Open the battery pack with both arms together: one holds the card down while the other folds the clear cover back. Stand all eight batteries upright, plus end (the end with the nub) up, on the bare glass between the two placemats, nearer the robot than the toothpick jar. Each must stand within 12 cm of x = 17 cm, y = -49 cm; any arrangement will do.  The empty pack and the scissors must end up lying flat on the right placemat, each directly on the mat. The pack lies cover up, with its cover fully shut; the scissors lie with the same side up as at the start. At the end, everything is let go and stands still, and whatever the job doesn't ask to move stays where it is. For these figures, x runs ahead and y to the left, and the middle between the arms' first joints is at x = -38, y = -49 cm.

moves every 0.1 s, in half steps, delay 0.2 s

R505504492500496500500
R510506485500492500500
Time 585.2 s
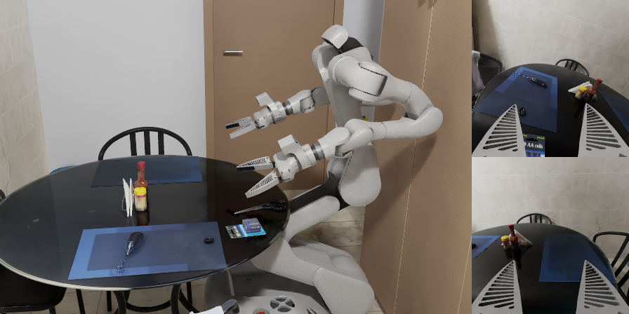C520 R493659757406533489489504599119e655614758 L504662634408538492479469593119e665615663

R523516466500488500500
R533522449500486500500
R540528440500484498500
R540530440500482498500
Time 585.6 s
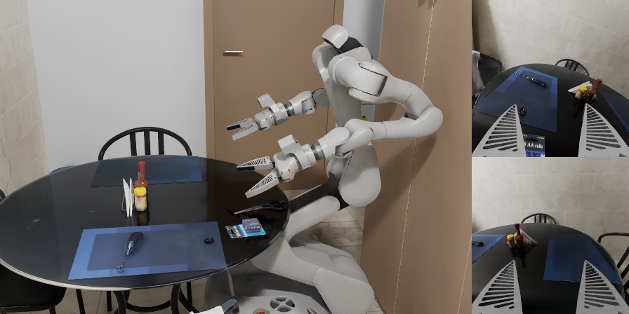C520 R495661753407533483484504599119e656612760 L504662634408538492479469593119e665615663

R540530440500482500500
R540528442500484500500
R540528440500484500500
R540528440500484500500
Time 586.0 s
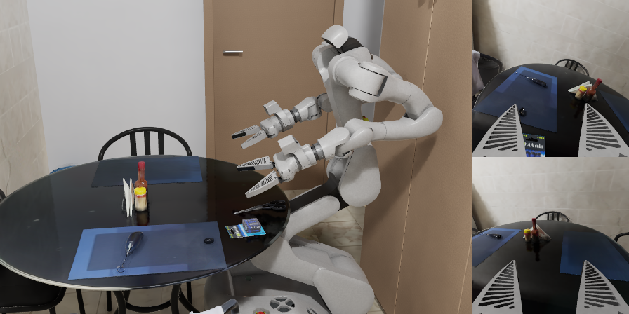C520 R502666743409533474474504596119e659606763 L504662634408538492479469593119e665615663

R540528440500482500500
R540526440500482500500
R540526440500484500500
R540528440500484500500
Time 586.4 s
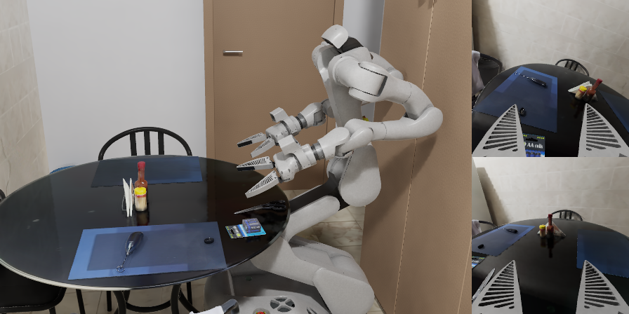C520 R510672730413532463462504593119e660602767 L504662634408538492479469593119e665615663

R540528442500484500500
R538526441500482500500
R536526441500482500500
R536526439500484500500
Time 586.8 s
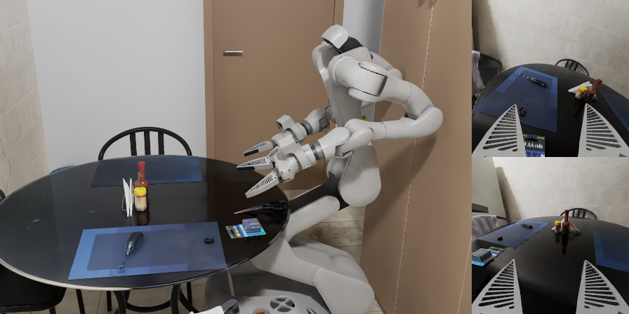C520 R517677720417533455454504589119e660602770 L504662634408538492479469593119e665615663

R538526439500484502500
R538526441500484502500
R536526441500482500500
R536526443500482500500
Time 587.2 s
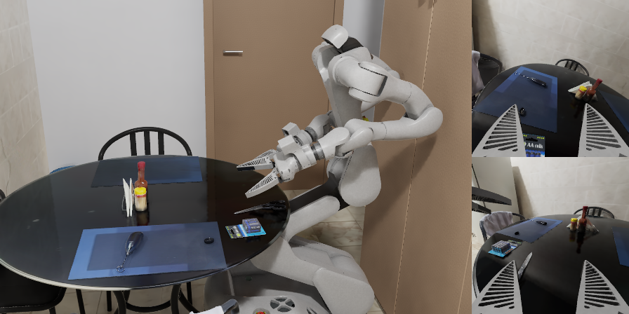C520 R524682709422533446444504583119e659604772 L504662634408538492479469593119e665615663

R536528443500484502500
R536528445500484502500
R519516466500490502500
R517514472500492502500
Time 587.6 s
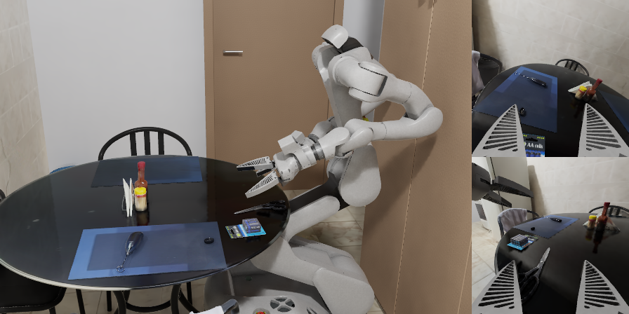C520 R533689697430533437434504575119e658608774 L504662634408538492479469593119e665615663

R519516468500490500500
R519518468500490500500
R515512475500492500500
R512510481500492500500
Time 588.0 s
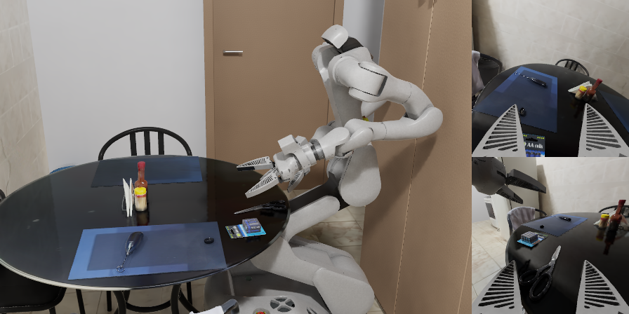C520 R537692691434532433430504571119e656611775 L504662634408538492479469593119e665615663

R512510483500492502500
R512512485500492502500
R509508487500494500500
R507504487500494500500
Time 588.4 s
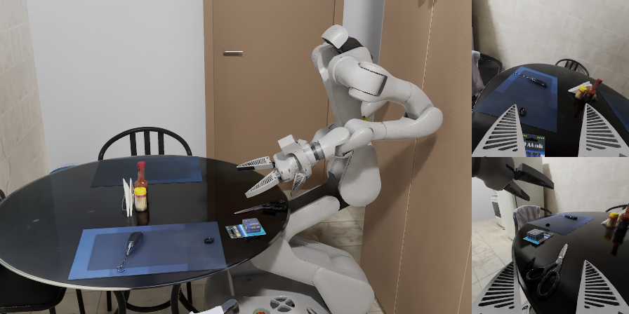C520 R539695687437532430426503568119e655613775 L504662634408538492479469593119e665615663

R507504489
R507508491500494500500
R507510491500492500500
R503508494500494500500
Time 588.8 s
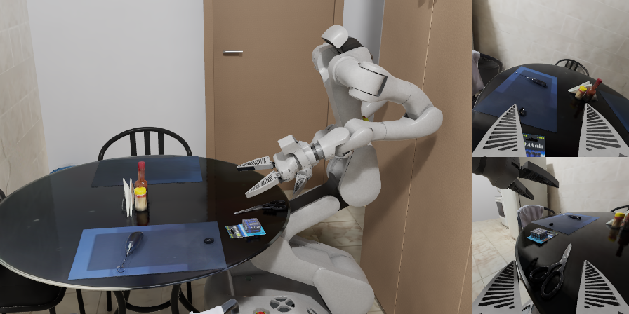C520 R540696686439532428424503565119e654615776 L504662634408538492479469593119e665615663

R500504500
hold
hold
hold
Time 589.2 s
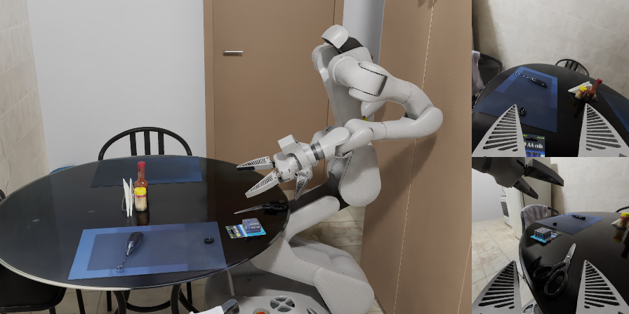C520 R541697684441532426422503563119e653616777 L504662634408538492479469593119e665615663

R496512498500498500487
R493520493500498500487
R489526489500500500479
R487530485500500500486
R487526487500500502494
R489518489
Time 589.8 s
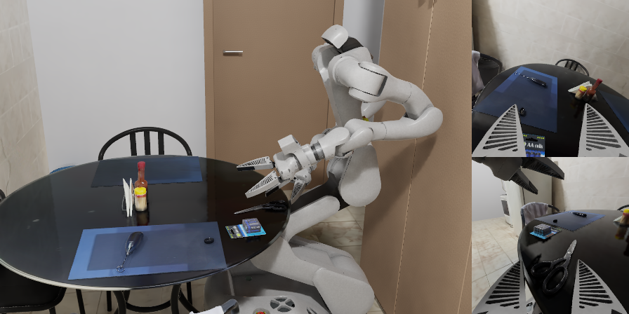C520 R540702683442533425422504562093e651620776 L504662634408538492479469593119e665615663

R493510491
R495506493
R497502494500500500461
R498500496500500500461
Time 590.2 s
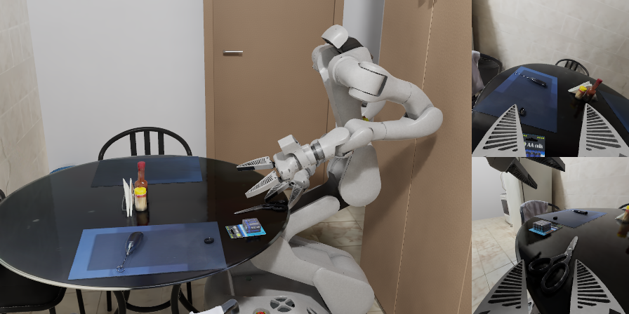C520 R538706682442533425422503562089e649623775 L504662634408538492479469593119e665615663

R500500496500500500479
R500500496500500500480
R500502496500500500479
hold
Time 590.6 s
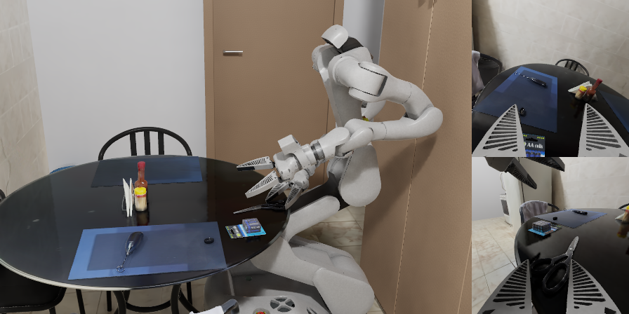C520 R538706682442533425422503562072e649624774 L504662634408538492479469593119e665615663

R500492498
R502482500
R502468500
R502462500
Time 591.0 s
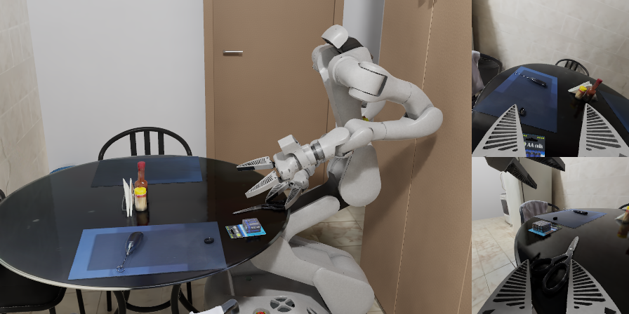C520 R537705681442533425422503562072e649623774 L504662634408538492479469593119e665615663

R504476500
R504492500
hold
hold
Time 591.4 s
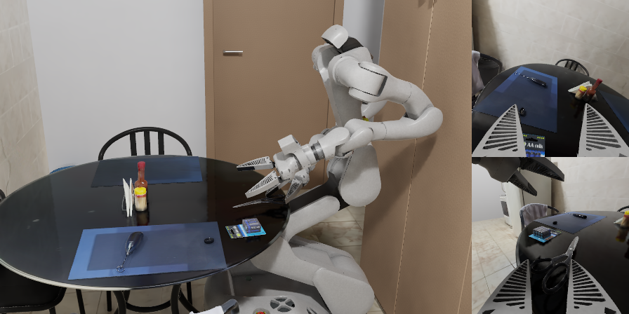C520 R538700681442532425422503562072e651621775 L504662634408538492479469593119e665615663

hold
R493492505
R487488511500504500490
R469484527500508500490 Le510494461
R452484541500508500490 Le513492447
R443486545500508500490
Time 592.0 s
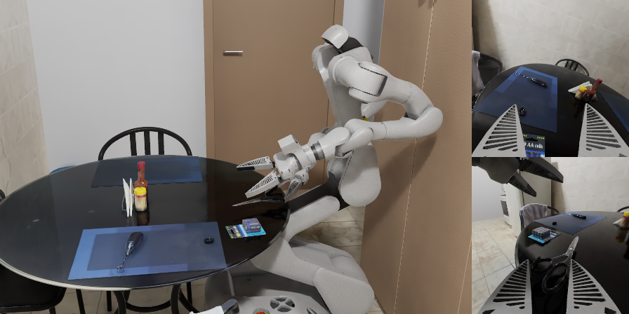C520 R536698683441533426422503563072e651620775 L504662634408538492479469593119e665615662

R444488543498508502490
R442488542498508502490 Le509492455
R442490542500506500490 Le510490443
R442492542500508500490
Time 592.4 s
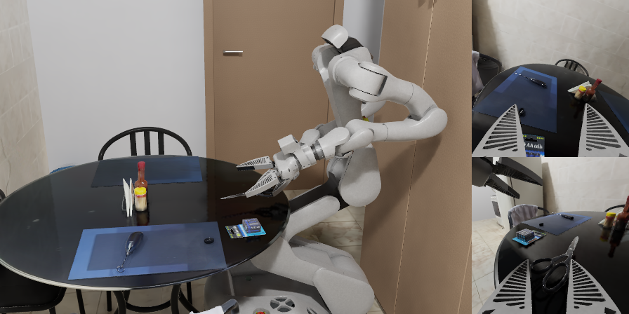C520 R527697690437533429426503567072e650622775 L504662634408538492479469593119e666615658

R442492542500508502490
R442492542498508502490
R440492542498508502490 Le504492462
R440494542500508500490 Le504492460
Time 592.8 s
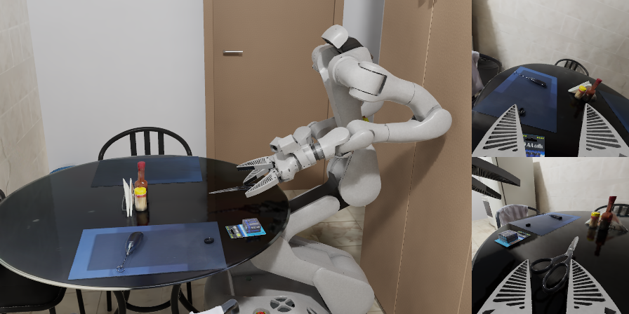C520 R515696700434533433430503571072e646627775 L504662634408538492479469593119e667614652

R442496542500506500490
R442494542500506502490
R440496542500508502490
R442496542498508500490
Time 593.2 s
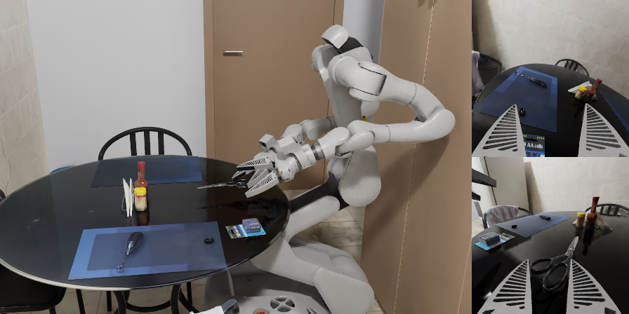C520 R504695709430533436433503574072e641632775 L504662634408538492479469593119e667613648

R439496544498508500490
R439496544500508502490 Le500496480
R442496542500508502490 Le500496480
R442498542498508502490
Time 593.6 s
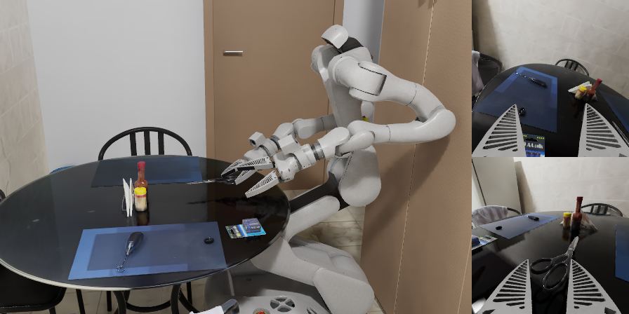C520 R493695718427533440437503578072e635638775 L504662634408538492479469593119e667613647

R442498542498506500490
R439498544500506500490
R439498544500508502490
R439498544500508502490
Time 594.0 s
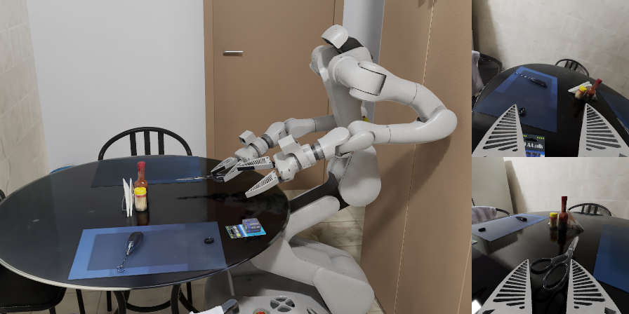C520 R482696727424533444441503581072e628643775 L504662634408538492479469593119e667612645

R439500544498508502490 Le500496484
R442500542498508502490 Le500496482
R442500542500506500490
R439500544500506500490
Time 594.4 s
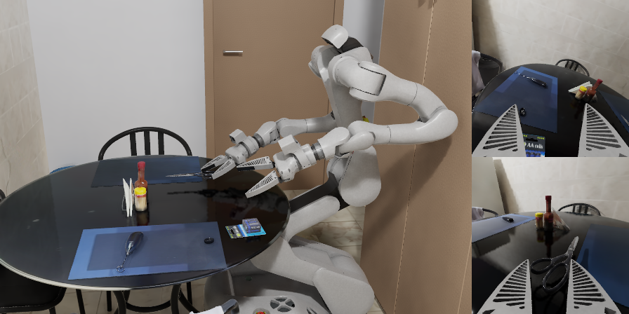C520 R471697736421533448446503584072e620648776 L504662634408538492479469593119e667612644

R439500544500508502490
R442504542498508502490
R442504542498508502490
R461500528 Le500496484
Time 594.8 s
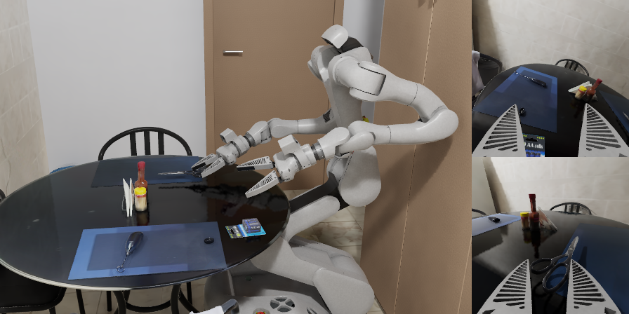C520 R460699744419533452450503587072e611651776 L504662634408538492479469593119e667612643

R468498523500504502490 Le500496482
R467502525
R465502525500504502490
R477498514
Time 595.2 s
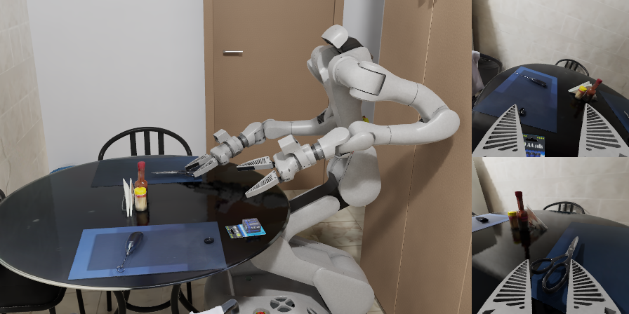C520 R453701750417533455453503588072e605654776 L504662634408538492479469593119e667611641

R481498512498504502490
R483502512
R483502512
R483500512500504502490 Le500496482
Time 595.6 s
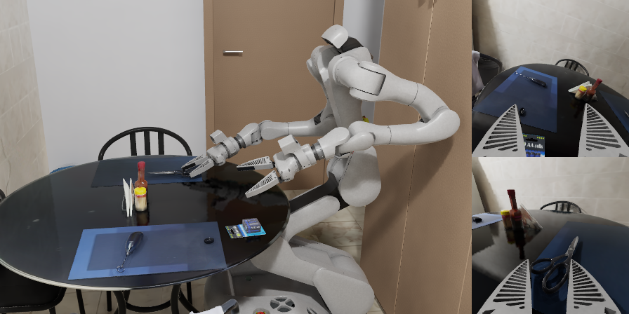C520 R449702753416533456454503589072e601654777 L504662634408538492479469593119e667611641

R487498509 Le500496480
R491500505
R494504503
R494502503
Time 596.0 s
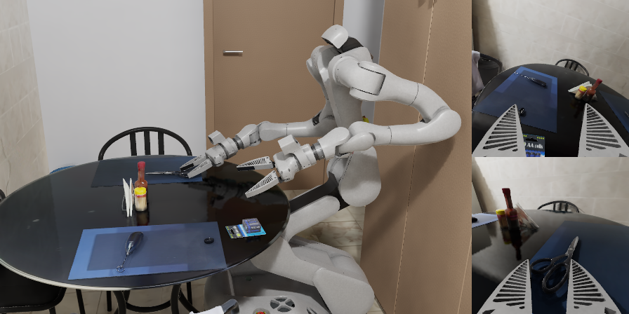C520 R447703754416533457456503590072e600655776 L504662634408538492479469593119e667611639

R494502501
R496502500
R496502498 Le498496484
R496500496 Le498496482
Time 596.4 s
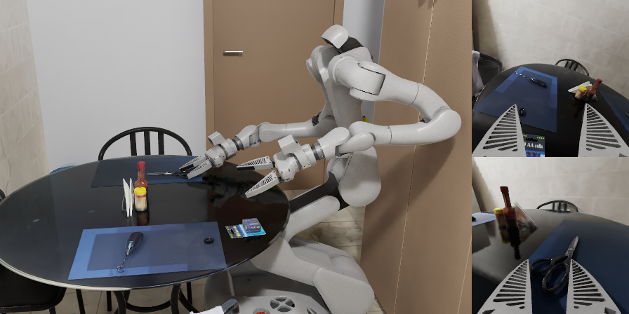C520 R447705755415533458456503590072e599655776 L504662634408538492479469593119e667611638

R496498498500500502520
R496496498500500502520
R496496498500500500517
hold
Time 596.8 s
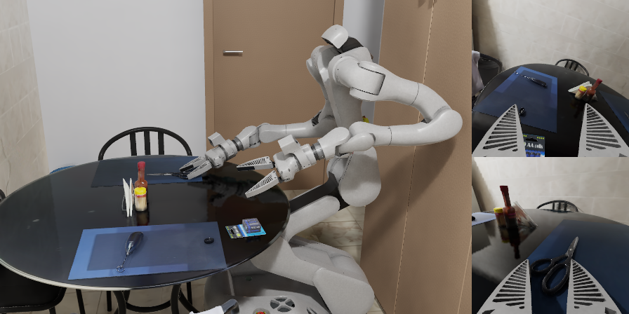C520 R447705755415532458456503590080e599655776 L504662634408538492479469593119e667610637

hold
hold
hold
hold
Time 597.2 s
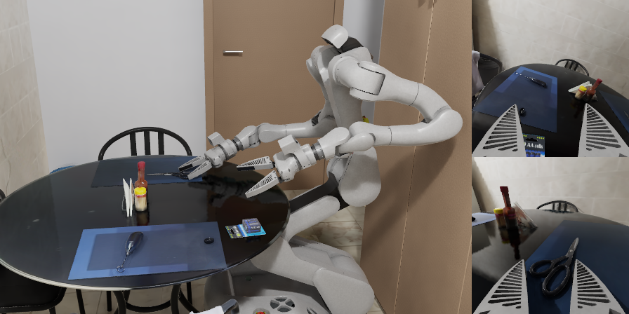C520 R446705755415532458456503590088e599655776 L504662634408538492479469593119e667610636

hold
R504484500
R508470503
R516464504500496500500
R522466504502490498500
R534466483504484498500 Le498496484
R543466470504482498500 Le498494482
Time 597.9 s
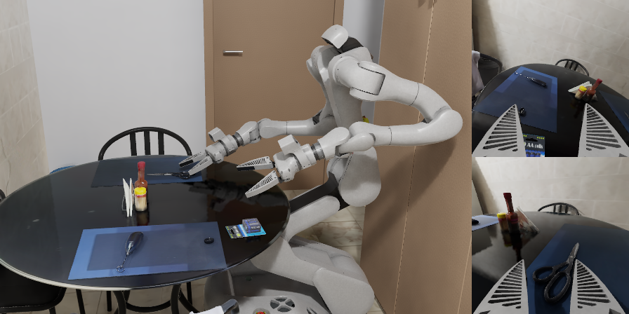C520 R448699754416532456454502589088e601654778 L504662634408538492479469593119e667610636

R548472459504482496500
R547480454504482496500
R546484446504480496500
R546490442504480496500
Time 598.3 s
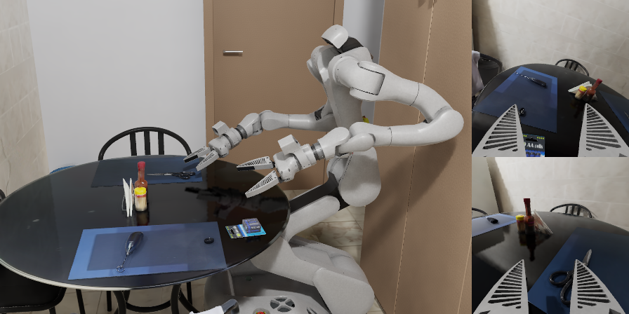C520 R455692748422535447444500583088e603652783 L504662634408538492479469593119e667610634

R544492440504480496500
R544496440504480496500 Le498496482
R544498440504480498500 Le498494482
R542500442504480498500
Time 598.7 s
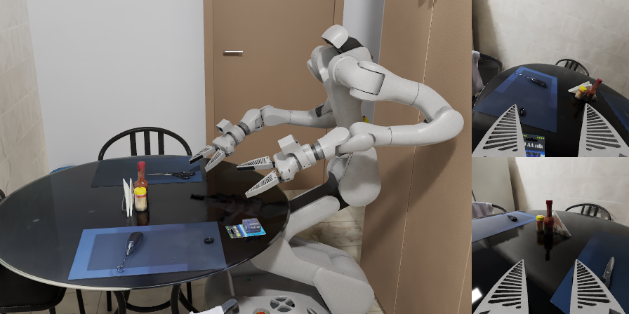C520 R463689737431538439433499575088e605651787 L504662634408538492479469593119e667609634

R542500442506480497500
R540498442506480497500
R538496439504480498500 L500504498498510500500
R536498439504480498500 L498508498494518499500
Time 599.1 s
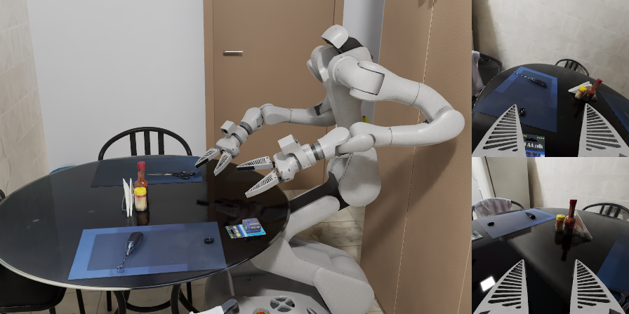C520 R471689725440541431424498565088e604650790 L504662634408538492479469593119e667609632

R536500441504480498500 L500522502492528499500
R534500441506480499500 L498530500490536499500e481480432
R534500441506480499500 L496534498490538501500e473484427
R532498441504480498500 L494530499490538501500
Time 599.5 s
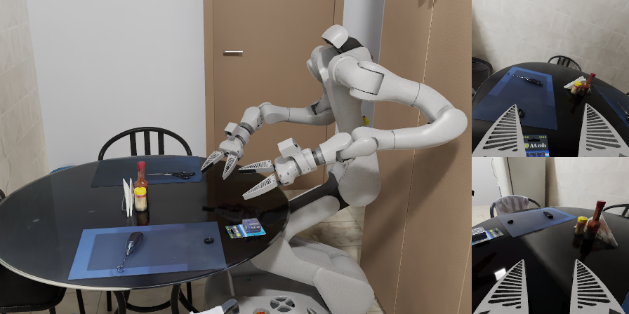C520 R479689713451544425416498554088e601650792 L504665632408538504493473596119e665606625

R532500441504480498500 L494530495490538501500
R532500443506480499500 L494528495488538501500
R530500443506480499500 L494528495488538501500
R528500442504480500500 L492528495488538503500
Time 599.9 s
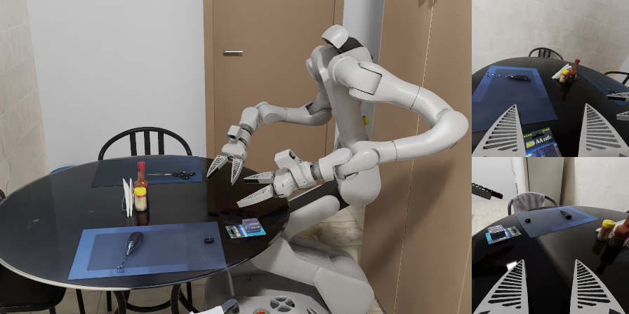C520 R485690702461547421410498543088e596650794 L504670631411539523516479597119e660604613

R528500442504482500500 L493530493488538503500
R528502442504482498500 L493528493488536503500
R528502442504480498500 L491526491488536503500
R524502444506480501500 L491526493488538501500
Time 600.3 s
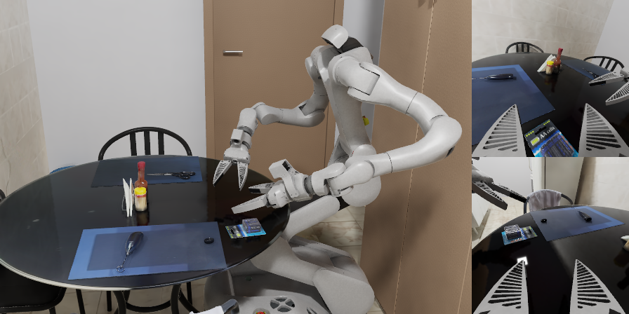C520 R493691688474550417404498529088e587651793 L503677630421541545544487589119e649605600

R524504444506482501500 L491528493486538501500
R522502442504482498500 L490528495486538503500
R524502440504482498500 L492522495488538503500
R520502440504482498500 L491516493487538505500
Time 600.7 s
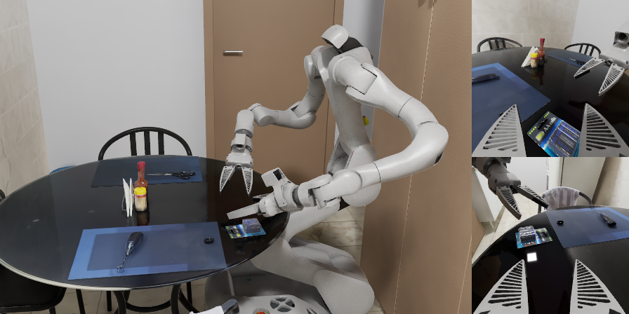C520 R500692676487554417401498515088e578653790 L503684629435545561566493575119e635605591

R522504440504480498500 L490508495487532505500
R518504441504482500500 L488500495490526503500
R508498465502490500500 L492498497494516501500
R507498469502490500500 L490496495496506502500
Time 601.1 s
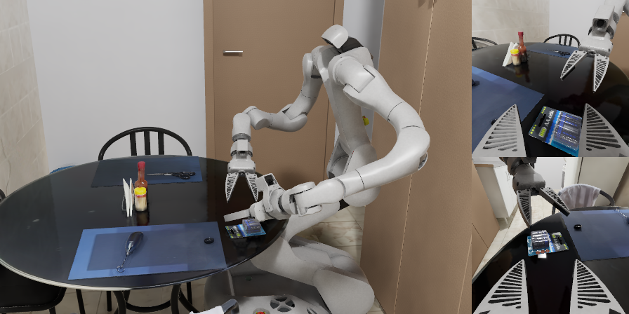C520 R505694664499557418400500501088e568654784 L502687630451549572582498557119e621606584

R514506465502488498500 Le489480491
R510504465502490498500 Le489478491
R505500474500492500500 L502504500
R506500480500492500500
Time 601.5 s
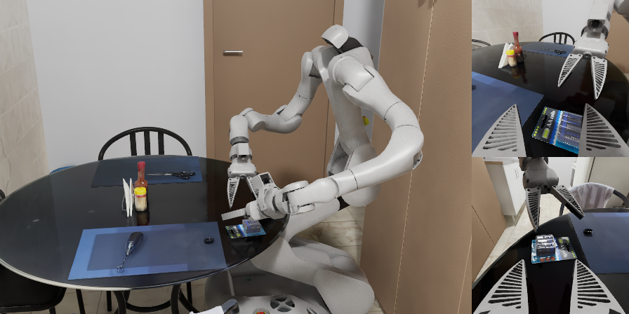C520 R508696657505558419400500494088e562654779 L501687629453550573584500554119e616604583

R508504483502492500500
R506502482502492500500
R503500486500492500500 Le493480493
R503500488500494500500 Le491478493
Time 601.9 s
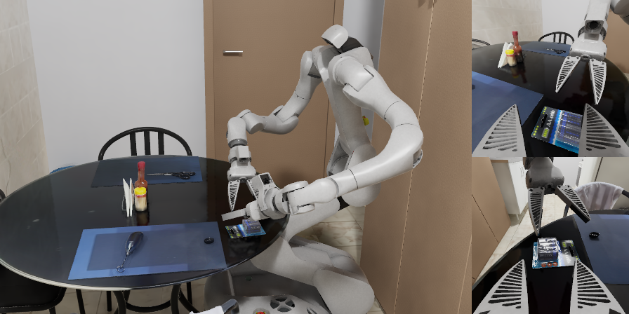C520 R509697653509559420401501489088e559653775 L501687629454550573584500553119e615603582

R505500490502494498500e476492500
R505500490502492498500e470488499
R495502493502492500500
R497500494500494500500
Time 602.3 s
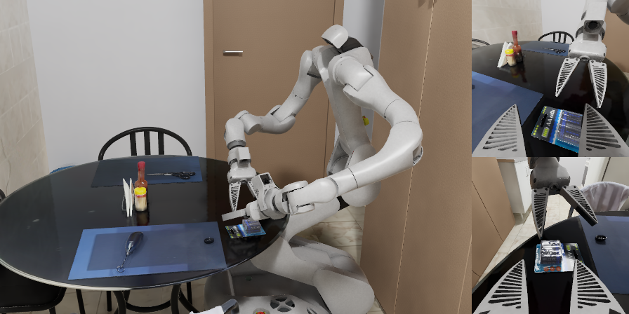C520 R510697650514559421401502484088e555652774 L501687629454551573585500553119e614601581

R503498494
R504498496 Le496488498
R506498499 Le496490498
R506496499
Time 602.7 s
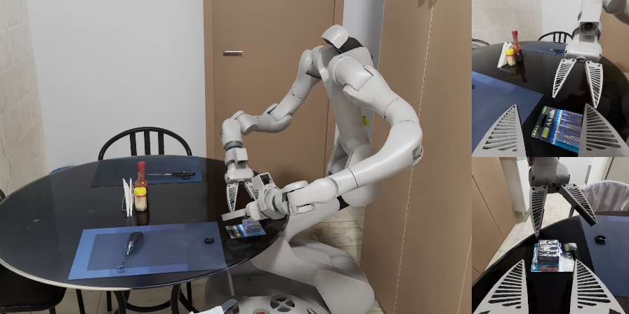C520 R509698650515560422402501482088e552651773 L501687629454550573585500553119e614601581

R506496499
R504498498
hold
hold
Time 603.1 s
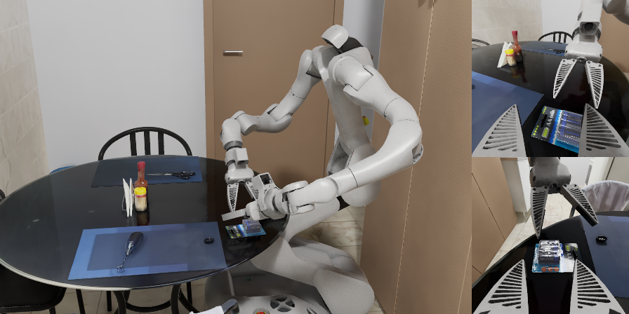C520 R509697650516560422402502481088e552651773 L501687629454550573585500553119e613600581

hold
R503506492500498500491
R503512486500498500491
R502518480500500500485
R500522476502502500491
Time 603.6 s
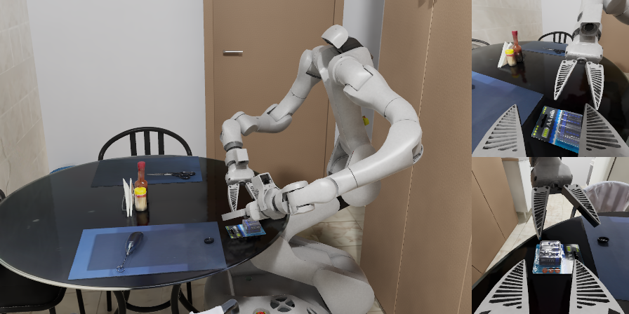C520 R510698649517560422402502480082e552651772 L501687629454550573585500553119e613599581

R498520476502502502492
R498518480
R495514485
R495508491
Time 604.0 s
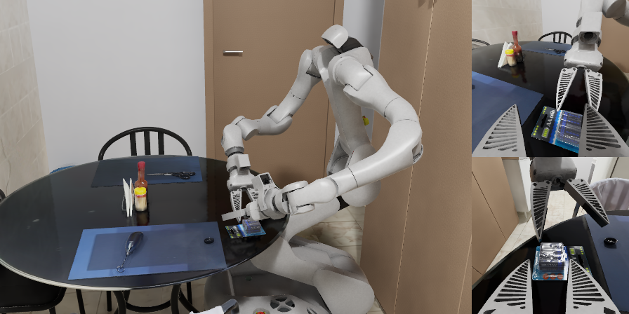C520 R512702644518560422402502480067e552652769 L501687629454550573585500553119e613599581

R494504495 Le496488498
R494504497 Le496488498
R494504499500500502478e493496505
R494504499500500502478e493496507
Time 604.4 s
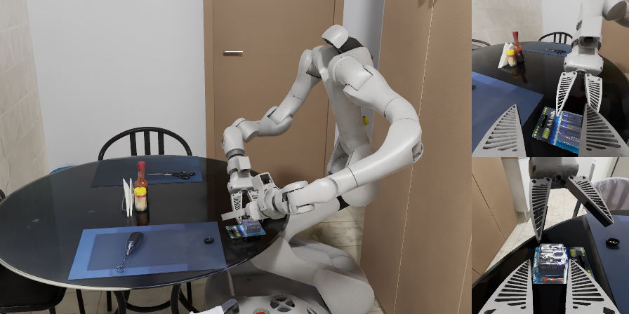C520 R512703642517560422402502480066e552652767 L501687629454550573584500554119e613599581

R492504503500502500488 L499498506500504500487
R492504501500502500488 L499498510500508500487
R493504509500502500488 L492494523500512502480
R494504520 L487494533498514502487
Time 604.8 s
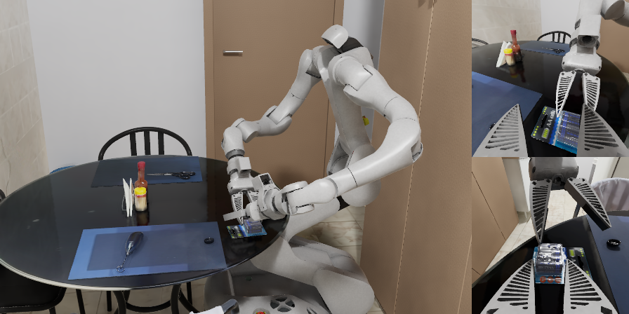C520 R512703642518560422402502479057e551651768 L502688629455551573585500553111e612598581

R497504534 L484492537498516502481
R500504542 L484492537500516502488
R503506547 L481490534500516504480
R507506547 L479490534498516504487e466518501
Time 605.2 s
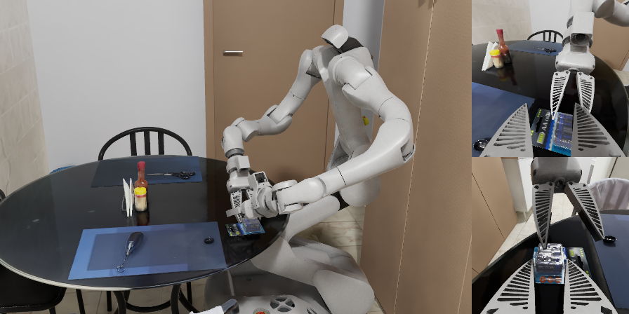C520 R511703645517560421402501480057e552651770 L501689636462551577590499545083e606598580

R507504547 L477490534498516504480e468522503
R507506549 L478494536500514504487
R507504547 L477494534498514504481
R507504547 L479496532498514502488
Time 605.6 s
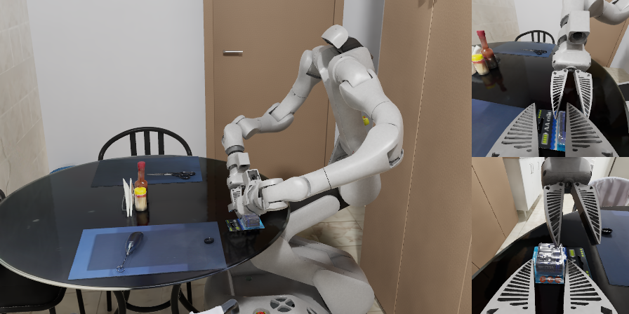C520 R511703655516560421402501481057e554651778 L499689645472551581595499532051e597602580

R507506547 L479494532498516502480
R507504547 L479496532500514504487
R507504547e506486545 L477496534500514504483
R507504547e506484545 L481502534498514502490e449508505
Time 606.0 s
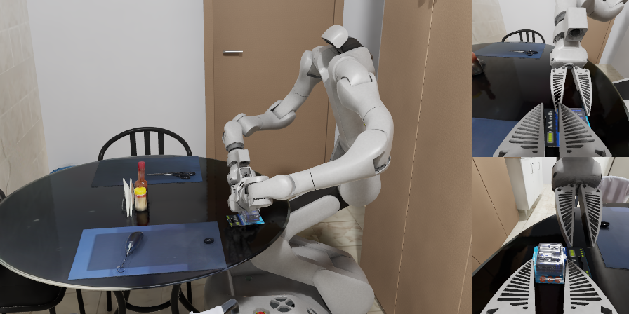C520 R511703663516560421402501481057e557650785 L498690653482552583598499522022e590607581

R502506536 L479500534498514502488e445502505
R502504524 L473494527500514504495
R503504514 L477498528500514504500
R503504508 L481502528500512504500
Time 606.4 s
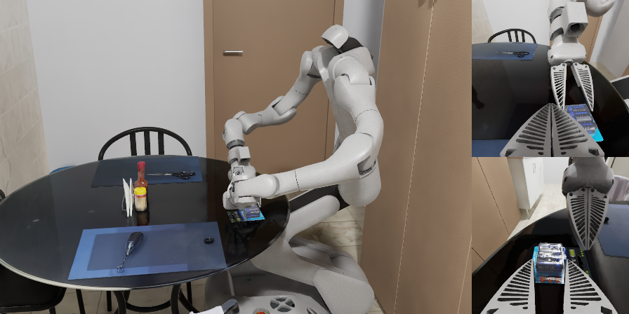C520 R512703670517559421402501480057e558648791 L496692661490553585599499512000e582610582

R502504504 L486502521500510504500e459492504
R502504504 L490504515500510502500e457486504
R502504502 L480496500498508504500
R502504502e493492509 L484498502500506504500
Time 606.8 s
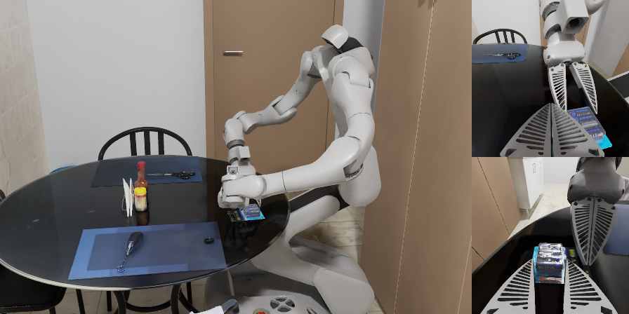C520 R512703671517559421402501480057e558648792 L495695667499553585600499502000e573613585

R502504502e491492511 L494502503500504502500
R502502504502500500522 L498506502500506500500e470484503
R502502504502500500522 L500508500500510500500e461480504
R499500506500500500517 L479490490499504506500
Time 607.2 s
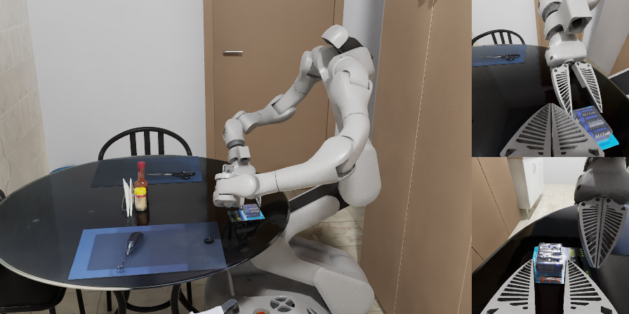C520 R512703671517560421402502480059e558647793 L494695669503553585600499497000e568613586

R499496506 L484490494
R499496506 L498496498
R500494504 Le492484495
R500494502 Le492484495
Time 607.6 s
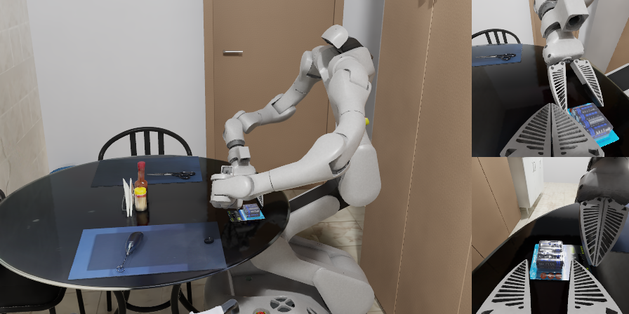C520 R512704673517560422402502480076e558646794 L493696669505553585600501493000e564611587

R502494500 L489492493
R502494498
R502494498 L506504501
R500494498 L504504500
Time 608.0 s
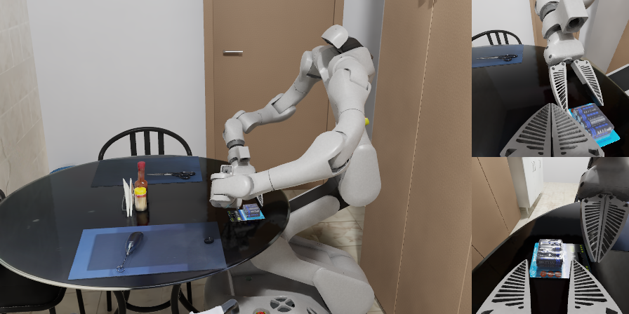C520 R512704673516560422402502481076e558646795 L492695668504553585600502494000e563609586

R500496498
hold
hold
hold
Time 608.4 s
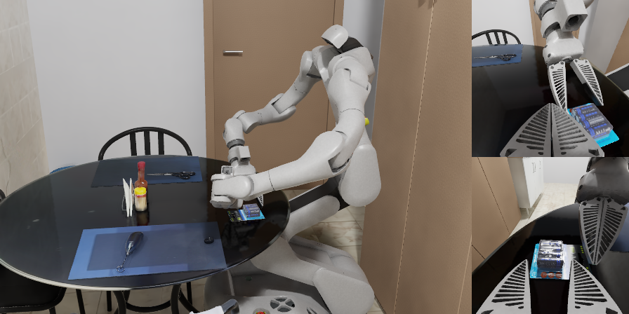C520 R512703673517560422402502480076e558646795 L493695668505553585600501494000e563609586

hold
R498498500500500500496 L500506500
L498514500
R498500498500502500492 L498520502
R498500498500504500495 L498524504e479500510
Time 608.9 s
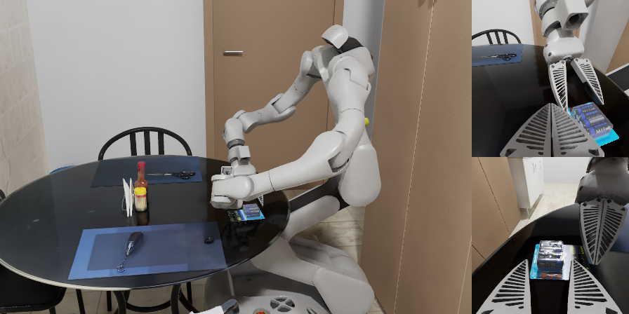C520 R512703673517560422402502480075e558646795 L492696668505553585600501494000e562609587

L500522504502502498500e475498510
R500504498502504500500 L488508499
L492506501
R500502498500504500500 L502506504
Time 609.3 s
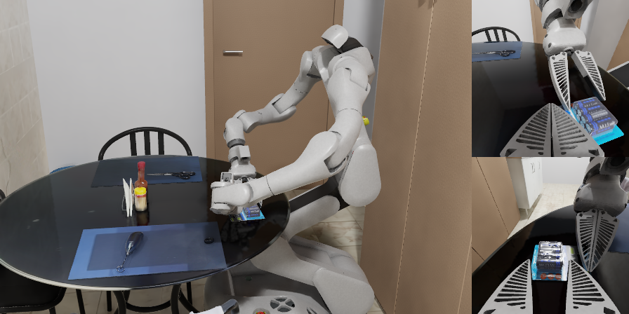C520 R512703673516560421402502482068e558646795 L492701668505552585600500494000e559610588

R500502500500504500485 L504508502
R500502500500502500485 L504508500e486490503
R498502500500502500493 L504510500e484486502
L490500495
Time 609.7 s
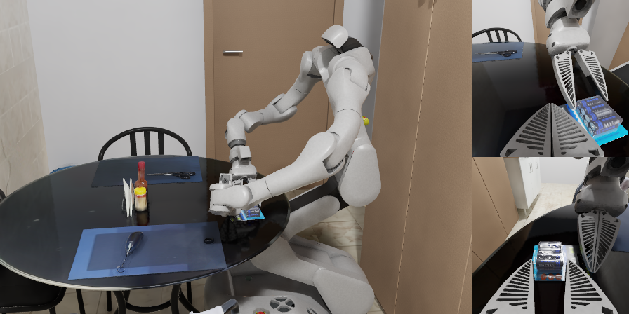C520 R512703672514560421401502483058e559647795 L492702669505551586600500494000e558611589

L492502497
L500506500
R498498498502500500507 L502506502
R496494496 L502508502e488490503
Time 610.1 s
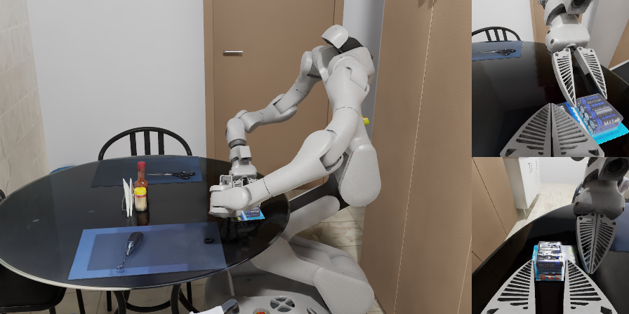C520 R512703672514560421401502484056e559647795 L492703668505552585600500494000e556609590

R495486491 L502506500e486488503
R497480486504500502500 L501504494
R500474480506500503500 L502506496
R502470476506498503500 L504508496
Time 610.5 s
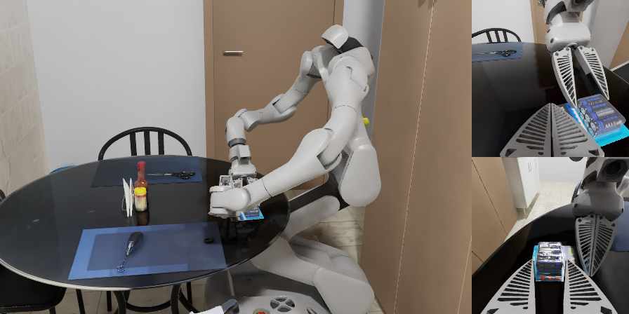C520 R511702672514561422401502484056e558647794 L491703669505551586600501494000e554608590

R505470472506498503500 L506506499
R505472470506498503500 L504506498
R507476469506498503500 L504506498e488486501
R507478467506498503500 L504504498e486484501
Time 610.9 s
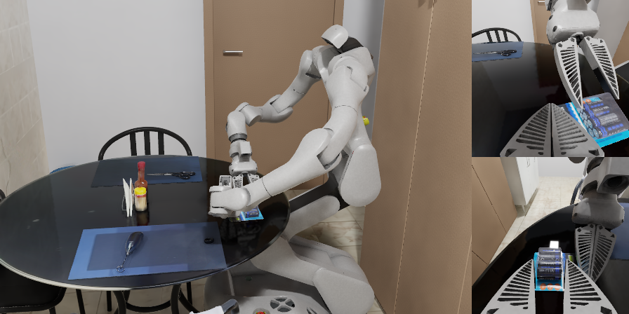C520 R512697668513565425401502485056e553647790 L491703669505551586600501494000e554608590

R507480467506498503500 L502504496
R507482467506498503500 L502504496
R508484465506498503500 L502504496
R508486465506498503500 L502504496
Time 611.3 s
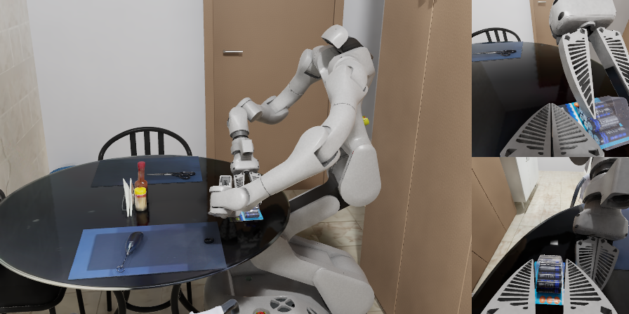C520 R513694663512568428401502485056e548647785 L491703669505551586600501494000e552606590

R510492465506498503500 L502504498
R510496465506498501500 L502504498
R511500469 L502504496e488486501
R511502473504500500500 L502506496e488486501
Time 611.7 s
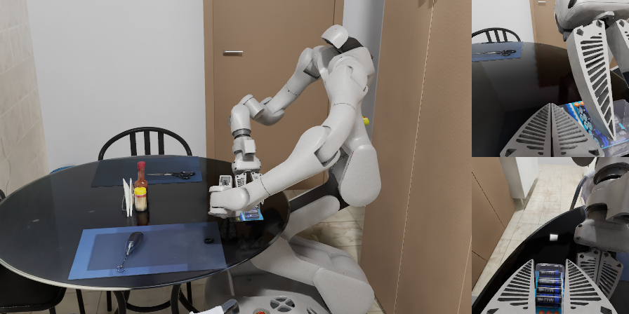C520 R514692656511572432401501485056e543646777 L491703669505551586600501494000e552606590

R500500500500500500500 L500500500500500500500
R500500500 L500500500
hold
R502502496
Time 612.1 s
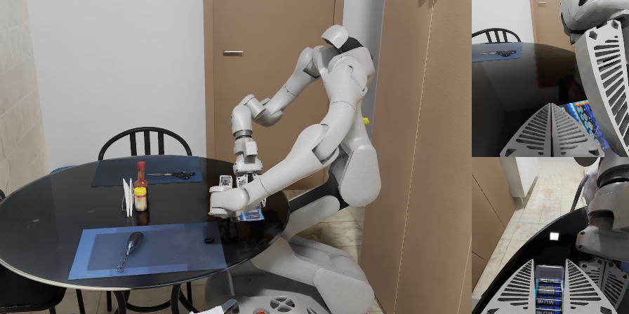C520 R515692653512573433401501485055e542646773 L492703669505551586600501494000e551605590

hold
hold
hold
hold
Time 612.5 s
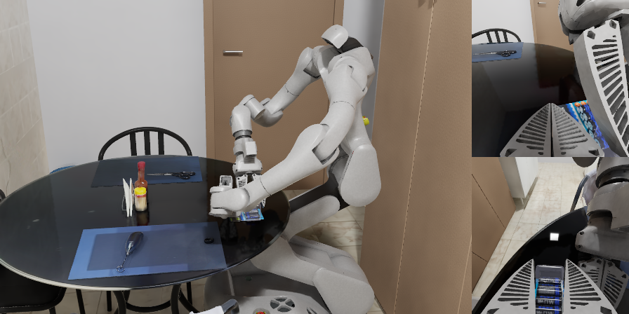C520 R515692653512573432401502485055e542646773 L492703669505551586600501494000e551605590

R502500500502500500490 L500492500
L496484498
R502504496514500501490 L490480497503494490500
R503506490526500505490 L486478499506490484500
R501504490524500504490 L484476498508484479500
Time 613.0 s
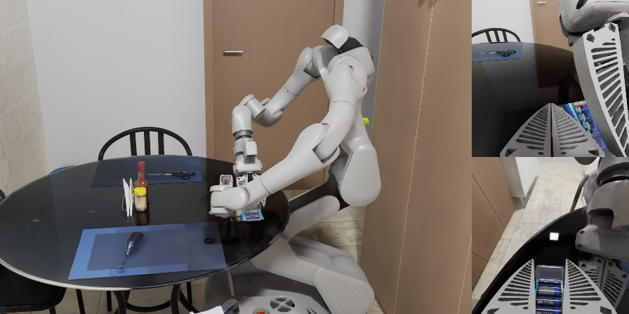C520 R515693653511574434401501485054e541645771 L492702669505551586600499494000e551604590

R499502494518500502490 L482472498511482475500
R498500500510500499524 L484472494511480473514
R496498502504502500524 L482472494511480473506
R497492510500502500516 L487472493511482473507e494488497
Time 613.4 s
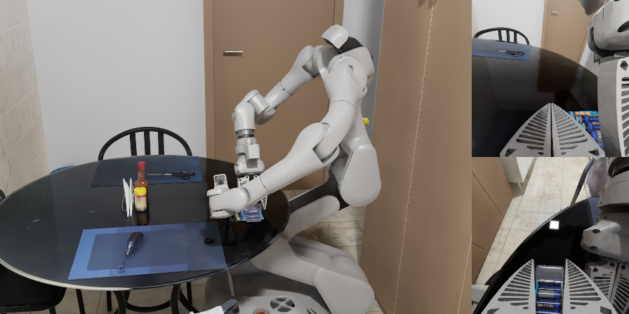C520 R515693651509582444401501484054e533641762 L490699668504546589599486503000e551604590

R495484514496500500500 L487470491513480473500e496486498
R488482535 L481464488511480473508
R493484554494500497500 L485468490511480473506
R492494563494502497500 L489468493511480473509
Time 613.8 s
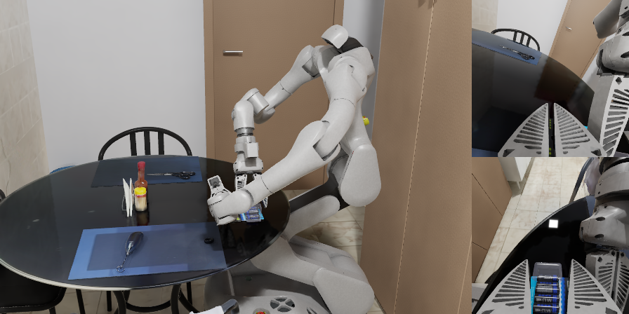C520 R514692653508583444401500485075e532640763 L489695667500538592593465514007e551602589

R496506564496502498500 L491472491511482473507
R502506540 L493482493508488485500
R503508532498500498500 L495484493505490486507
R501508532496500498500 L494482495508488485506
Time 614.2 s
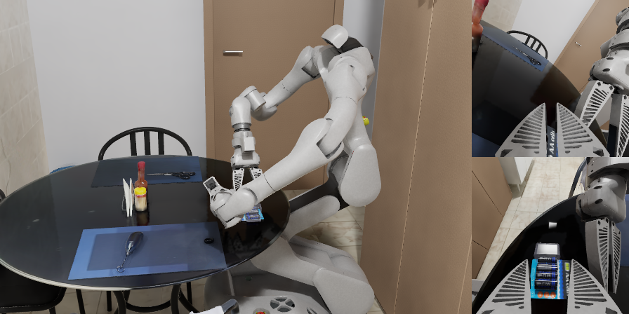C520 R511691664508581441401500486075e536641776 L488689665494532595581446523018e553600587

R501510534 L492482495506488484500
R504508524498500498500 L494486495505492488500
R504508517496500500494 L494486495505492488507
R505508513496500500494e514498525 L494486497505490488507
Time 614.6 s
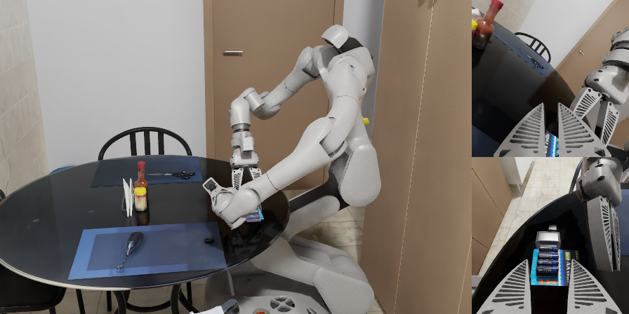C520 R511693670508580440401501487075e539642783 L487687664490529595573437526023e555599586

R503510510e508496521 L494488497505490488500
R497506510 L496488498505492490500
R499506508498500500500 L496490498505494490500
R500504504 L496492498503496494500
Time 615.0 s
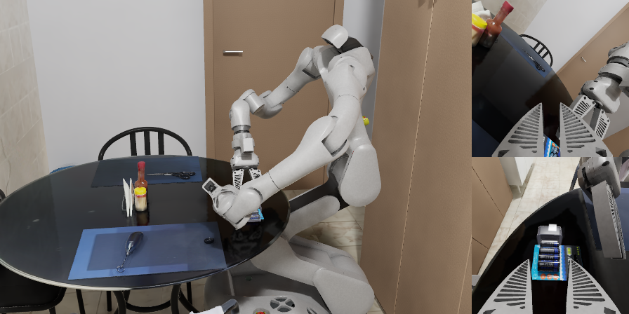C520 R511695673508579439401500487069e542642787 L487685664487527595567431528029e556598585

R500504500496500498500 L496492498505492490507
R498504496 L494490499507490487507
R498504498 L498494500505492488500
L496496500502496496500
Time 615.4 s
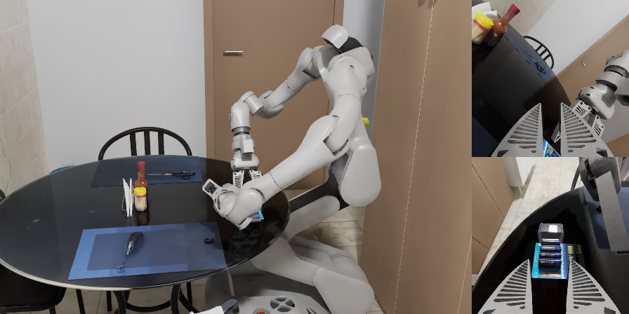C520 R512697673509578438401501486069e543642788 L487683663485525596561426529034e557597585

L498496500
R500496498 L496496500
R498496498 L496496500
L496496502
L496496502
L498496500
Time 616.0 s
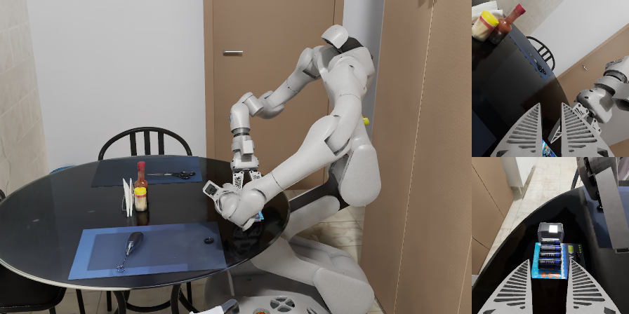C520 R512698673509577437401501487069e544643788 L487683663483524596557424529035e558597584

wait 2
R501508494500504500500
R503514490500506500500
R505520486500506500500
R505524486500506500500
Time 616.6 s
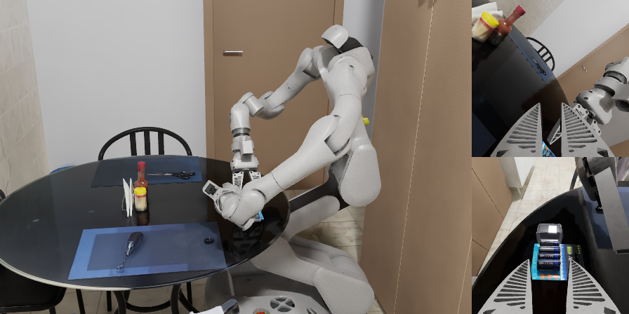C520 R511698672508577437401501488069e544643788 L487683663483524596557424529035e558597584

R509522491
R509516495
R504510498
R504508498
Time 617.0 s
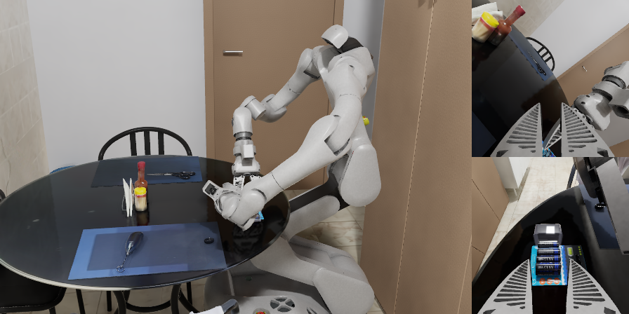C520 R512701670506577436400501492069e547645786 L487683663483524596557424529035e558597584

R504506500
R504506500
R504506500500498500471
R504504500500498500471
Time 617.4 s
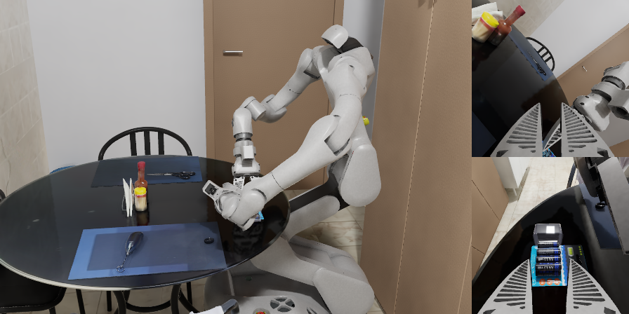C520 R512701670506577436400501492069e547645786 L487683663483524596557424529035e558597584

R501496506500500500488
R499488510500500500493
R490472519495494508493
R483458526491488513493
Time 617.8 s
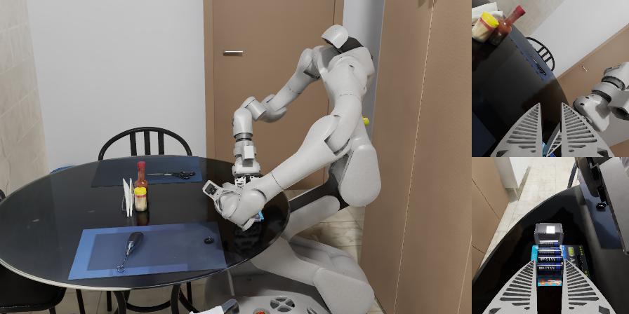C520 R512701670506577436400501491048e547645787 L487683663483524596557424529035e558597584

R477458532486482521490
R472462535483480524490
R472468537483478524490
R472472535483478524490
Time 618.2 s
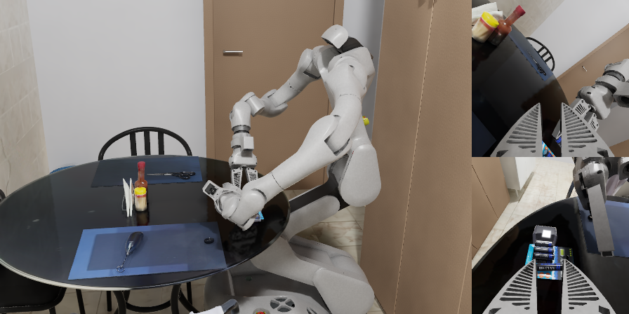C520 R506693674503572431402488483048e548641795 L487683663483524596557424529035e558597584

R464476535483478524490 L501502506
R461478532483478524490 L505502511
R453480527483478526490 L514504521
R449482523483478526490 L521508530
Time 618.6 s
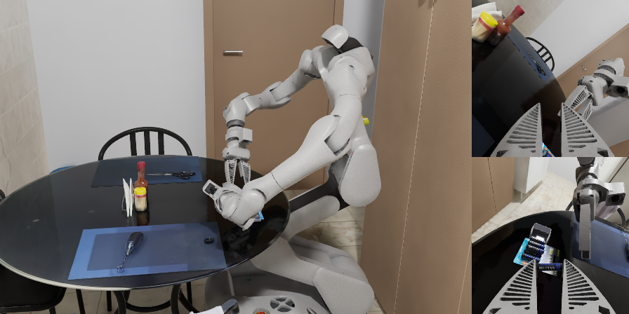C520 R499687679502563423410468471048e552636806 L487683664483524596558424529035e558597584

R453492503483480528490 L521508530
R457500486481480528490 L518506524
R480504478484482522490 L507510531
R490502481486484519490 L498514540
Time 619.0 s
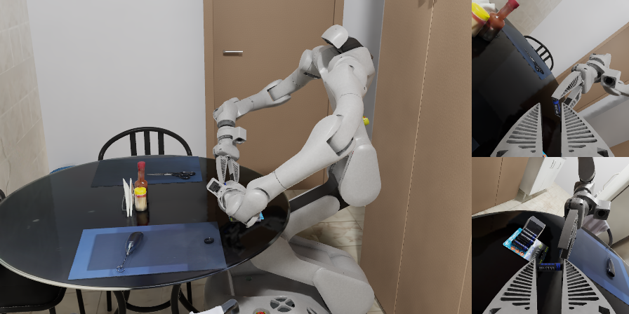C520 R489685681503554416423448463048e552635807 L490683669483524596558424529035e559597583

R497498490491490511490 L496512542
R498496496 L496508536
L500506524
L500506516
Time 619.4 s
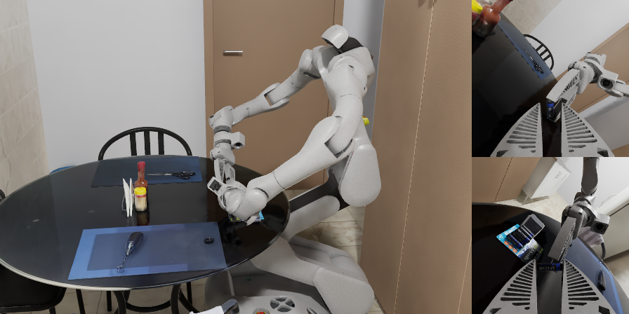C520 R487686678506548413432437461048e550638803 L490685675483524596558424530035e559598584

L501504510500500500471
L501504506500500500471
L502504504500500498489
L502500504
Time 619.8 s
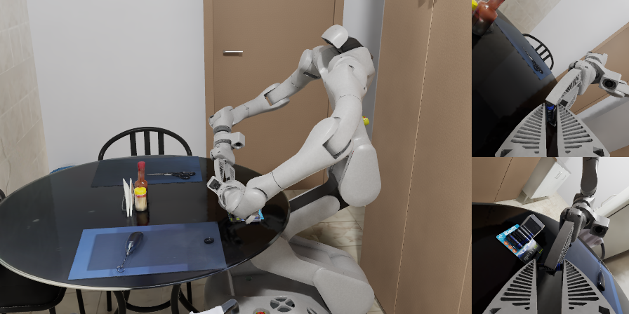C520 R487686678506548412433437461048e550638803 L489686679483524596558424530015e558599584

R498498500500500500520 L504500504
R498498500500500500519 L504502504
R499494510500500500514 L497500494
R502490520 L490498481
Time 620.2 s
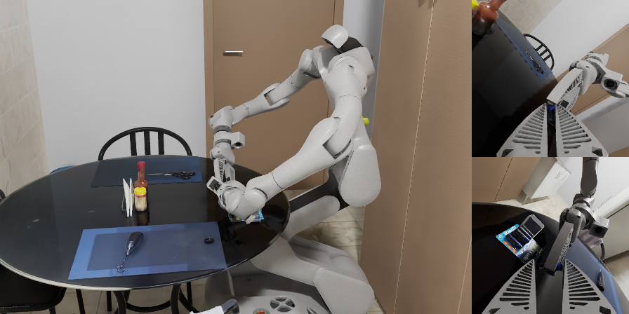C520 R487686678506548412433437461057e550637803 L489686679483524596558424530012e558599585

R517484530505506492500 L464500478493500507490
R530484537510512485500 L443504482488500515490
R548506521516516478500 L432506497485502525490
R556522500521520474500 L431510509483502530490
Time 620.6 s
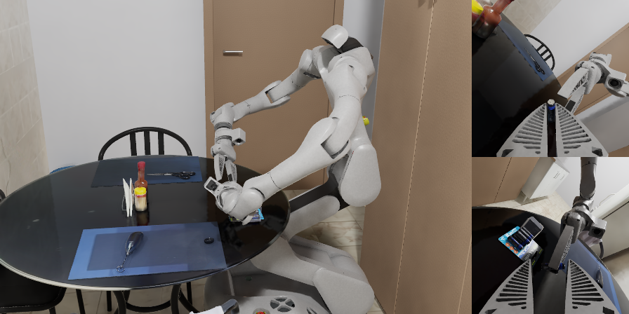C520 R488683681504549413430439462064e552635807 L486686676483525595559425531012e556599585

R556526481519520472500 L432512519483502530490
R553528475519520472500e512524479 L435514524483502530490
R552530467519520472500e504536462 L437514528481502530490e489518513
R550528463517520472500 L437512530481502530490e489518513
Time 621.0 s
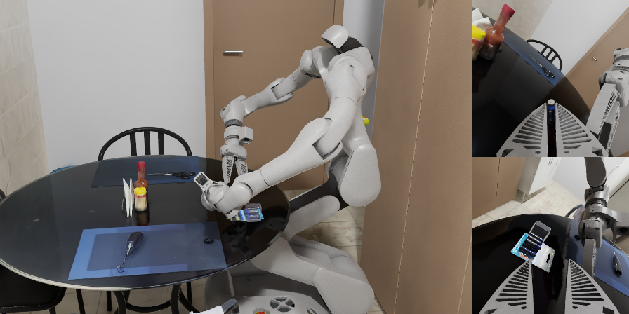C520 R498687682502559419416457467064e556634810 L473689678478533592572442537012e552600588

R544528458517520472500 L454528534483502526490
R534526457517520474500 L450524535483502528490
R519510472510512485500 L466510521490500517490
R510504479509510487500 L470508519492500515490
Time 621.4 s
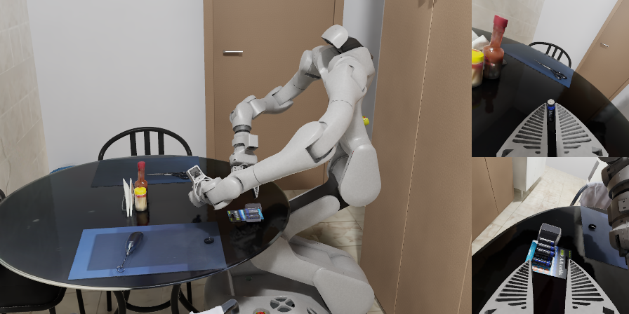C520 R508694676503569428405479476064e554641801 L460692683472539588583463543012e549603591

R510510483512512483500 L466514519488502519490
R508508481510512485500 L468514523490502519490
R505502488505506490500 L479506514495500512490
R505502492505504492500 L483508510493500511490
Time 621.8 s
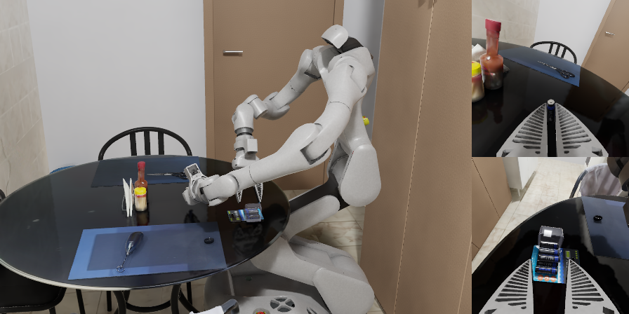C520 R511696672504574433402491484064e550644792 L454695687468542585587476544012e546605593

R504504496505504492500 L485512511491500513490
R504502496505504492500 L487508513493502513490
R506502497505504492500 L489506511495502512490
R506500497503504492500 L489508507495500510490
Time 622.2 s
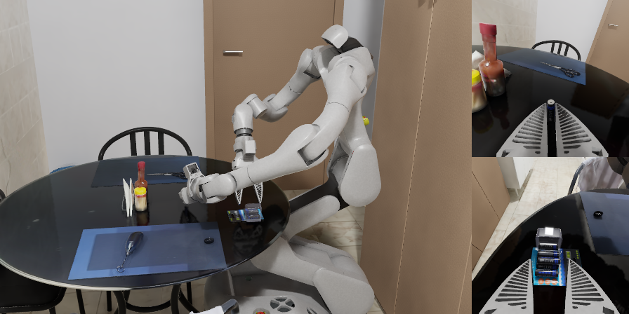C520 R511697670505576435401496488064e548645787 L450696689465543583588486545012e545606595

R508500497503502494500 L491508505495500508490
R506500501 L493508505495500510490
R506500501 L493506507493500511490
R506500501 L495508508493502511490
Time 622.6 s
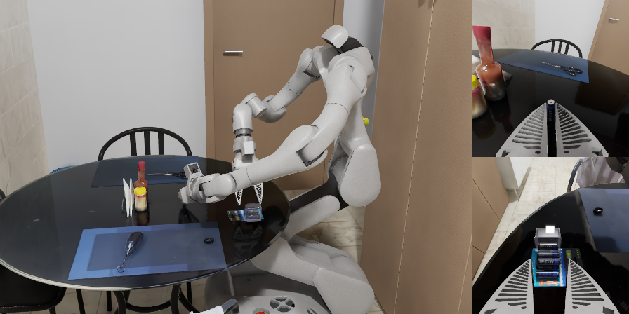C520 R511697670506577436400500490064e546645785 L448698691462544582589493545012e544607596

R506500501 L496504502495502508490
R504500500
hold
hold
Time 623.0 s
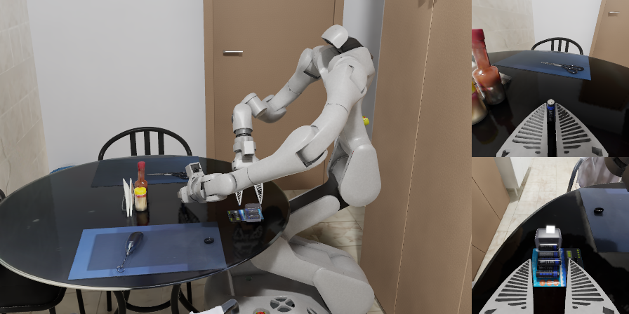C520 R512697670506577437400500490064e546645784 L447698692461544581590499544012e544608596

hold
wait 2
R501508494 L500504500
R501516488 L500508500
R500520484 L500508502
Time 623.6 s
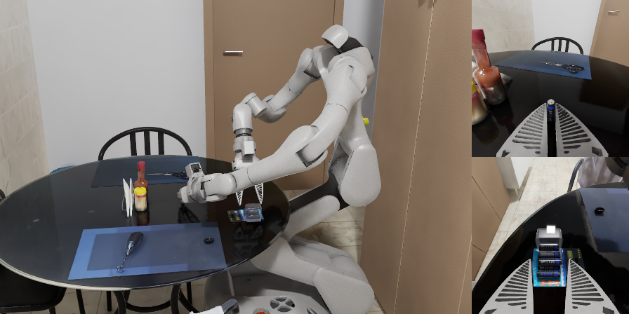C520 R512697670507577437401501490064e546645784 L447699692460544580590500544012e544608596

R496520481 L502506502
R497516486 L502502502500500500520
R495510489 L502502500500500500520
R495506493 L502502500500500500516
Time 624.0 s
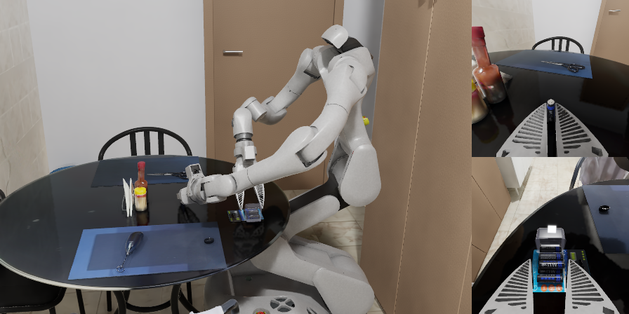C520 R513701667508577437401501490064e547646782 L447700692460544580590500545012e544608597

R494502497
R494500499 L507496491
R496502500 L512490483
R496500500500500502475 L523482466505500492500
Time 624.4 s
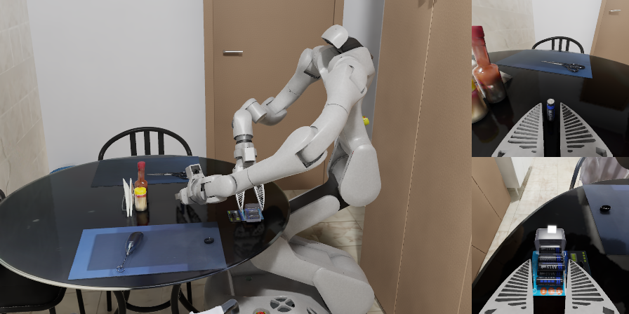C520 R513702666508577437401502490064e547647781 L447700692460544580590500545030e544608596

R494500499500500502475 L535476455510498485500
R494492503500500502489 L539474450512496477500
R493484509500500500492 L545476452515498471500
R484470521495496508492 L547478454517498472500
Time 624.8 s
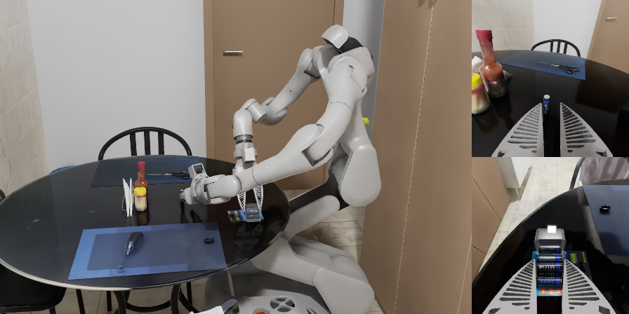C520 R513702666508577437401501489048e547647782 L453696686463543582589492544030e548605592

R477458530491490513492 L545476456517496474500
R478460536486482519490 L547478456517496472500
R474464538483480524490 L552480461517498470500
R474470542483480524490 L552480463517496472500
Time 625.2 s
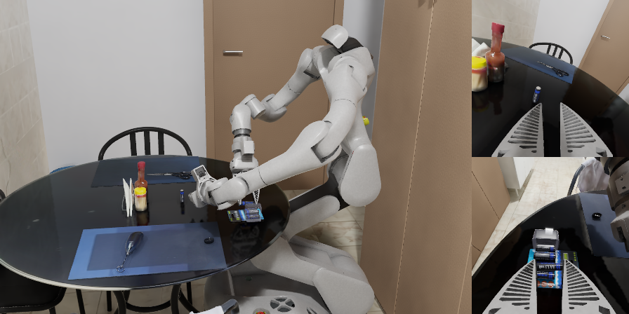C520 R509696669505574433401493485048e547644788 L464692678471539587585469543030e553602588

R472472541483478524490 L552480463515496471500e532494483
R464476541483480524490 L557482468517498470500
R460478538483480524490 L567490472517498468500
R456482534481480526490 L565488476517498470505
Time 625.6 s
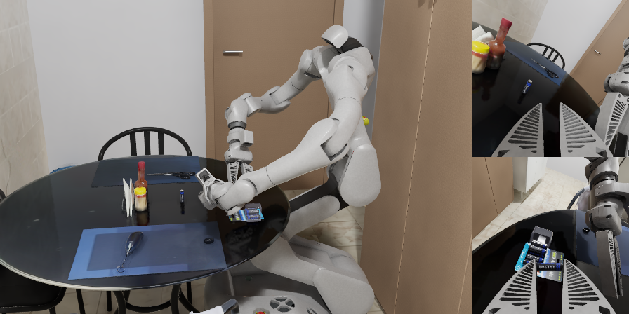C520 R501688676503566425408473472048e551640801 L474687672477534591576448539030e558599585

R451482531481480526490 L562484480517498470505
R456496516483480526490 L551492497515498473500
R456504496483480526490 L537496512512498479500
R476504483484482522490 L517502530507498489500
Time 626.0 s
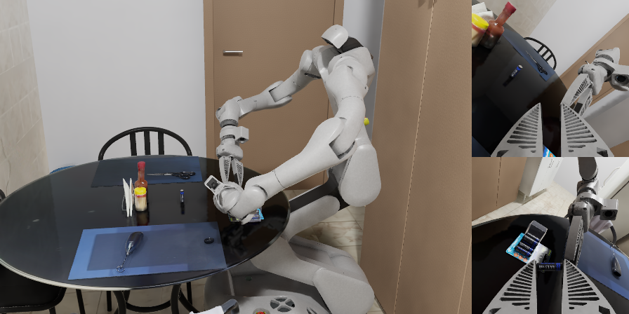C520 R492685681504556417420452464048e553636806 L487684669482527595563429532034e561598583

R490500483486486519490 L502506542
R497500490493492509490 L496506542
R498498496 L497504534
R498498498 L496502524
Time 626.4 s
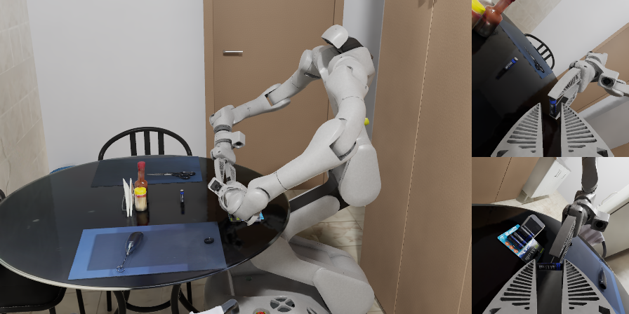C520 R487686678505549413432438461048e551638803 L490685674483525595558424530034e562599583

L496500518
L499498510502500500473
L499498506502500500473
L500498504500500500490
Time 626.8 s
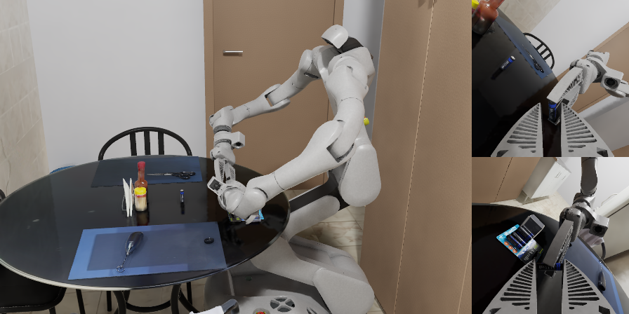C520 R487686678506548413432438461048e551638802 L490686678483525595558424530026e561601584

hold
R500498500498500500519 Le506508501
R500496500498500500519 Le506508501
R503494510500500500513 L497500492
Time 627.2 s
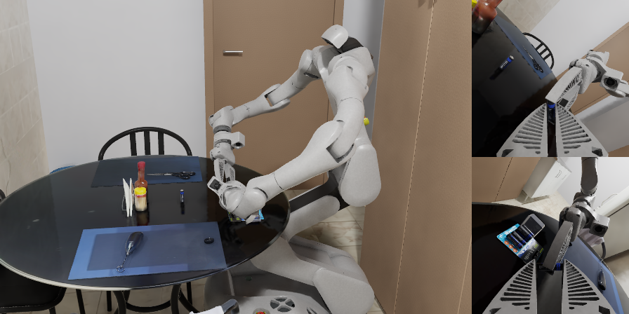C520 R487686678506549413432438461048e551638802 L490686679483525595558424530012e561601584

R500490520 L488494481
R515488530505506492500 L461494486495500508490
R533488531509512487500 L442502496490500517490
R547506513516518479500e537494528 L434506514485502527490
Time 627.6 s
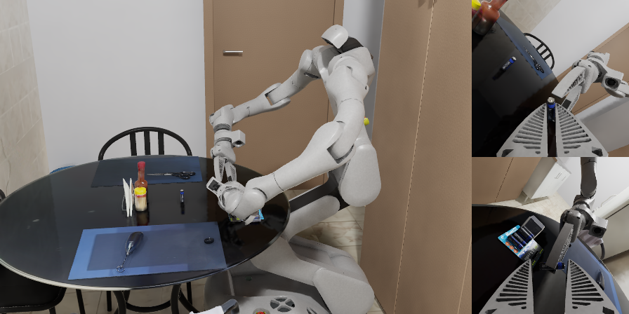C520 R488684680506548413432438461064e552637804 L489686677483525595558424530012e560602585

R551522491519520474500e529508507 L435510528483502534490
R555528473517520472500 L440508538480502536490
R550528467519522474500 L445508545481502534490
R546530460519522474500 L447508545483502534490
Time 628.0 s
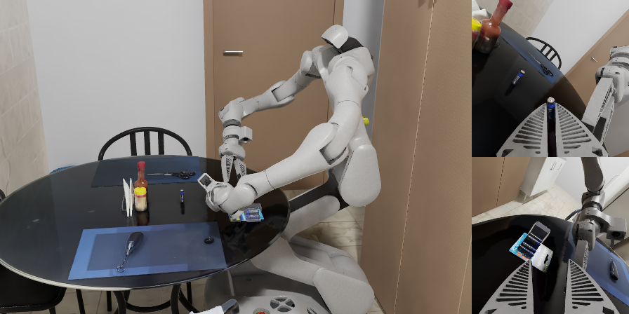C520 R497685681503557418419453465064e557637808 L477690679479533592571440538012e557603587

R540526458517520474500 L447510547482502536490
R519510474510512485500 L467504529490502521490
R511508475509512489500 L475502528492502517490
R513520475512514485500 L469512525488500521490e501522510
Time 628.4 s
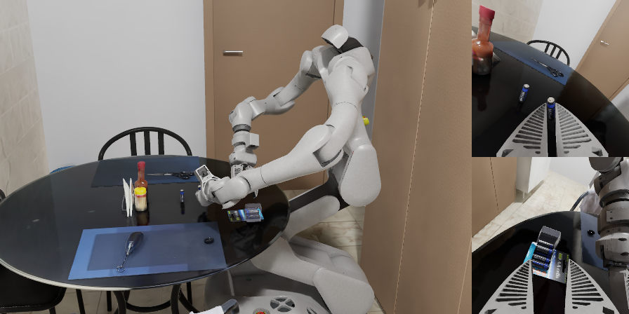C520 R507691675503566425408472472064e556642801 L467693687472539588582462543012e554605589

R515516471510512485500 L471508531488502521490e501524510
R504506482505508492500 L490508519495500512490
R501506488505508490500 L490508515495500512490
R501510490509510489500 L485508513492500515490
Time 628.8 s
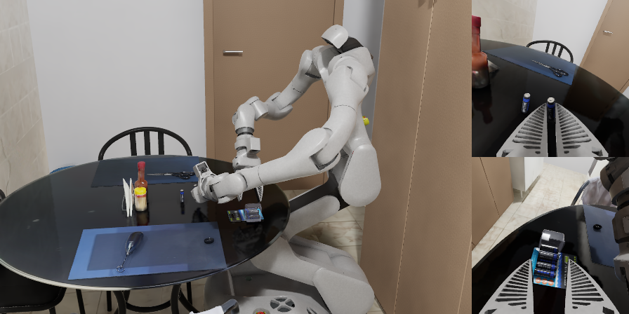C520 R511695670504570429404483478064e554645794 L462695692468542585587476544012e553608590

R501508488509508491500 L484504515493500513490
R497504490505508492500 L487504511493500511490
R497506494505506492500 L489502507495500510490
R499506494505506494500 L489500507497500510490
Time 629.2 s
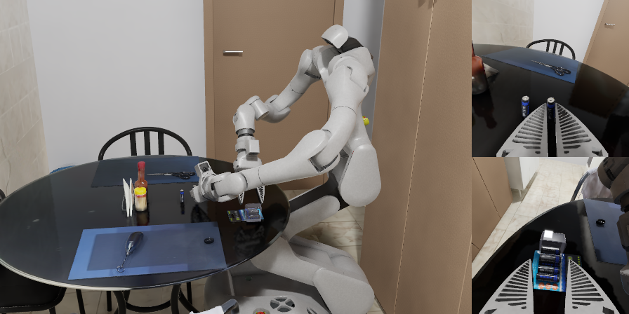C520 R512696668505573432402491482064e551646788 L460697695465543583588486545012e553610591

R499504494505506492500 L489502507495500512490
R499506494507508491500 L491504505493500513490
R499506494509510489500 L491504505492500515490
R500502496505506492500 L494502501495500510490
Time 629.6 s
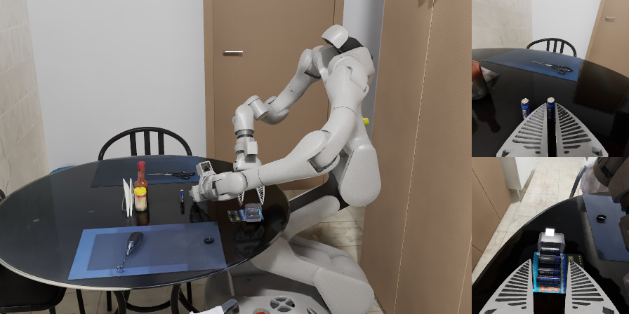C520 R513697667506575435401496486064e549647784 L458698696462544581589494545012e553611592

L496498500
L494496497
L492496495
L492498495
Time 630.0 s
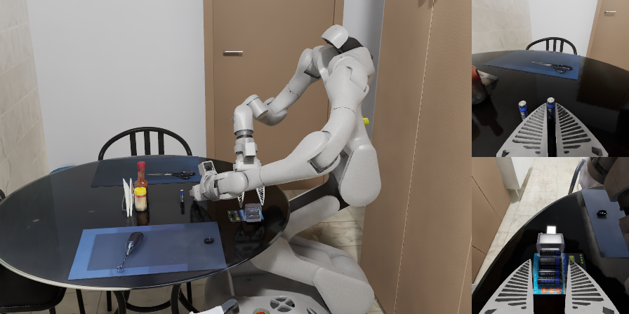C520 R513697667507577436401501489064e547647781 L458699697461544581590499544012e553611592

L492498495
L496500496
hold
hold
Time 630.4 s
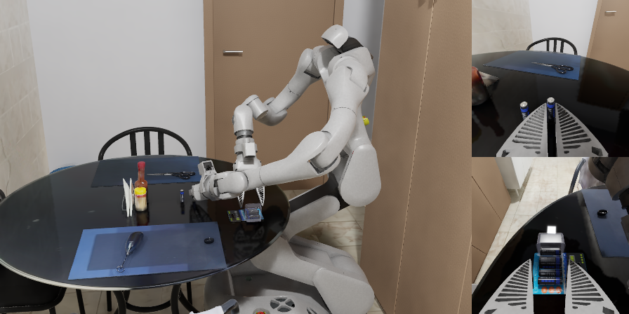C520 R513698667507577437401501489064e547647781 L457698697460544580590500544012e553611592

hold
hold
R501508494 L500506500
R501514488 L500512500
R502520482 L500508502
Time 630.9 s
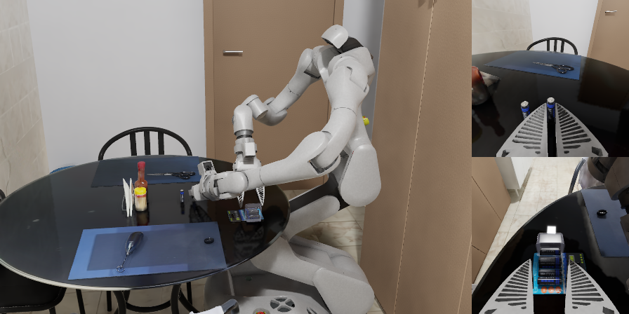C520 R513698667507577437401501490064e547647781 L457699697460544580590500545012e553612592

R502522482 L502504504
R501518486 L502502504500500500520
R501512490 L504502502500500500520
R501508494 L504500502500500500516
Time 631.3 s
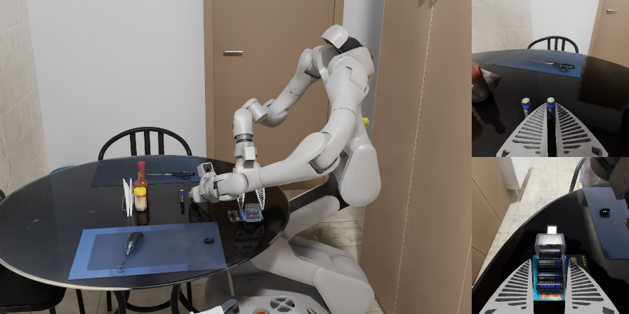C520 R513701664508577436401502490064e548648779 L457700696460545580589500545013e553612593

R500504496
R498504498 L505496490
R498504498 L510494483
R498504500500500502476 L519484470505500492500
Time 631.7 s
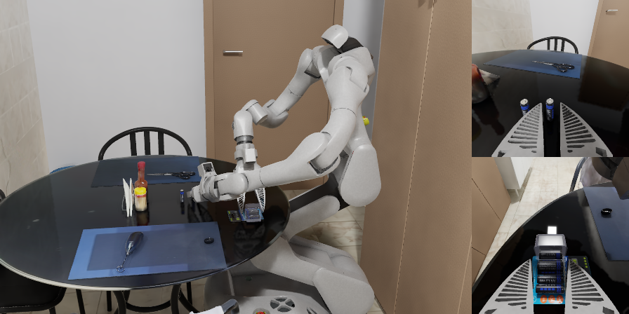C520 R514702663508577436401502490064e548648778 L457700697460545580589500545030e553612592

R498502500500500502476 L528474461512500485500
R497492506500500502489 L529472453514498479500
R495484510500500502493 L533476453517498474500
R486470523497496508493 L535478453517498472500
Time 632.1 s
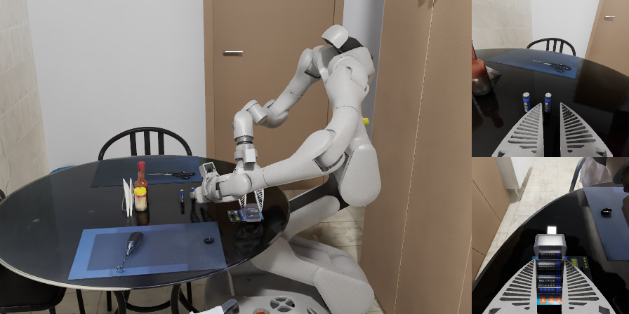C520 R514702663508577436401501489048e548648779 L462697691463544582589492545030e556609589

R475456534491490513493 L533478451517496472500
R470456539486484521490 L533476453517496472500
R472466543483480524490 L535478453515498471500
R473472546483478524490 L537478455515498471500
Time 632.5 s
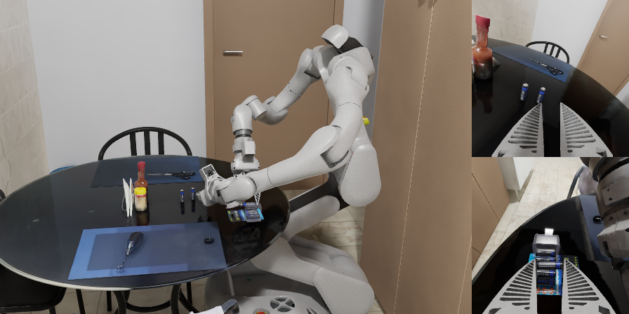C520 R509695667505574433401493485048e548646785 L470693683471539587585468543030e559605586

R469476547483478524490 L534476457517496474500e519494490
R463478545483480524490 L536476459517496474505e521496492
R459480544483480524490 L550488463517498470505
R458484542483480524490 L550484467517498470500
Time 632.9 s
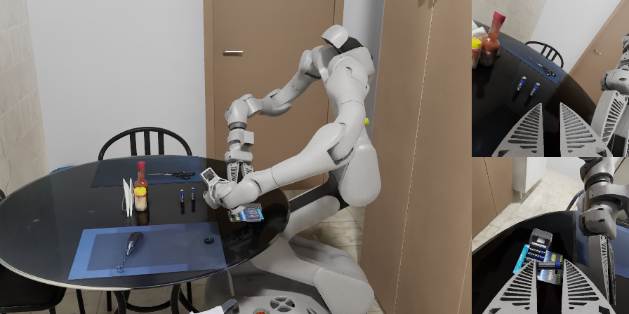C520 R502688674503566425408472472048e553642798 L478688675477534591576448539031e562602584

R452484539483480526490 L545480468517496472500
R454494520483480526490 L539488488515498475500
R453502503481480526490 L532496505512498479500
R471504489484482522490 L513502527507498489500
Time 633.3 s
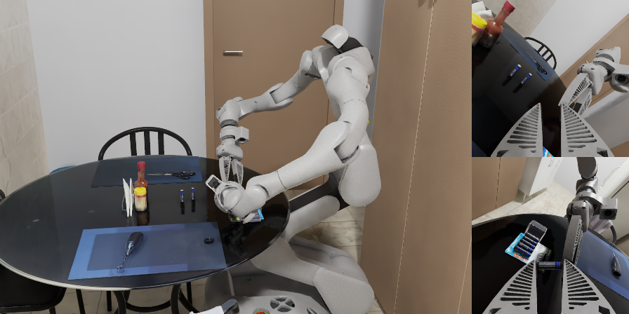C520 R492685680503557418420453464048e554638805 L488684669482527594563429533034e565601583

R489502485486486519490 L500508542
R497500488493492511490 L494504544
R498498496 L496502538
R496496500 L497502526
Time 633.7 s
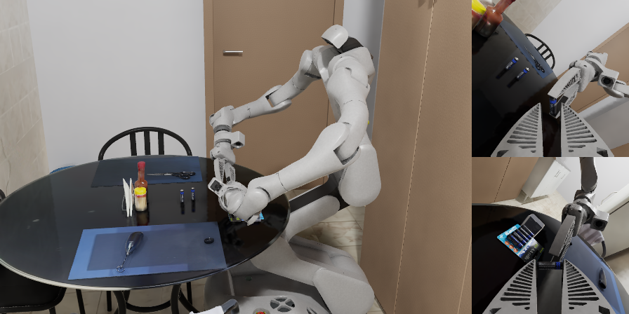C520 R487686679505549413432438461048e552640802 L490686674483525595558424531034e565602583

L498500518
L499498510502500500473
L499498506502500498473e504512502
L500498504502500498490e506510503
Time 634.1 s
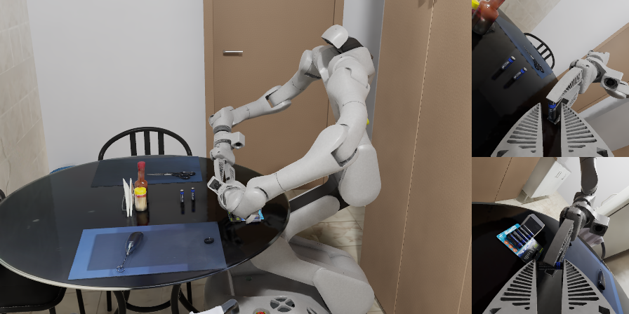C520 R487686678505548413433437461048e552640801 L490686678483525595558424530025e564604584

L502502504
R502498500498500500519
R502498500498500500519
R501494508500500500514 L493496491
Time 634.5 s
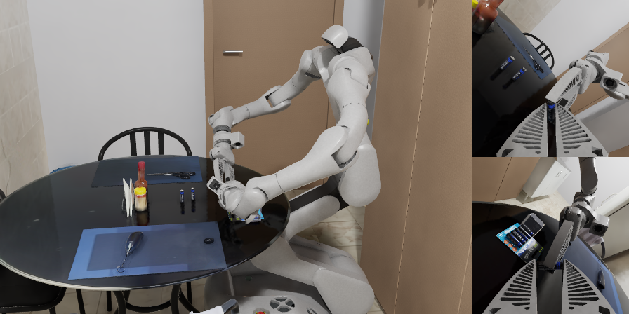C520 R486686678505549413433437461050e552640801 L490686679483525595557424530012e564605584

R498490518 L486494481
R511488535503506492500 L464498476495500510490
R524492547506510484500 L444502478488502519490
R541516534511514475500 L428502493485502529490
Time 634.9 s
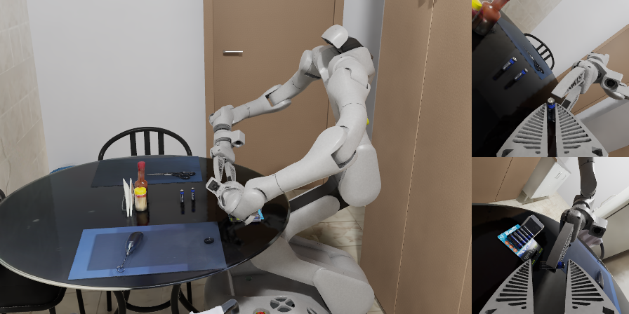C520 R487684680505548412432437462064e553639803 L488686676483525595557424530012e563605585

R551530517513516471500 L425504505483502532490
R554536499511518471500 L428510515481502534490
R549538489511518471500 L428512521480502536490
R544538478511520469500 L431512527482502536490
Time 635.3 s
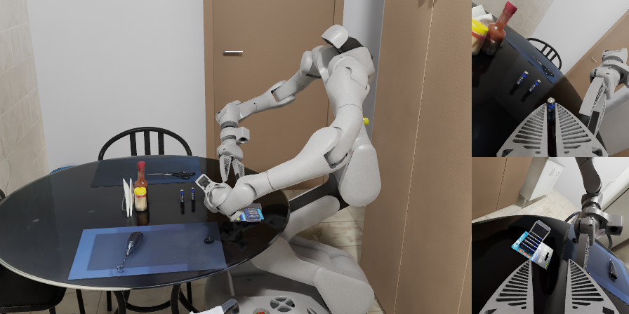C520 R496687685505552415419452466064e558636809 L475689675479533592570440537012e559606587

R543538472511518469500 L433514529483502534490
R526522482506510482500 L460506520490502521490
R520518480504510484500 L468506519490502517490e495518512
R520524476506512480500 L464514519488500521490e495520512
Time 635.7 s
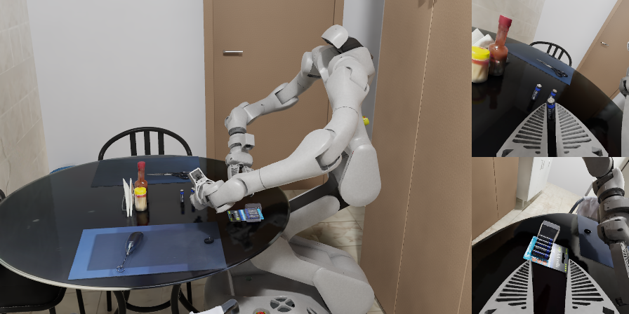C520 R505694682506558418408471473064e562638808 L462693679472539588582462543012e555609590

R523522474506512480500 L469518525490500519490
R510510485503506490500 L484508517495502512490
R505506486503506490500 L485506513495502512490
R503508488503508488500e500516478 L481510510490500515490
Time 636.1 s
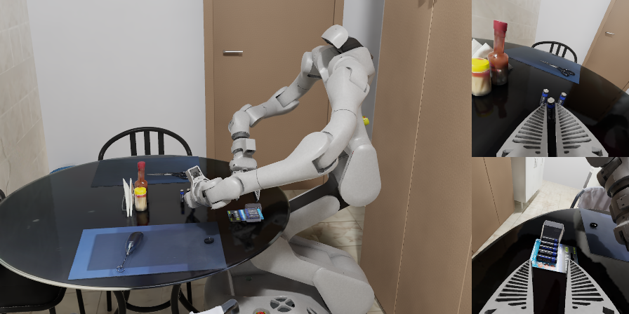C520 R509698678507560420404483479064e562642804 L456695682468542585586476545012e554611592

R505508488503508488500e500516476 L483508512492500515490
R505506490503506490500 L489504513495502512490
R503506492503504492500 L491506511495502510490
R503504494503504492500 L491504507495500508490
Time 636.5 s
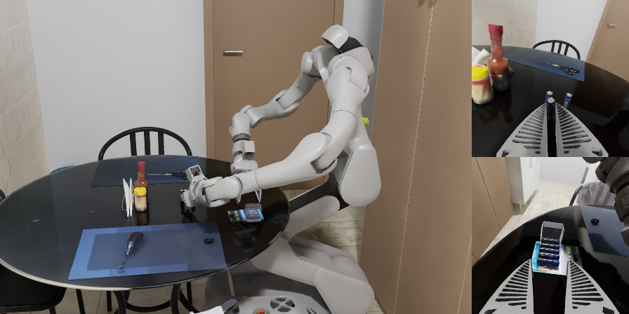C520 R511700676507561421402491484064e562644801 L452697684464543583588486545012e553613593

R505504494505506490500 L491504507495500510490
R505504494505506488500 L495506508493502513490
R503502492503506486500 L495508510492502515490
R503502494503504492500 L497504506495500510490
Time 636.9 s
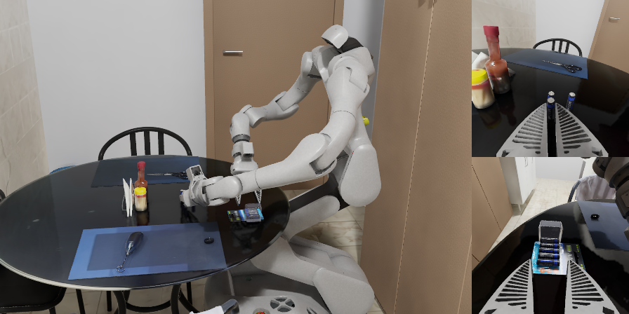C520 R511701675508563423401497487064e561645799 L450698685462544581589494545012e553613593

hold
hold
hold
hold
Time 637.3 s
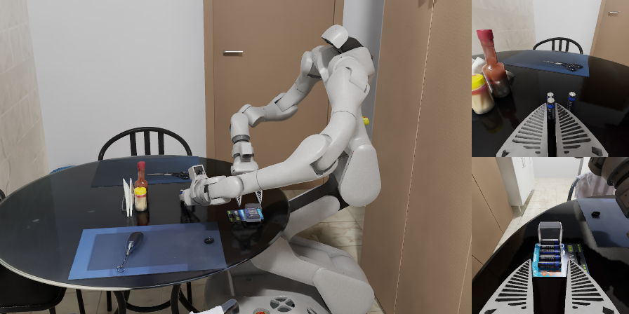C520 R512701674509563423401501489064e560646797 L450698686460544580589500545012e553614593

hold
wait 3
R501506494 L500504500
R501512488 L500508500
R502514484 L500508502
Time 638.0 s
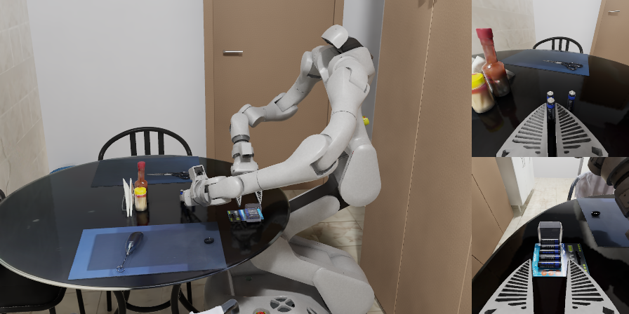C520 R512701674509564423401501489064e560646796 L450699686460545580589500545012e554614593

R502514482 L500506504
R499508486 L500504504500502500520
R499504492 L502502504500502500520
R496502496 L502500504500502500517
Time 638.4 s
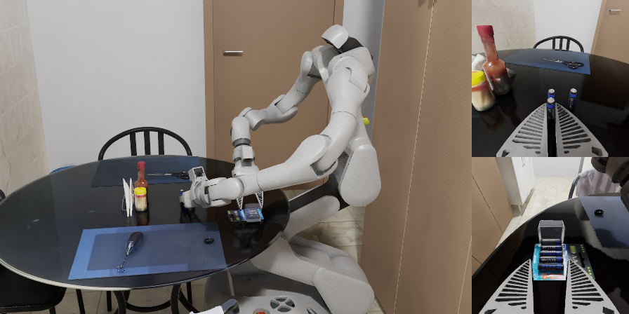C520 R513704671509564424401502489064e560647794 L450700685459545580589500545013e553615594

R498504498 L502498504
L507494495
L511490487
R498502500498500500476 L523482470505498492500
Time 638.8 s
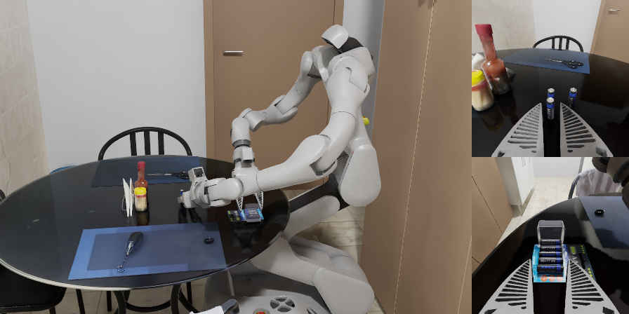C520 R513705671509564423401502489064e560647794 L450700686460545580589500545030e553614594

R498500500498500500476 L532474461512498485500
R497494506500500500489 L541478456514498477500
R497486510500500498492 L544480458515498471500
R488470521497496506492 L546480462515498469500
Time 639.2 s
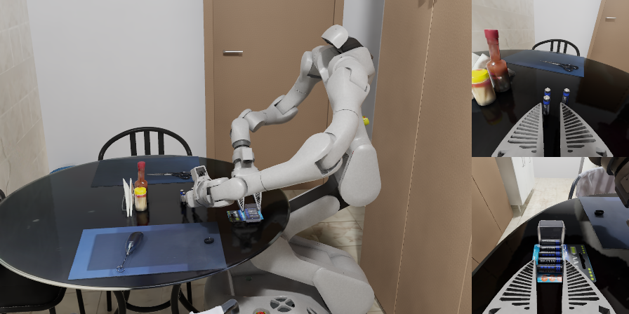C520 R513705671509563423401501489048e560647794 L455696681463543582589492544030e556611590

R479460530494490516492 L546478464517498472500
R475458534492486523490 L548478467517496472500
R475460534491482527490 L550482467515496469500
R473464531491480529490 L553482471517498470500
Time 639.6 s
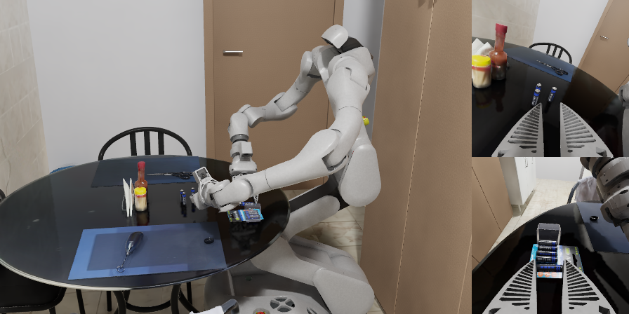C520 R509699674508562422401494485048e559645798 L465692674470539587585469543030e560607587

R467464531489482529490 L553480473517498472500e523492488
R461468530489482529490 L555482475517498472500
R461470528491482529490 L562488480517498468500
R454470522491482529490 L560486486517498470505
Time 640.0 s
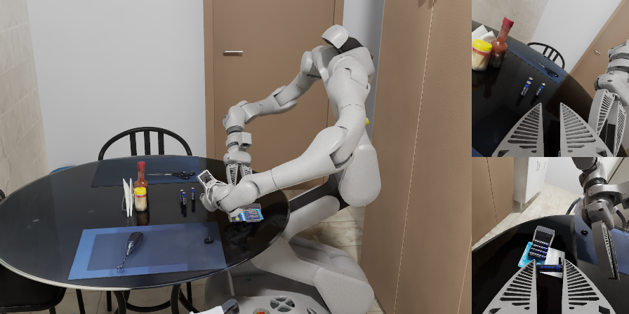C520 R503691678506558418406475476048e559641804 L474687670476535591577451540030e563605585

R448470517491482529490 L559486492517498470505
R454482497491482531490 L550492507515498473500
R462494480489480531490 L536498518512498479500
R482500476489484525490 L515504532507498489500
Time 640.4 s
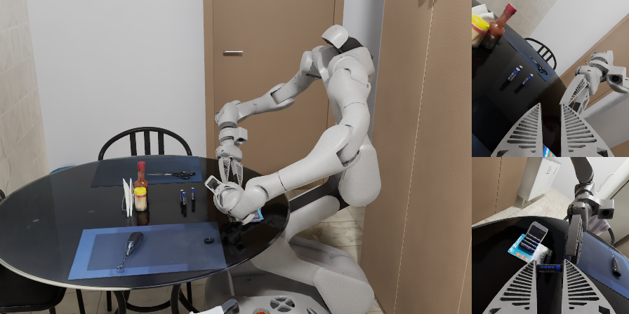C520 R493686682505553415417455467048e556638806 L486684668481527594565431533034e567603583

R490500481492488521490 L500510542
R499500490495492512490 L496508542
R500498496 L498506536
L500502524
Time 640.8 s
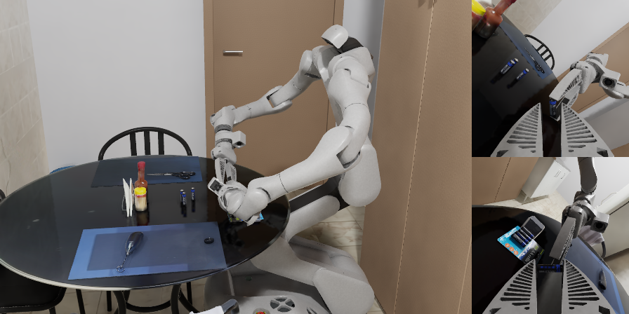C520 R488685678505549413432438461048e553640801 L490685674482525595558424530034e567605583

L500500516
L499500510500500498473
L499500506500500498472
L500498504502500498490e506510503
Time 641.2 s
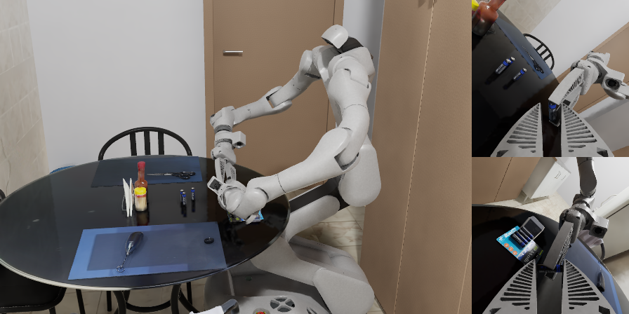C520 R488685677505548412433437461048e553640801 L490686678483525595558424530026e566606584

Le506510503
R504500500500500498519 L502502502
R504500500500500498519 L502502502500500500496
R501492510500500500514 L495496491
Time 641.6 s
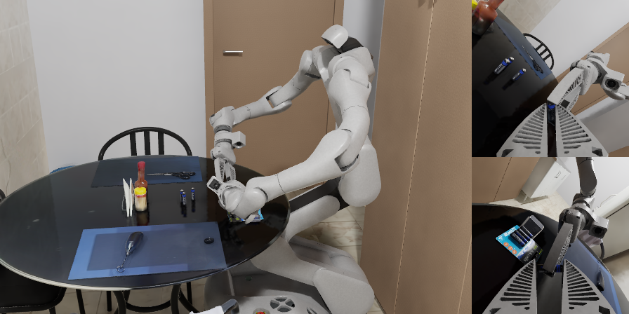C520 R487685678505548412433437461050e553640801 L490686679483524595557424530012e567607584

R500490520 L490494481
R511490533503506492500e520492522 L470498479495500508490
R526494543506510484500e533488535 L452504481488502517490
R544518526511514475500 L443506502485502527490
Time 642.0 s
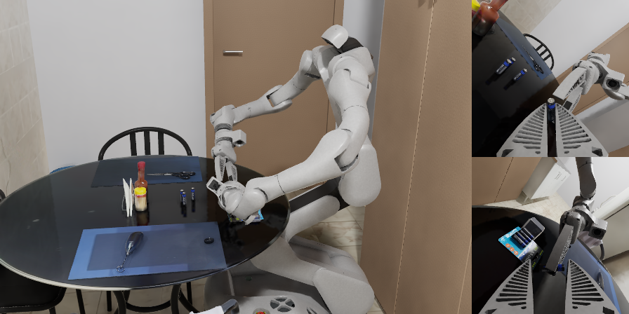C520 R488683680505548412432437462064e554639803 L488686677483525595558424530012e566607585

R551534509513518471500 L440508518483502532490
R549538491511518469500 L447514529481502534490
R544538482511518469500 L450514533481502534490
R541538472511520469500 L456516538481504534490
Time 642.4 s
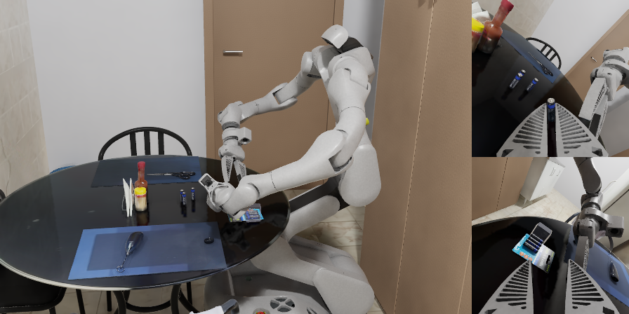C520 R497687683505552415419452466064e560639807 L477689677479533592571440538012e563608586

R541538468511518469500 L458516538483504534490
R524522478506512482500 L475506526490502521490
R516516479506510484500 L482508524492500517490
R516522478506512480500 L480518524488502519490
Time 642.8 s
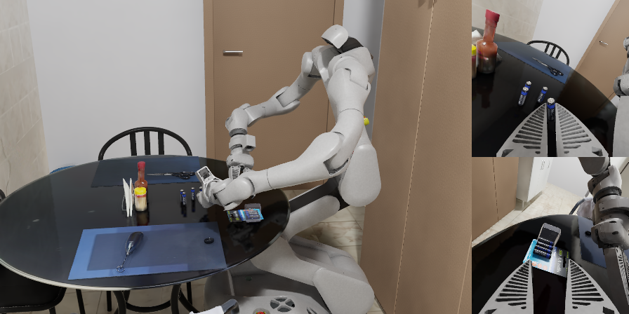C520 R506694679506557418408471473064e563642804 L468693683472539588582463543012e561611588

R517520476506510482500 L481516526488502519490
R510510485503506490500 L486506517493502511490
R503506486503508490500 L490506515495502512490e505516507
R503508488505508486500 L489510513492500515490e507518507
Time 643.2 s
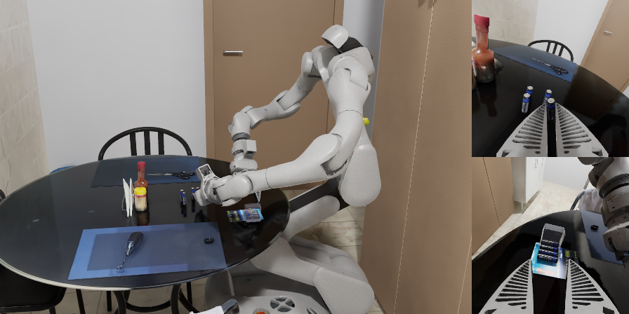C520 R510698675507560420404483479064e563645800 L464695687468542585586476545012e561613589

R503506486505508486500 L494514516493500513490
R503506490503506490500 L497510514493502509490
R505506492503506492500 L495508510495502510490
R503506494503504492500 L495504508497500510490
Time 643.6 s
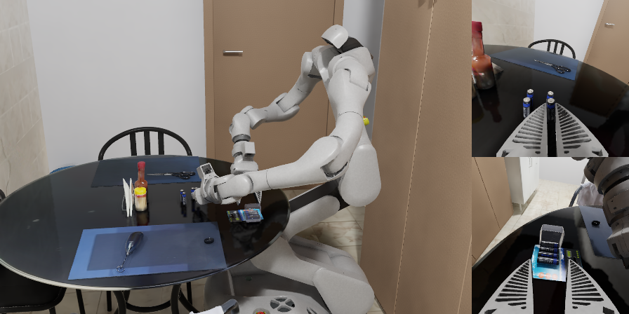C520 R511699673508561421402490483064e562646797 L462697689464543583588486545012e561615590

R503504494503506490500 L495506508495500512490
R501504494505508486500 L497510508491502513490
R503504494505508486500 L497508506491502513490
R500502496503504492500e500508484 L500504504495500508490
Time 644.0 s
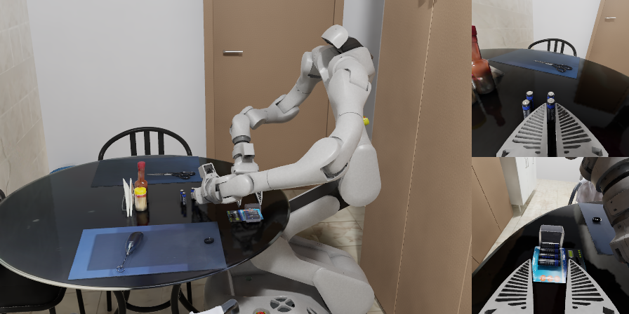C520 R512701671508562422401497487064e561647795 L460698690462544581589495545012e561616590

hold
hold
R498502504
R495502506
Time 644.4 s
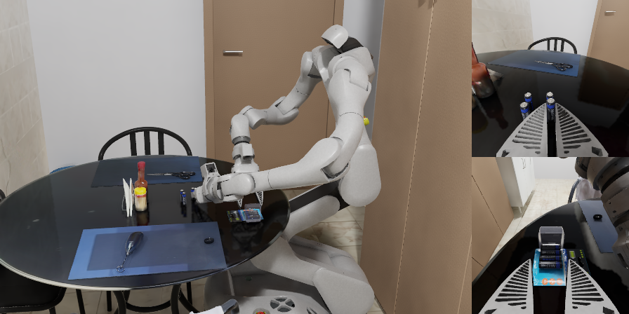C520 R513701670510563423401501489065e561649792 L460698691460544580589500545012e562616590

R498500504
hold
hold
hold
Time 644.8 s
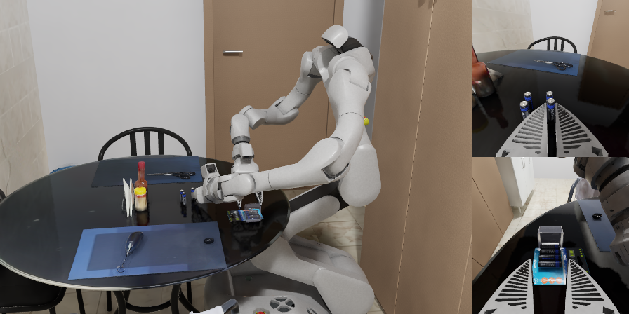C520 R512701671509563423401502489065e561649792 L460699691460545580589500545012e562616590

hold
R501506494 L500506500
R501512486 L500510500
R504516480 L500510502
R502514476 L502508502
R500510482 L504506502502500498520
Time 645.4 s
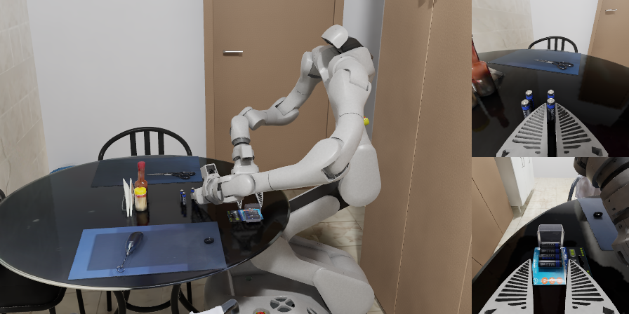C520 R513703670510564423401502490065e561649791 L460699690459545580589501545012e562616590

R499504488 L504504502502500498520
R499502492 L504502504500500498516
R499502494 L504498504
R498504496 L507496495
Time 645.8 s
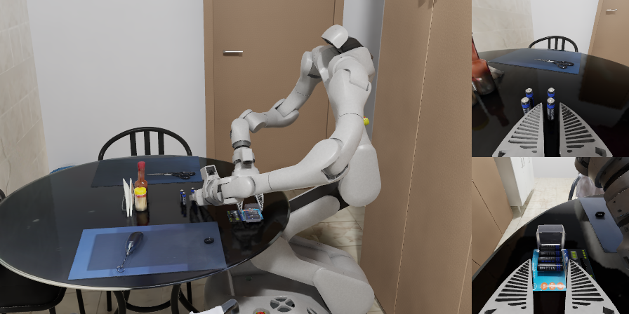C520 R513704667510563423401502490065e561650789 L460700690459544580589500545029e562617591

R498504496 L508492485
R500502496500502502475 L517486472505500492500
R500500496500502502475 L524478462509500487500
R502494504500500500489 L526478456512498479500
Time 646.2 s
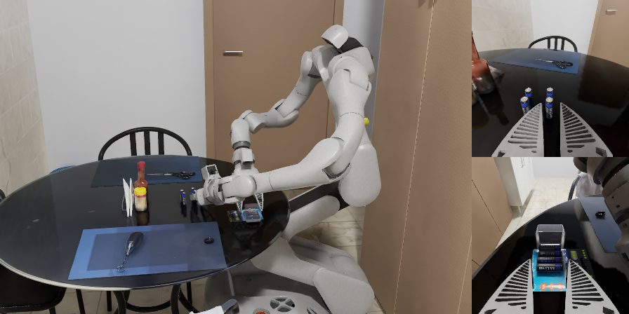C520 R513705667509563423401502490058e561650789 L461699689460545580589499545030e563615590

R497488510500500500493 L530480459515498473500
R488472523497496508493 L532482457517498470500
R481460530494490516493 L530480459517498472500
R479458534492484523490 L530480459515498471500
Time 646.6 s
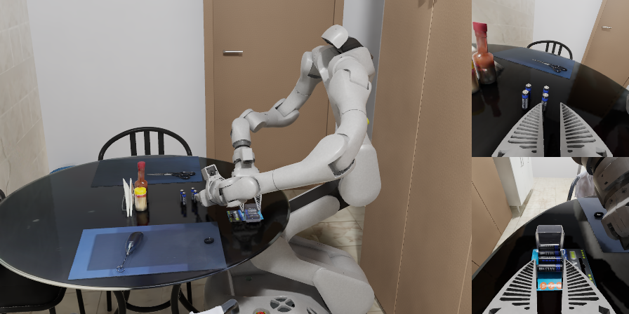C520 R512703668508563423401500490048e561649790 L468695682467541585587480544030e565611587

R475460534489482527490 L532480461515498471500
R470464535489482527490 L534478463515498471500
R468468535491482527490 L534478463515498471500
R465468533491482529490 L536478465517498472505
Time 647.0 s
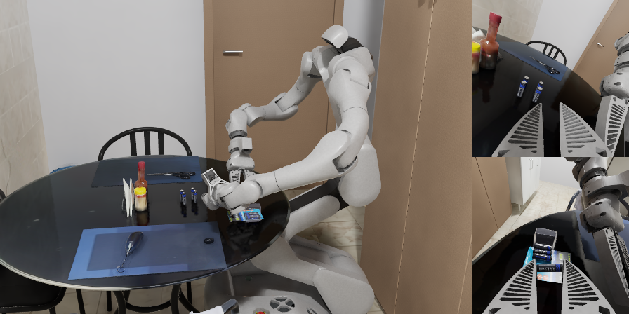C520 R505694674506559420404483480048e560645798 L475691676474537589581457541030e566608585

R461468530491482531490 L537478468517496472505e513496495
R455470528491482531490 L543480474517498472500
R451470523489480531490 L554488481517498470500
R453482503489480531490 L538492498513498473500
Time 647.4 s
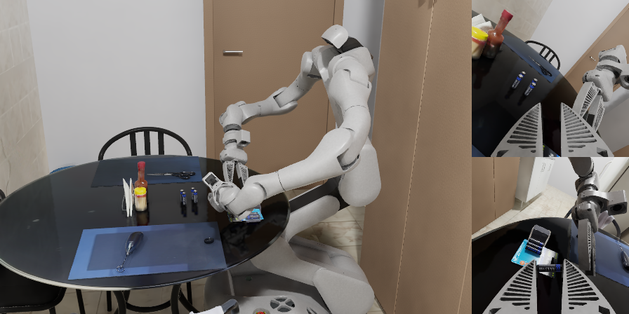C520 R497688679505555417412462470048e559642803 L483685670479530593570438536034e568606584

R457492488489482531490 L529500513510500477500
R478498478489484525490 L513502531507500489500
R492498479492488519490 L498506544
R499498486495494510490 L496506544
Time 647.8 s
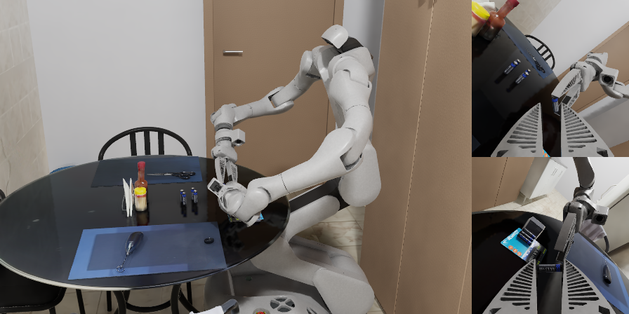C520 R488685680505551414425445463048e555641801 L490685669483526595559425531034e569606583

R501496492 L496504538
R501498494 L499504526
R503498494 L500502518
R502498496 L501500510500500498473
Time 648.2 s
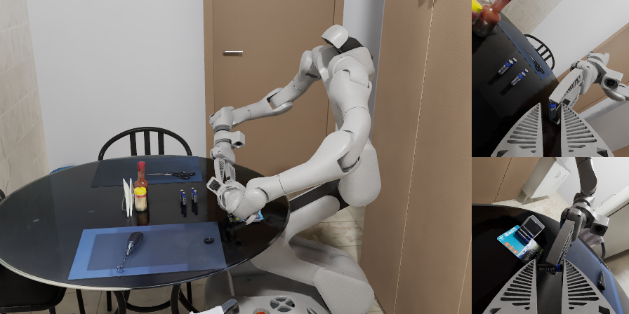C520 R487685678505548413432438461048e553642799 L489686677482525595558424530034e568608584

L503500506500500498473
L502498504500500498490
hold
R502498498500498500519 L502500502500500500496
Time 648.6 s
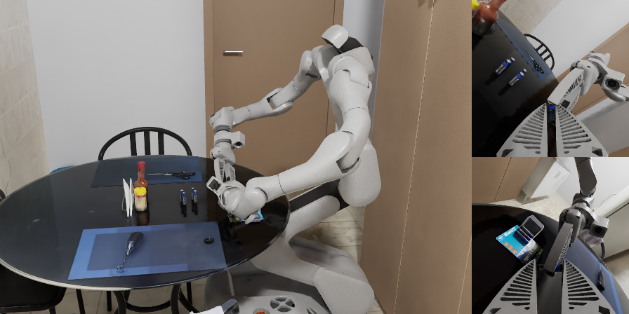C520 R487685678505548413432437461048e553642799 L489686679482524595558424530012e568609585

R500496498500500500519
R501492508500500500514 L497496492
R498490522 L490496481
R513492533503506492500 L469498473495502508490
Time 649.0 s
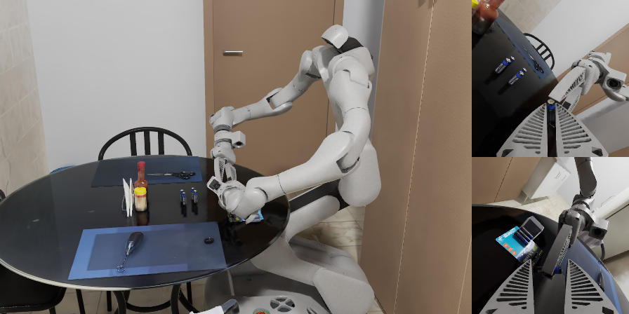C520 R487685677506548412433437461063e554642800 L489686679483525595557424530012e568609585

R532498539506510484500 L453504469488502517490
R546520521510514477500 L439504482485502527490
R550536499513516471500 L436510494483502532490
R550538481513518469500 L435512506481502534490
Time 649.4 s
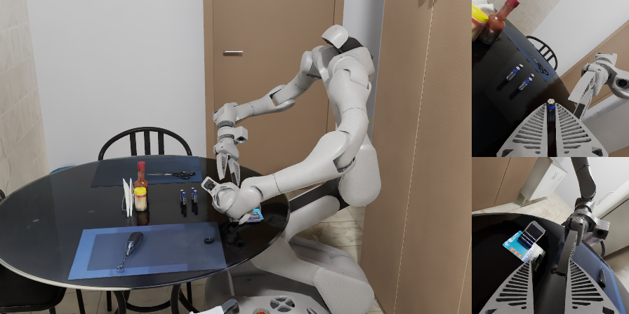C520 R491683682505549413427443464064e557640804 L483687673481528594563430534012e565609586

R549540473513518469500 L437514510481502534490
R548540467511516469500 L438516516480504536490
R544538464509516469500 L440520520481504534490
R526522476506510480500 L464510517490502521490
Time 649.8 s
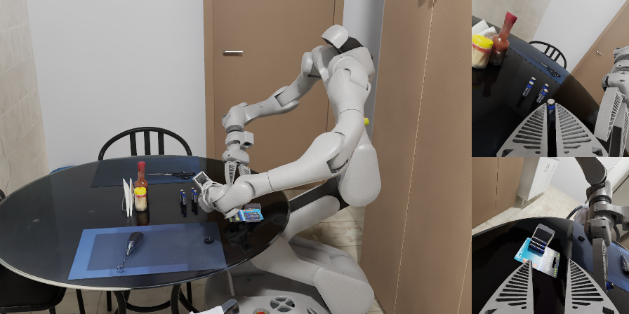C520 R501691679505555417413462470064e562641804 L469690673475536590577452541012e562610587

R520518478506510484500 L470508515490502519490
R520522476508512481500 L468518515486502521490
R519520474506510480500e504522462 L468514519488502521490
R506510482503506490500e503516474 L482506514495502512490
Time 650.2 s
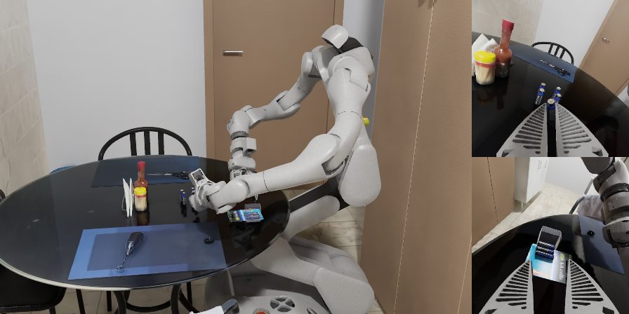C520 R508696674506559419406477476064e563645800 L461694675470541586584470544012e559612589

R505510488505506490500 L487506511495502512490
R505512490505508488500 L485512511490502515490
R505508488505508488500 L487510513490502515490
R505506490505506490500 L493508511495502512490
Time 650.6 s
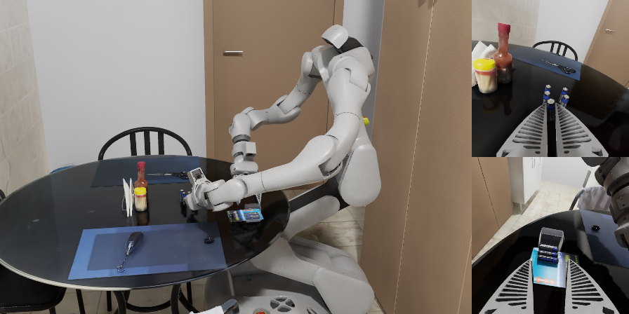C520 R510699670507560421403486481064e563648795 L456696677466542584587481545012e558614591

R503504492503504490500 L495508510495502510490
R503504492503504492500 L495510508495500508490
R503506494503504490500 L497508510493502509490
R503504494503506488500 L499510510491502513490
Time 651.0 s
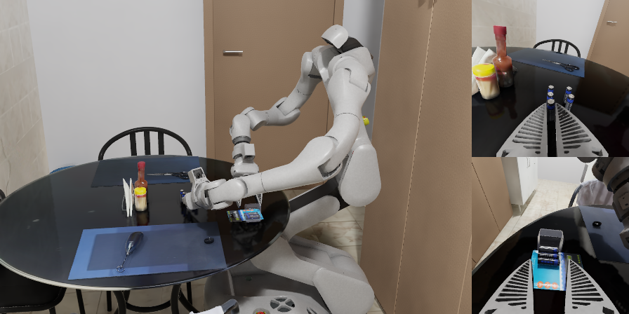C520 R511700668508562422401493485064e562649791 L453697679463543582588490546012e558615591

R503504494505508486500 L499508510492502515490e514514501
R504504496503504490500 L504506504495502508490e510512501
R504500498 L506506505
L502504502
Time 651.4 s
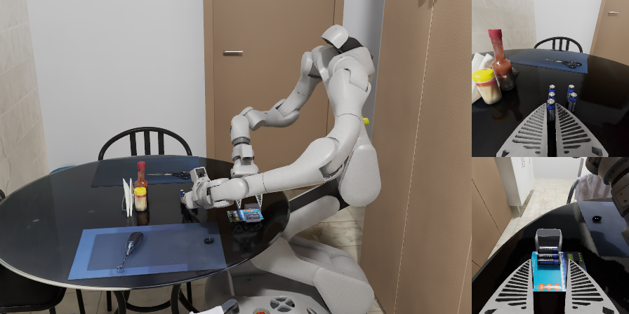C520 R512701667509563423401501489064e561650788 L452698680460544580589499545012e559616592

hold
hold
hold
hold
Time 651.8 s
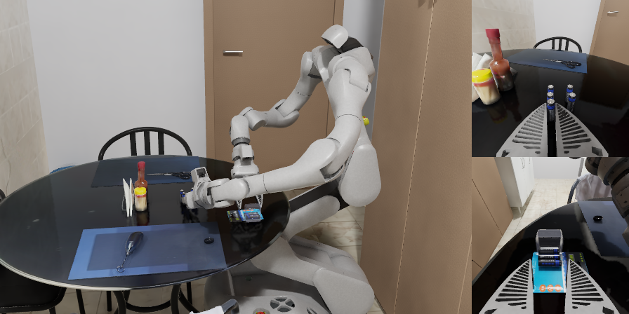C520 R512701667509563423401502489064e561650788 L453698680460544580589500545012e560617592

hold
R501506492 L502504500
R502510484 L500508500
R502514480500502502500 L500508500
R496516480 L502504502
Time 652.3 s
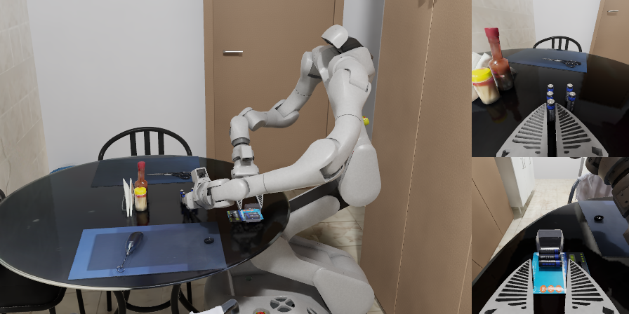C520 R513702666510563423401503489064e561651787 L453699680460545580589500545012e560617592

R500514484 L502502504502500502520
R499510490 L502502502500500502520
R496506496 L502502502500500500516
R496506498
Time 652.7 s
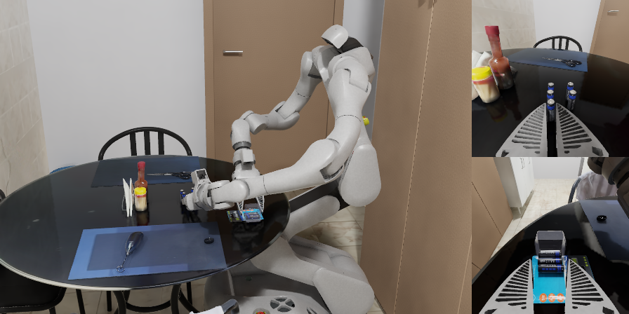C520 R513704663510563423401502489064e561651785 L453700680460544580589500545021e559618592

R496506498 L505496492
R496504500 L510492485
R496502500502500502476 L521482474505500492500
R496502500502500502476 L529476467510500485500
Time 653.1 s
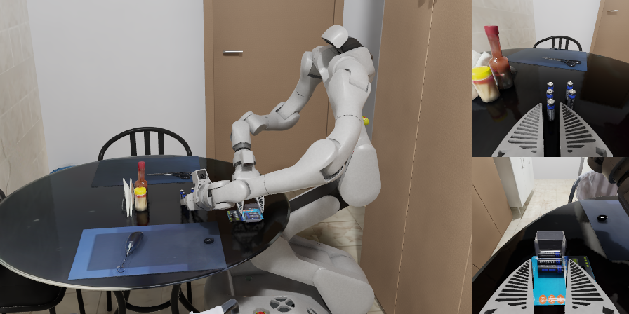C520 R513705662510563423401502489064e561652784 L453700679460545580589500545030e560617592

R495494508500502500489 L536476463512498477500
R495488514500502500492 L540476466515498473500
R485474527497496508492 L543478468517498472500
R481462534497490514492 L543478470517498472500
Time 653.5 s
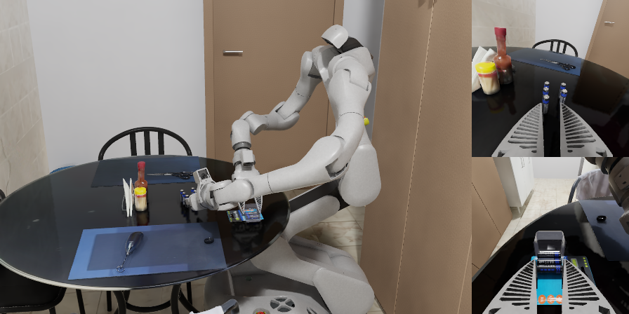C520 R513704663509563423401501490048e561651785 L460695674465543583588486545030e563613589

R476460540494486521490 L547480473517496472500
R472460539491482527490 L547478474517496472500
R472466541489480529490 L550482479517498472500
R470468541491482529490 L550480483517498472500
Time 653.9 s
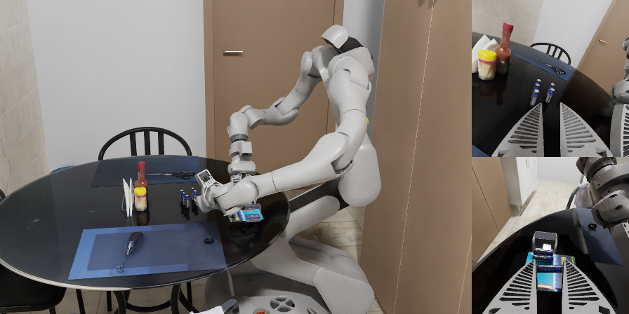C520 R507696669507561421402489483048e560648792 L469691669472538588583463543030e565610586

R468472541491482529490 L550480485517498472505
R464472541491482529490 L551480489517498472505
R458476538491482529490 L553482497517498472500
R454476534491482529490 L554484503517498470500
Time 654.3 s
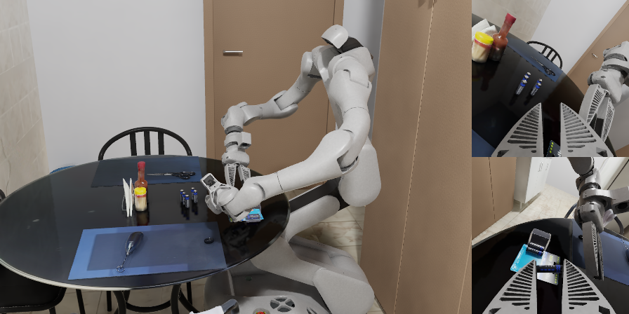C520 R499689675505556417410467472048e559644799 L480687667478532592572442538033e568607584

R452484517491482531490 L541490514515500475500
R456494500491482531490 L530498523512500479500
R473500485491484525490 L510502537507500489500
R490502483492486519490 L500508544
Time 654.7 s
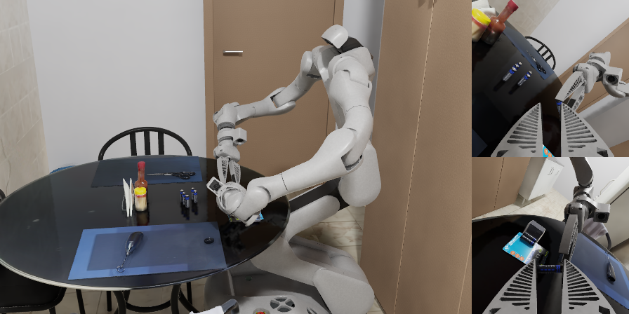C520 R490685680505551414423447464048e556642801 L489684668482526595560426531034e570606583

R497502490497494512490 L494506542
R498500496 L494504536
L495502526
L498498518
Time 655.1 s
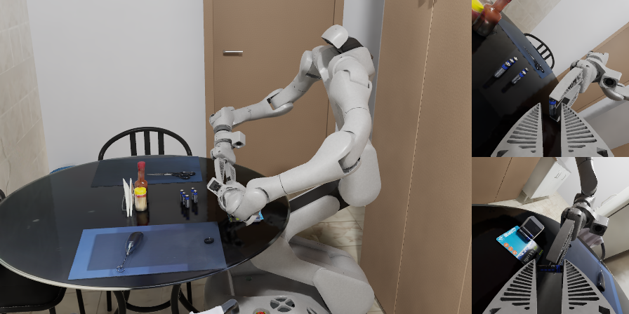C520 R487685677505548413433437461048e554643798 L490686675483525595558424530034e569609584

L499498510500498500473
L499498506500498500473
L500498502500500500490
L498500500500500500496
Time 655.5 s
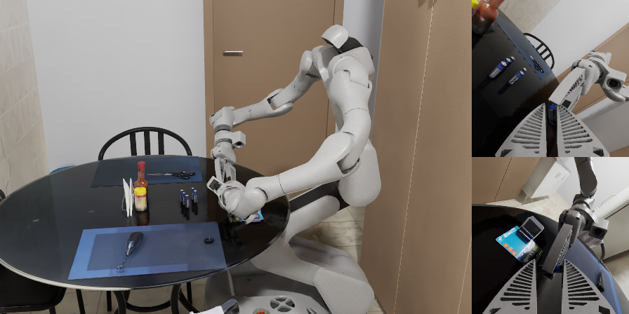C520 R487685677505548413433437461048e554643798 L490686679483525595557424530015e569610585

R500500500500500500519 L498500500500500500495
R500500500500498500519 L498500500500500500495
R501494510500498500518 L495498491
R502488518500500500507 L493496485
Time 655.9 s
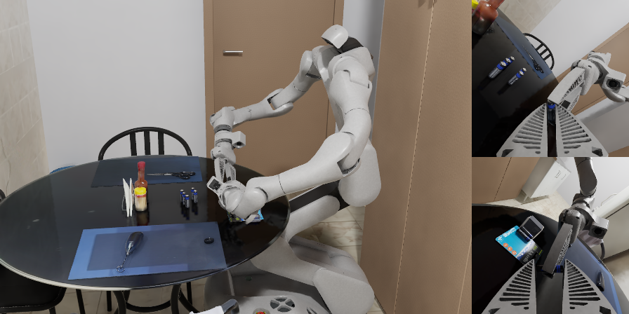C520 R487685677505548413433437461057e554642799 L489686679483525595557424530013e569610585

R520480522503506492508 L478500478495500508490
R538478522508510485506 L464502474490502517490
R550496499512514477509 L453506489485502527490
R555510475515518473507 L447510505483502532490
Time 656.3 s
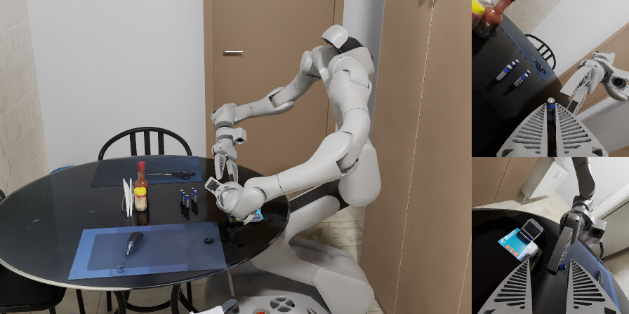C520 R488682679504548413431438462070e555641801 L488686676482526595558425531012e568609585

R554514461515518471508 L450512519481502534490
R555516455515518471506 L453512526481502534490
R545516450515518471509 L459516530483504534490
R539514450515518473507 L463516530483504532490
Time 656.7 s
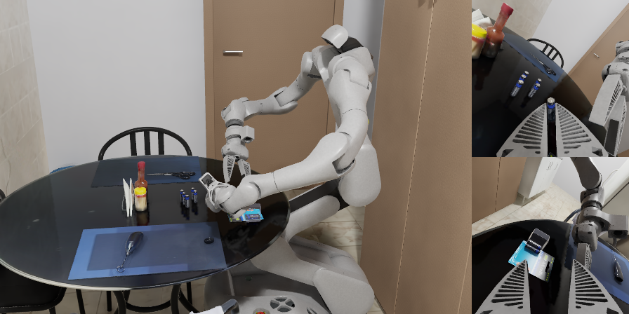C520 R500684676503557418416458467081e559642802 L476690675477535591574446540012e566610586

R519504466508512485500 L478508522490502521490
R515502469507510487506e476504474 L484506521492502517490
R517510472510510485506e473504469 L484516521490502519490
R511504469507510487500 L484514522490502519490
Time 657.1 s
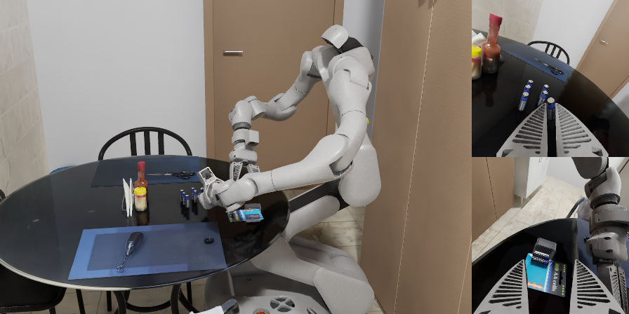C520 R508688669504564423407475474088e557646794 L469693679471540587583466544012e565612587

R507502475503508490500 L490508517493502513490
R506504480505508490506 L492508515493502513490e508516505
R504508482507508489505 L492510515492500515490e510516505
R502504484505508488500 L498512518495500512490
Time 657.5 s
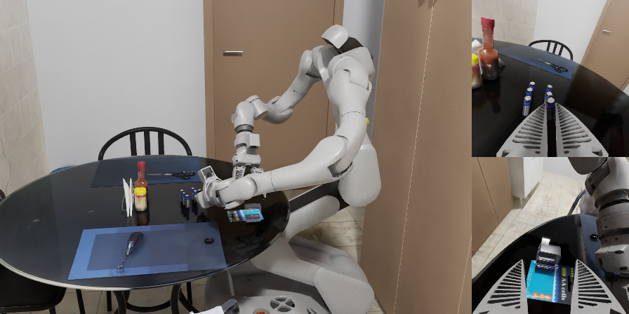C520 R511690665505567426403485479093e554648788 L465695681467542584587479545012e565614588

R503502486505506490500 L499508514495502510490
R507504489505504490500e479496484 L495506512495502510490
R503502490503504494500e481494490 L497504510495502508490
R497502492505506492506 L499504510495502512490
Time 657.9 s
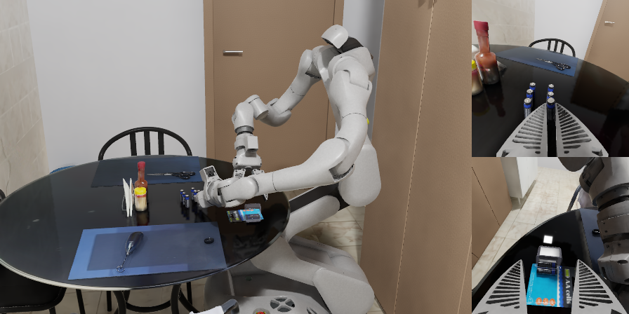C520 R513691662507570429402493484095e551648783 L464697683463544582588488545012e566616588

R503504490507508487506 L497506510492502517490
R503502490505506488500 L501506508493502513490
R505500494503502494500 L504502504497500506490
R506500499
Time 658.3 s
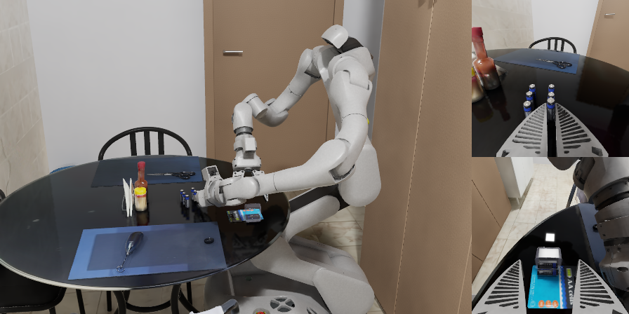C520 R512692661507572431401499489100e548648779 L462698685460544580589498545012e566617589

R506500499
R506500499
R504500498
R504500498
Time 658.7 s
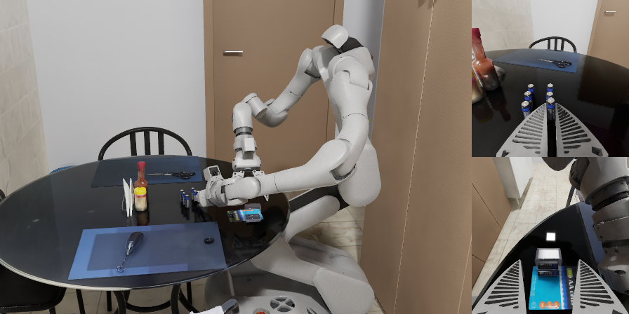C520 R513692661508572431401501490100e547648778 L463699685460544580589500545012e567617589

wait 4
R504502480500500500488 L500506500
R506504460500500500488 L500510500
R501506450502502502481 L500512502
R497508449502502502488 L502508502
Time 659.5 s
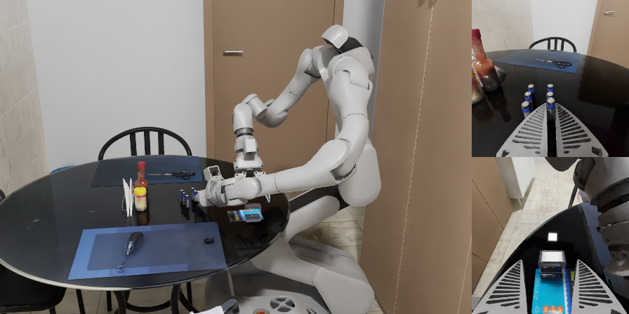C520 R515692658510572432401502488091e547648776 L463699685459544580589500545012e567617589

R496506461500502502485 L502506502500500500520
R492506477500502502492 L502504502500502500520
R493506491500500502474 L502502502500502498516
R492502497500500502479
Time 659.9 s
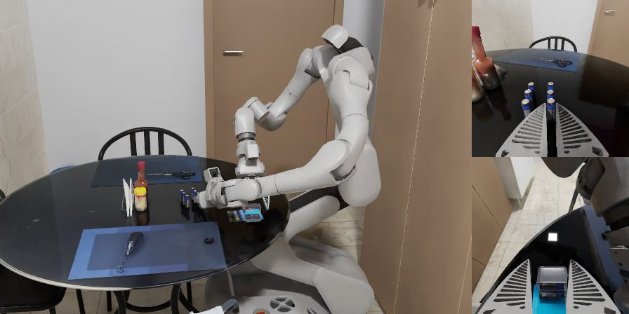C520 R516694650509573432401502489068e546649769 L463700685459544580589500545021e567617589

R494500499500502502487 L502498498
R494500499500502502487 L507496493
R493496505486502501487 L512490483503500494500
R493492511472502497490 L514486477505498490500
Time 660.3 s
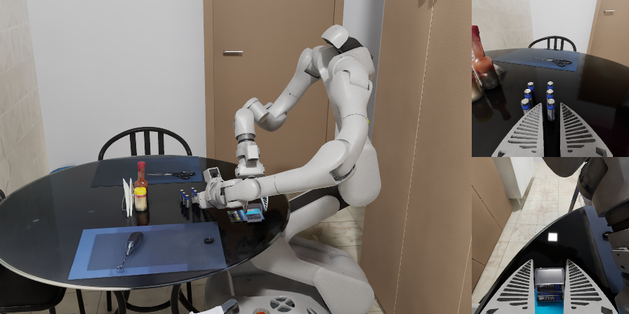C520 R516695649509573432401502488058e547649769 L463700684460544580589500545030e567617589

R500498522467500493490 L515488473508498485500
R504502524465500492490 L519488474510500481500
R502504524465502492490 L515486471510498481500
R504506524465502492490 L513484471510498481500
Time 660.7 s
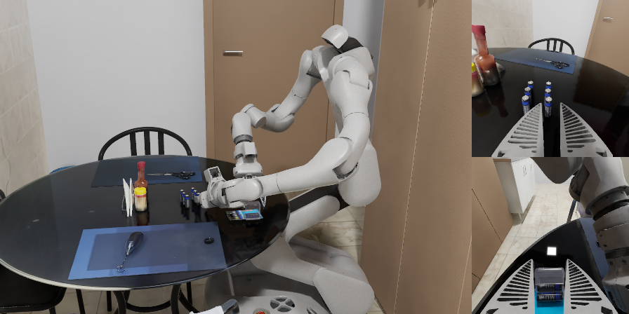C520 R514692650511558419401501488058e556652777 L466697681463543582589491545030e568615587

R501504526463502492490 L515486471512498481500
R499504526463502492490 L515484473512498481500
R501506526464500494490 L517484474510498481500
R498504524462500494490 L515484473510498481500
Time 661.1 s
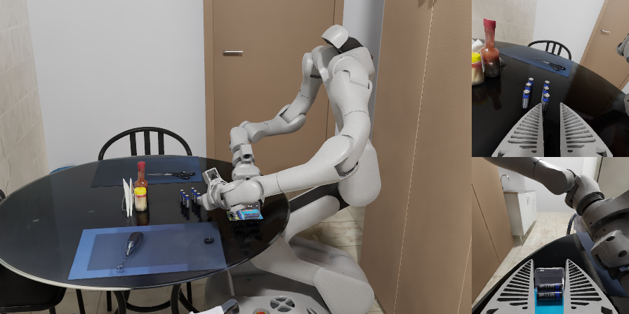C520 R514692653512534407401503488058e568654783 L470695677468541585586476544030e568612586

R496502522462502494490 L515482475510498481500
R494504520466502495490 L517482476512498481500
R495504512480502496490 L517482476512498483500
R494504503 L517482476510498483500
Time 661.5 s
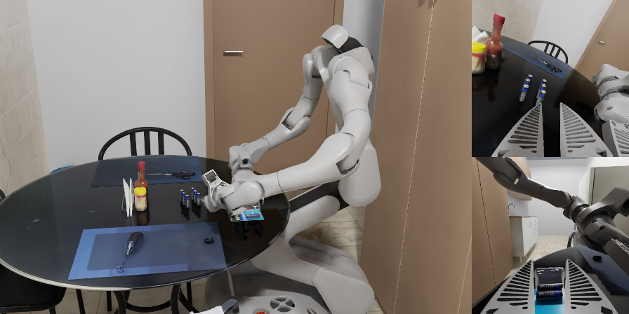C520 R515692656513508401401503487058e573655779 L474692673472538588582461542030e569610585

R496502496514500501490e492492535 L518480478510500481500
R497502488530500505490e490486557 L518480478512500481500
R497502488537500508490 L516480478512498481500
R502502484537500508490 L520482480512498481500
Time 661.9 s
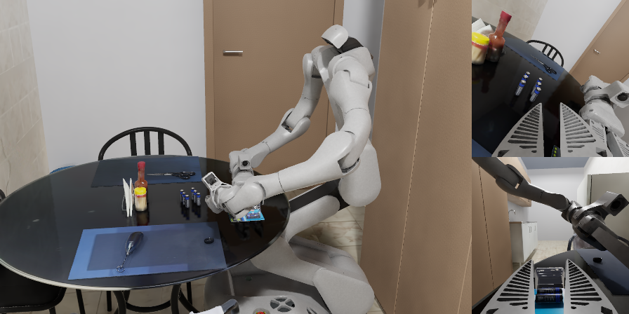C520 R515692656513508401401505487058e572655779 L479688669477534591576448539030e569608584

R502504484537500508490 L520482480512498481505
R500506484539500508490 L520482480512498481505
R498506484540500506490 L518484484510498481500
R498506484538502506490 L513486487510498481500
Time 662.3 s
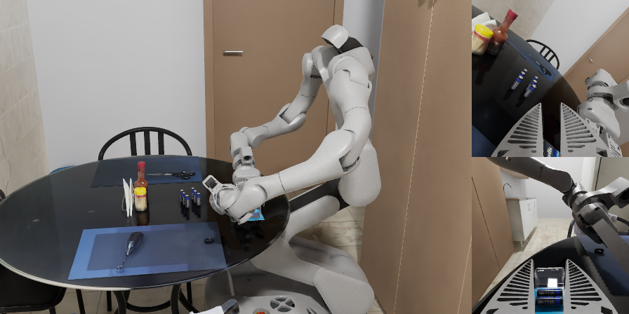C520 R515692653513534407401503488058e567653785 L483685666480529593568435535033e569607584

R496508483537502508490 L509488491510498483500
R494510483539500508490 L505492494509500487500
R493510485539500508490 L500494498507500493500
R491510487537502508490 L496494500
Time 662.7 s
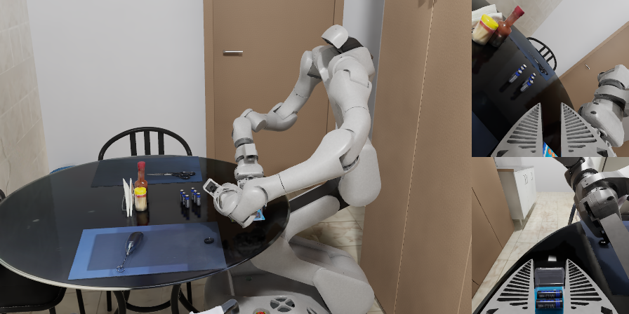C520 R516693650511558419401502488057e556651779 L487683663482526595559426531034e568607584

R491508493530502505490
R490506497522502504490
R488504501512502503521
R488502503504502500521
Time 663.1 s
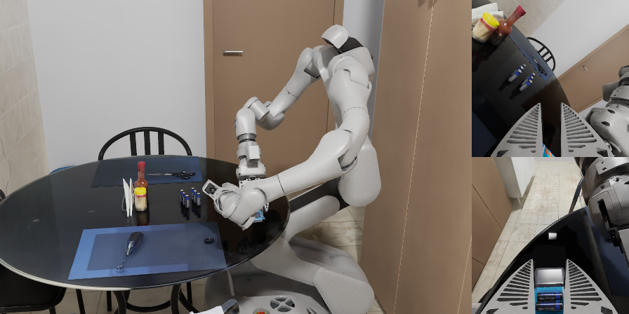C520 R517694648509574433401501488057e543648768 L487683663483525595557424530034e567607584

R489496511498502500515
R490488515496502500500
R491488533492502499500
R491490547490500497500 Le492490499
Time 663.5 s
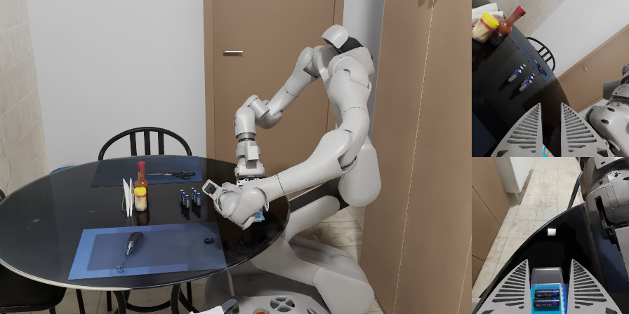C520 R515694649508576436401501489075e541646767 L487683663483525595557424530034e567607584

R494504560490500497500 Le492490499
R496512558490500497500 L493496493
R502514538
R503516530496500498500 L504506500
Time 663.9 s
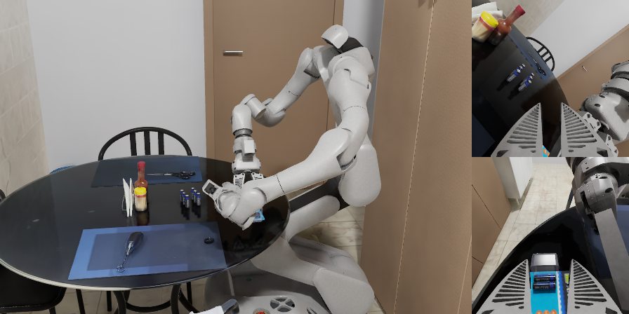C520 R512693658508572431401501489075e545647777 L486682663483524596557424529034e566606584

R499512528494500499500 L502504500
R499516530
R500514524496500500500
R500512516494500499494e529506515
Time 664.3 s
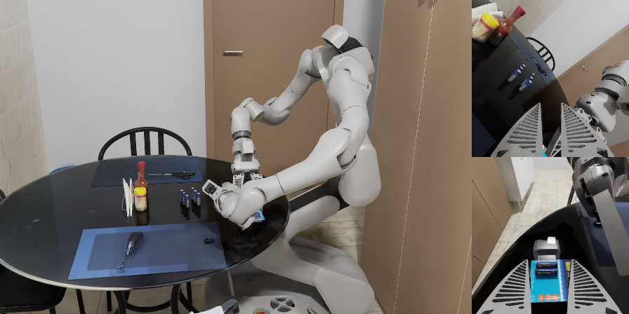C520 R512696664509569428401501489075e551648784 L487683663483524595557424530034e566606584

R501514512494502497494e527508509
R503516508
R499512508498500500500
R495508506496500500500
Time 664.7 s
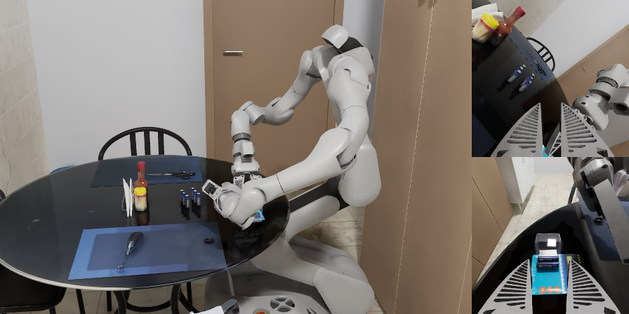C520 R513698666510567426401501489069e555648788 L487683663483524595557424530034e566606584

R496508502494502499500
R498510498494502499500
R498506498
R494502501 Le494492499
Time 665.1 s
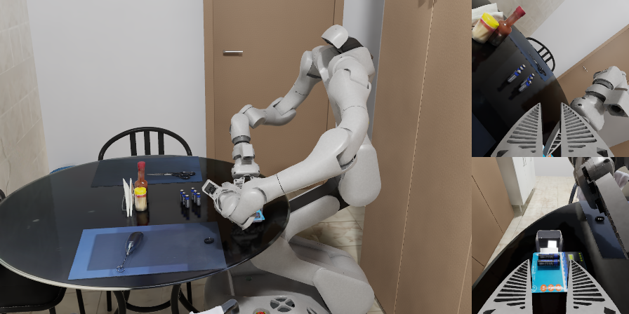C520 R513700667510564424401502488069e558649789 L487683663483524595557424530034e566606584

R492498501 Le494492499
R494498501 L494496497
R494498501
R494498501 L506504503
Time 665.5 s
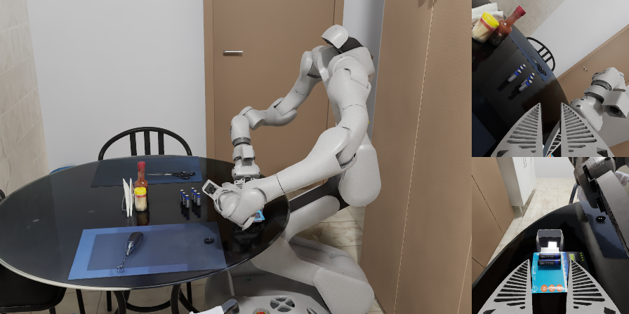C520 R513701667510564424401502488069e559649789 L486682663483524595557424530034e565605584

L504504502
hold
hold
hold
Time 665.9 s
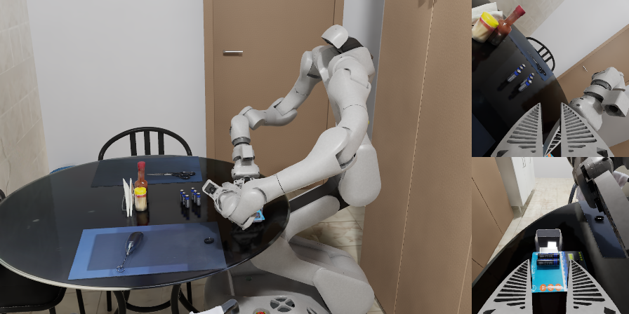C520 R513701667510564423401502489069e559649789 L487683663483524596557424530034e565605584

R503504490
R508510483500498500500
R512518479500496500500
R506518479500494500500
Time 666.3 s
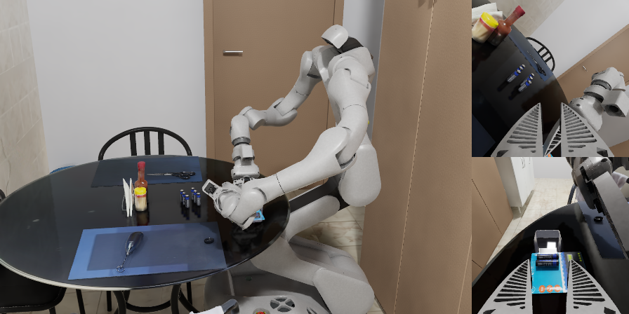C520 R512701666509563423401501489069e559649789 L487683664483524596557424530034e565605584

R504514484
R503508488
R505506494
R502506498
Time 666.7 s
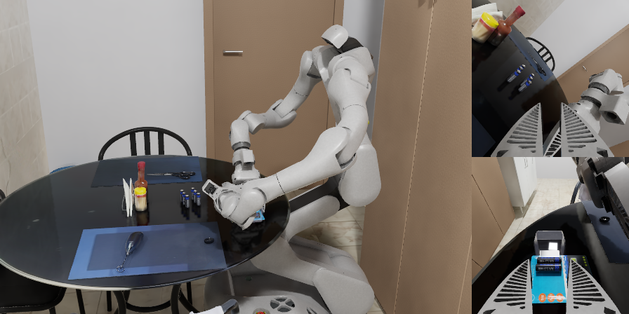C520 R514704663511563423401502487069e558650786 L487683664483524596557424530034e565605584

R502506500
R502506498
R502504498502500500471
R502502500502500500471
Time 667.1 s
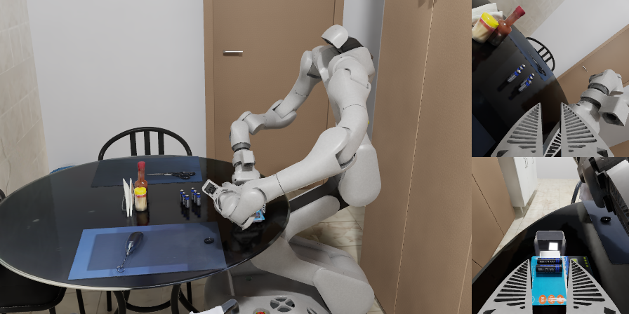C520 R514704662512563423401502486069e558650786 L487683664483524596557424530034e565605584

R499494506500500502487
R497488512500500502493
R485474525497496508493
R481462534495490514493
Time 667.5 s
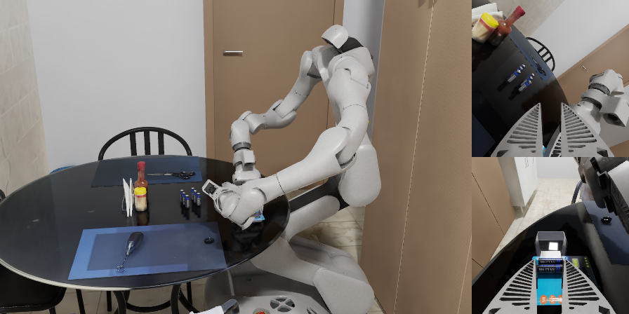C520 R514704662511563423401501486048e558650787 L487683664483524596557424530034e565605584

R478462540494486521490
R474464542491484527490
R470466543491482529490
R468470543491482527490 Le494492499
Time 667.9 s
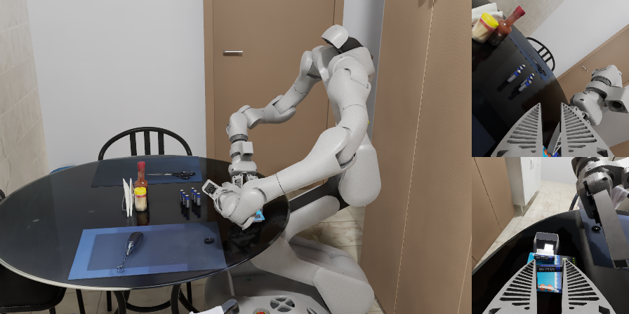C520 R509696668509561421403489480048e557647793 L487683664483524596557424530034e565605584

R464474541491484529490 L504500504e496490498
R462476540491484529490 L501496506
R458476538491484529490 L518504520
R450476535491484529490 L527510529
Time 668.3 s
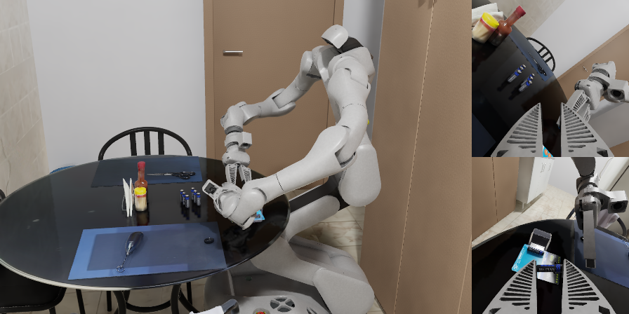C520 R501689675507556417411467470048e557642801 L487683664483524595557424530034e565604584

R450486515491484529490 L529510527
R452496497491484529490 L524508522
R473500485489486525490 L511510531
R490504483492488521490 L502512542
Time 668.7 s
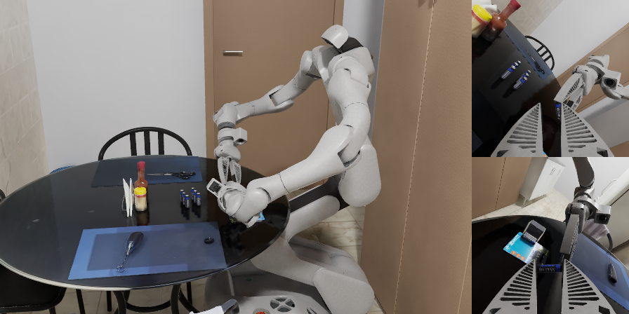C520 R491685679506552415423447463048e555640803 L490684668483524595558424530034e567604583

R501506490497492512490 L500508542
R501500494 L500506536
R500500498 L503506526
L504506520
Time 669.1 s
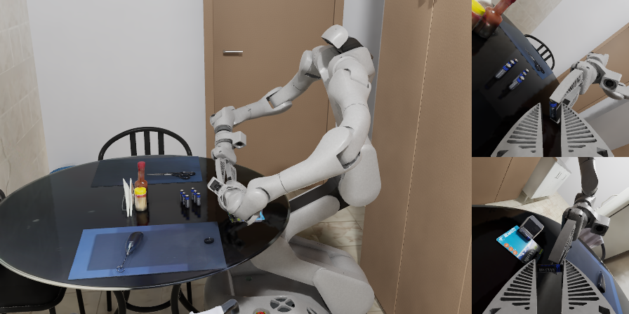C520 R488685677506548413433437461048e553641800 L490685674482525595558424531034e567605584

R500504500 L507506513500502498473
R500504500 L507504509500502498473
L505504507500500498490
L506506505
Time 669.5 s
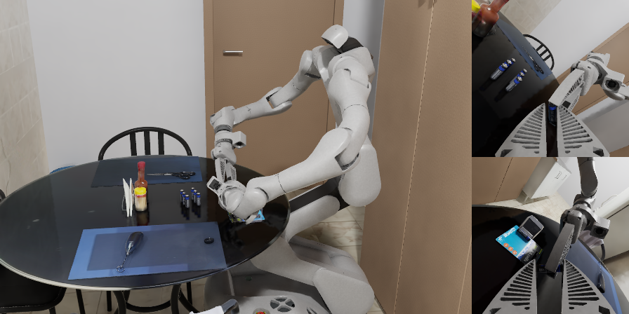C520 R488685676506548413433437461048e553641800 L489686677482524595558424530018e566606584

R502500498500500498519 L506506505
R502498498498500498519 L506504503500500498496
R503494510498500500514 L501500494
R502490522 L494496483
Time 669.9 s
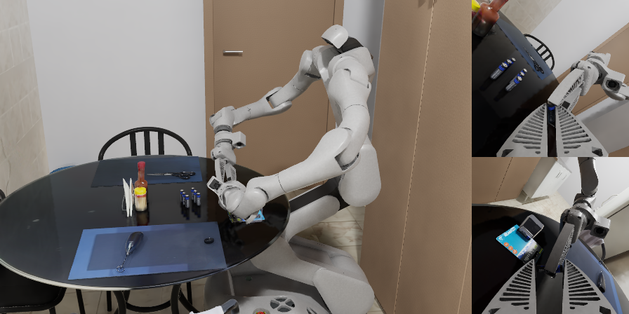C520 R488685676506548413433437461057e553641800 L490686678482525595558424530012e566606584

R515494530501504492500 L475498471495502508490
R531502533500508482500 L461504466490502517490
R545524516501510472500 L446506473485502527490e491506505
R549540495501512468500 L441508482481502532490
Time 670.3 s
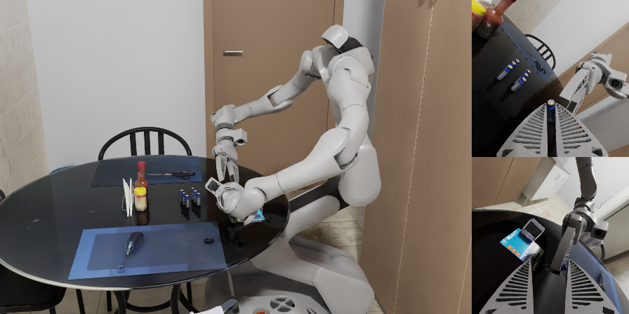C520 R490683680507547412430439462064e555640803 L487686673482526595560426532012e565606584

R549544477499512466500e534526481 L444516496481502532490
R547544469498512464500e531530473 L444518500481502534490
R542540464498512464500 L439516506480502536490
R540542462500512464500 L441518508481502534490
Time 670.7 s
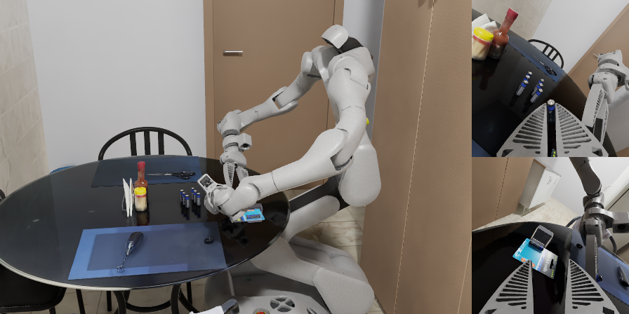C520 R500691678510545411416456468064e561642803 L475689670477535591574446539012e563607585

R524526476500508478500 L465508509490502519490
R520520478500506482500 L471510511492502517490
R519520474498508480500 L469518511488502521490
R519522472498508478500 L471514513488502521490
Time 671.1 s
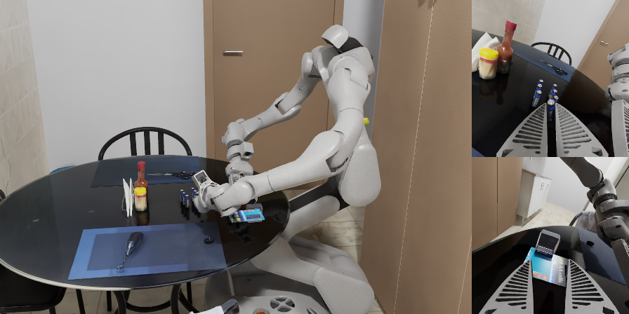C520 R507697672512542410407473474064e564646798 L465692670471539587583465544012e561609587

R510516481499506486500 L481508508493502513490
R508512485499504486500 L487508511493502511490
R505510486500506484500 L485512509491502513490
R505510486499506486500 L489510511492502515490
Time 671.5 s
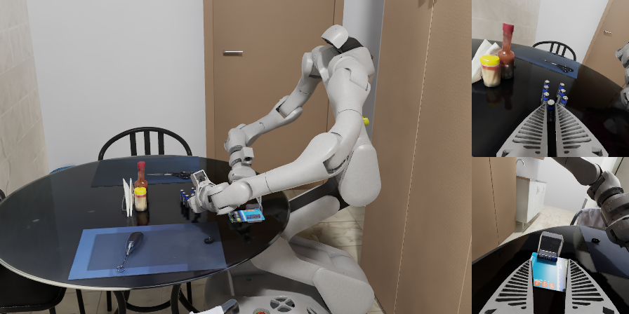C520 R511700668514540409404484478064e565648795 L460695672467542584587478545012e560611589

R505508488499504488500 L491508511495502514490
R507508491499504488500 L495508510495502510490
R505506492501504490500 L495506508495500508490
R505506492501504488500 L497508508493500509490
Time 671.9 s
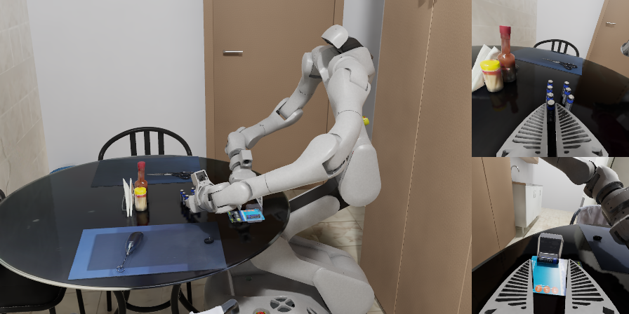C520 R512702665514538409402492482064e566650793 L457697673463543582588489545012e560612589

R505506492500504484500 L499510508491502513490
R503506492499504486500 L499510506493502513490
R502504496501502492500 L502506504495502508490
L504504502
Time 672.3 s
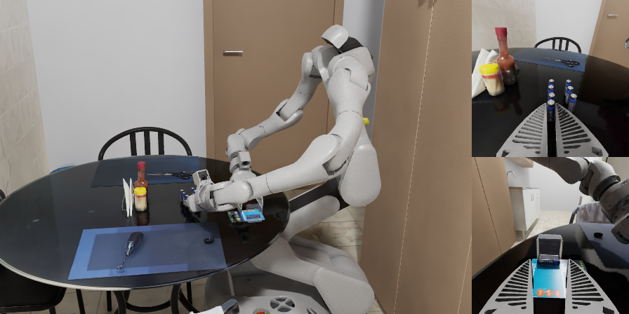C520 R513703663515537408401500484064e566650791 L455698674460544580589498546012e560613589

hold
hold
hold
hold
hold
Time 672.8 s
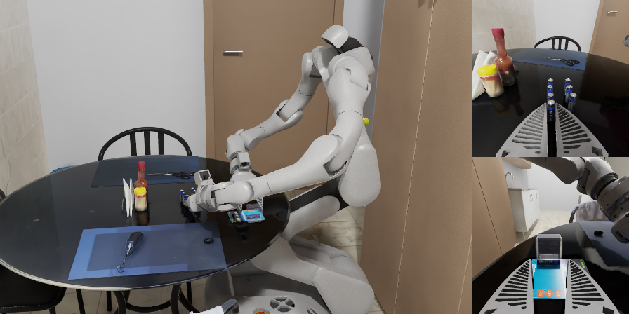C520 R513703663515537408401503485064e566651790 L456698674460545580589500545012e561613589

hold
R503504492492502499500 L500502500
R506508484486502497500 L500504500
R508512479482502496500 L500504500
R508510477482502496500
R508506481490500497500 L500502502502500500520
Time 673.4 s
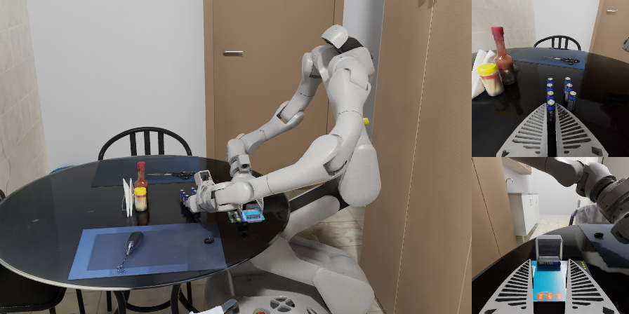C520 R514704661515531406401503486064e567652788 L456699674460545580589500545012e561613589

R505504486 L500502502502500500520
R501502494 L502502504500500500516
L502500502
L502500496
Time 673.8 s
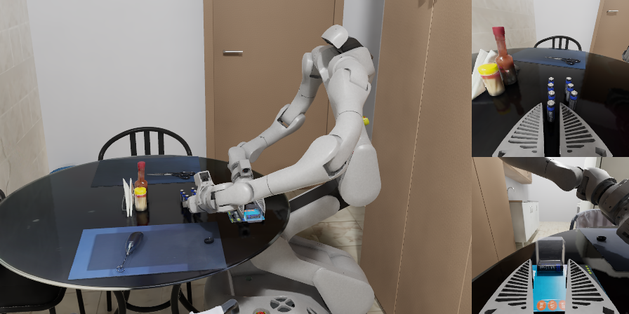C520 R515705657515525404401504485064e568653784 L455699674459545580589500545028e560613589

L503500490
R500504500 L505494486
L508490483
L508486481
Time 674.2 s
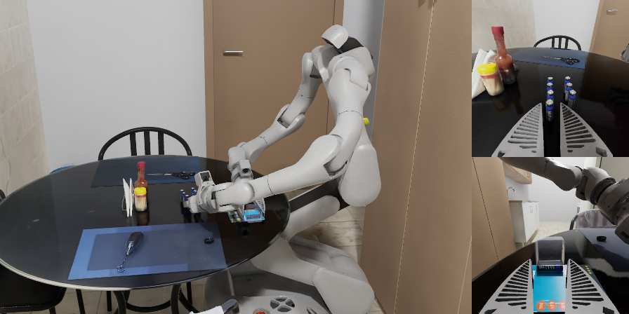C520 R515705657515525404401504486064e568653784 L456699673460545580589501545030e561613589

L508486481
R500500500500500500475 L508484481
R500500500500500500475 L508484481
R500500500500500500489 L508484481
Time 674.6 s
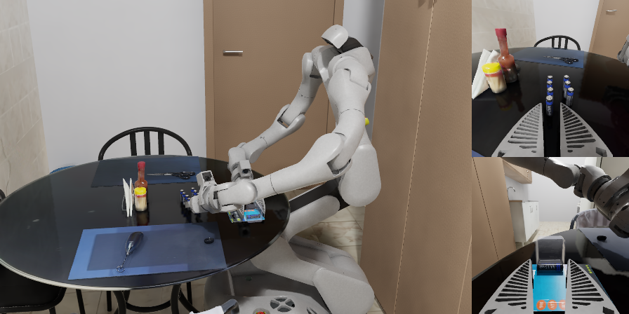C520 R515705657515525404401504485058e568654783 L458698670460545580589500545030e563611587

R500500500500500500493 L506486482
R500500500500500500493 L503490490
R500496504500500500493 L503490492
R499494508 L503488490
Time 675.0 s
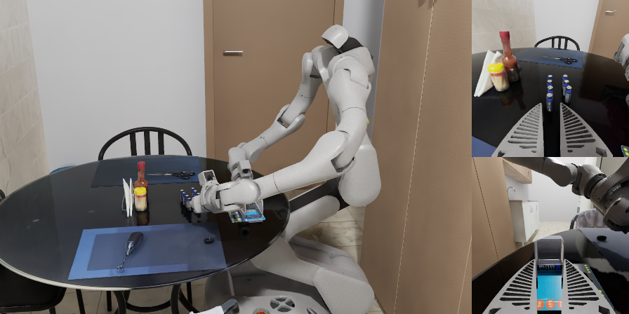C520 R515705657515525404401504485048e568653784 L460696666460545579589500545030e565609586

R497494510 L503488490
R497494510 L500492496
R497492510 L500492498
R497490512 L498492498
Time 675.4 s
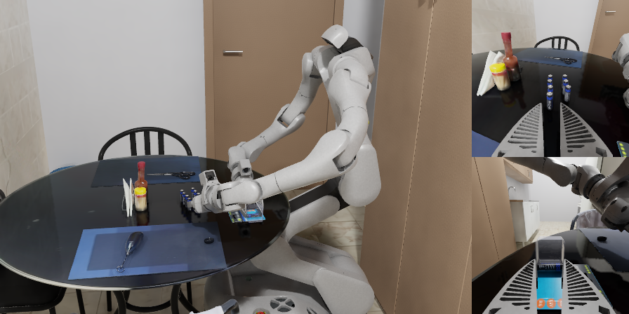C520 R515705658515525404401503485048e568653784 L460695664460545579589500545030e566608585

R497492512 L498492498
R497496508 L498494500
R498498504 L498494500
R498498502 L498494500
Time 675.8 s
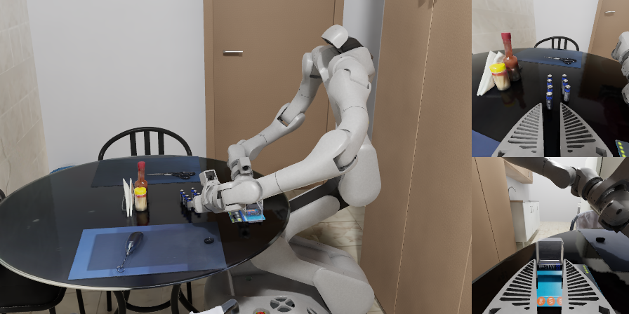C520 R515703660515525404401503485048e568653786 L461695664460545580589500545030e566607585

R498496502 L498494500
L498496500
hold
hold
hold
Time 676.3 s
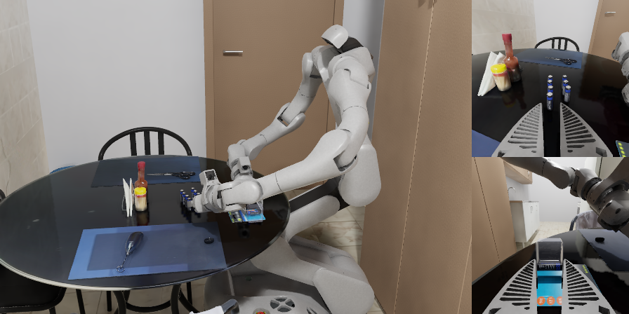C520 R515703660515525404401503485048e568653786 L461694664460545580589500545030e566607585

R497496508 L506496503507500491500
R492494515 L514494503512500483500
R483484528501498510490 L526492503515498475500
R474476538502496518490 L540488504517498470500
R470470541505492529490 L548486503519498466500
R466470541509490535490 L548486503519498466500
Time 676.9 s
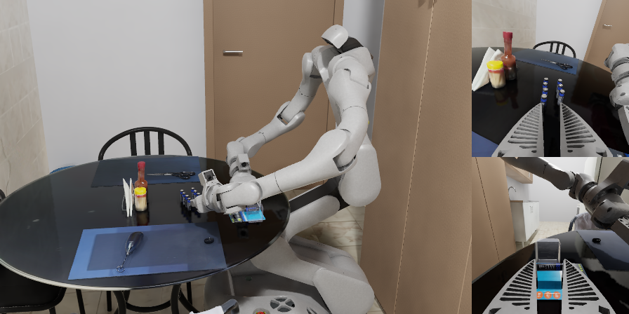C520 R513701663515525404401502485048e568652788 L464693665464542583588487545030e566607585

R462468538508490539490 L548488503517498466500
R460468536506490539490 L550488503517498466500
R461466532506490537490 L552488505517498466505
R459466532506488537490 L554490505519498466505
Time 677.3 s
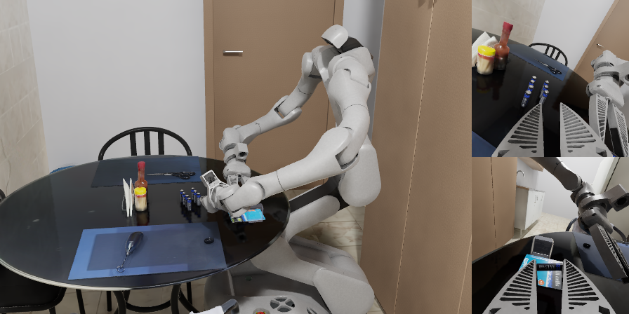C520 R505694672514534407405478478048e563648795 L475689667473536589580458542030e567605584

R457466530506488537490 L554492505519500466500e512506499
R453466527506490539490 L552492503517500466500
R457476510508490539490 L546494507517498470500
R458484496506490537490 L538496504513498475500
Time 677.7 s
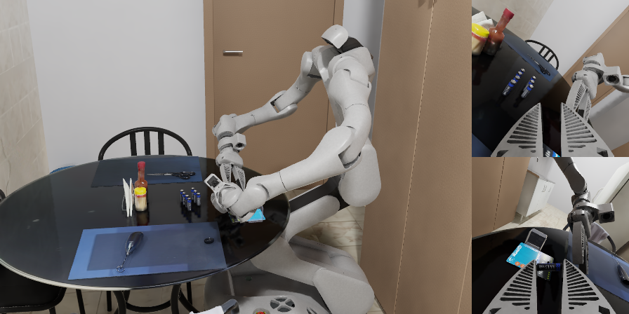C520 R496688678511541410415457470048e558644799 L485685668480529594568435535034e568604583

R471490485505492531490 L520506518506500484500
R490500481503492526490 L504514537
R502500484501494514490 L498512542
R503498492 L496508536
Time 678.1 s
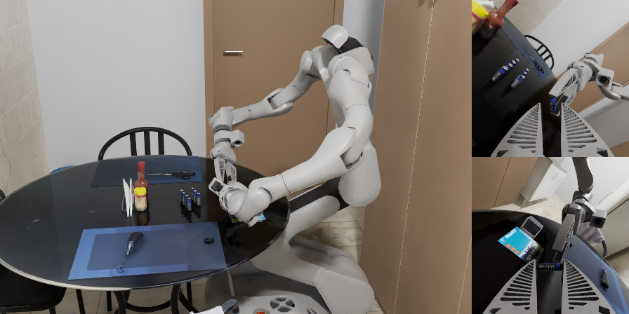C520 R488685679506548413429440462048e554642799 L491684671483525595558424530034e569605583

R500498496 L498506524
L500506518
R502500496 L501504510500500500473
R502500496 L501504506500500500473
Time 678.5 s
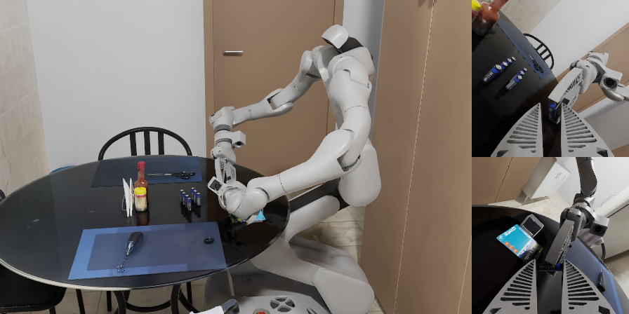C520 R488685678506548413432438461048e554642799 L490686677483524595558424530034e568607584

L502504504500500500490
L500504502
R500498498500500500519 L500504502
R500498498500500500519 L502504502
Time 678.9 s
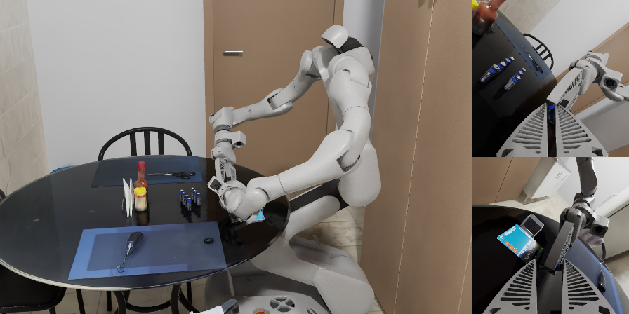C520 R488685677506549413432438461048e554642799 L490686678483524596558424529012e568608584

R501492508500500500519 L499502494
R500488520500500500508 L495500485
R518484524505506494509 L482500474495500508490
R536482522509510487506 L471502469488502517490
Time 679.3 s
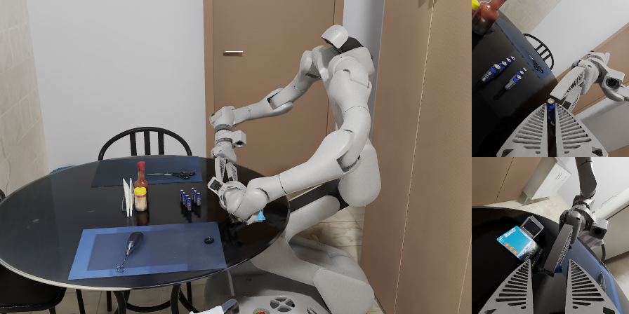C520 R488684678506548413433437461067e554642799 L490686677483524596558424530012e568608584

R552500499514514477508 L460506478483502526490
R554512479519518474506 L451508487481502532490
R552516463519520472508 L454516499481502534490
R551520457517518472506 L455516510481502534490
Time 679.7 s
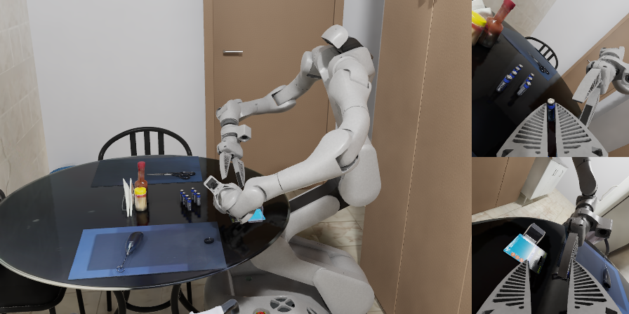C520 R495681679504553415424447463076e558641803 L484688672480530593567435535012e567607584

R543520454517518472509 L460518518481502534490
R537516453517518474507 L464520521481502532490
R519506470510512485500 L481512514488502519490
R513504473507510489506 L484512515490502515490e506516505
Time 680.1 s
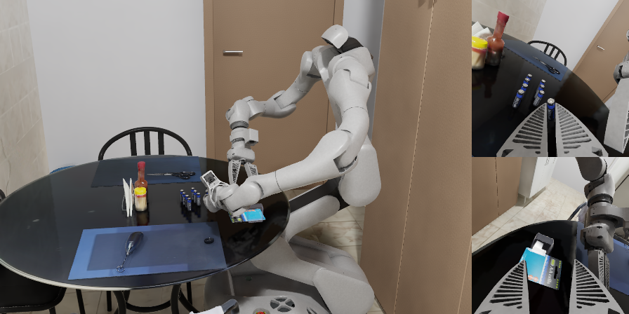C520 R506686671505562422410469469085e557645797 L474692673473538588580459543012e567608585

R517514474510510485506e471502471 L483518512488502519490e505520507
R517510474510510485500e467500469 L490518519490502517490
R500504482507508491500 L493512513493502511490
R502504484507508491506 L491510511493502513490
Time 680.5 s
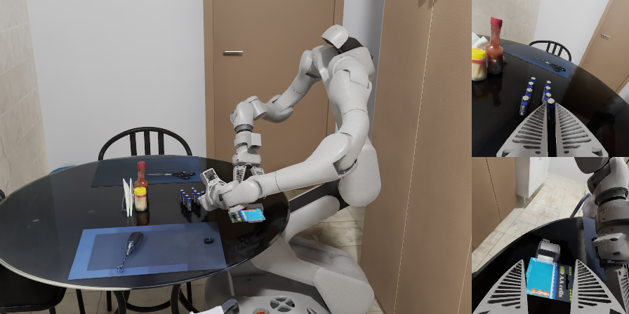C520 R512689665507567426405481474091e554647790 L470694676468541585585473545012e567611586

R503508486509508489506 L491512509490502515490
R503508488507508489500 L495510510493502513490
R501506490505508490500 L497508508493500511490
R505508494507506491500e481494486 L497510508493500509490
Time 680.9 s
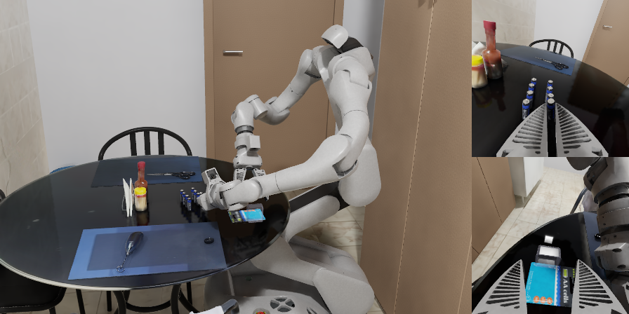C520 R513690662508569428403488478096e550647785 L467696677465543584588483545012e567612586

R502506496505504492500e479492492 L502508504495502508490
R494502495507508493506 L500508504493502511490
R498506496509510489506 L497510506490502515490
R501504494507508489500 L502508504493502511490
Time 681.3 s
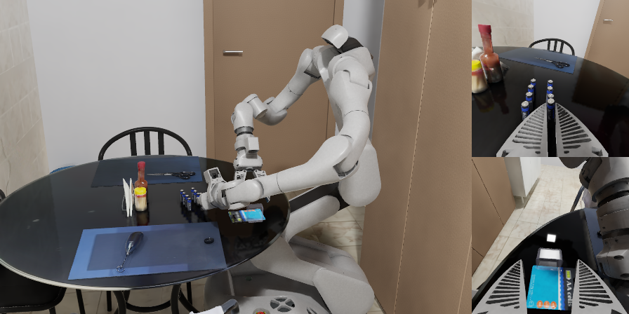C520 R514691660509572431402495482097e547647781 L466697679462544582589492545012e568613586

R502502498503502494500 L502504500495500506490
R504502500 L502504498
R504502502 L502504498
R504502502 L500504496
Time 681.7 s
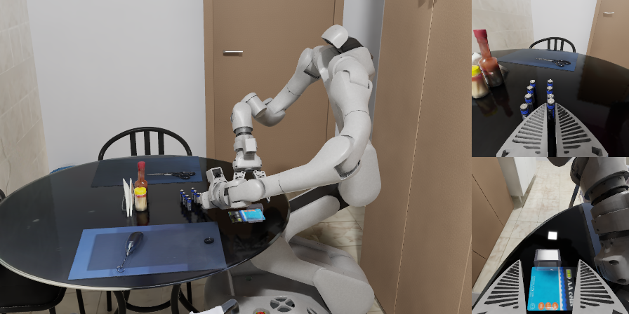C520 R514692659510573433401500486100e544647777 L466698680460544580589500545012e569613586

R506500503 L500504496
R506502505
R504502502
hold
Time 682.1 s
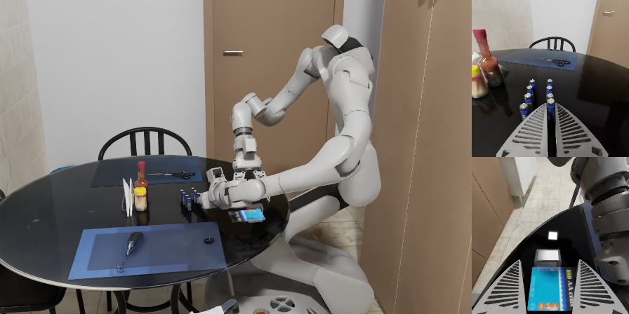C520 R514692659510573433401500486100e544647777 L466698679460544580589500545012e569613586

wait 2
R506502482500500500488 L500504500
R510504463500500500488 L500510500
R505506450500502502480 L500508502
R501508448500502502488 L502502504
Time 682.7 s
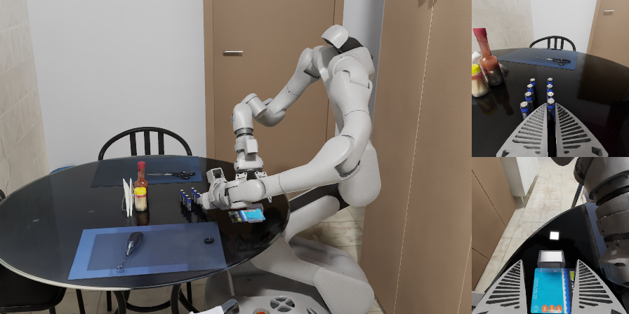C520 R516692657512574433401502485091e544647775 L466699679459545580589500545012e569613586

R500508462500502502485 L502502504502500500520
R494506475500502502492 L502502504502500500520
R493504489500502502474 L504502504500502498516
R490502497500502502479 L502498504
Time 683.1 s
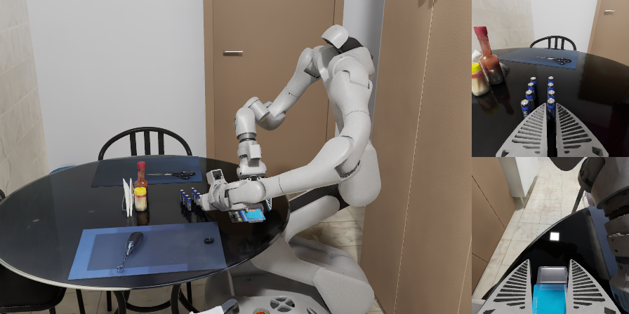C520 R518694649511574433401502485068e544648768 L465700679459544580589501545021e569614587

R490502499500500502487 L503494494
R492502499500500502487 L505492488
R491496505486502499487 L511482475
R493492511474502495490 L514472465
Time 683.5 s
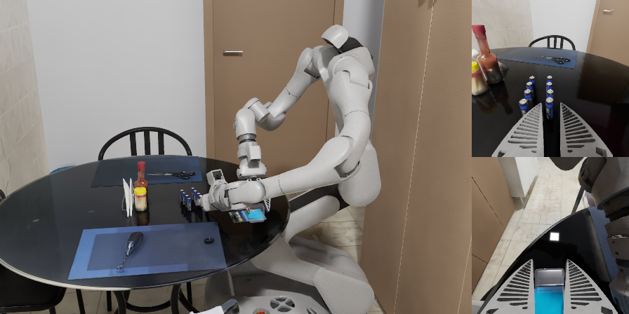C520 R518695648511573433401502485058e545648769 L466700678460545580589500545030e569613586

R498498520467500493490 L512470461
R502500522465500492490 L512470461
R502504524465502492490 L510466463
R502504524465502492490 L508464465
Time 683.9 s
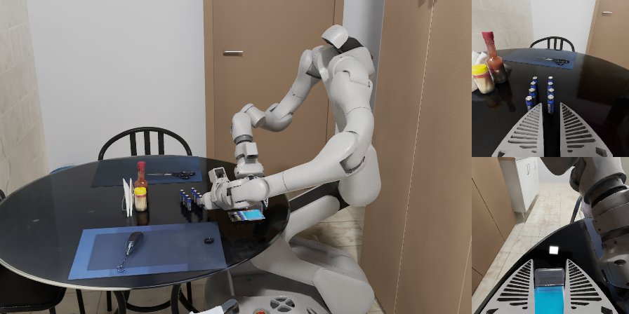C520 R516692649513559420401501485058e554651776 L468695672460545580589500545030e572608584

R500504524465502492490 L503462466
R498504524465500492490 L503462466e521480490
R500504524465500492490 L501460468e523482492
R496504524463502492490 L511476473
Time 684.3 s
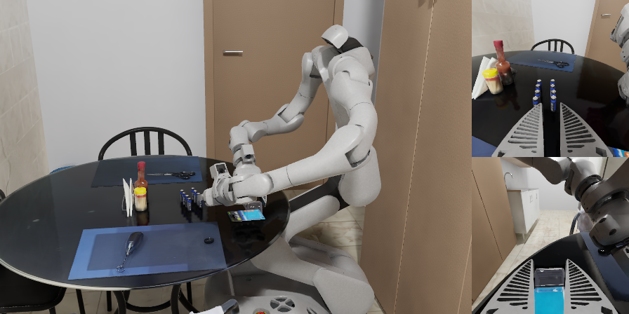C520 R516692652515536408401502485058e567653783 L469687665460545580589501545030e574602581

R496504522463500492490 L506476477
R494504521465500492490 L500474480
R491512525490502497505 L499482486
R489520529514502503500 L499488492
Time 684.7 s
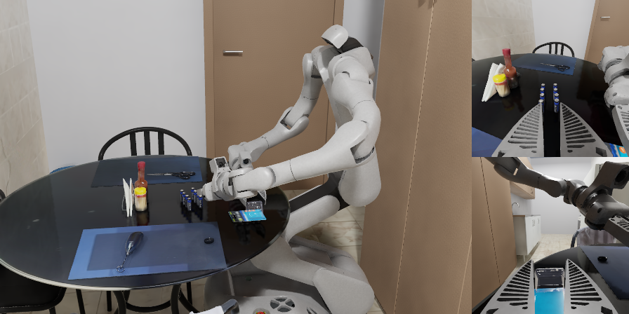C520 R517692655517512402401504483058e571655780 L469682660460545580590500545030e577599580

R488528535523502506500 L498492496e512512501
R488534537526502505500e488482557 L498494498e514516501
R488538535526502505500e485480553 L512512503
R491540533526500505500 L506508501
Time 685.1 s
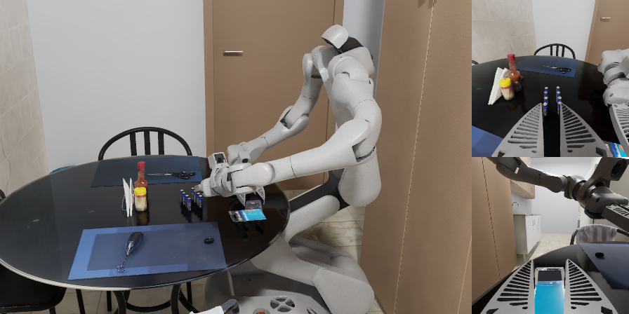C520 R515694660516515402401504484058e571654783 L468678658459544580589501545030e578598580

R491536525523500506500
R492530521521500506500
R495522514516500504500 Le512516501
R495516510510500501500 Le514518503
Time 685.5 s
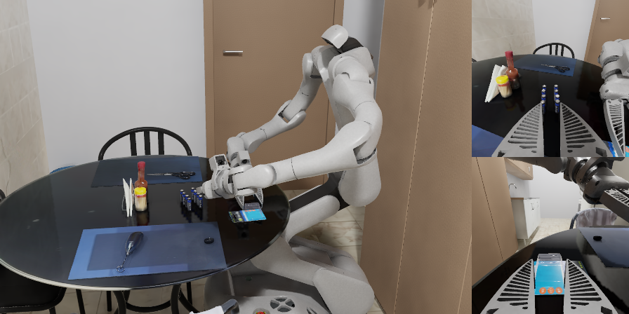C520 R514701666516531406401503484057e569651790 L469679658460545580590500545030e579599580

R495514506 L508510505
R496514504
R496512502500500502490 L496494498
R498512502 L496496498
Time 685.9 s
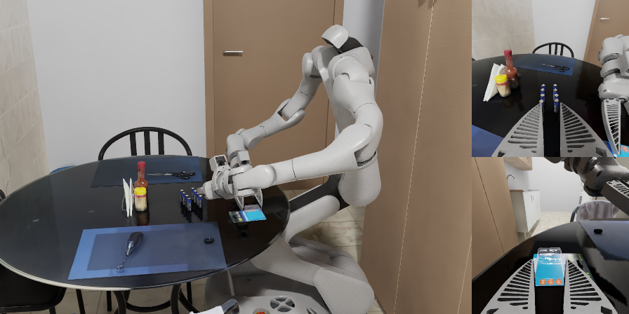C520 R514703668516536408401504484057e568650792 L470680659461545580590499544030e580601580

R498496504 Le512518503
R498480504 Le514520503
R496482504 L506508503
R494478501
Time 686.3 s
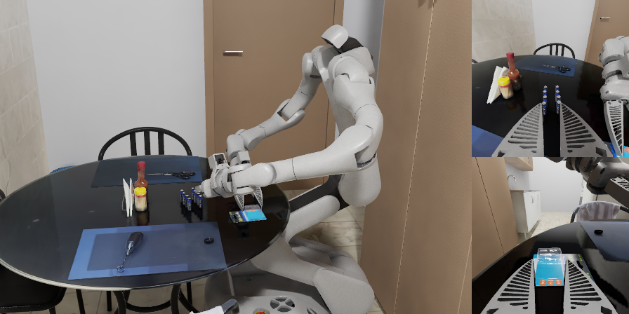C520 R514703668516535408401503484056e568650792 L468678658460545580590501545030e581602580

R494476501 L498496498
R494474501
R494480501 Le512516503
R494484501 Le512518503
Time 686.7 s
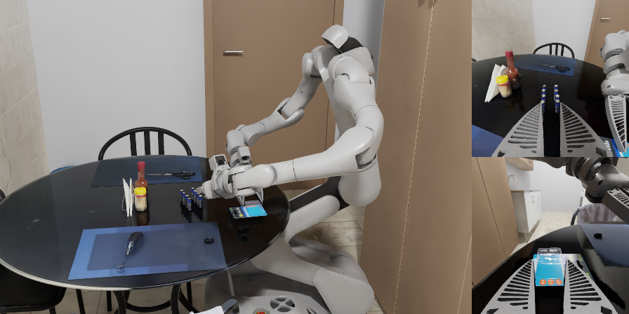C520 R514698668516536408401503484056e567650794 L469679658460545580589500545030e581604580

R492486501 L504506504
R492486501
R492486501
R492486503 L498496498
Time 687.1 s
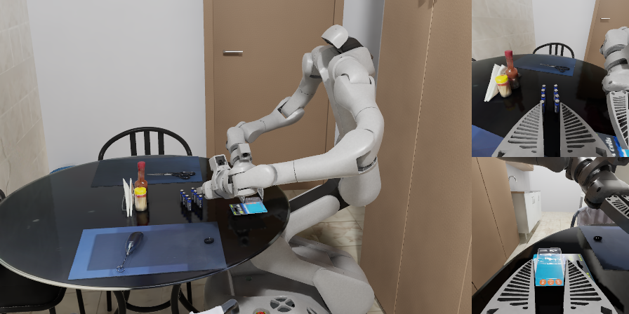C520 R515695668517536408401503484056e567649794 L470679659460545580590499545030e582606581

R492490503
R492494501
R492496501 Le506510503
R492496501 Le506508503
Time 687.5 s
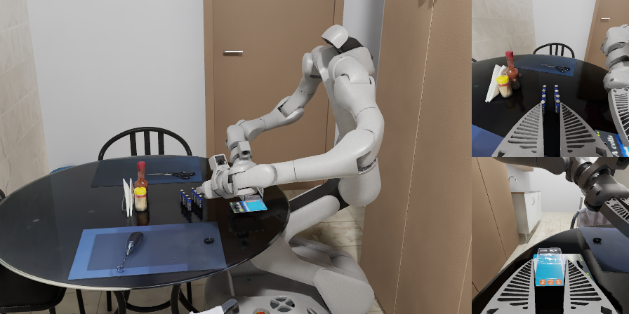C520 R514693668516536408401503484056e567649795 L469679658460545580589500545030e582606581

R492496501 L502502504
R492498501
R496500500
hold
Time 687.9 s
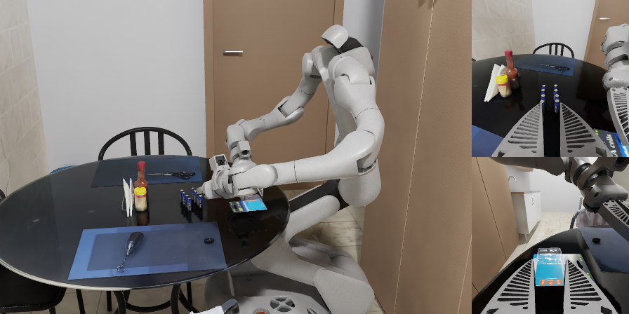C520 R514693668516536408401503484056e567649795 L470679659460545580590500544030e583607581

hold
hold
hold
hold
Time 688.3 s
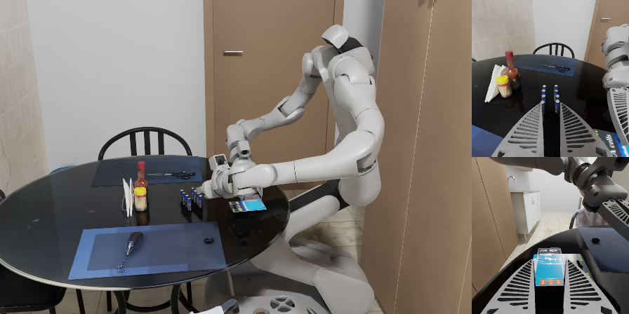C520 R514693668516536408401503484056e567648796 L469679658460545580589500545030e583607581

R497490508500506500490
R497480514500512500490
R492480535502516498490
R483484553502518498490
R478492562502518498490
R480496562500518498490
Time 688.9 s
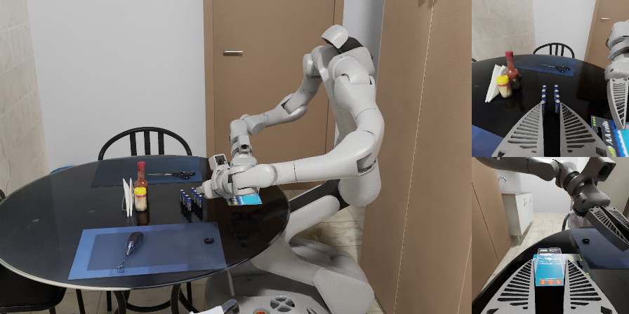C520 R510688673506536407400502494056e572646800 L469679658460545580589500545030e583607581

R478500562500518498490
R478502560500518498490
R476502562502518500490
R476502560502518500490
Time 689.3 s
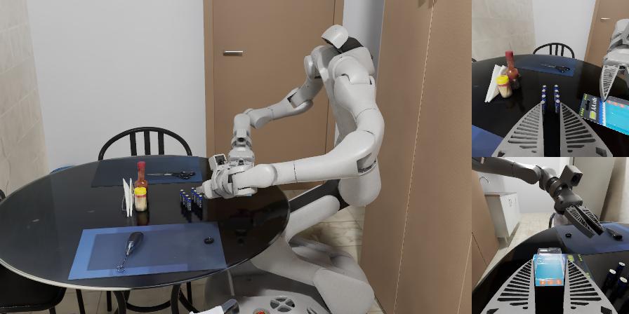C520 R503686686493536407400502508056e579642809 L469679658460545580589500545030e583607581

R476502560500518498490e543484516
R476504560500518498490e543488510
R476506556498520498490
R474506556498520498490
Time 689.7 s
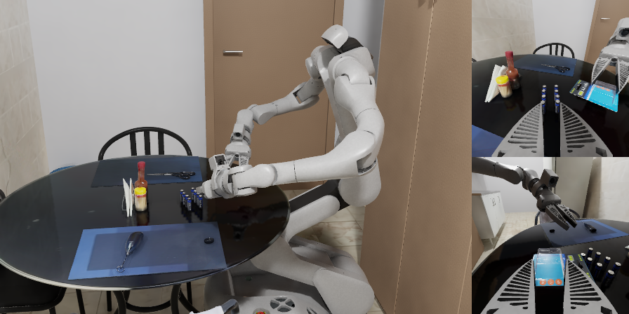C520 R495685699480537409402501522056e586637813 L469679658460545580589500545030e583607581

R472506560500518498490
R472506560500518498490
R470506559500520498490
R470508559498520498490
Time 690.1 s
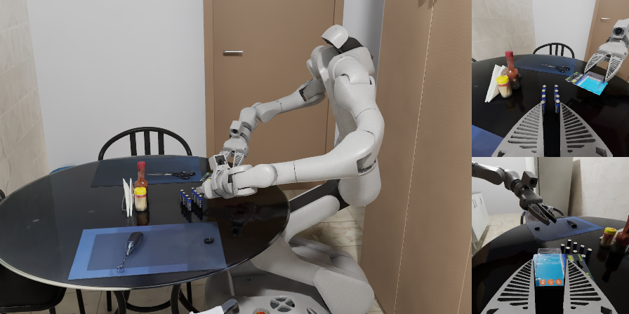C520 R489685709469536412406501534056e592635815 L469679658460545580589500545030e583607581

R470508559498520498490
R468506559500520498490
R468506559500520498490
R468510559500520498490
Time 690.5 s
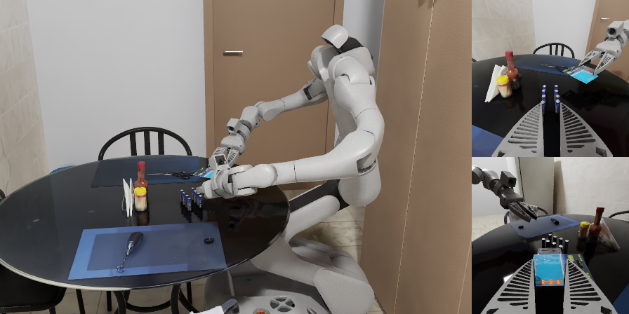C520 R481685723455536418413502549056e598634816 L469679658460545580589500545030e583607581

R466510559500520500490
R466508561498520500490
R466508561498520500490
R464508559500520500490
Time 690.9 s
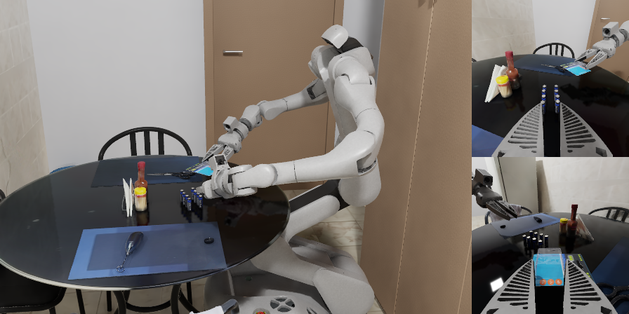C520 R474686736444536426421502561056e601633815 L469679658460545580589500545030e583607581

R464508559500520500490
R464508561500520498490
R464510561498520498490e506516480
R464510561498520500490e504518478
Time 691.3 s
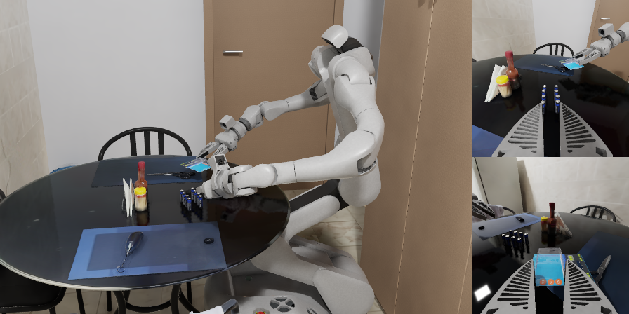C520 R466687748433536435430501572056e604635813 L469679658460545580589500545030e583607581

R462510561500520500490
R460510560502520500490
R460510560500520500490
R460510560500520500490
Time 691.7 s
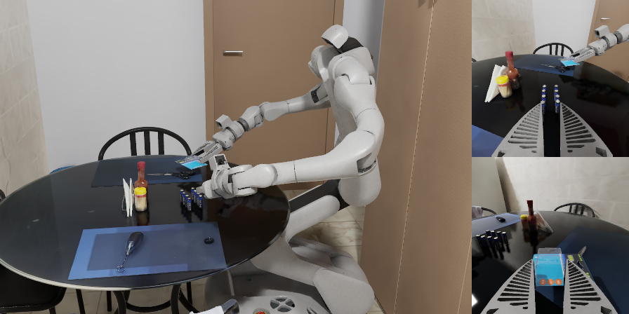C520 R459690760425536445441502581056e604637810 L469679658460545580589500545030e583607581

R460510560500520500490
R458512558500520502490
R460516558498522502490
R462520555498520500490
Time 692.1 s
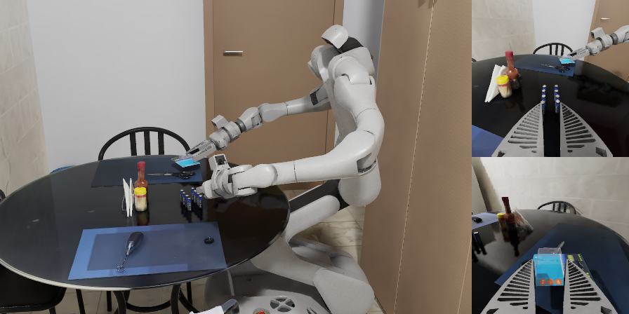C520 R452692771419537455452502588056e603639808 L469679658460545580589500545030e583607581

R468526543500516500490
R472530535500512500490
R482524518500506500490
R489516507
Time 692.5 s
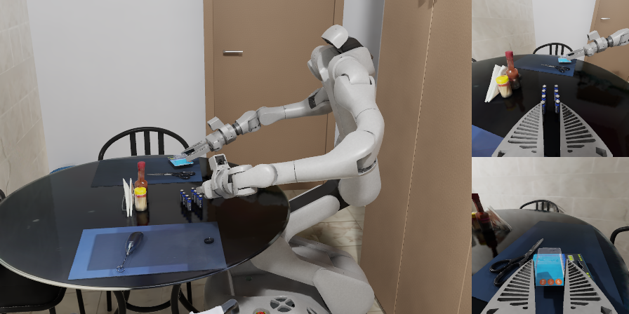C520 R444697784413536467466502594056e600643805 L469679658460545580589500545030e583607581

R496512498
R499512494
R499510490e497510488
R499508490e497508488
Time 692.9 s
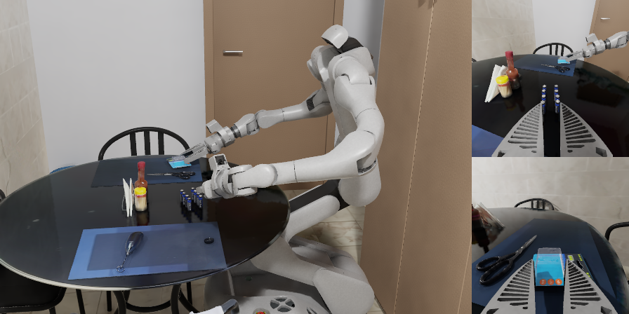C520 R443700787412536470468502595056e598644803 L469679658460545580589500545030e583607581

R501504492
R501500494
R501498492500498502521
R501498492500498502521
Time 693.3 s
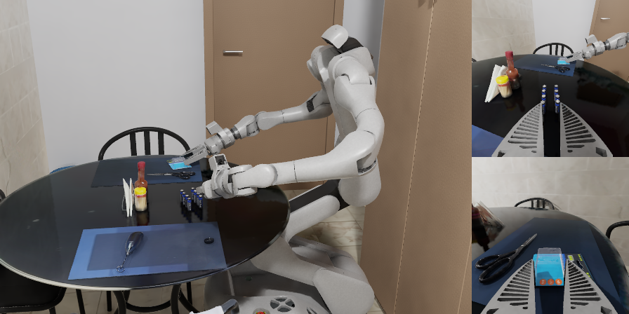C520 R442702787412536470468502595056e598645802 L469679658460545580589500545030e583607581

R501498492500498500515
R501498494
R508490499
R516484504
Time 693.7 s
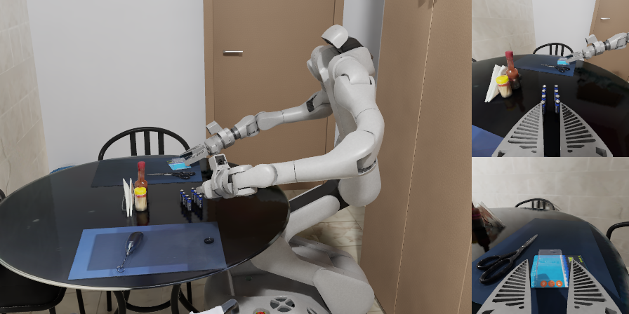C520 R442701786412536469468502595074e598645802 L469679658460545580589500545030e583607581

R529470511
R541458514
R545452513
R545454509
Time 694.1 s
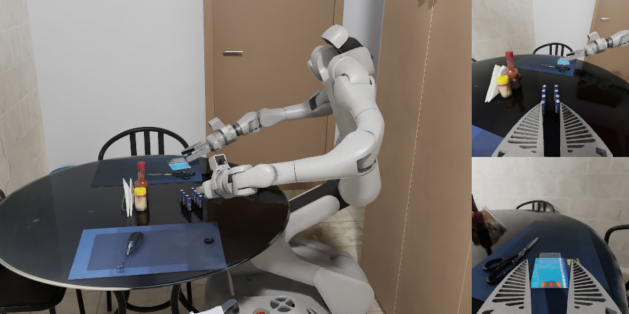C520 R446696788412535469468502595074e602643803 L469679658460545580589500545030e583607581

R534468505
R522482502
R510494501
R504498500
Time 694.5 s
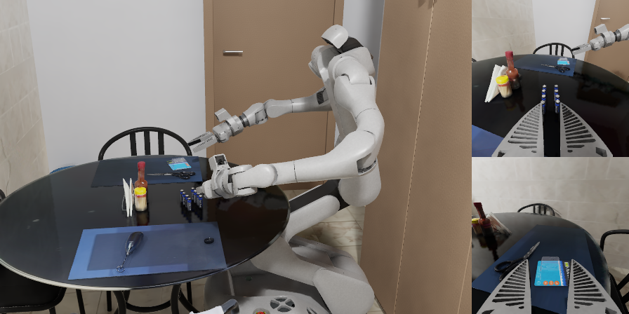C520 R452687790412535469467502595074e609639806 L469679658460545580589500545030e583607581

hold
hold
hold
hold
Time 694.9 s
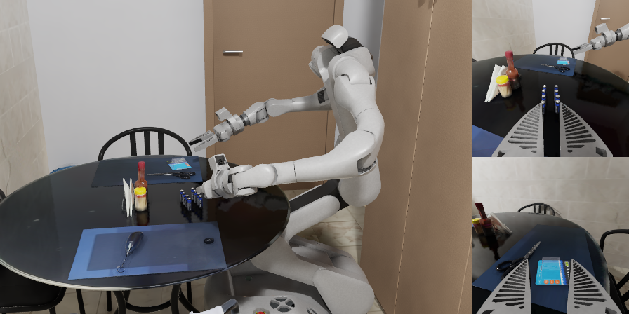C520 R453687790412536469467502595074e610638807 L469679658460545580589500545030e583607581

hold
hold
hold
hold
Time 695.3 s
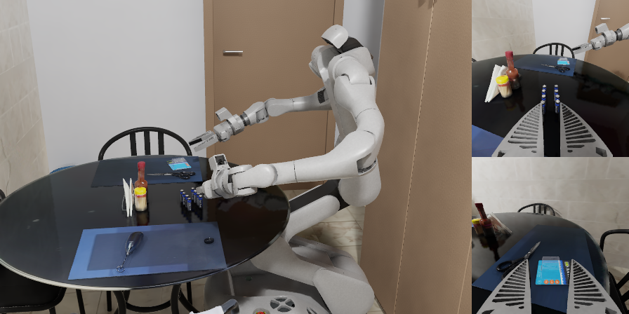C520 R453687790412536469467502595074e610638807 L469679658460545580589500545030e583607581

hold
hold
hold
hold
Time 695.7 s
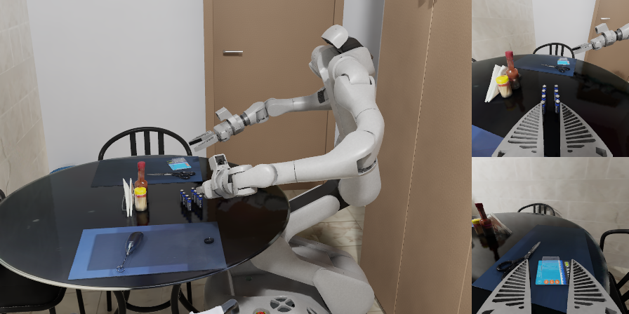C520 R453687790412536469467502595074e610638807 L469679658460545580589500545030e583607581

hold
hold
hold
hold
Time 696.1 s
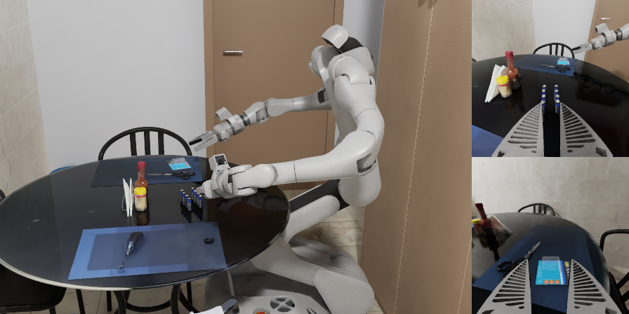C520 R453686790412536469467502595074e610638807 L469679658460545580589500545030e583607581

done
